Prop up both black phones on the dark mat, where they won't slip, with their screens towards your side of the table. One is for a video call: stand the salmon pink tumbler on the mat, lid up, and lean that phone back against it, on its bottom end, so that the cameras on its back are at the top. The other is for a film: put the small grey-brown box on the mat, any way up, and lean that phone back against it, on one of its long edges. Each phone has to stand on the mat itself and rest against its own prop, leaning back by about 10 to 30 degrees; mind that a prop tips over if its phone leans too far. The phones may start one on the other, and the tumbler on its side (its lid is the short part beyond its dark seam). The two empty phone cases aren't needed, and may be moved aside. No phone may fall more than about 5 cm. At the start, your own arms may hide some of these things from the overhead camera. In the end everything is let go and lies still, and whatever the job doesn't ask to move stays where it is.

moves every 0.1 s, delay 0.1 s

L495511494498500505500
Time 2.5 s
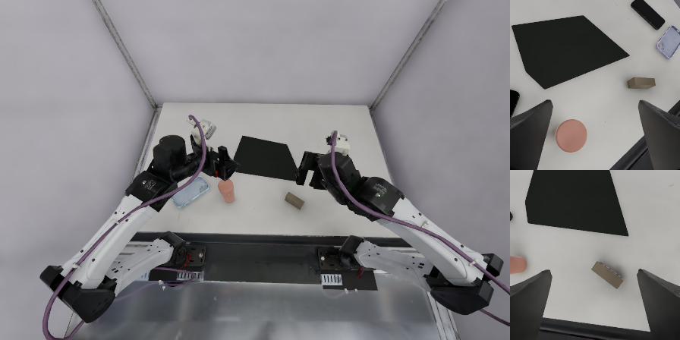C561 R541654337485556581597524502090 L475646345565536567576471442091

L491522488497499509500
L485536480494498518500
L480544475492497525500
L477545476491497529500
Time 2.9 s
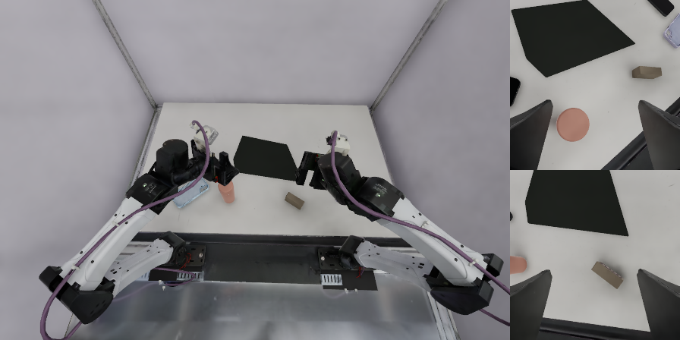C561 R541654337485556581597524502090 L474654340561546565579476444091

L474547479491495531500
L475546486493495527500
L479544492495495523500
L483538498496496517500
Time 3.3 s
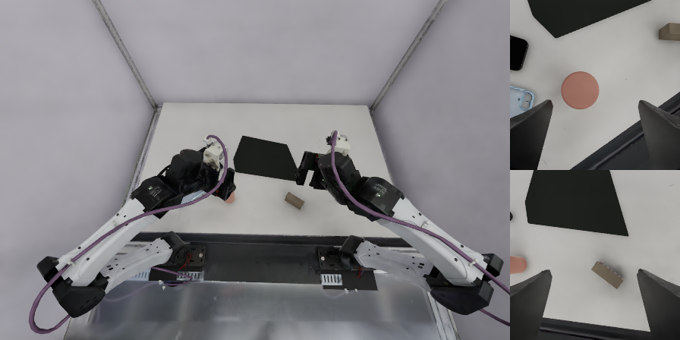C561 R541654337485556581597524502090 L470667334547565560584490446091

L487533501498497514500
L492520502500498509500
L495512502501499507500
L497504503502499504500
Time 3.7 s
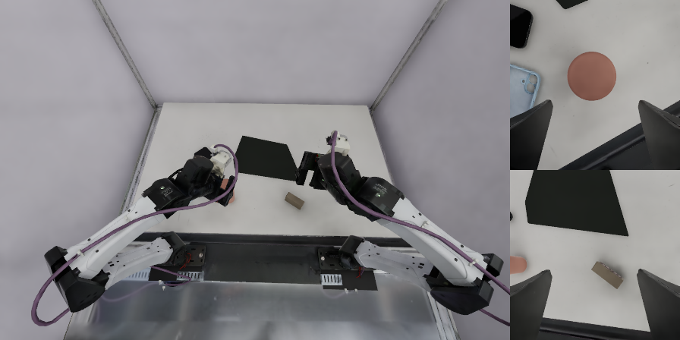C561 R541654337485556581597524502090 L467676333538572558586497448091

L498501504502500503500
L498500504503500502500
L498500503
L498500503
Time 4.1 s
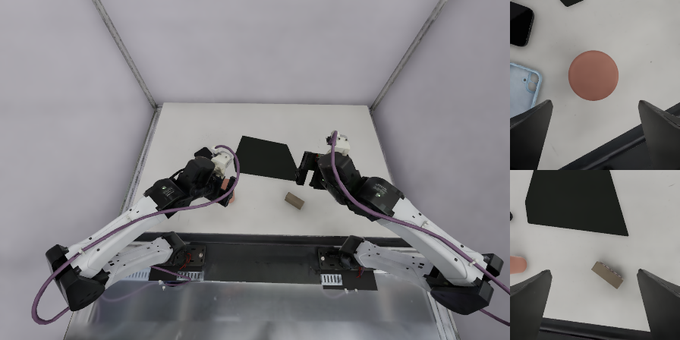C561 R541654337485556581597524502090 L467677333536573558586498449091

L499498504
L500497504
L501497503
L501498502
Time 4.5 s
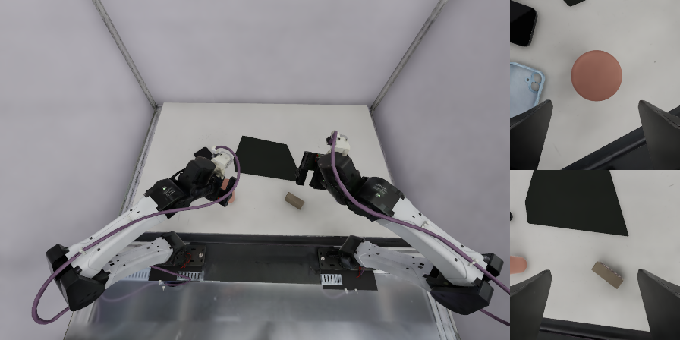C561 R541654337485556581597524502090 L466676334535572559586500449091

hold
hold
hold
R497512500501494498469 L503510503
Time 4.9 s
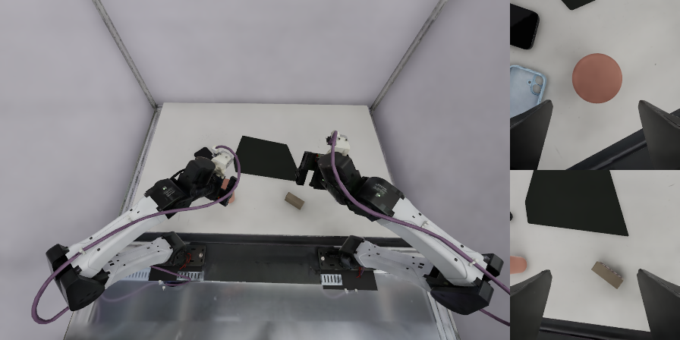C561 R541654337485556581597524502090 L466676334535572560586501449091

R494524500501487495469 L506519507
R492531501502480493478 L508528510
R490525503504477493500 L510531514
R487516506506474494500 L512528516
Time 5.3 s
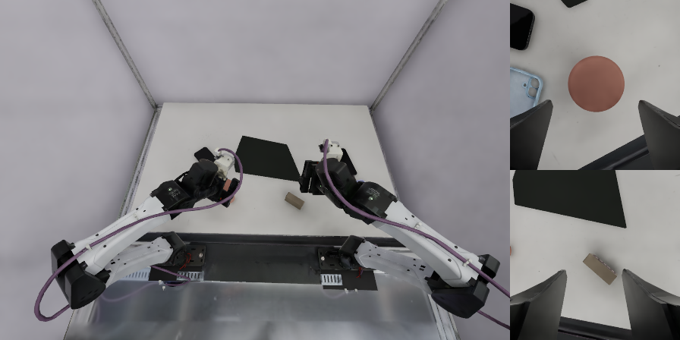C561 R541666335478561576597516516059 L468686336534573559585502448091

R485512506508472495500 L513523517
R484511506508471495500 L512518517502500497500
R485512505508471495500 L510516516502499497500
R484511505508471494500 L508513514501499497500
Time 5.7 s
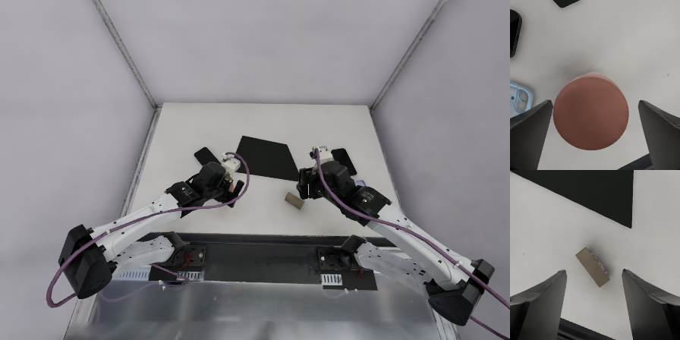C561 R539673335466562570593510536059 L471692339534573559585502448091

R485512505508471494500 L506511512
R485513505508470494500 L504507510
R486516505507470494500 L503505508
R486517504507471494500 L502504505499500498460
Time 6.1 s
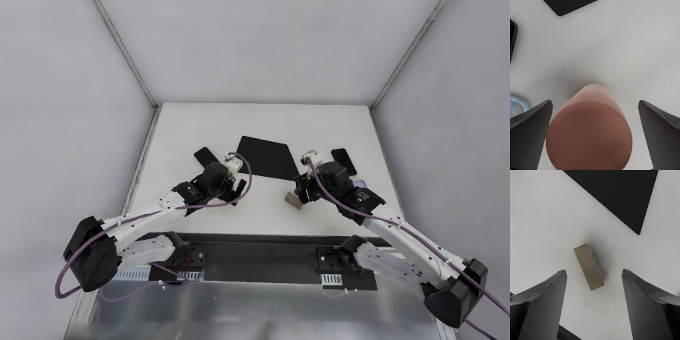C561 R537680335454564561582503558059 L472694342535572560586502448091

R485518504507472495500 L500503503499500499460
R487519503508476496500 L499504501498500499460
R489520503508479498500 L499504500498500499460
R491517503507484499500 L498501499498500499460
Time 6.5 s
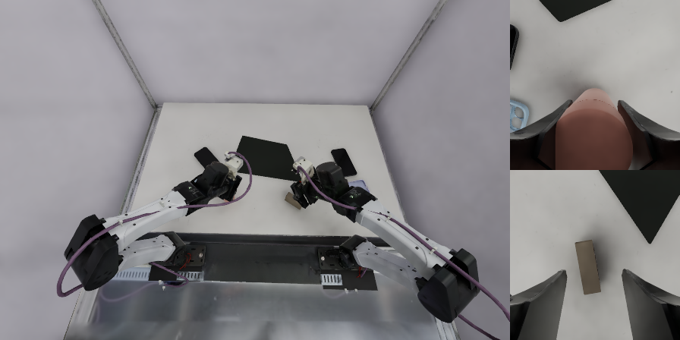C561 R536689334446567551567497574059 L472694343535571561586502448046

R491513505507487500500 L498498498498500499460
R491505507507490501500 L498492498498500500460
R492501507506492502500 L498487497498500500460
R494497507506495503500 L498478498
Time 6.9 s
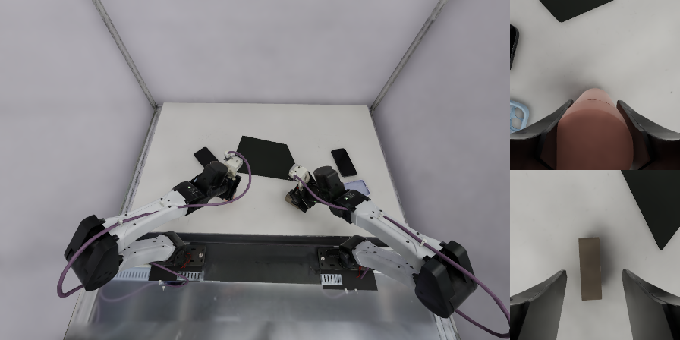C561 R535695334443568547560495580059 L472694343536571561586501448046

R495495506505496503500 L499469498
R496495505504497503500 L501460501
R496494505503498502500 L503454503502500497490
R496494505503498502500 L507455516502500497490
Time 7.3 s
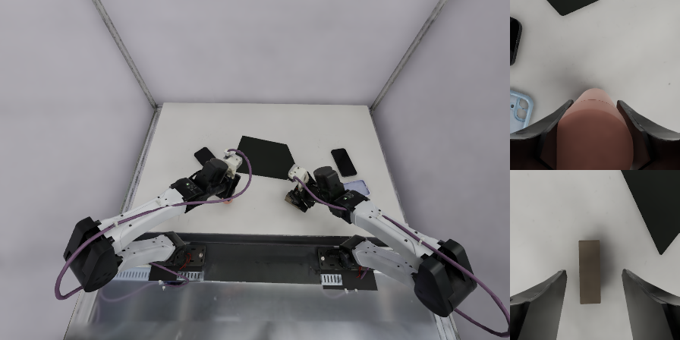C561 R535695334442567547558494581059 L472689342534574558586501448046

R496494505503498502500 L510458527
R496495504503498502500 L516468544
R497496504502499502500 L521478555501502498490
R498497502 L524486560501503498490
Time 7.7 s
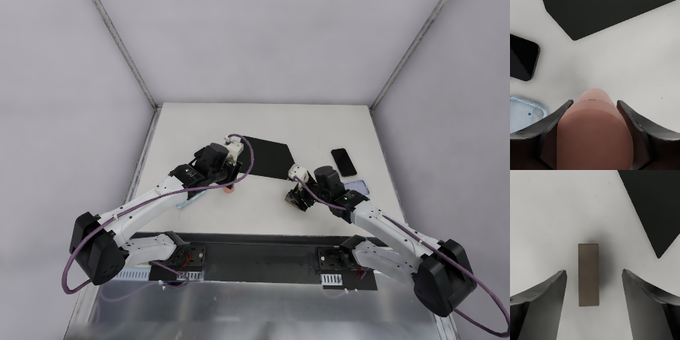C561 R534694335441565547557493582059 L474682352532574559587502450046

L527486565503504497490
L530481569505505495490
L532477572507505494490
L532477573507505494490
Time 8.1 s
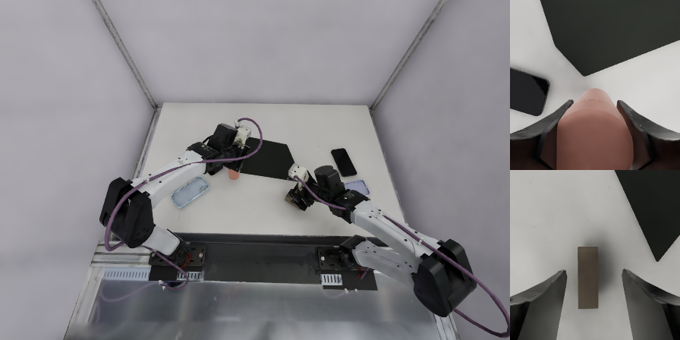C561 R534694335440565547557493582059 L480685371532577555586501449046

L531479572507505495490
L529484565506504495490
L525490558505504496490
L519495543504503496490
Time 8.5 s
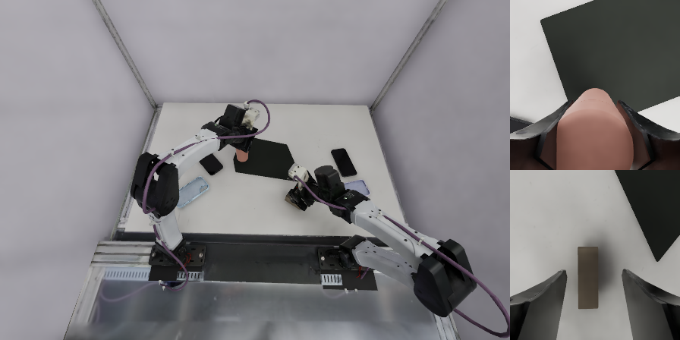C561 R534694335440565547557493582059 L488686393535575557585501447046

L515498533503503497490
L511496522503502497490
L510489518504502496490
L509488515505501495490
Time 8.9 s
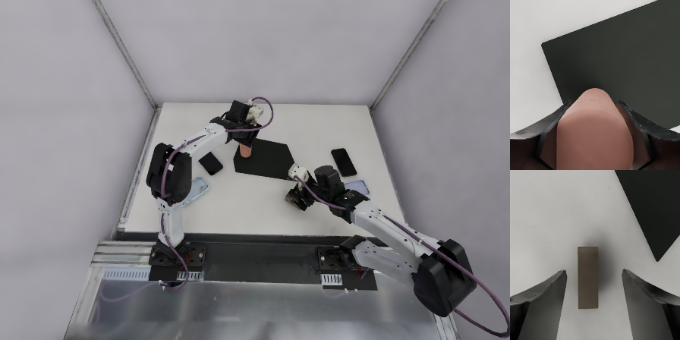C561 R534694335440565547557493582059 L489692397534577554584501446046

L508489514506501495490
L508490514506501495490
L507493511505501496490
L505494508503501496490
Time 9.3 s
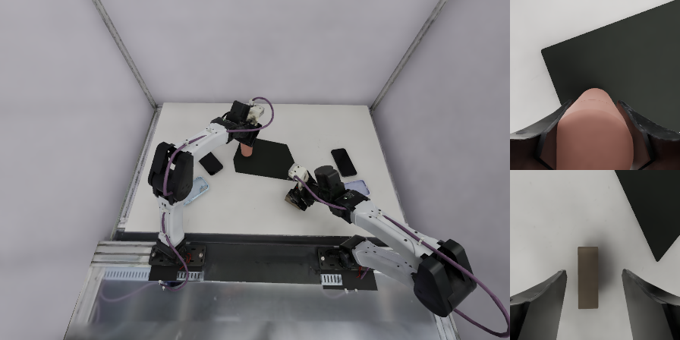C561 R534694335440565547557493582059 L490692399536574556584501446046

L504495506503501497490
L503495505502501497490
L503495505502501497490
L503494505502501497490
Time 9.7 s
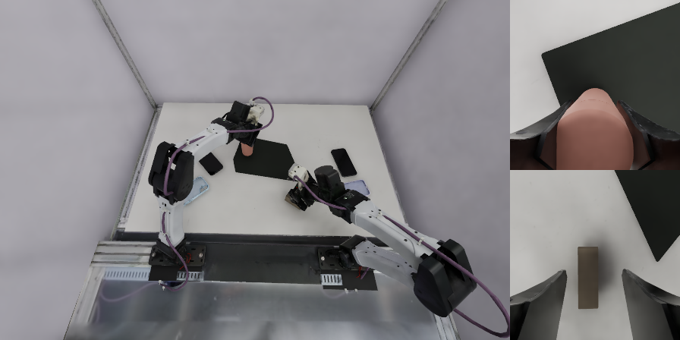C561 R534694335440565547557493582059 L491692399536574557584501445046

L503494505502501497490
L503494504
L502495503
L502496502
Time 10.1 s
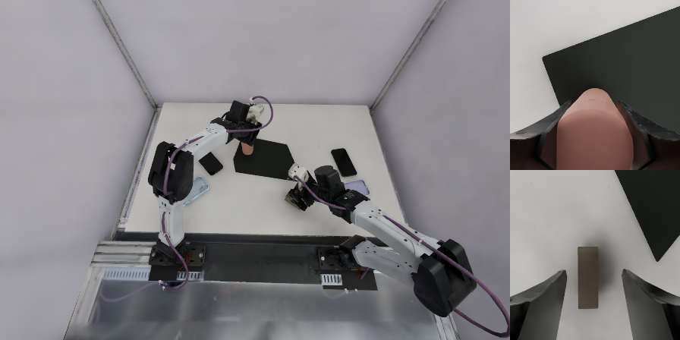C561 R534694335440565547557493582059 L491691400538573557583500445046

L502497501
L501497501
L500497501
L500498501
L500498501
L500498501
L500498501
L500498501
L500498501
L500498501
L500498501
L500498501
L500498501
L500498501
L501498501
L501498501
R499505500499500499500 L501501500
R498510499497500498500 L501504500
R498514499495500497500 L501507501
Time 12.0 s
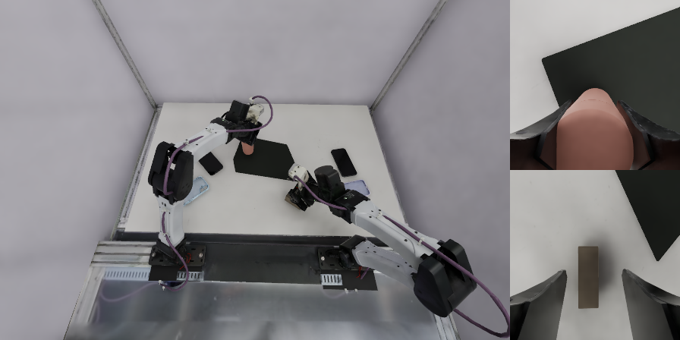C561 R534695335441566547557494582059 L491691401539572558583500445046

R498518499494500496500 L500510500
R499522498492500496500 L500511499
R499524497491500495500 L499513497
R499523496491500495500 L498514496498500502540
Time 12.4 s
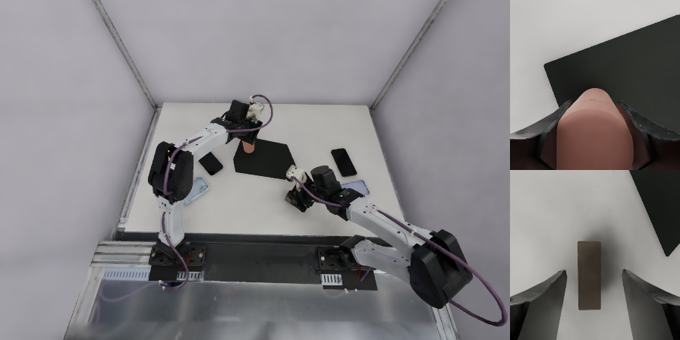C561 R535702334445573540557498582059 L492690402539570560583500445047

R499520496492500496500 L498515495497500502540
R498513498495500498500 L497515494497500502538
R497509499496500498500 L497517493496500502505
R497506500498500499460 L494510489496500503500
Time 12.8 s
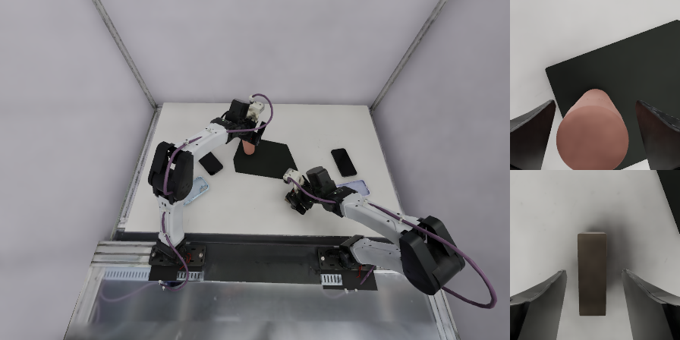C561 R535706333448577536557500582059 L492689403540569560583500445085

R496503501499500500460 L492501486496500503500
R496500501500500501460 L490487483496500502500
R496500501500500501477 L487474480497499502500
R495497502501500501477 L484460476
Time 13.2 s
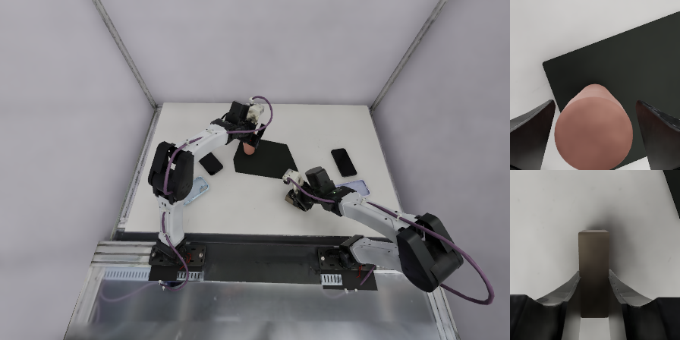C561 R536707333448578535557501582024 L491691400538572558583500444085

R495493502502500502477 L483448475
R495487502 L477448468499496500500
R495482502 L472455463497493500500
R495474502 L464473456492487500500
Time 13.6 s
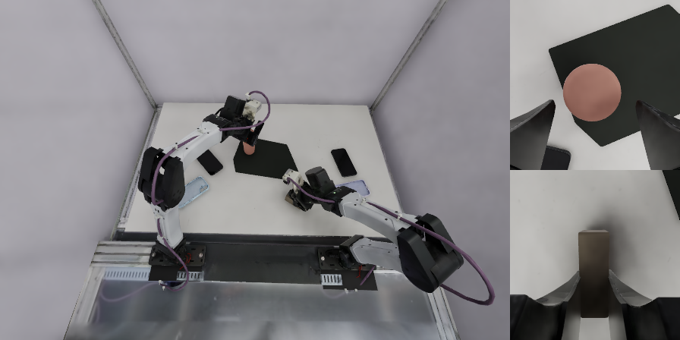C561 R535706333448578536557501582024 L488677394539571559583500445085

R496469502 L459492450487481499500
R494467510500503500490 L457506451484475500500
R493467518499506500490 L457512455483473500500
R490478532498512499490 L458509462484471499500
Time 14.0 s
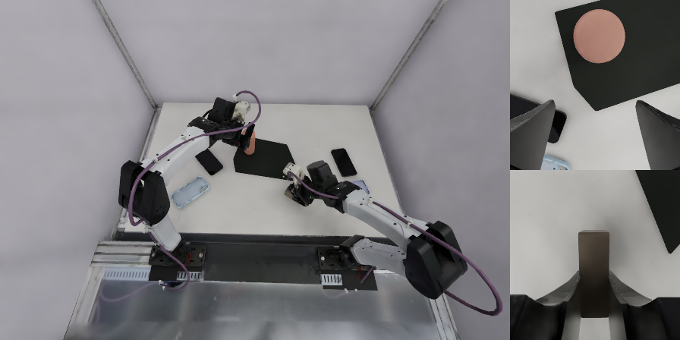C561 R533695337447575540559499581024 L478676382531576557591494458085

R488490541497517499490 L456507467485471499500
R489501544496522499490 L454505472485470499500
R489503546497525500490 L454504475485470499500
R487498549501527501490 L454505478485471499500
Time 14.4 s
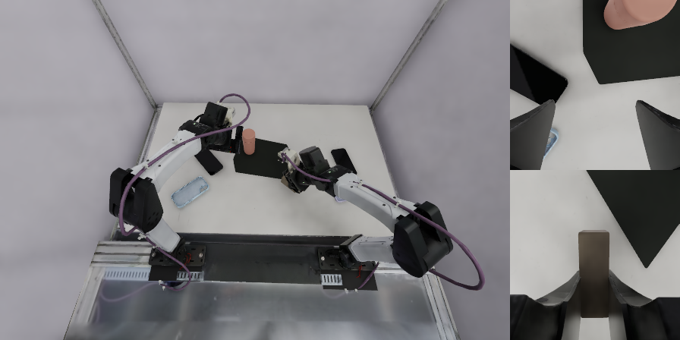C561 R530695348457579543572501570024 L467678376519582554598489483085

R485495551503527502490 L454505479484471499500
R484494552504527502490 L455505483484472500500
R485496551504528502490 L456505486485472500500
R485497553503528502490 L460507494485472500500
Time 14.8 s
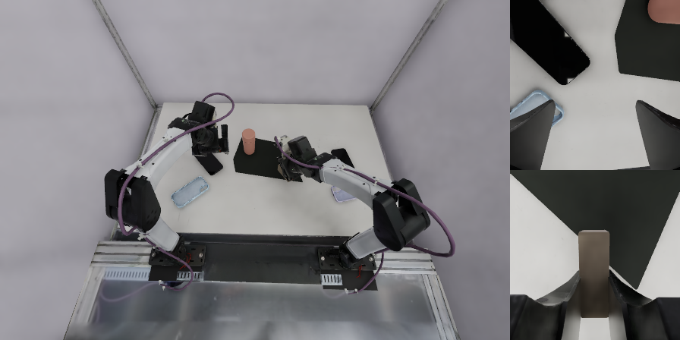C561 R526695363469579552586501551024 L454681373508589545599486509085

R485498553503528501490 L464511502485472500500
R487503552503526501490 L471520510484472500500
R489508546502524500490 L476525513484473500500
R494515534501519499490 L484527516485474500500
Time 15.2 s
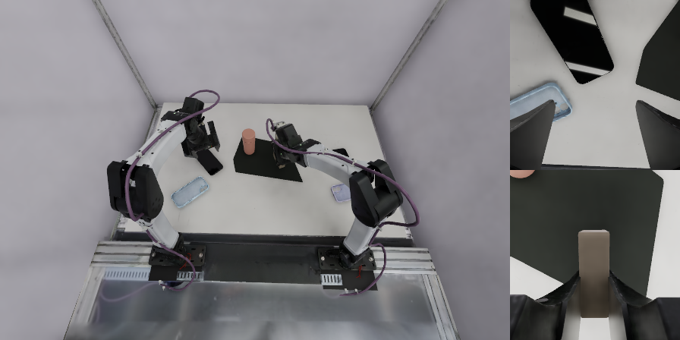C561 R520696379481577561596501529024 L445686378501594535593487534085

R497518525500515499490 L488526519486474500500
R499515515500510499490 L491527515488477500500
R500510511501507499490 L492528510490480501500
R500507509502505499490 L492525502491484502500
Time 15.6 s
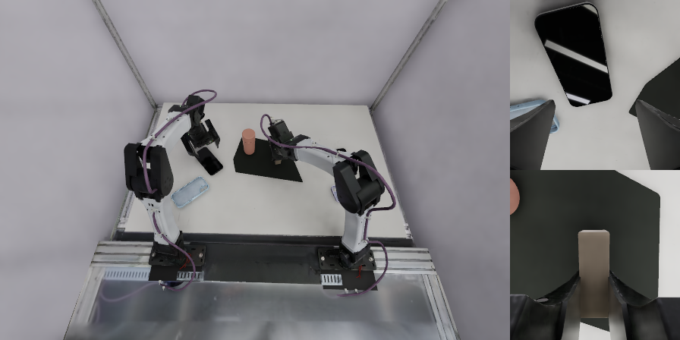C561 R519702384488579560598501519024 L443697385497597524585489552085

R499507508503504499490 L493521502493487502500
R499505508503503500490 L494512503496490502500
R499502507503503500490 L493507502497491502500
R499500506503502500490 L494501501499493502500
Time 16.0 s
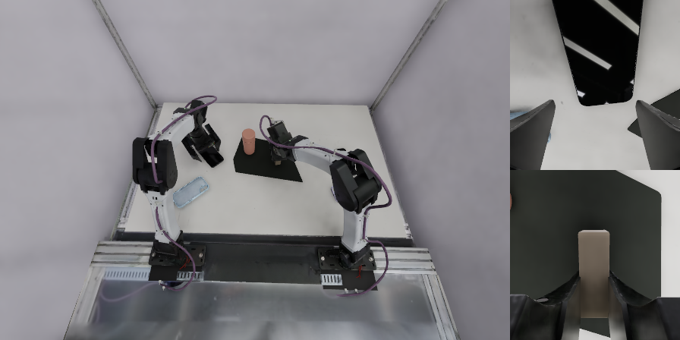C561 R519703385489579561598500518024 L443704386496598519581492559085

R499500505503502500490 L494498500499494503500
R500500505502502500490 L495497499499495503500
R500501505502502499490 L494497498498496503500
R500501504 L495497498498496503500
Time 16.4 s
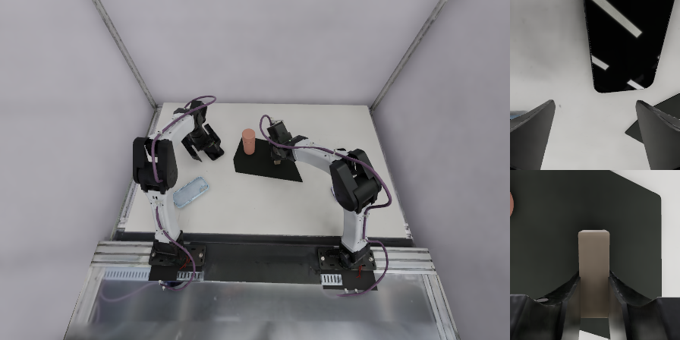C561 R519703386489578562599500517024 L443704386496598519580492560085

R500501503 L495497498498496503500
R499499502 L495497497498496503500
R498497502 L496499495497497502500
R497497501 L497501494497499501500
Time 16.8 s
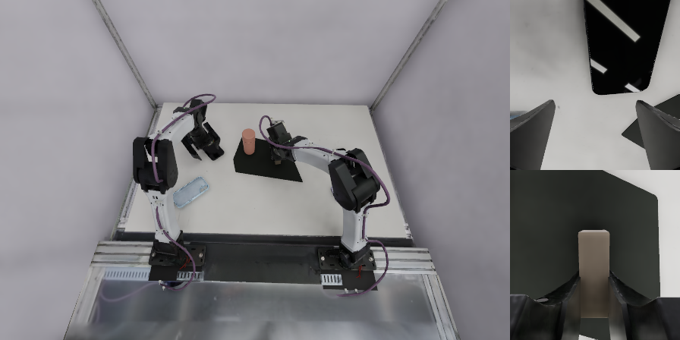C561 R520704386491578562599499515024 L442703388493598520578493562085

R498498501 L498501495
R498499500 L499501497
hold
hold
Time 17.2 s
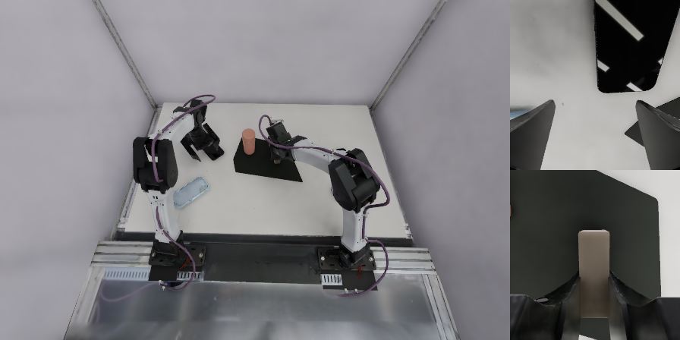C561 R519703386491577563599499516024 L442703386493598518578494563085

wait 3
R500504499 L500496510
R500507499 L499493520500499500500
R500511499 L499488534
R501513499 L498486540499498500500
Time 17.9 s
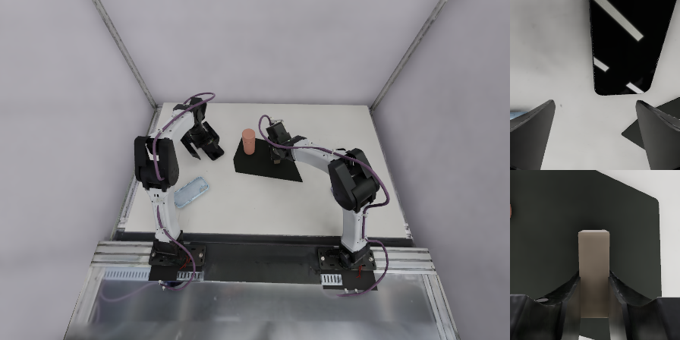C561 R519704387491577563599499516024 L441702392493598519577493564085

R501511498 L498493532497498500500
R502509497 L497501520495498500500
R503509495499500500530 L497509505494499501500
R503509495499500500530 L499511501494500501500
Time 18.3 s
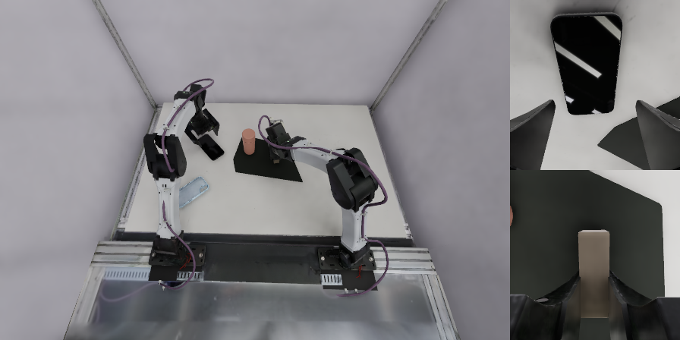C561 R518704388490576564599500516024 L440701404492598520576493565085

R504510494498500499528 L500507501496500500500
R505511492 L500503503
R505502491497500498500
R504490493
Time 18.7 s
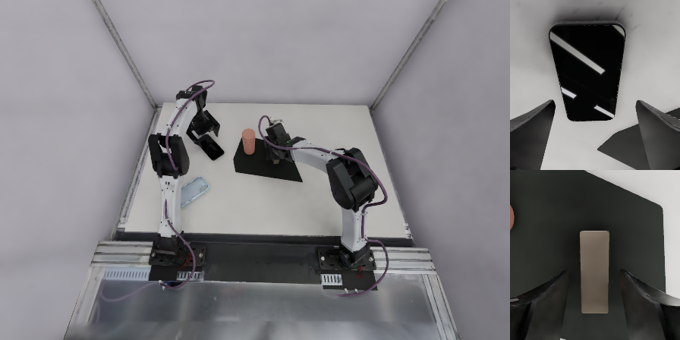C561 R518705387490576564599500516053 L440703405492598517575495566085

R503474495
R502460497
R514450499501500501537
R527444500503500502537
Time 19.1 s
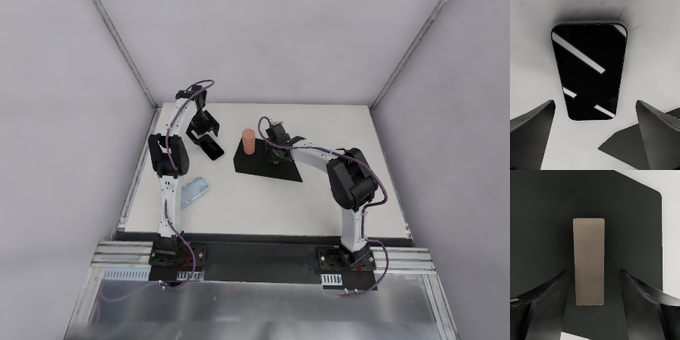C561 R520701386491579561599498516076 L440702405492598517575495566085

R553455496503499501527
R573471493
R588491489500498498500
R587499489501496498500
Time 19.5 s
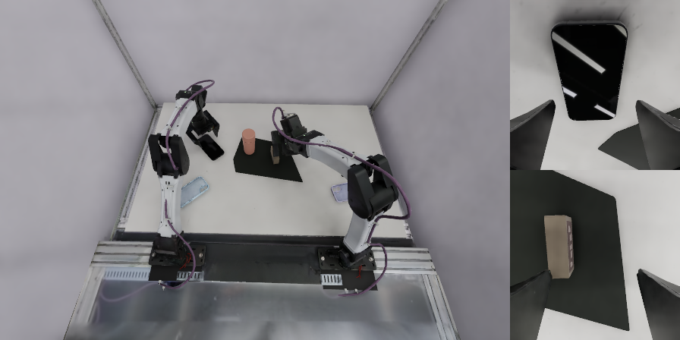C561 R542695384494578562599499511090 L440703405492598516575495566085

R579497492503493499500
R575491495506491500500
R574488498507490500500
R574489498508489500500
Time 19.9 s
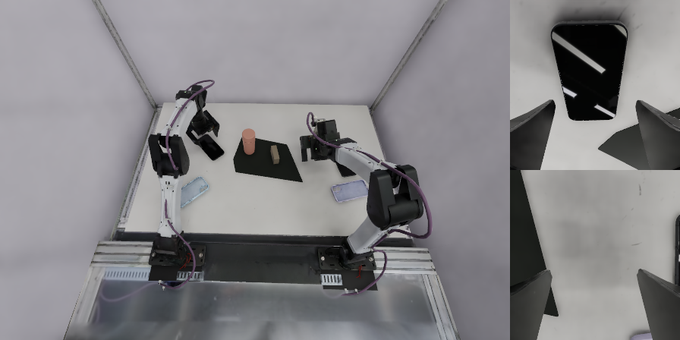C561 R565696381496578562599498510090 L440703405492598516575495566085

R570491497507489499500
R565494495506489499500
R551499495506489500500
R538504496506489500500
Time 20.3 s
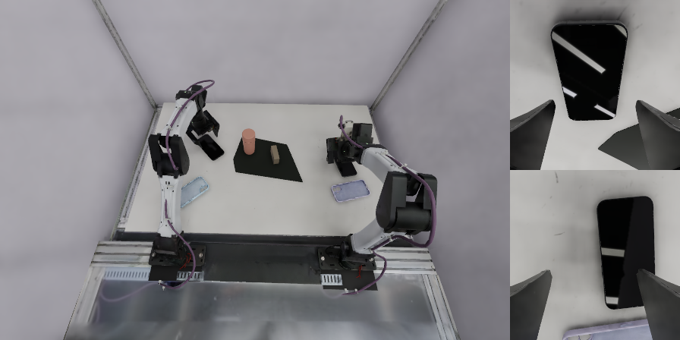C561 R590697379496577564599497510090 L440703405492598516575495566085

R524508496505489500500
R517509498504490500500
R511508500503492501500
R508507500502493501500
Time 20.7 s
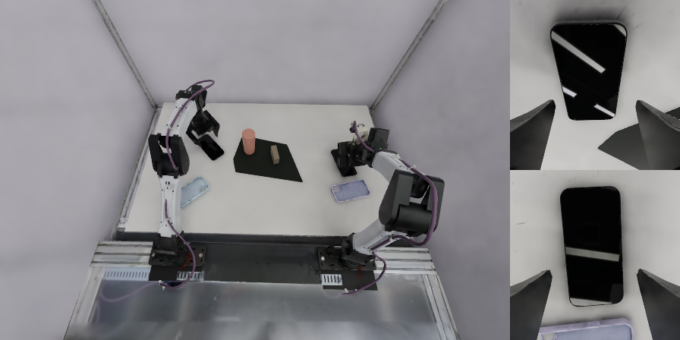C561 R597700378493575566599496515090 L440703405492598516575495566085

R503505500502494501500
R501502500502495501500
R500501500502496501500
R500501499501496502500
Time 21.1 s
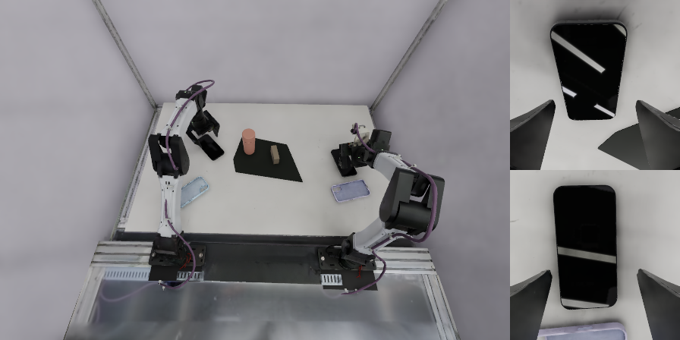C561 R598701378493575566599495516090 L440703405492598516575495566085

R500501499501496502500
R500501499501496502500
R500501498500497501500
R499501499
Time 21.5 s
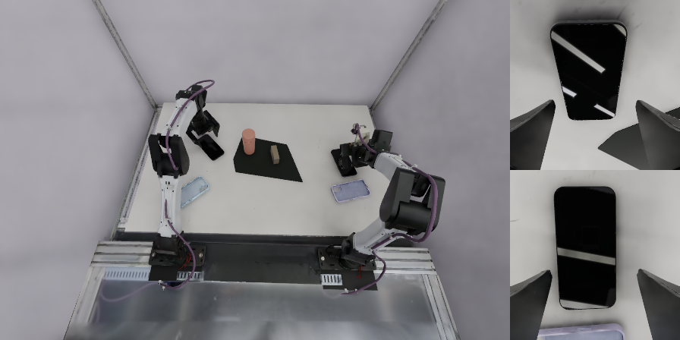C561 R598701378490574567598496519090 L440703405492598516575495566085

R498501499
hold
hold
L500503500
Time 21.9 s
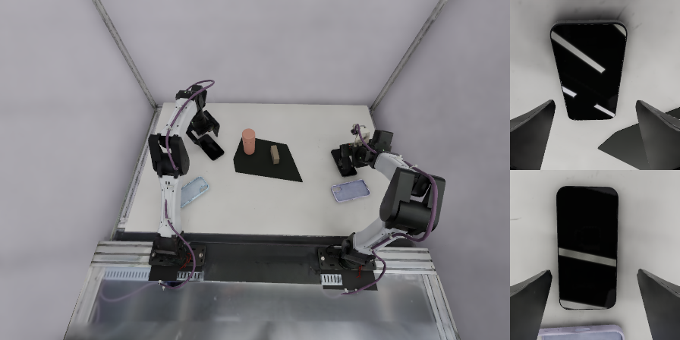C561 R598701378489574567598496520090 L440703405492598516575495566085

L500506500499500501500
L500508499
L499511498497500501500
L499513498497500501500
L499513498497500501500
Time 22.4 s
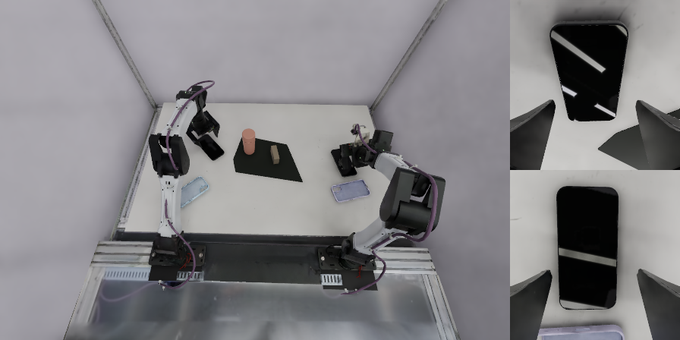C561 R598701378489574567598496520090 L440704405492599515575496566085

L499512498497500501500
L499511499497500501500
L499511499
L499511498497500501500
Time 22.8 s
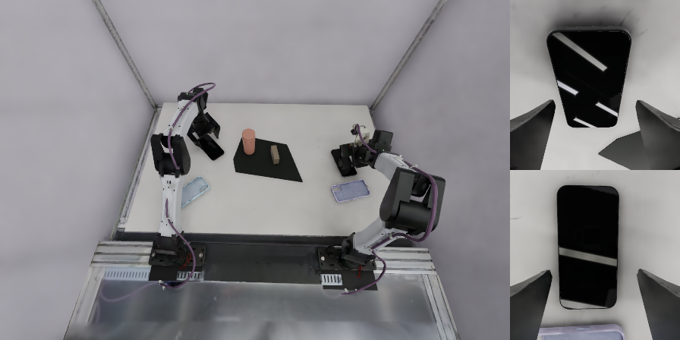C561 R598701378489574566598497520090 L440707405492599514575497566085

L498511496496500501500
L498511496496500501500
L498512495496500501500
L498512493496500501500
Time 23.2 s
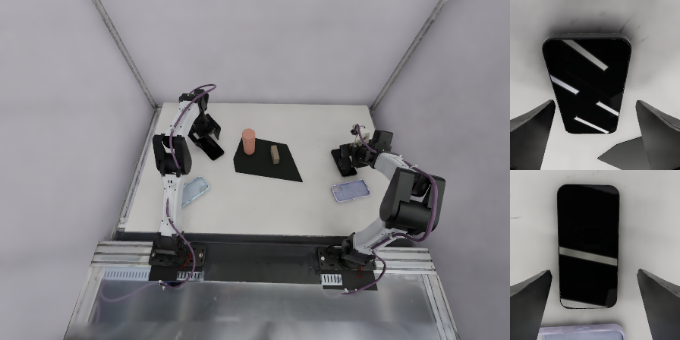C561 R598701377489574566598497520090 L440710405492599512575498566085

L498509494496500501500
L498512493496500501500
L498514493495500501500
L498513493495500501500
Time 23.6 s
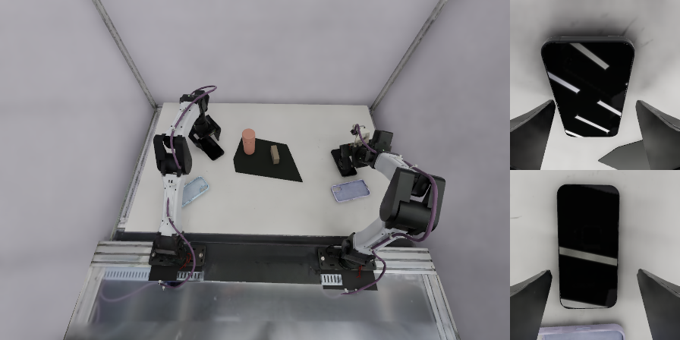C561 R598701377489574566598497520090 L440711405492599511575499566085

L498515492495500501500
L498514493495500501500
L498511493496500501500
L500500500500500500500
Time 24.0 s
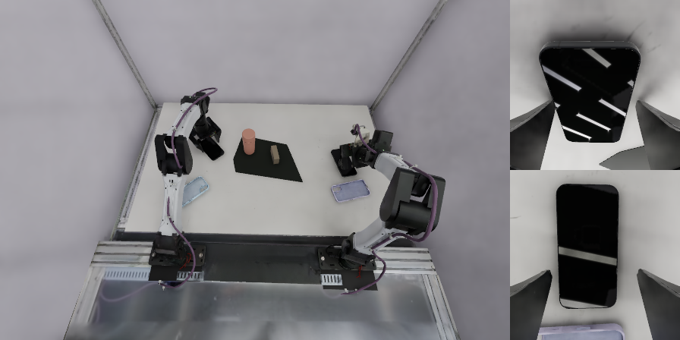C561 R598701377489574566598496520090 L440713404491599509575500566085

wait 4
L500499500
L500499500500500500460
L500499500500500500460
L500501499499500500460
L500501499499500500460
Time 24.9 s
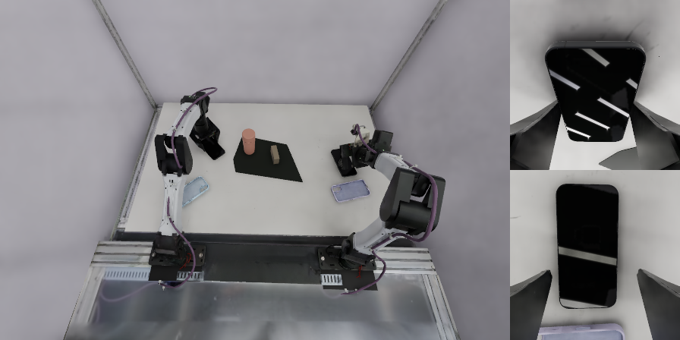C561 R598701377489574566598496520090 L440713405492599510575500566071

L500500499500500500460
L500500499500500500460
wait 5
L499501498
L499501498
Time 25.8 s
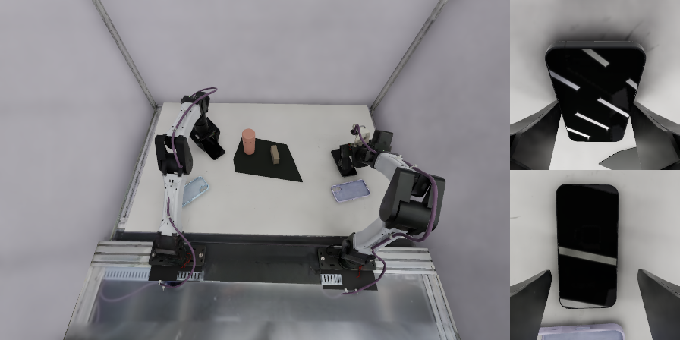C561 R598701377489574566598496520090 L440713405492599509575500566071

L499501498
hold
L499494498
L499486499
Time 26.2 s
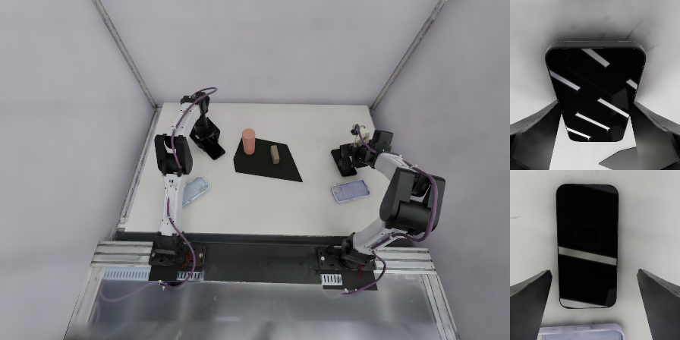C561 R598701377489574566598496520090 L440713405492599510575500566071

L500470497501501501490
L500455494502501501490
L502444479511505504490
L504436463518509507490
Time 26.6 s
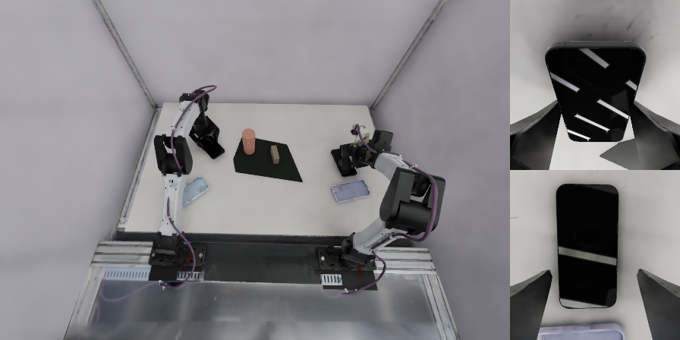C561 R598701377489574566598496520090 L440709402492599508575501566071

L508429453528513510490
L516421471541517511490
L525435489548519511490
L529453491546518512490
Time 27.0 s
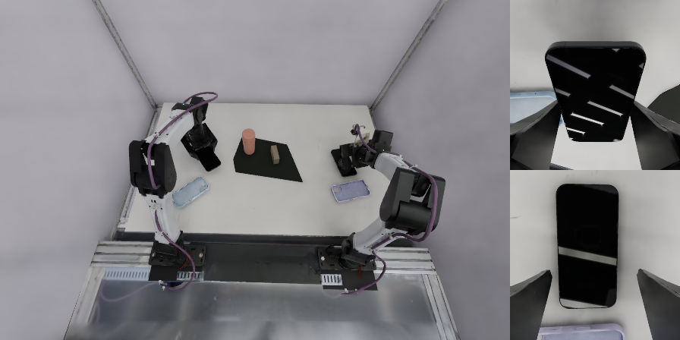C561 R598701377489574566598496520090 L443691378486595528584496554071

L533467494543516513490
L537470497542515513490
L543467504544514512490
L546463506545513510490
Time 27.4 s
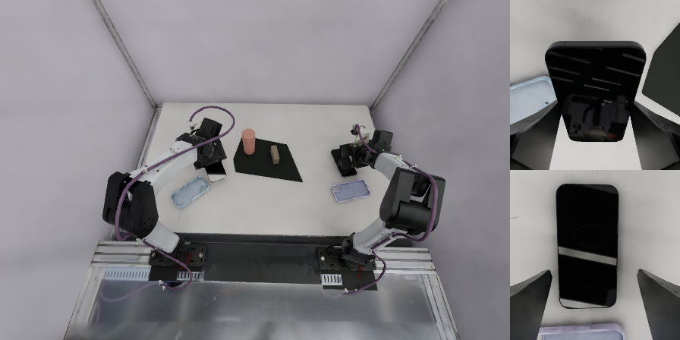C561 R598701377489574566598496520090 L454690367485580558594494533071

L551460513546512509490
L555458517546511508490
L558455530546510507490
L560454539545509505490
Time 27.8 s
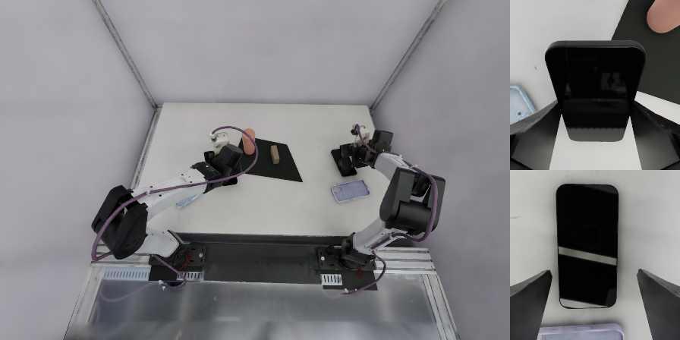C561 R598701377489574566598496520090 L473687365494552585600499507071

L554459549541506504490
L548464553536504502490
L533473546529502500490
L523477538523500496490
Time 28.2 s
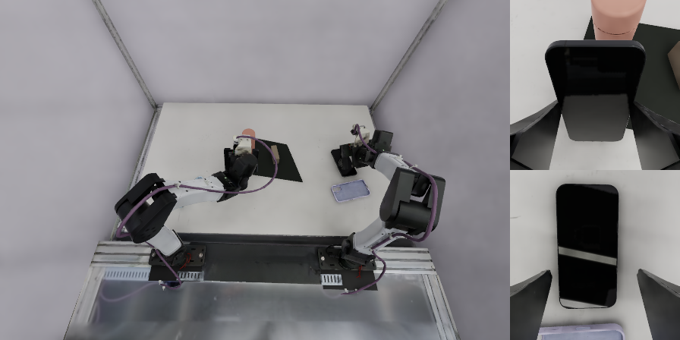C561 R598701377489574566598496520090 L485689376500532595600507498071

L516475531519499494490
L510477528515497493490
L507478523513497493490
L506479520511497493490
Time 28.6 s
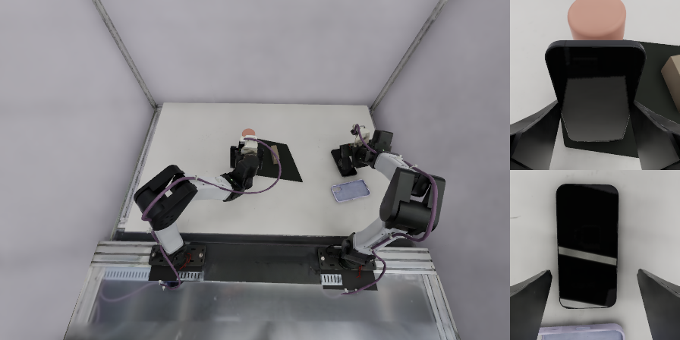C561 R598701377489574566598496520090 L487690380501526597600508497071

L507477517510498493490
L507475515510498493490
L507476514509498493490
L507477513508498493490
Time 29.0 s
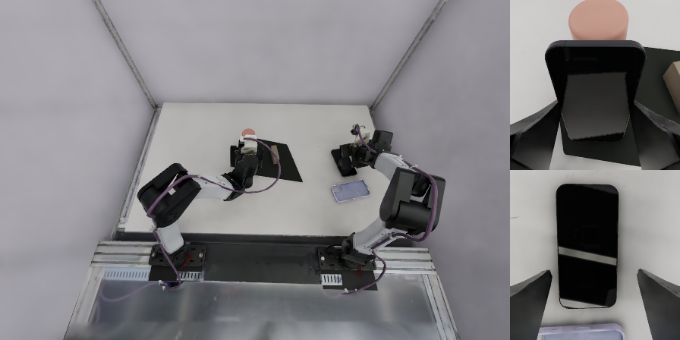C561 R598701377489574566598496520090 L487690381501524597600507498071

L507479512508498494490
L507479512507498494490
L506480511507498494490
L505480510506498495490
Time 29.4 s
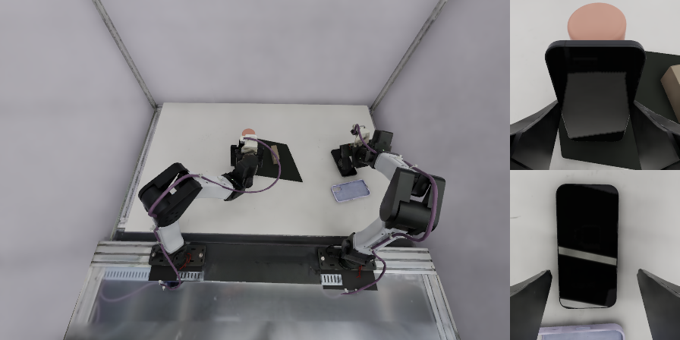C561 R598701377489574566598496520090 L488688383501521598600505498071

L503484507505498496490
L501492503503498498490
hold
L499502499
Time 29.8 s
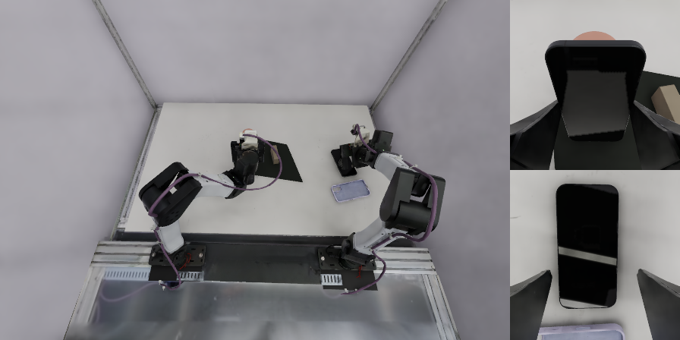C561 R598701377489574566598496520090 L488683385500516599600501500071

L500504498
L501503498
L501503498
L501503498
L501503499
L501503498
L501503499
L501502499
L501502499
L501502499
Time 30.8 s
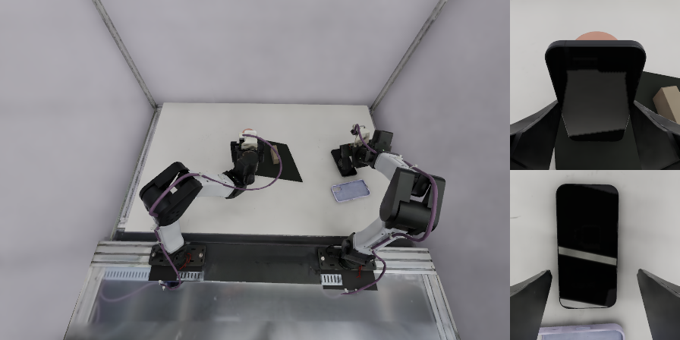C561 R598701377489574566598496520090 L488684385499516599600502501071

hold
hold
hold
L500504502
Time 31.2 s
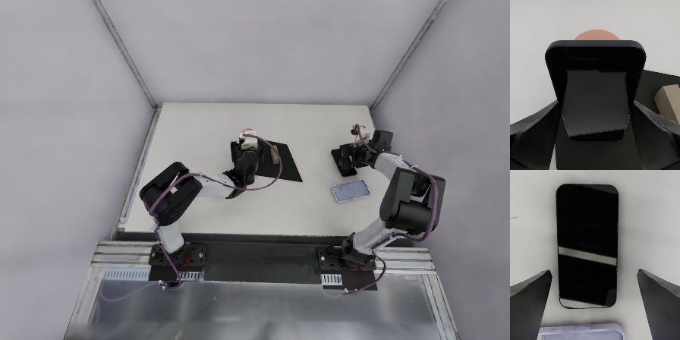C561 R598701377489574566598496520090 L488684385499517599600502501071

L500508505
L501507505
L501506506
L501500508503501497490
L501498509504501496490
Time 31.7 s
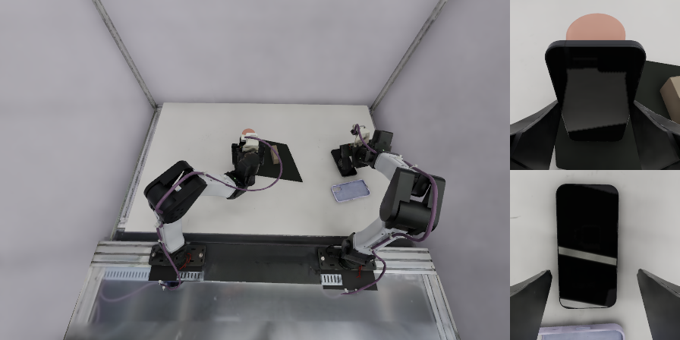C561 R598701377489574566598496520090 L488689385498519598600505501071

L501499508504501496490
L500499507503501496490
L500499505503501496490
L500500504503501497490
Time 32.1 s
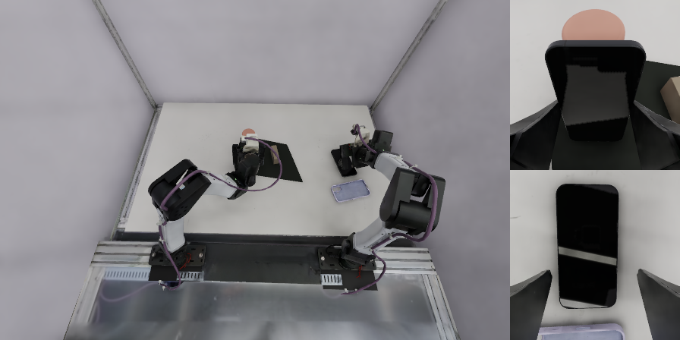C561 R598701377489574566598496520090 L489691386499518598600504500071

L499499504502501497490
L498499503502501497490
L498497503502501498490
L498497503502500498490
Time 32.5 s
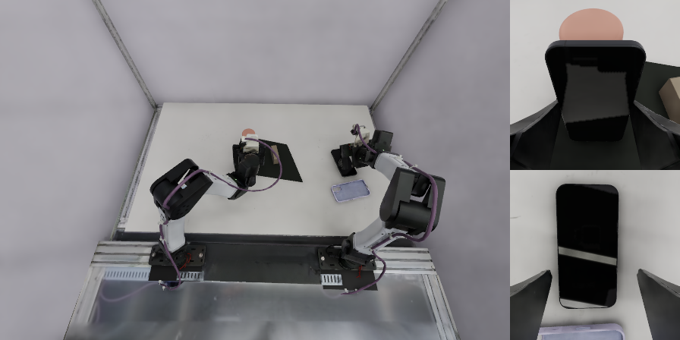C561 R598701377489574566598496520090 L489691386499518598600503500071

L497498502
L497498502
L497498502
L497500501
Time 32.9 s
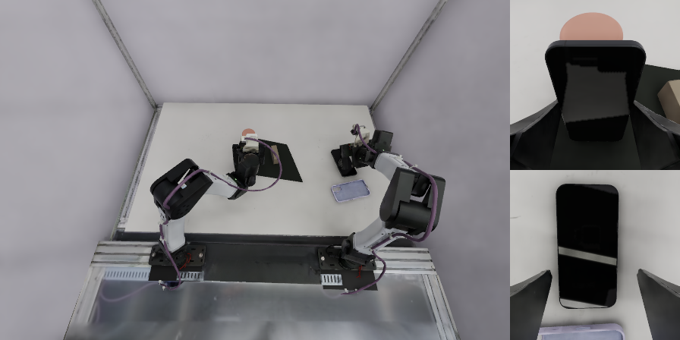C561 R598701377489574566598496520090 L489690387499516599600502501071

L498502500
L499503498
L499504498
L499504498
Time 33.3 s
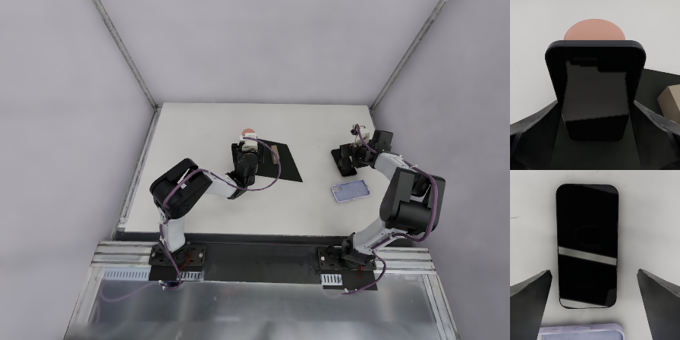C561 R598701377489574566598496520090 L488690387499516599600501500071

L500502499
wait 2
R499503500
R498506500499500501500
R498506500
R498509499498500501500
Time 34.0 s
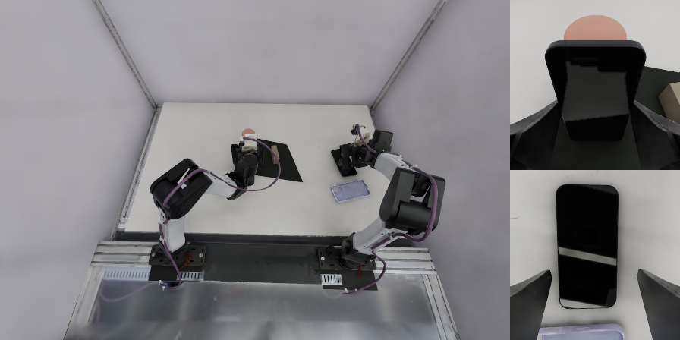C561 R598701377489574566598497520090 L488690387500516599600501500071

R497511498497500501500
R497510499
R497511498
R496511499497500501500
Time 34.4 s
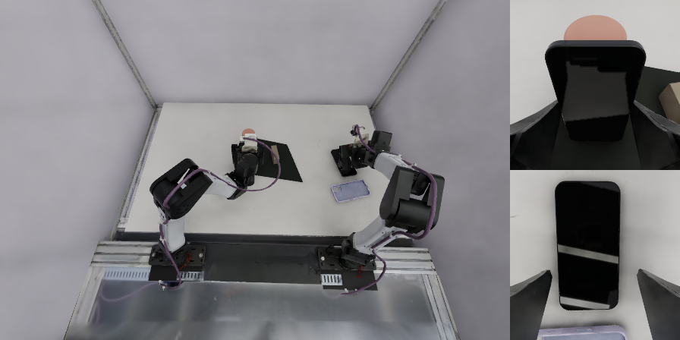C561 R598703377489575565598498519090 L488690387500516599600501500071

R496510499
R496512498497500501500
R496512497497500501500
R496511498497499500500
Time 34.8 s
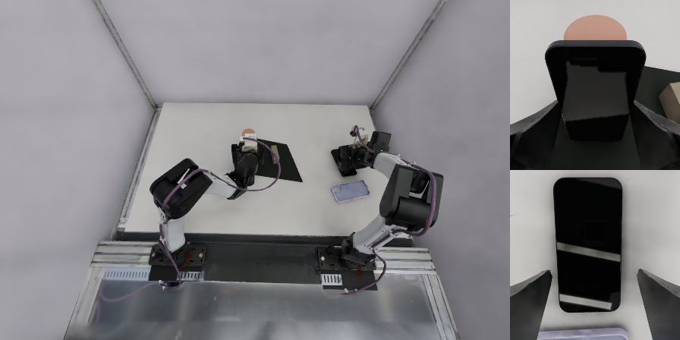C561 R598705377489576564598499519090 L488690387499516599600502500071

R496513497496499500500
R496514497496499500500
R496513497496499500500
R497513497497499500500
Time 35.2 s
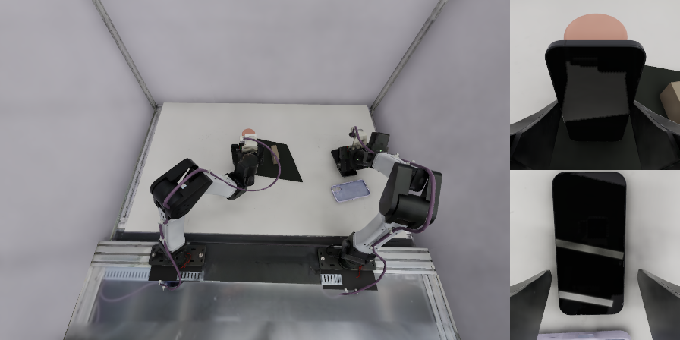C561 R598707377488578562598500519090 L488691387499516599600502500071

R497513496496499500500
R497512497497499500500
R497513496496499500500
R496513496496499500500
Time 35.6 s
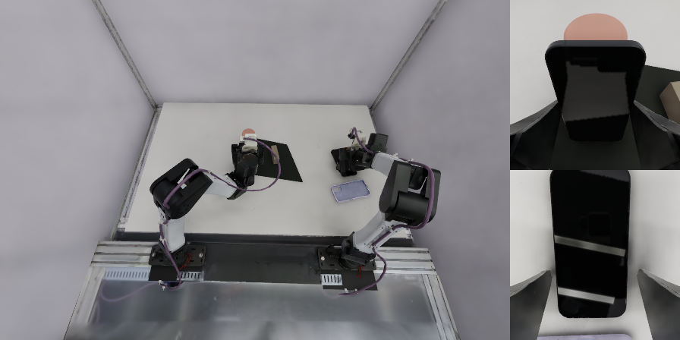C561 R597710376488579560598501519090 L488691387499516599600502500071

R496512496497499500500
R496513495496499501500
R496516494495499501500
R500500500500500500500
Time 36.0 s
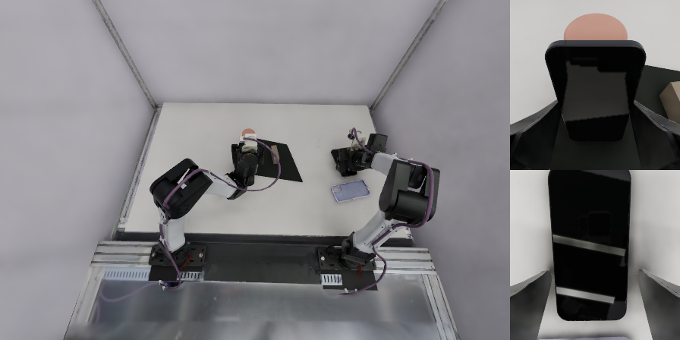C561 R598710377488579561598501519090 L488691387499516599600502500071

R500500500
hold
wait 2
R499500499
R499500499499500500460
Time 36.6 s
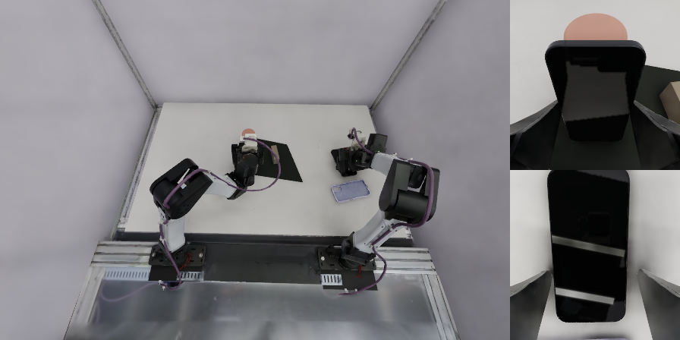C561 R598710377488578561598501519090 L488691387499516599600502500071

R499500499500500500460
R499500499500500500460
R499500499500500500460
R499500499499500500460
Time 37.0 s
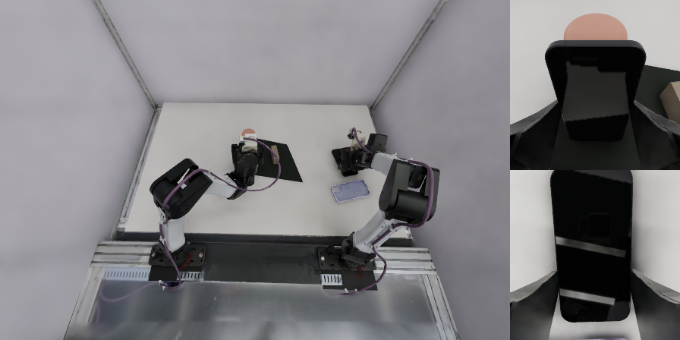C561 R598710377488578561598501519072 L488691387499516599600502500071

R499500499499500500460
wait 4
R499493499 L500503500
R499486499 L500506500
R496471499501500501490 L500505500
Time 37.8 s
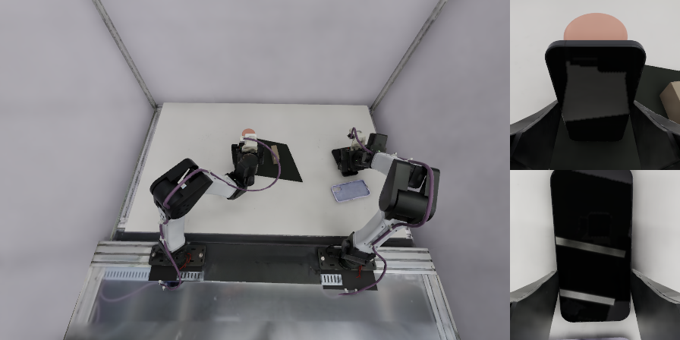C561 R598710376488579560598501518072 L488691387499516599600502500071

R494457499502501501490 L500503500
R474450499509507508490 L500503500500501499519
R457447502516513513490 L500504499500501499519
R445457501520518519490 L500504499500501499518
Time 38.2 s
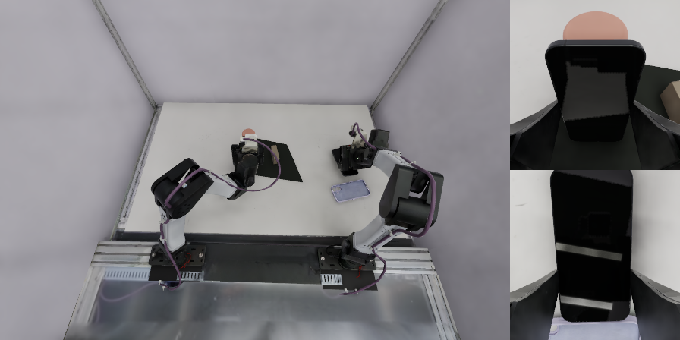C561 R592699374486578561599507514072 L488691387499515599600501500087

R441473498521521524490 L500505499
R448482501521525526490 L499505494
R453480507523527526490 L499502490
R455472513526528525490 L498499485
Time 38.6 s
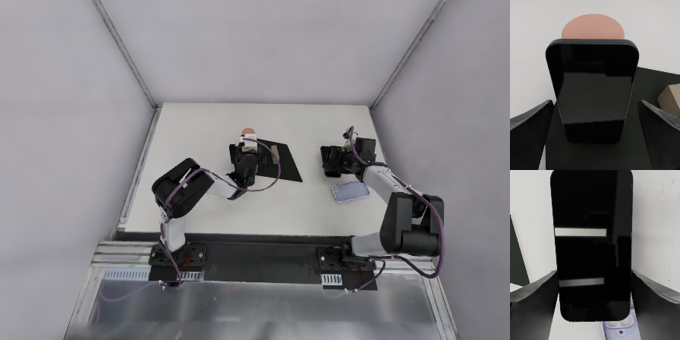C561 R572698367483569570596527497072 L489691387500515599600500500089

R456465517529527525490 L497496482
R460462518528525523490 L497490478
R465463517526524521490 L497484477
R474464517523521517490 L505479474497501497460
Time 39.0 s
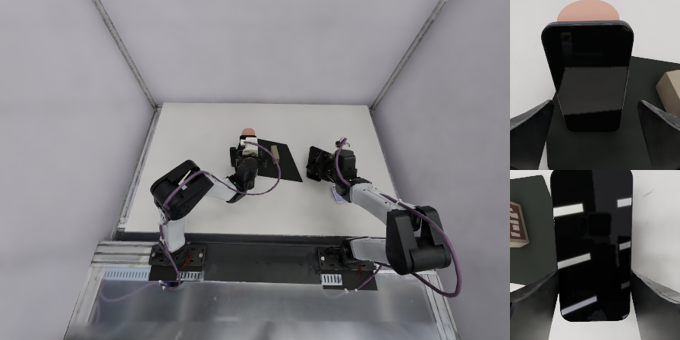C561 R556696366485556582588545485072 L490691382502516599600502497089

R479466516522519515490 L514478471494505494460
R490469515519516511490 L527481477489512490460
R496472513516514509490 L537485485485519485485
R502477512513510506490 L543490494482524482490
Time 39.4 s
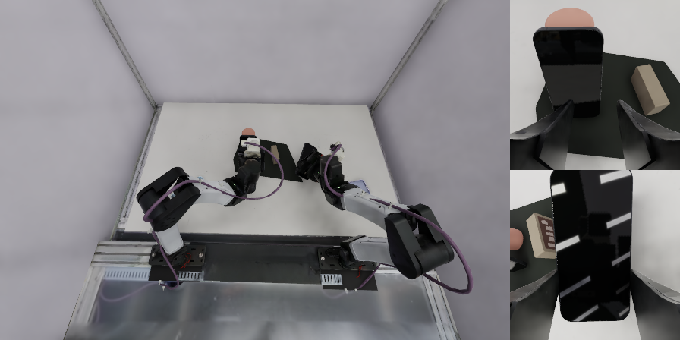C561 R548692367490547588581555480072 L497684376513520597599493488038

R505480511512508504490 L546491497480527480500
R505482510511506503490 L543491498479529479500
R504483509510504503490 L543488497479530478500
R503484508510503502490 L546486495480531477500
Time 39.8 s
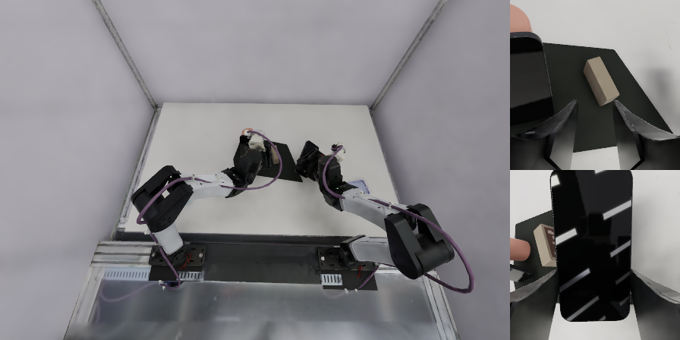C561 R549691368494544589579557477072 L511682378545531584588468465037

R502485507509503502490 L548487493479532477500
R502485507509502502490 L549493492479532479500
R501485507508502502490 L548496491479531480500
R499486507507501502490 L546496492482527483500
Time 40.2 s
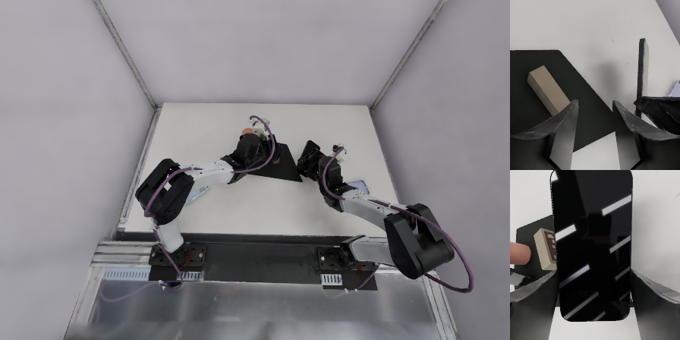C561 R549690368495541591579558478072 L523680379569531566570447452037

R499488506505500502490 L544493494484523485500
R499492503503500501490 L538491496488518488500
R499496501 L531491499490514490500
R499498500 L520492499492509493500
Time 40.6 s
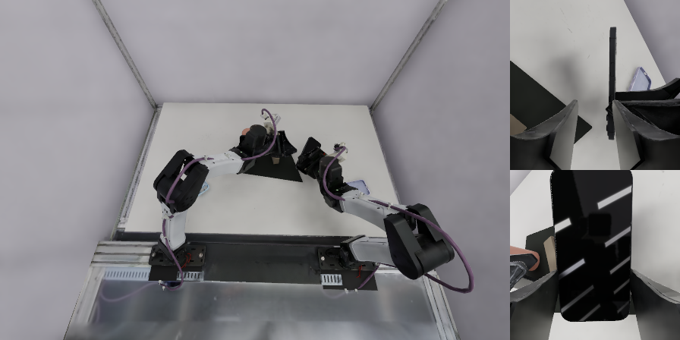C561 R549688370495537593578560480072 L536680379583528548553433447037

L513493499494506495500
L507494499495504497500
L503494499497503498500
L502494500498502499500
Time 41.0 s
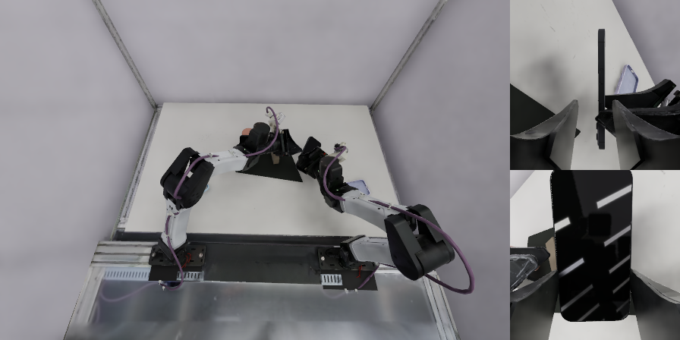C561 R549687370495537593578560480072 L539679379586526543548430447037

L501495500
L500495501
L500495501
L500496501
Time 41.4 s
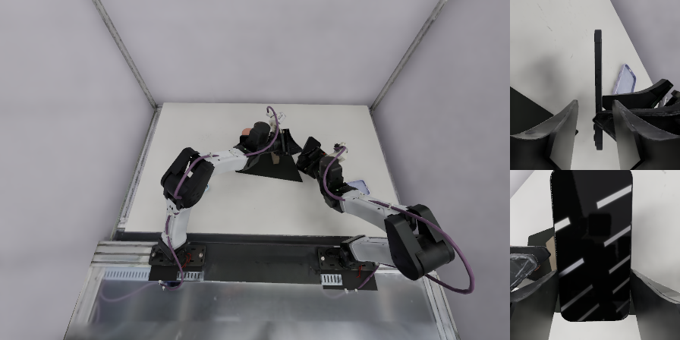C561 R549687370495537593578560480072 L540679378587526542547429447037

L499498501
L498500501
L498500502
L499499502
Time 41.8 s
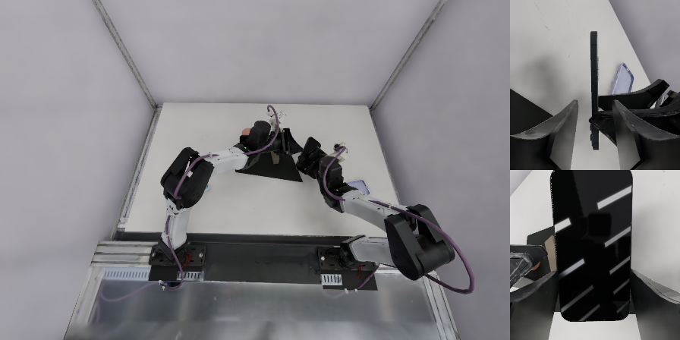C561 R549688369495538593578559480072 L540679378587527541547429448037

hold
R500498501
R500498502
R500498501
R500498501
R500498502
R500498502
R500498501
R500498501
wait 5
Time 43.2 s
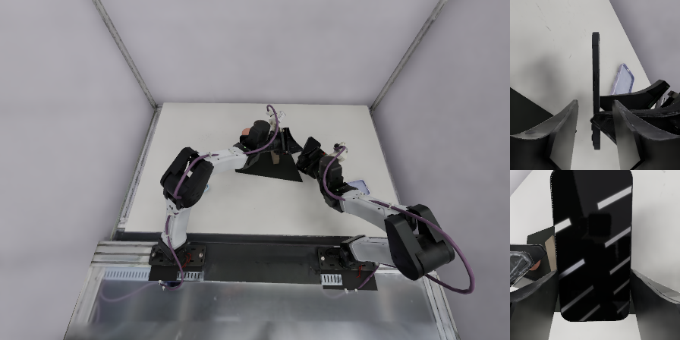C561 R549688370495538593578560480072 L539678379587527542547428448037

L508503502499499500500
L516507503
L515507503
L516512502
L517512501
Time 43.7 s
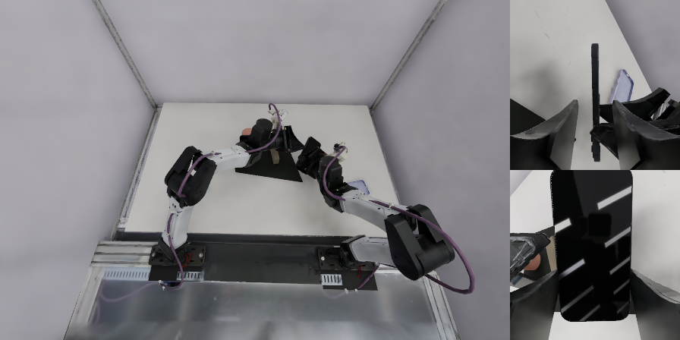C561 R549688370495538593578560480072 L542679381587526542546428448037

L518509502
L514508500
L511510499
L509509500498499502500
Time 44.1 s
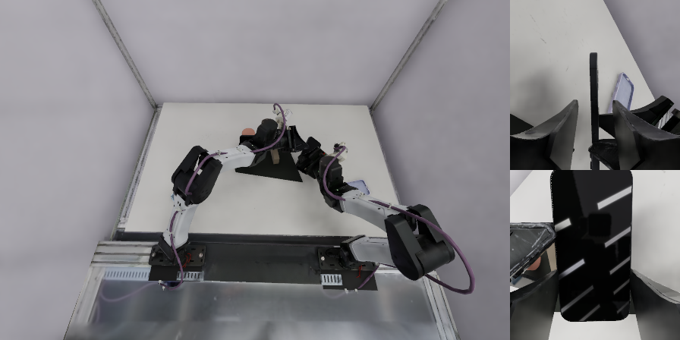C561 R549687370495538593578560480072 L547680382587525542546428448037

L510509501
L511510500
L511511500497499502500
L511510499497499502500
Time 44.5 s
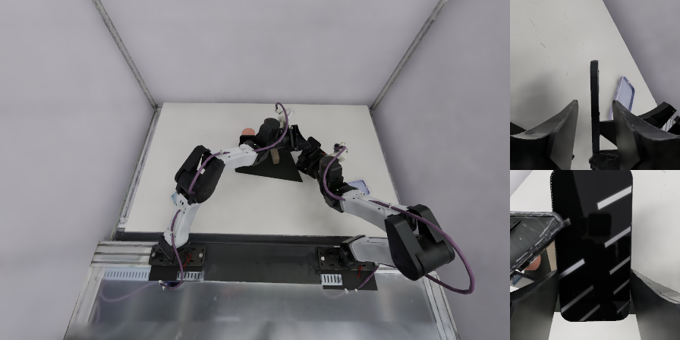C561 R549687370495537593578560480072 L549680384587525542546428448037

L508509498498499502500
L505509497
L503508496498500502463
L503508496498500501463
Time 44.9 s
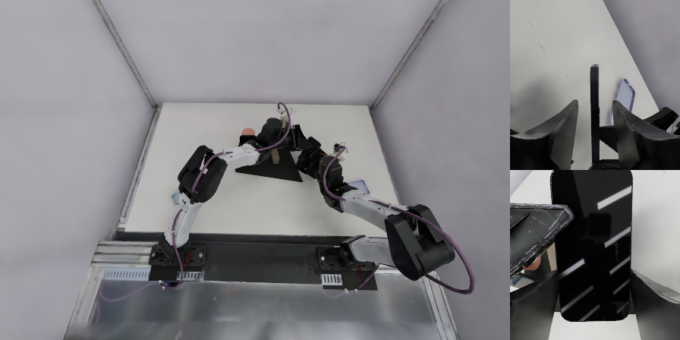C561 R549687370495537593578560480072 L550681385587525542546428448015

L503507496498500501477
L503507496499500502493
L503507496499500502493
L502507496499500501493
L502506496
L502506496
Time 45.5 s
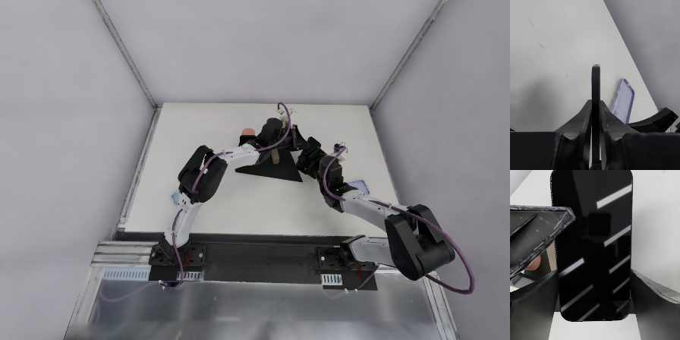C561 R549688369495538592578560479072 L550681385587526542546427449008

L502506496
L502505497
L502505497
L501504497
L501504497
L501504497
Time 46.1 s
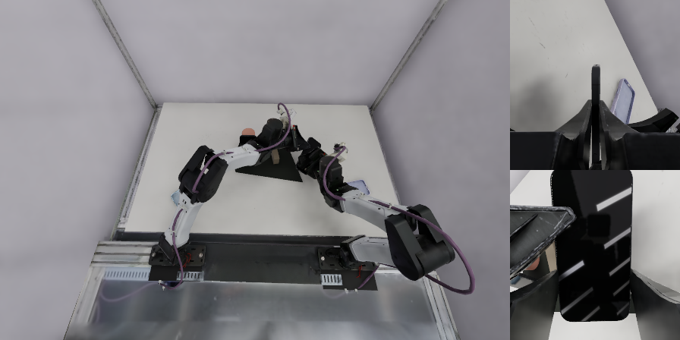C561 R549688369496538592578559479072 L551682385587526543547427450008

R499499501 L501504497
R499499501 L501504497
R499499501 L500503497
R499499501 L500503497
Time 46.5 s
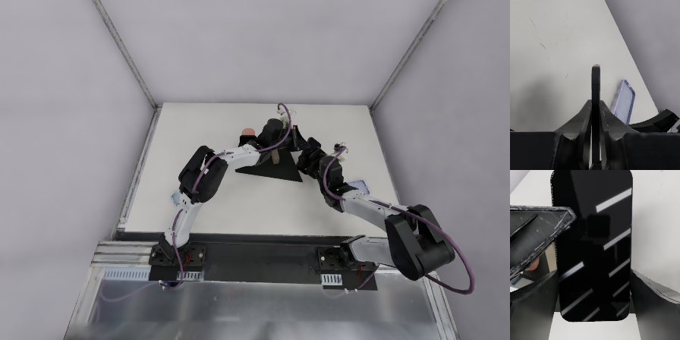C561 R549688369496538592578559479072 L551682385586526543547427450008

R499499501501499500520 L500503497
R499499501501499500520 L500503497
R499496494501499500519 L500503497
R500497486 L497500499
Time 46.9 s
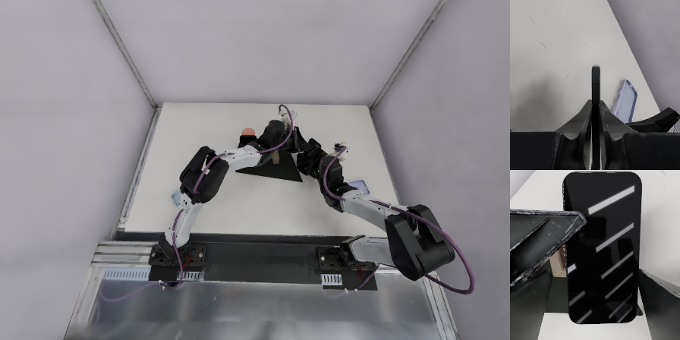C561 R549687370495537593578560480091 L552683384586527544548428450008

R501492478 L496498501
R500490470 L496499501
R499489465 L487497500503507506493
R503498461496501500500 L481492497507514511493
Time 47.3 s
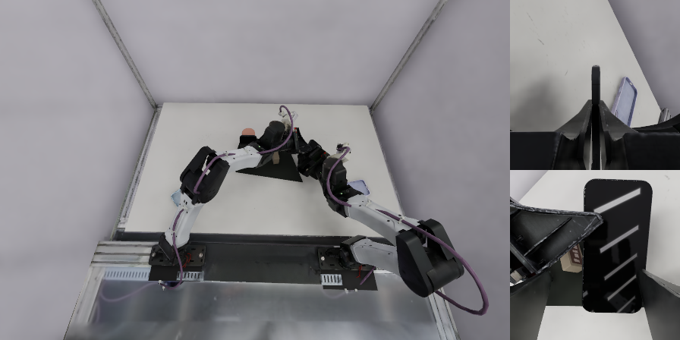C561 R548678365493530595577562486090 L551684383586528542548428449008

R507509462491503498500 L477487495511521515493
R508517463488502496500 L476475496514525515493
R512533470483504493500 L476458504518526512493
R513538476483504492500 L477449507520526510493
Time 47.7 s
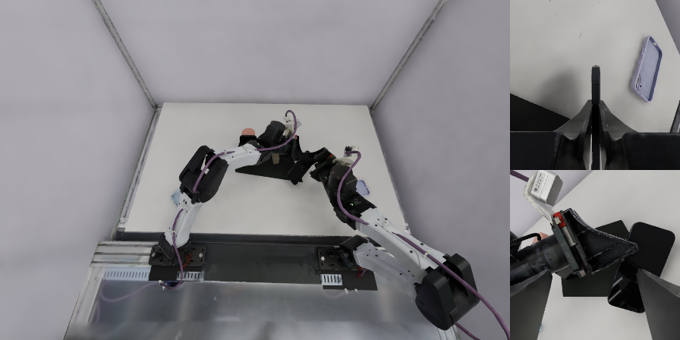C561 R547668357490523597574566492090 L546691378586546522548443433008

R511539483483504493500 L477452504520527511493
R509536487485503493500 L475461499518528513493
R509532489487503494500 L473469497516529515493
R508529491488503494500 L469481498514529517493
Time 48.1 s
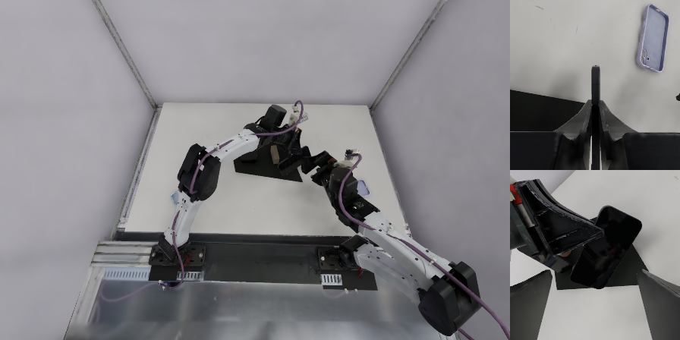C561 R548670355491528596575565488090 L542680378583555509533464413008

R508528491489503495500 L466495498511526517493
R507527491490503495500 L463502497509523517493
R506525492490503495500 L465507500505517513493
R505522493492502496500 L471507505503512508493
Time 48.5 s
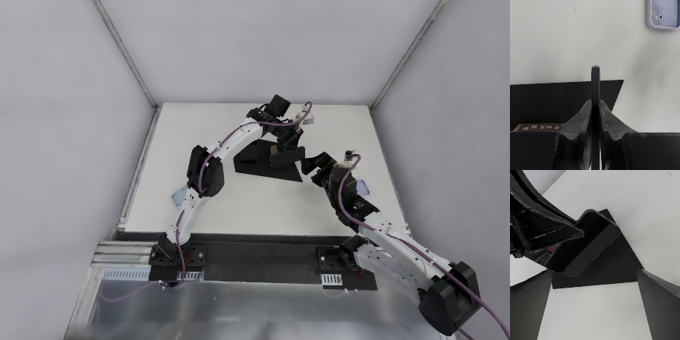C561 R549672354493531595576563485090 L537684377574567498519476405008

R505519494493501496500 L476504510502507503493
R504513496495501497500 L480500512501504500493
R503509497497500498500 L486492513502502498493
R502506499 L490486512502501497493
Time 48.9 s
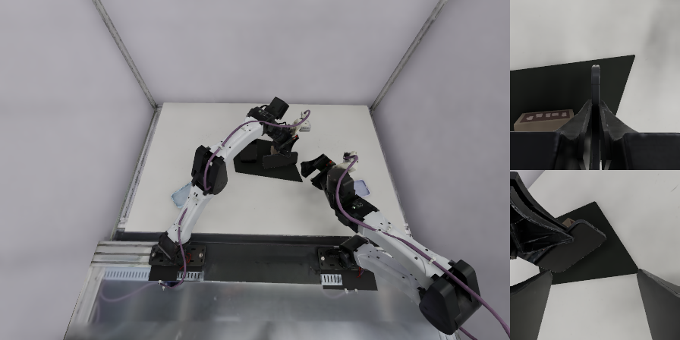C561 R550676353495536593578560481090 L532691378569572494514478404008

R501503499 L494482510502500496493
L495479510502499495493
L495478509501499495493
L495479509501499495493
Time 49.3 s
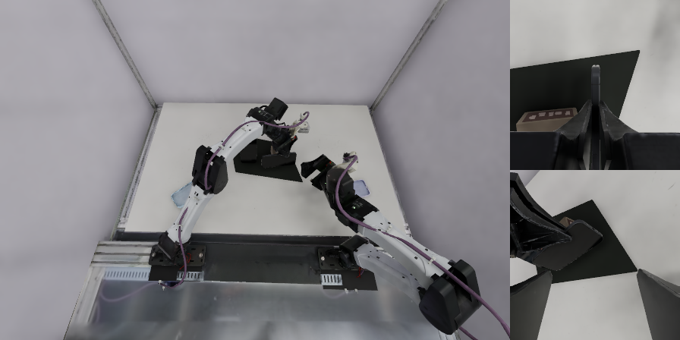C561 R550676353495537593578560481090 L532692378569572493513478403008

L495478509501499495493
L495480509501499495493
L496485506500499496493
R498498500 L498491501
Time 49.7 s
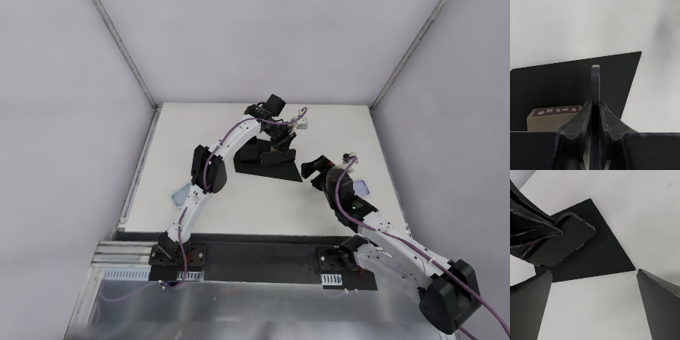C561 R550677352495537593578559480090 L530688381571570495514479403008

R498498501 L501494497
R498498501 L503494496
R499498501 L502494497
R499498501 L502495497
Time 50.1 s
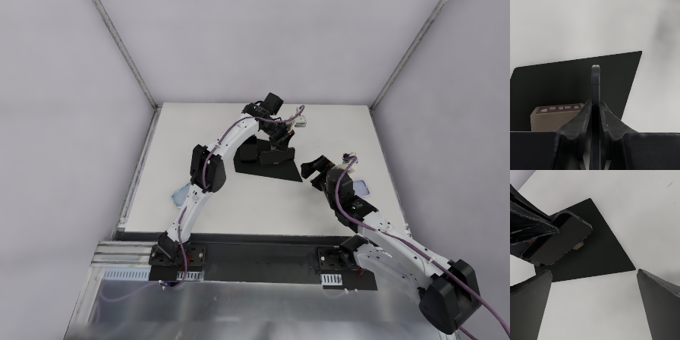C561 R550677352495537593578559480090 L530688381572569494513478403008

R499498501 L502495498
R499498501 L502495498
R499498501 L501495499
L501495500
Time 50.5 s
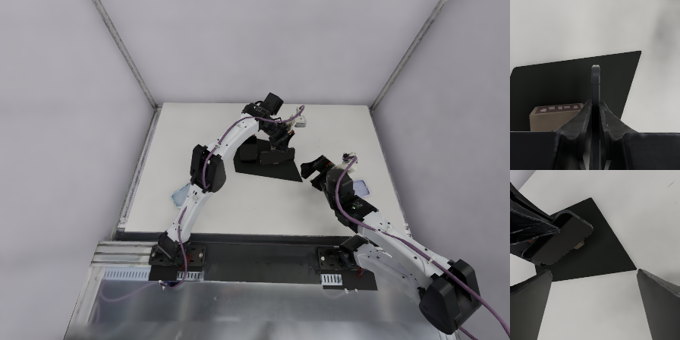C561 R550677352495537593578560481090 L530688381572569494513478403008

L500495500
L500495500
L501496500
L500496500
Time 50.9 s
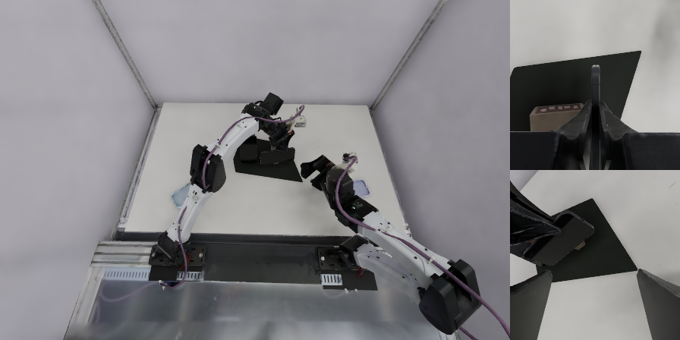C561 R549677353494537593578560481090 L530687381572569494513478403008

hold
hold
L500502500
L500503500
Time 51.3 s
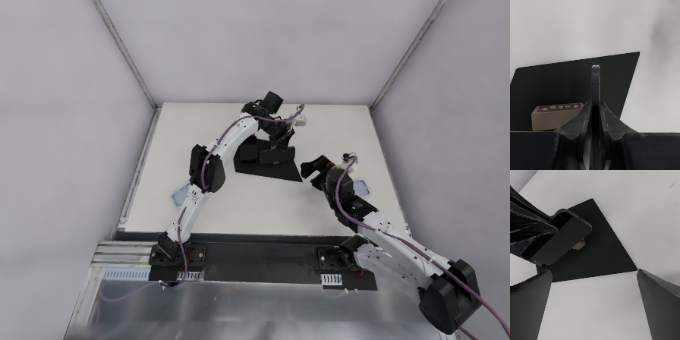C561 R549677353495537593578560481090 L530686381572569495513479403008

L500503500
L501505498
L502508497499500501493
L502509497
L503509497499500501493
L503511496
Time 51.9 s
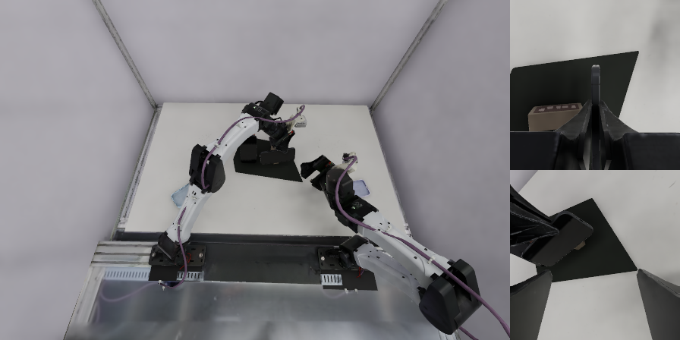C561 R549677353495537593578560481090 L531687380572569494513478403008

L502511497499499502493
L502510497
L503507498500499501493
L502508499
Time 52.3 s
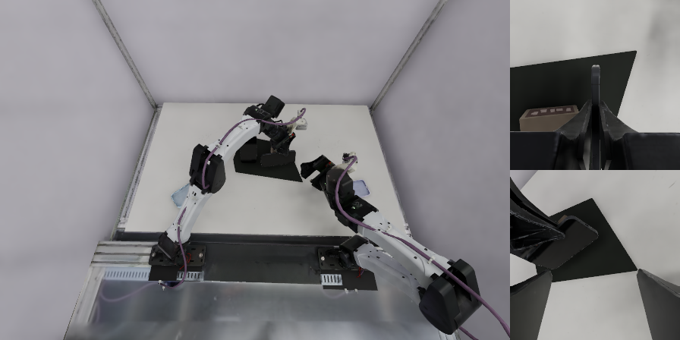C561 R549677353495537593578560481090 L531690378571570492513476404008

L501510500499499502493
L501511501
L500512502
L500514502499499503493
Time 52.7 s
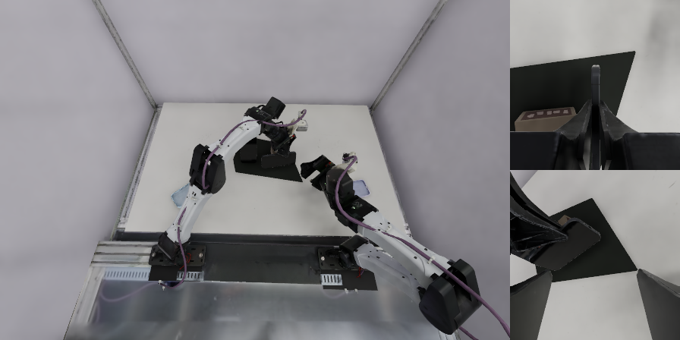C561 R549677353495537593578560481090 L531690378571570492513476404008

L500518501498499503493
L499519501498499503493
L499522501497499504493
L499525501497499504493
L499526501497499504493
L499529501496499505493
L499532500496499505493
L499534500496499505493
L498537500495499506493
L498540500495499506493
L498541500494499506493
L498543499494499506493
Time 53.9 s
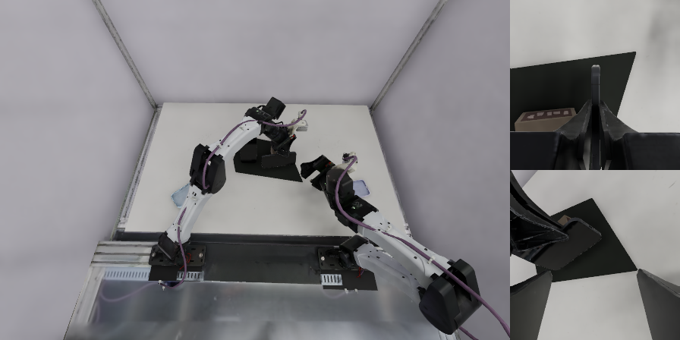C561 R549677353495537593578560481090 L532692378571570491513475404008

L498543499494499506493
L498541499494499506493
L497542499494499506493
L497544499494499507493
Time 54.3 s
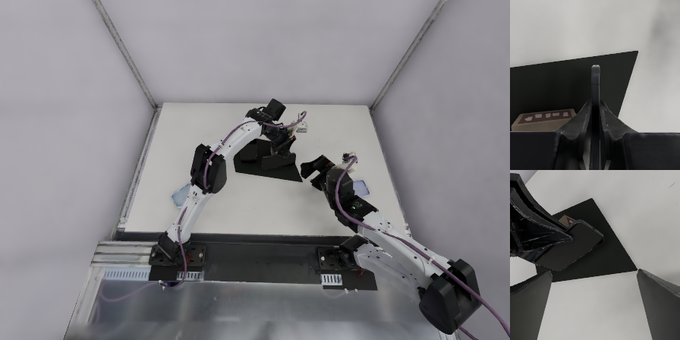C561 R549677353495537593578560481090 L532694378570570491514474404008

L497543498494499507493
L497543498494499507493
L497542498494499506493
L497540498495499506493
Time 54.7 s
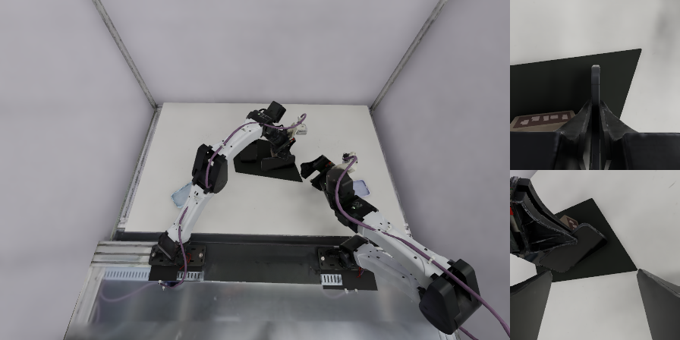C561 R549677353495537593578560481090 L531697377569571489514472405008

L497540498495499506493
L496542498494499507493
L496543497494499507493
L496542497494499507493
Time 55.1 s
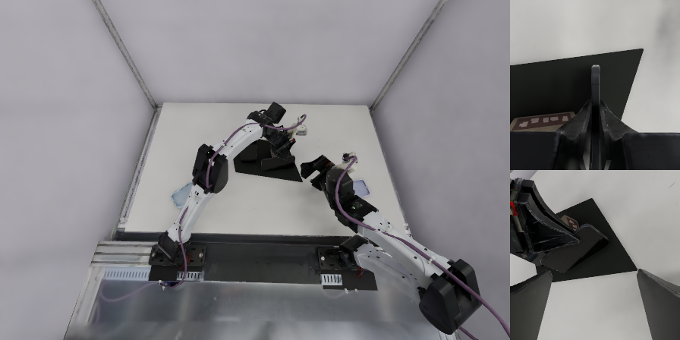C561 R549677353495537593578560481090 L531698377569571489514472405008

L500500500500500500493
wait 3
L500499501
L500496502
L500493502
L499491503
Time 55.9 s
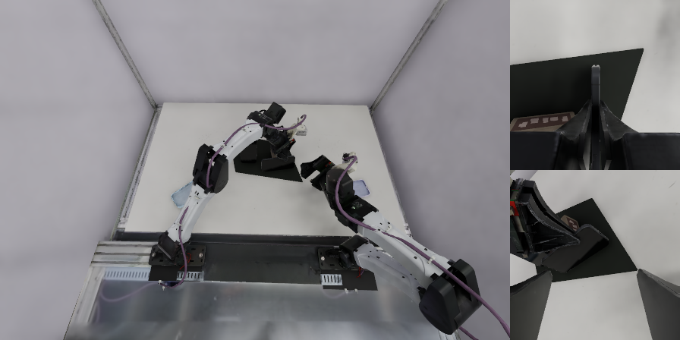C561 R549677353495537593578560481090 L532696378570571490514473405008

L498496503500499501493
L496502502499499501493
L495507502499499501493
L495506502500498501493
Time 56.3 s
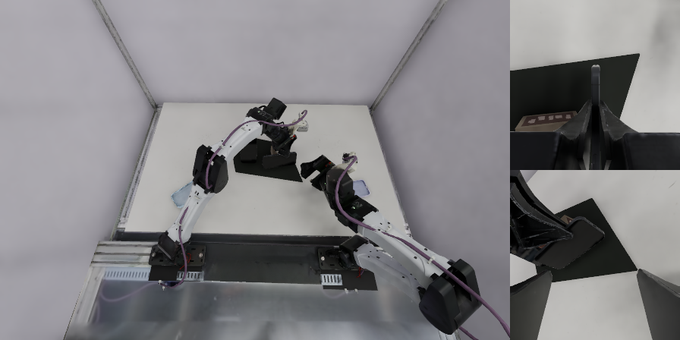C561 R549677353495537593578560481090 L532693379571570491514474404008

L496505501
L497501502
L498497505
L499498505
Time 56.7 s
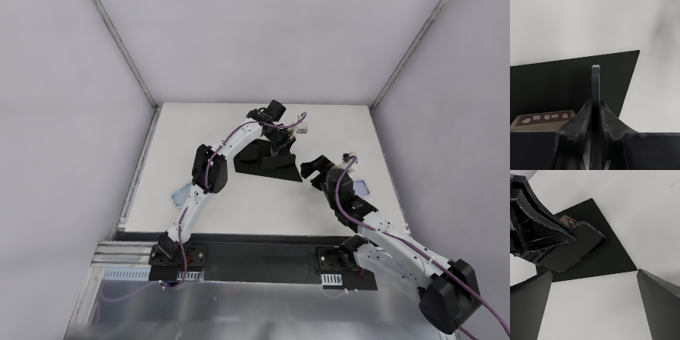C561 R549677353495537593578560481090 L532694378570570491514473405008

L498500504
L498502503
L498502503
L498502502
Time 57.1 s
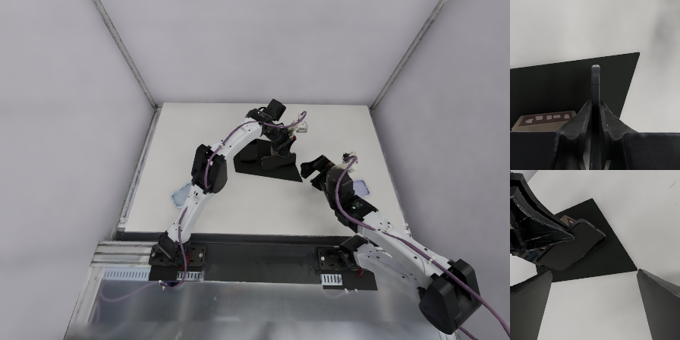C561 R549677353495537593578560481090 L532694378571570491514474405008

L498501503
L498501502
L498500502
L498500502
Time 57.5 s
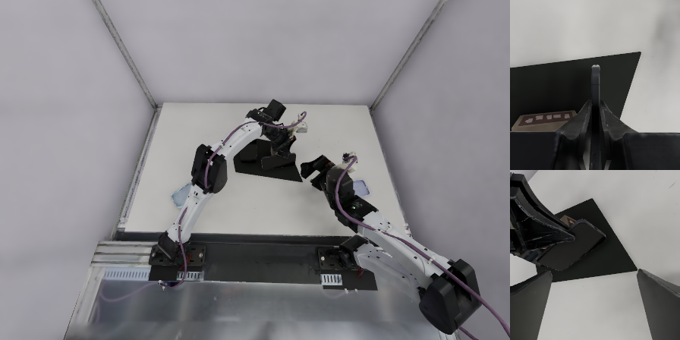C561 R549677353495537593578560481090 L532694378570571492515474405008

L499499501
L499500501
hold
L499502501
L499506501499500500493
L499506501
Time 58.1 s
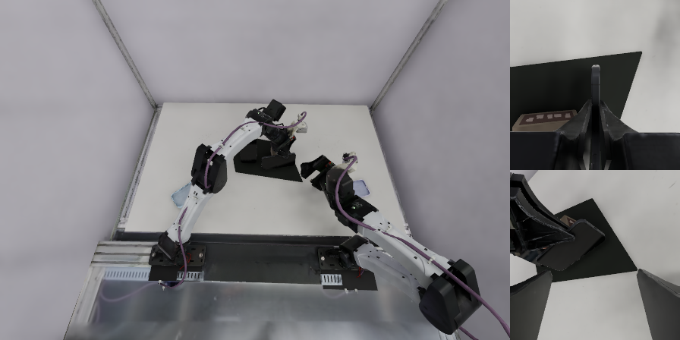C561 R549677353495537593578560481090 L532694378570571492515474405008

L499508501498500501493
L499511500
L499512500
L499515500497500502493
L498518500496500502493
L498518500496500502493
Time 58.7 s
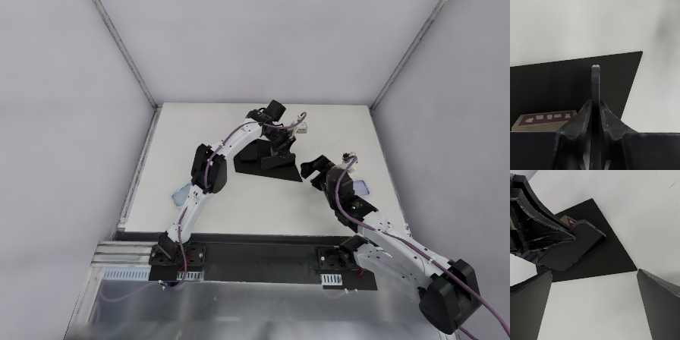C561 R549677353495537593578560481090 L532695378570571492515474405008

L498521500496500503493
L498524500495500503493
L498524499495500503493
L498527499495500504493
L498530499494500504493
L498531499494500504493
L498534499494500504493
L497535498494500504493
L497533499494500504493
L497535498494500505493
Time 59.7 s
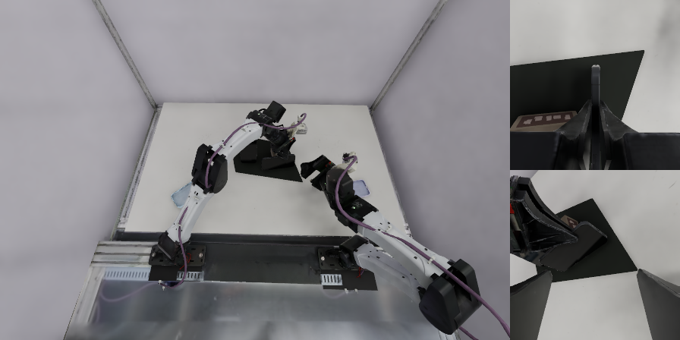C561 R549677353495537593578560481090 L532696378570571491515474405008

L497538498493500505493
L497538498493500505493
L497537498493500505493
L497537497493500505493
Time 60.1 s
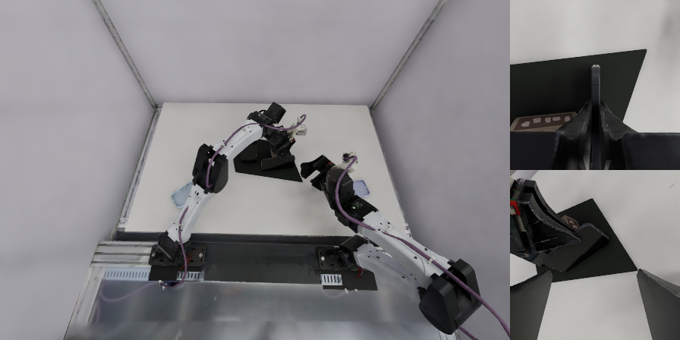C561 R549677353495537593578560481090 L531698378569572490515472405008

L497538497493500505493
L500500500500500500493
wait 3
L500503500
L500505500
L500505500
L500505500
L500505500500500500526
L500505500500500500526
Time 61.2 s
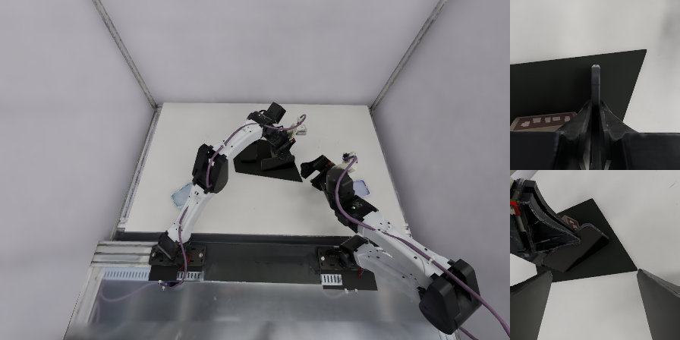C561 R549677353495537593578560481090 L531698378569571491516473405020

L500505500499500500523
L499505500
L497501499
L495498500
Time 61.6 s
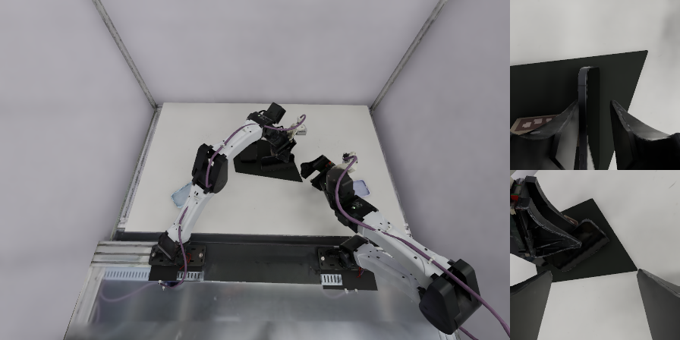C561 R549677353495537593578560481090 L532698379570571491516473405032

L493494501
L491490501
L489486501
L489483501
L489481500
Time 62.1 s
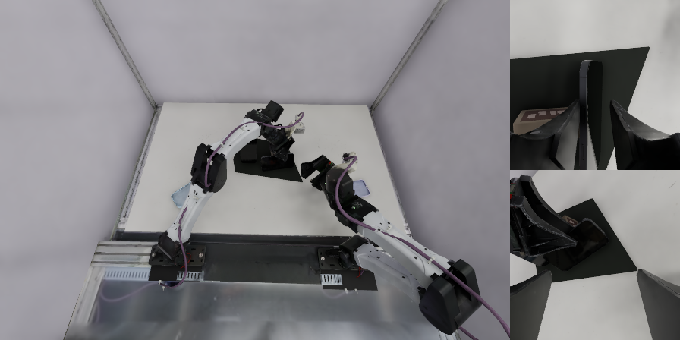C561 R549677353495537593578560481090 L529697380569572492518472406032

L489479499
L489481499
L489483497500503500500
L492486497500504500500
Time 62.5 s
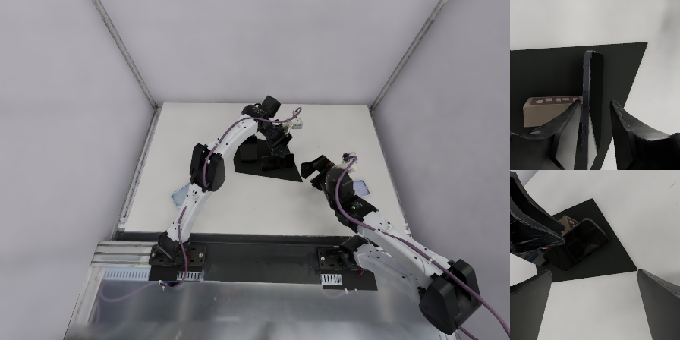C561 R549677353495537593578560481090 L526692381569572493519472406032

L495488496500504499500
L498490496500504499500
L498497496499503499500
L498498495499503499500
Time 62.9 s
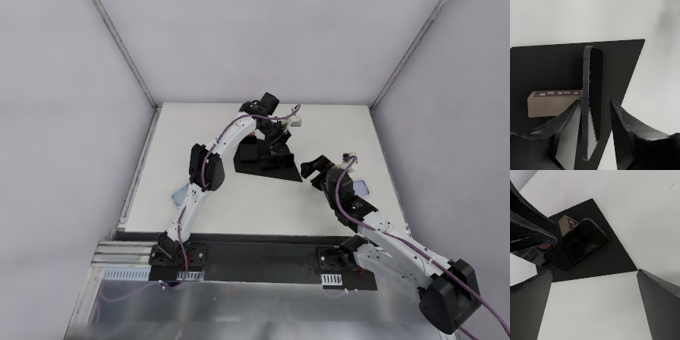C561 R549677353495537593578560481090 L525690381569572493519473406032

L499498497499503499500
L499498497499503499500
L499498497
L500502499
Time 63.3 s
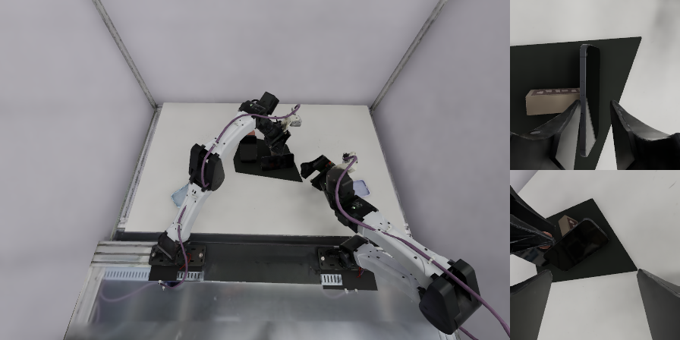C561 R549677353495537593578560481090 L525688380570571491516473405032

L500506498
L500506499
L500506500
L500506500
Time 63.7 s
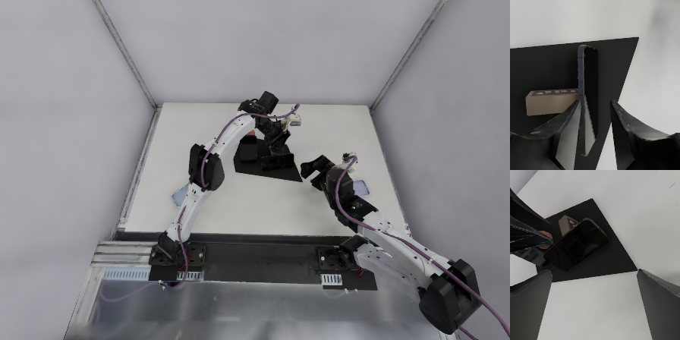C561 R549677353495537593578560481090 L525688380570571491515473405032

L500506500
L500505500
L500505500
L500505500
L500505500
L500505500
L500505500
L500504500
L500502500
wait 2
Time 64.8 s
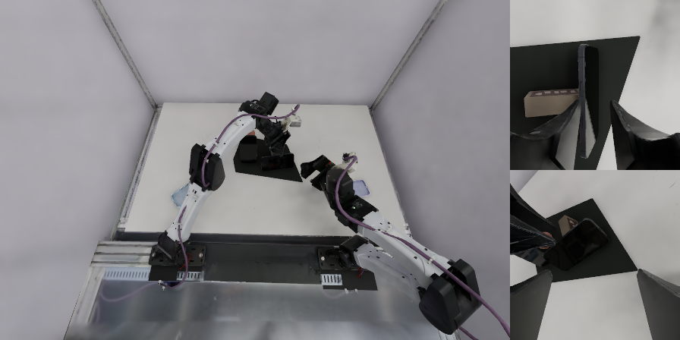C561 R549677353495537593578560481090 L525689380569571490515472405032

hold
R490502513496497497469 L493485497501498500500
R479505527492493493469 L486471493501496501500
R468506542486486488478 L476452489501492501500
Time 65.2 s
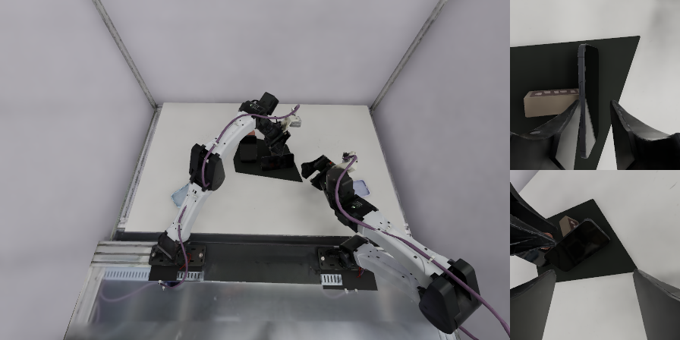C561 R547676355494538592579558481060 L524691379568572489516470406032

R462512548480481483500 L470428489504489500500
R463511545478477481500 L465411488506486499500
R464508539477475480500 L462408487507484500500
R467512533475474479500 L456421482505482501500
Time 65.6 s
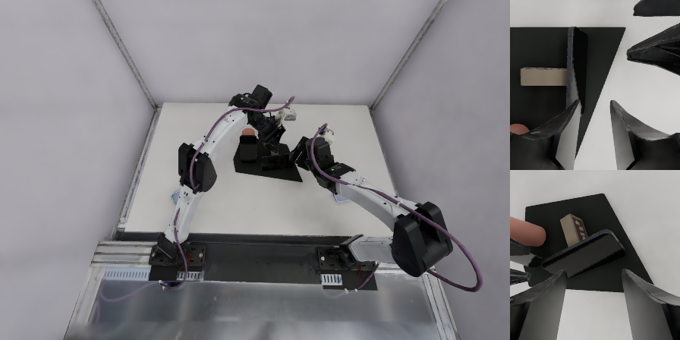C561 R534677374487557581590540486059 L516670376570571497524473407032

R471521528472474476500 L451437479502480504500
R475526524470475476500 L450456479500481505500
R477527522470476476500 L454465482501482504500
R483531514473480480500 L464477487501486503500
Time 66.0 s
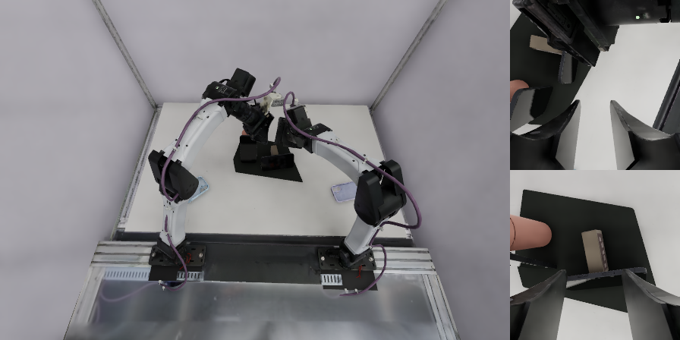C561 R522680391485575564598519501059 L503654370569572508538474411032

R488534506477483483500 L473484490501489503500
R494535494480487486500 L484489497502492502500
R496531493483490489500 L490494498502494502500
R498523492487493492500 L492495499502495502500
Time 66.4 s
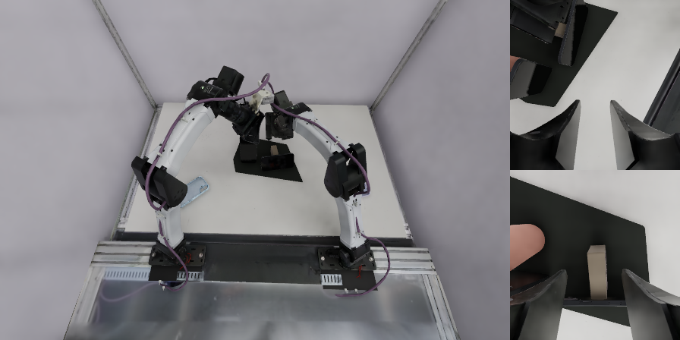C561 R517688398489586550599507511059 L498651368567573512543474414032

R498516492490494495500 L493493499502496501500
R500510489492496497500 L493491500503496501500
R499506489494497498500 L493490499503496501500
R499505490495497499500 L494491499503497501500
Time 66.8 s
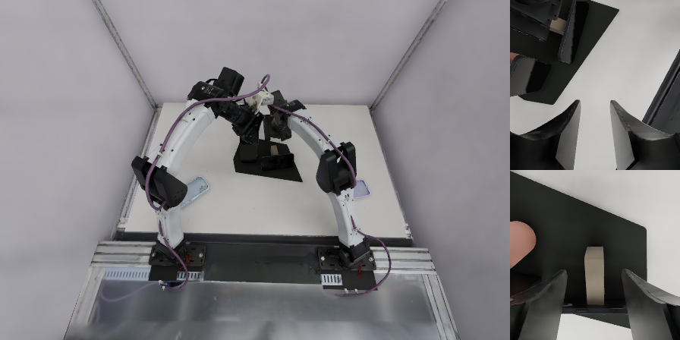C561 R517691398491589546599504513059 L498652368566574513545474415032

R499505491496498499500 L496493499503498500500
R498506492496498499500 L498497500
R498506492496498500500 L500502501
R498505493497498500500 L502503504
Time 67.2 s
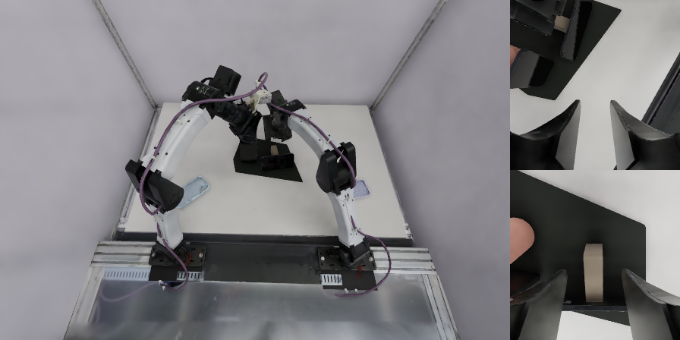C561 R517691397491589544599503514059 L496649367566574516547477415032

R498504495 L502503504
R498503496 L502503503
R499503496 L502503503
R500503497 L502503502
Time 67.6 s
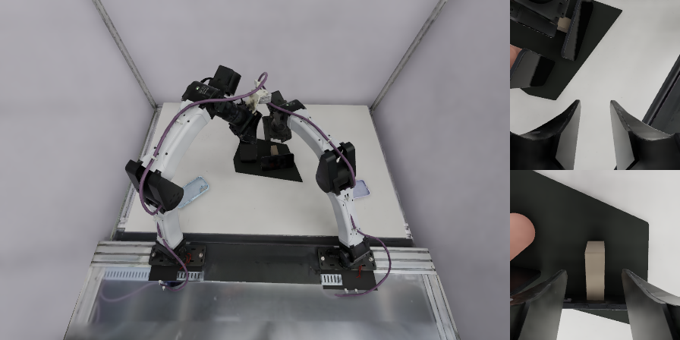C561 R517691397490590543599504515059 L496649367566573516547477415032

R501503498 L501502502
R502502498 L501502501
R502501499 L501502501
L501502501
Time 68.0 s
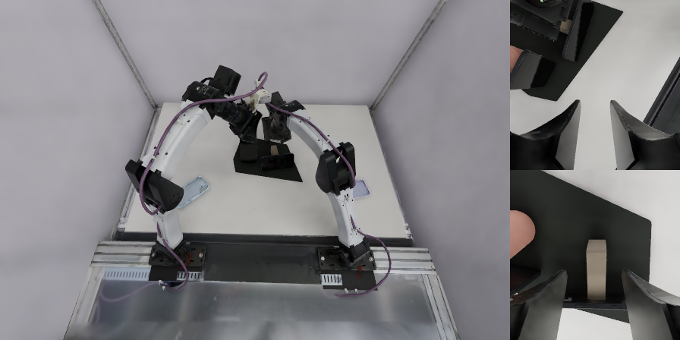C561 R517693396490590542599504515059 L496649367566573517547477415032

R500498501 L501502501
R500497501 L501502500
R500497501
R500497501
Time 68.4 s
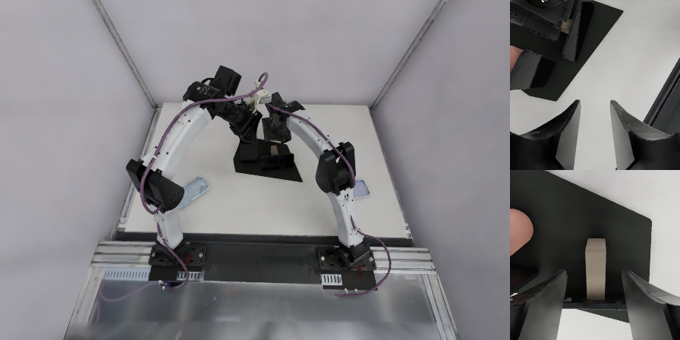C561 R517693396490590542599503515059 L496650368566574516547477415032

R500497501
R500498501
R500498501
R500497501
R500497502
R500497502
R499503503500500500500
R498509505498500499500
R497514506497500498500
R497520507496500498500
R499526502494500497500
R502528498493500496500
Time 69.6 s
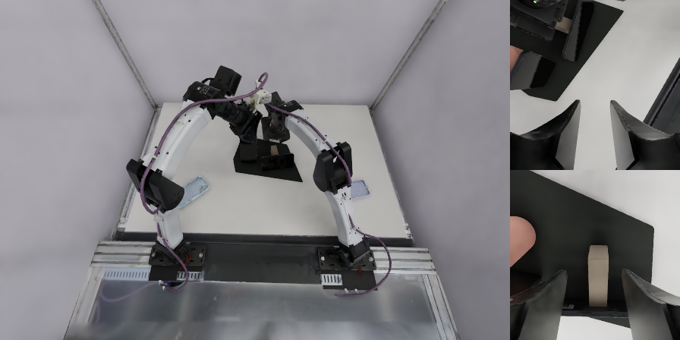C561 R516696398491591541599503515059 L496650368566574516547477415032

R502523498494500497500
R501518499496500497500
R501515499497500498500
R501515500497500498500
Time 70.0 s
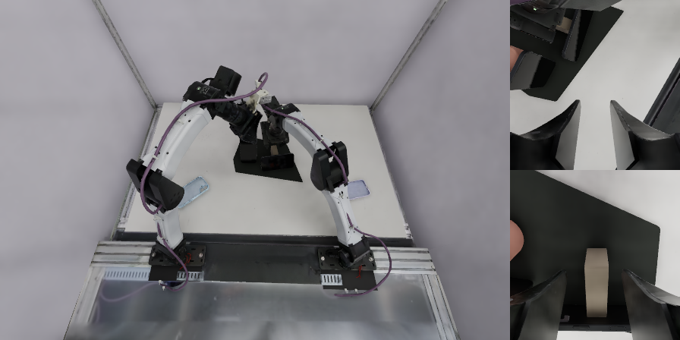C561 R516700397493593537599502515059 L496650368566574516547477415032

R501515499497500498500
R501518499496500498500
R501519499496500498500
R501518499496500498500
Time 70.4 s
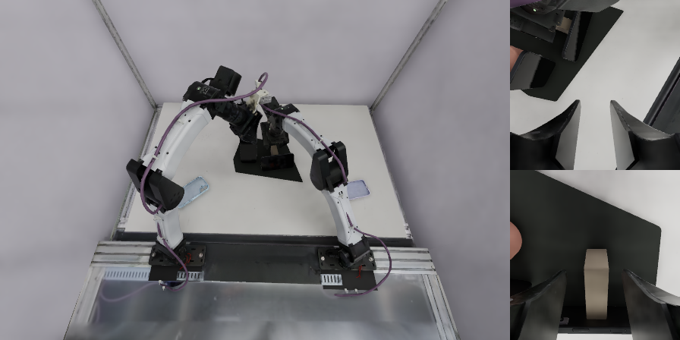C561 R516702397493593536599501515059 L496650368566573516547477415032

R501515499497500498460
R501511500497500498460
R501509500498500499460
R500509500498500499477
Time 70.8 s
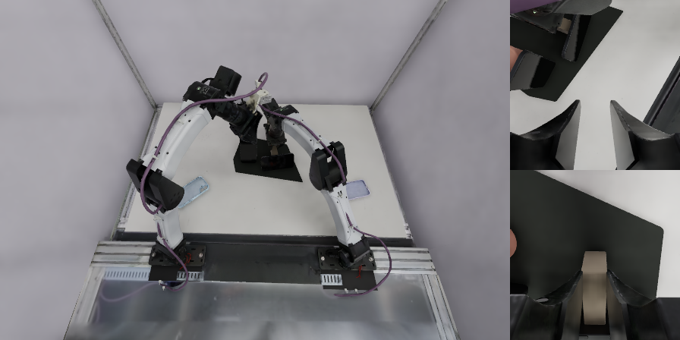C561 R516703397494593535599501515024 L497650368566573516547477415032

R501509500498500499477
R501509500498500499477
R501509500
R500509499
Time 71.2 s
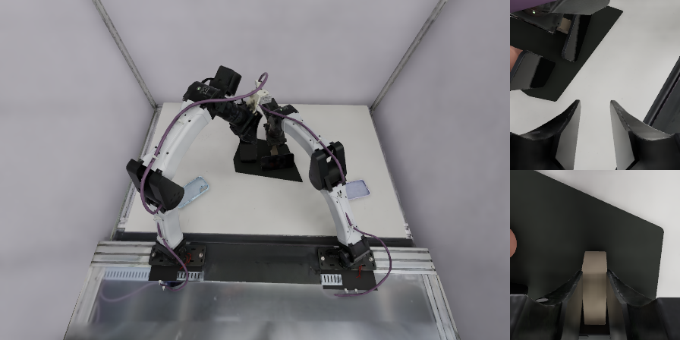C561 R516703397494594535599500515024 L497650368566573516547477415032

R501509500
R501508500
R501508500
R501508500
R500508499
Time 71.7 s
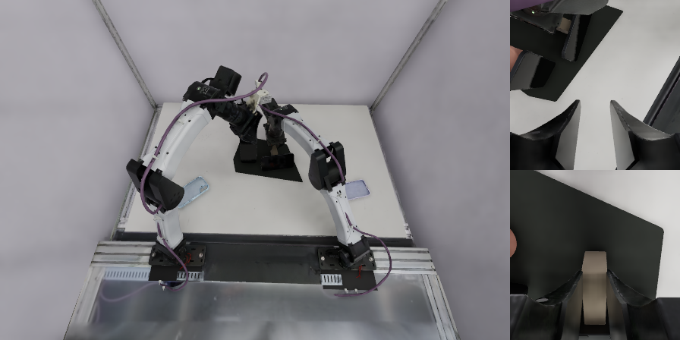C561 R516703397494594535599500516024 L497650368566573516547477415032

R501508499
R500505500
R500502501500500500490
R500500500
R500498500
R501498498
R501499496
R501499494
R501499492
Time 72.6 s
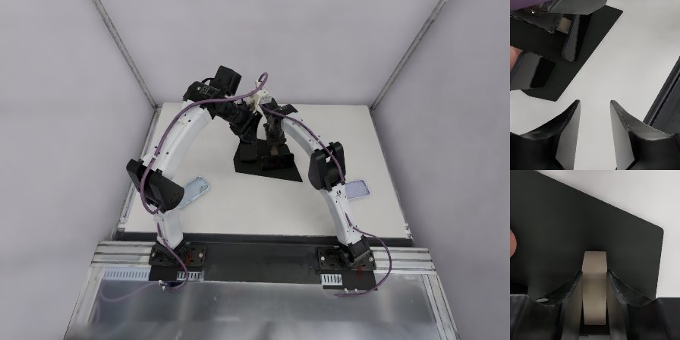C561 R516703397494594535599500516024 L497650368566573516547477415032

R501499491
R502499490
R501499490
R501499490
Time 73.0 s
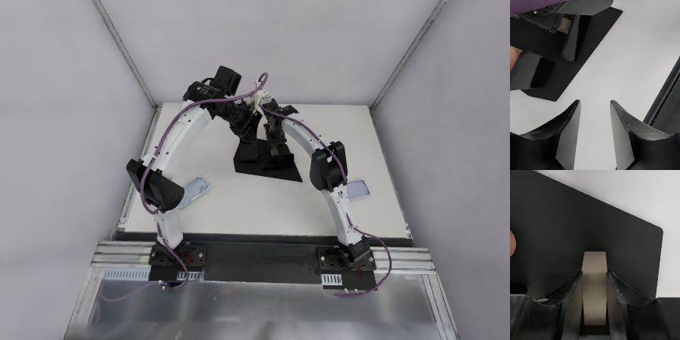C561 R517703397494593536599501515024 L497650368566573516547477415032

R501498490
R501499490
R501499490
R501499490
R501499490
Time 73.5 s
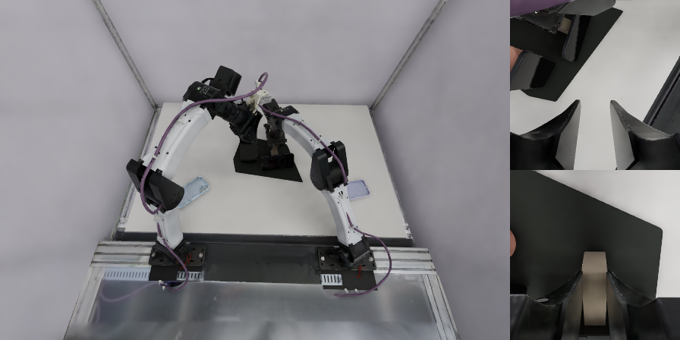C561 R517703397494593537599501515024 L497650368566573516547477415032

R501499490
R501499490
R501497490499500499490
R501496490
R501494491
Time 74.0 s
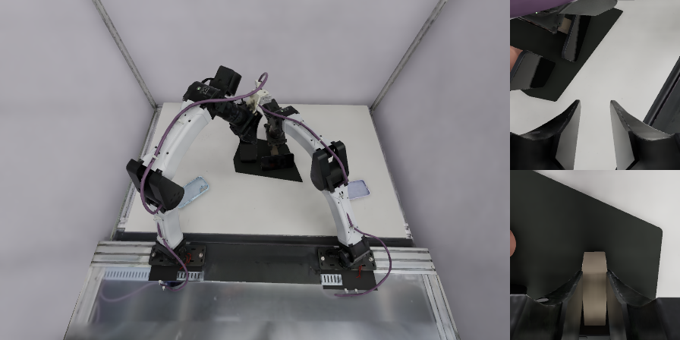C561 R517703397493593537599501515024 L497650368566573516547477415032

R501493491
R500492491499500500490
R500491491
R500491491
R500491491
R500491491
R501491491
R501491491
R500492491
R500492493
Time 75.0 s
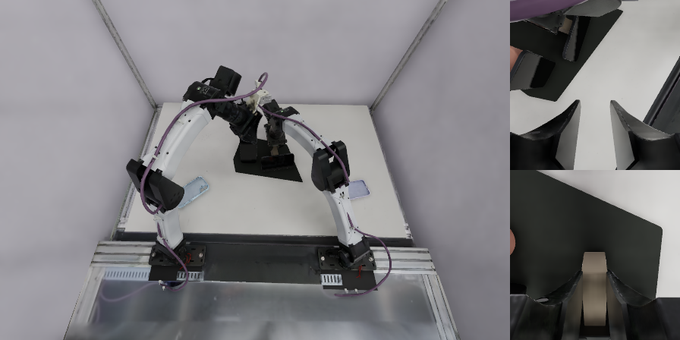C561 R517703395494593537599500516024 L497650368566573516547477415032

R500491496
R501492499
R500492503
R499492505503501502490
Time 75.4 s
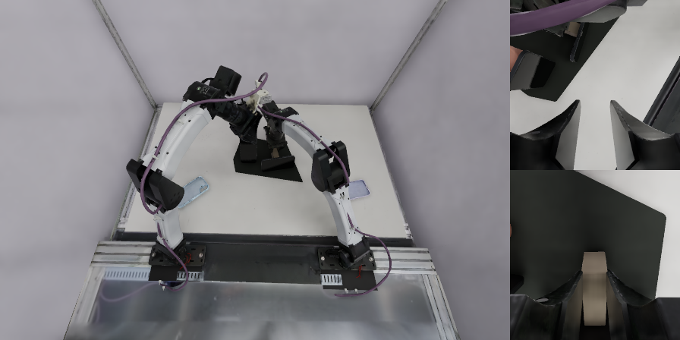C561 R517703393495594534599499516024 L497650368566573516547477415032

R498493507503501502490
R498495506503501502490
R499497506
R499498506
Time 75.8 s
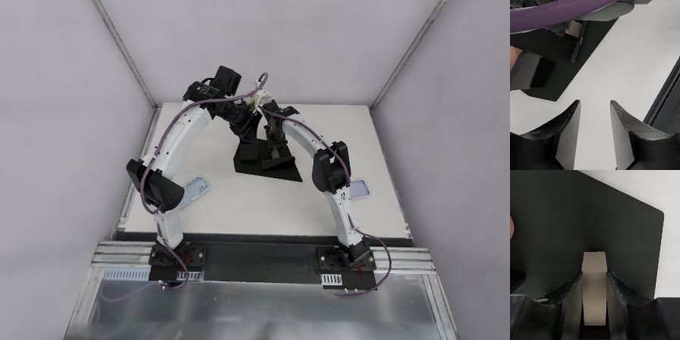C561 R517701393495594535599500516024 L497650368566573516547477415032

R499498506
R499499505
R500500503
R500500502
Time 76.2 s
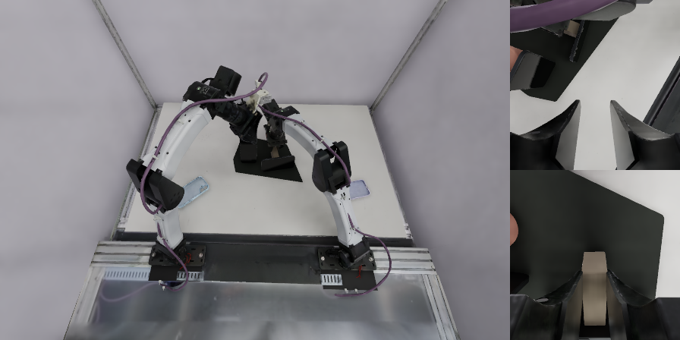C561 R516701394494593536599501516024 L497650368566573516547477415032

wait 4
R501503499
R501506499498500499490
R501508498
R501510498497500499490
R501512498497500498490
R501514498497500498490
R501516497496500498490
R502518497496500498490
R502519497496500498490
R502520497495500497490
R502520496495500497490
R502520497495500497490
R502520497495500497490
R502520497495500497490
R502520497495500497490
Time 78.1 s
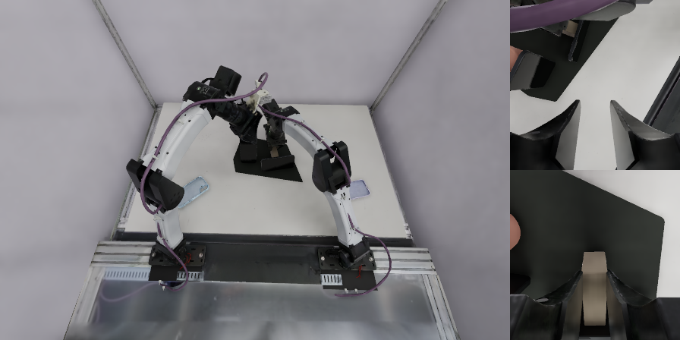C561 R516701394493593537599501516024 L497650368566573516547477415032

R502518497496500498490
R502512497497500498490
R500500500500500500490
hold
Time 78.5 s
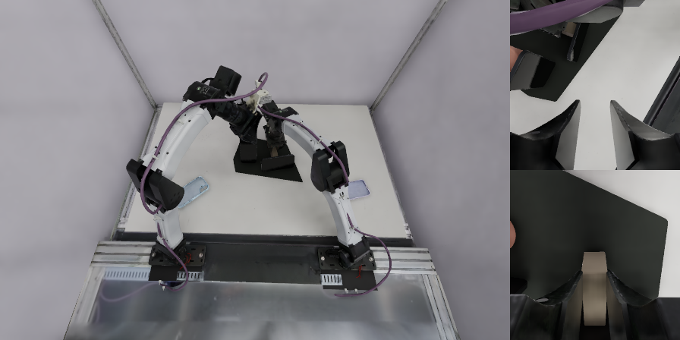C561 R516703394494593535599500516024 L497650368566573516547477415032

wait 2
R500500500500500500531
R500501500500500500531
R500501500500500500529
hold
R500490502502500501500
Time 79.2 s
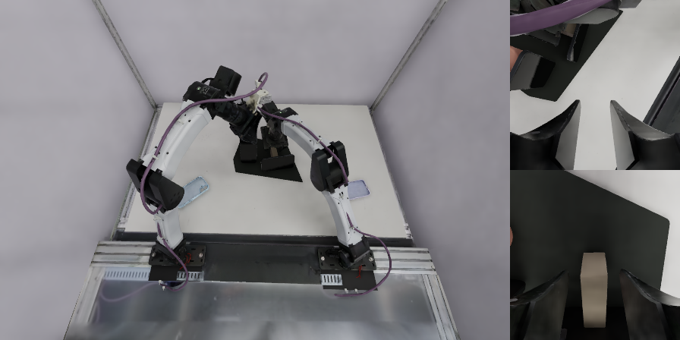C561 R516704394495594534599500516054 L497650368566573516547477415032

R499484502503500502500
R499474503505500503500
R498464504507500504500
R500453506509500505500
R502442507512500506500
R508436511513500507500
R514436514513500507500
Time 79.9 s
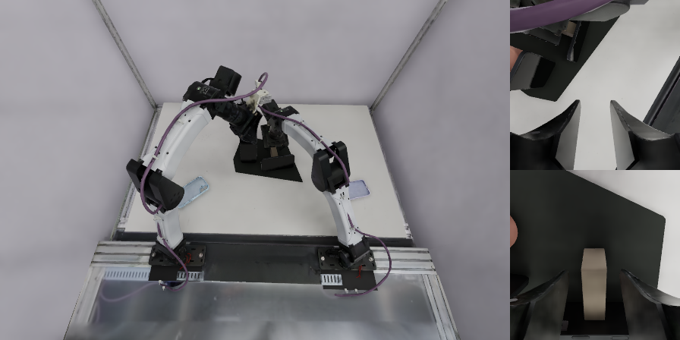C561 R516698394493592538599501516054 L497650368566573516547476415032

R519447515511500506500
R522458515509499504500
R515467511508498503500
R507470507507497503500
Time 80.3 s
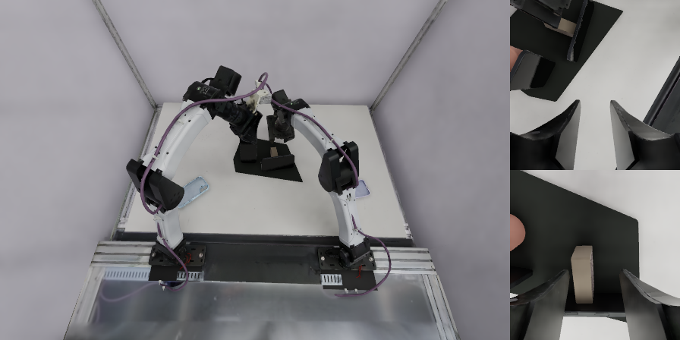C561 R522691398491590542599504513054 L497650368566573516547476415032

R501470504507497503500
R499471504507497503500
R500471504507497502500
R500471504507497502500
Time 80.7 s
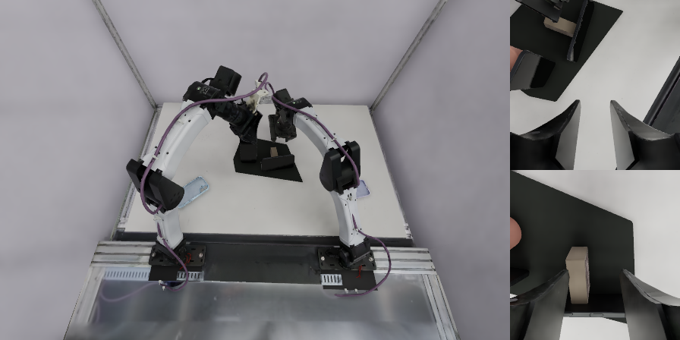C561 R522690398490590542599505514054 L497650368566573516547476415032

R500473504507498502500
R500479504506499502500
R500490504503499501500
R499501504
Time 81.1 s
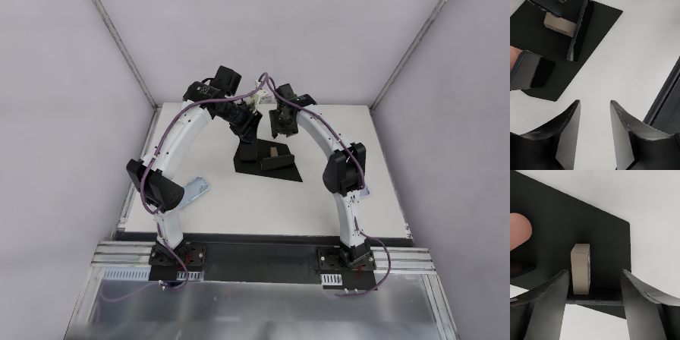C561 R522682398487587548599506516054 L497650368566573516547476415032

R500507503
R500510502
R500511501
R500510501
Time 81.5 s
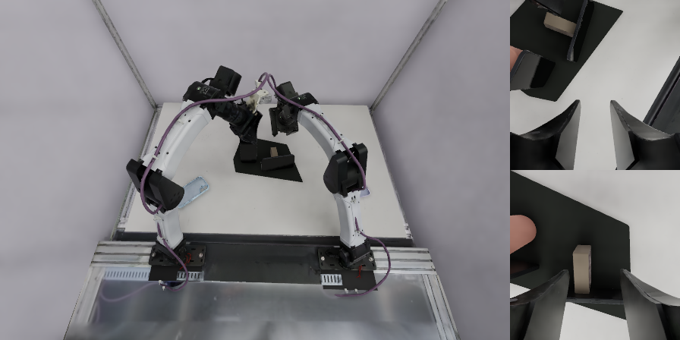C561 R522681399486586548598506517054 L497650368566573516547476415032

R500510501
R500510501
R500508500
R500503500
hold
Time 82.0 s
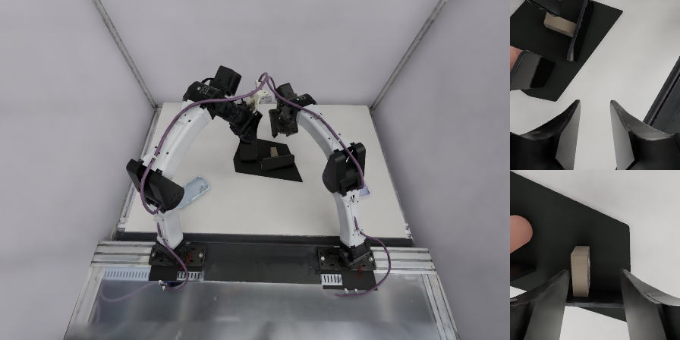C561 R522683399487587547598506517054 L497650368566573516547476415032

hold
hold
hold
hold
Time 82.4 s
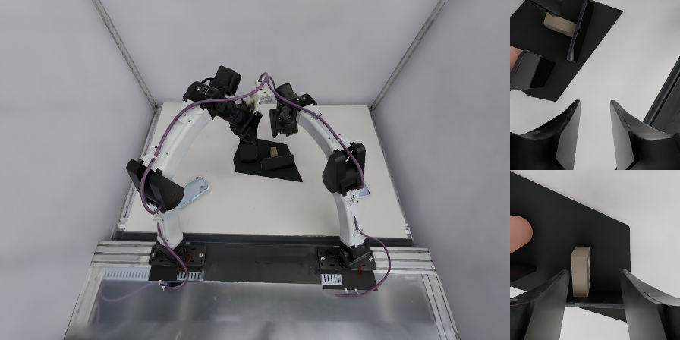C561 R522683399487587547598506517054 L497650368566573516547476415032

hold
hold
hold
hold
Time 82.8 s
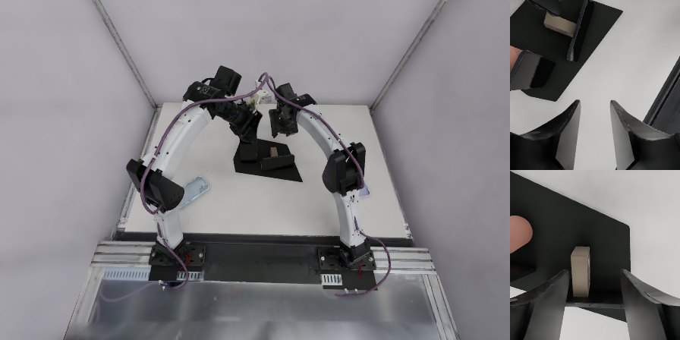C561 R522683399487587547598506517054 L497650368566573516547476415032

hold
hold
hold
hold
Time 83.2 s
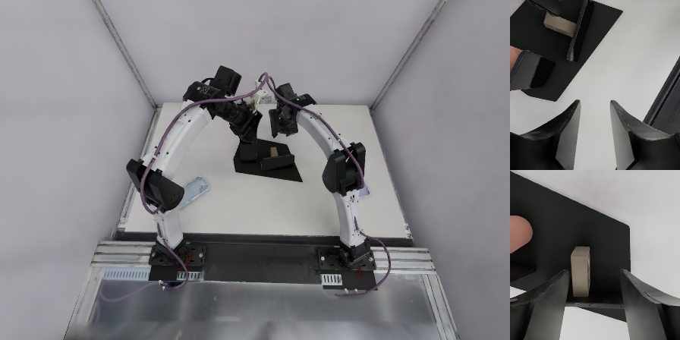C561 R522683399487587547598506517054 L497650368566573516547476415032

done
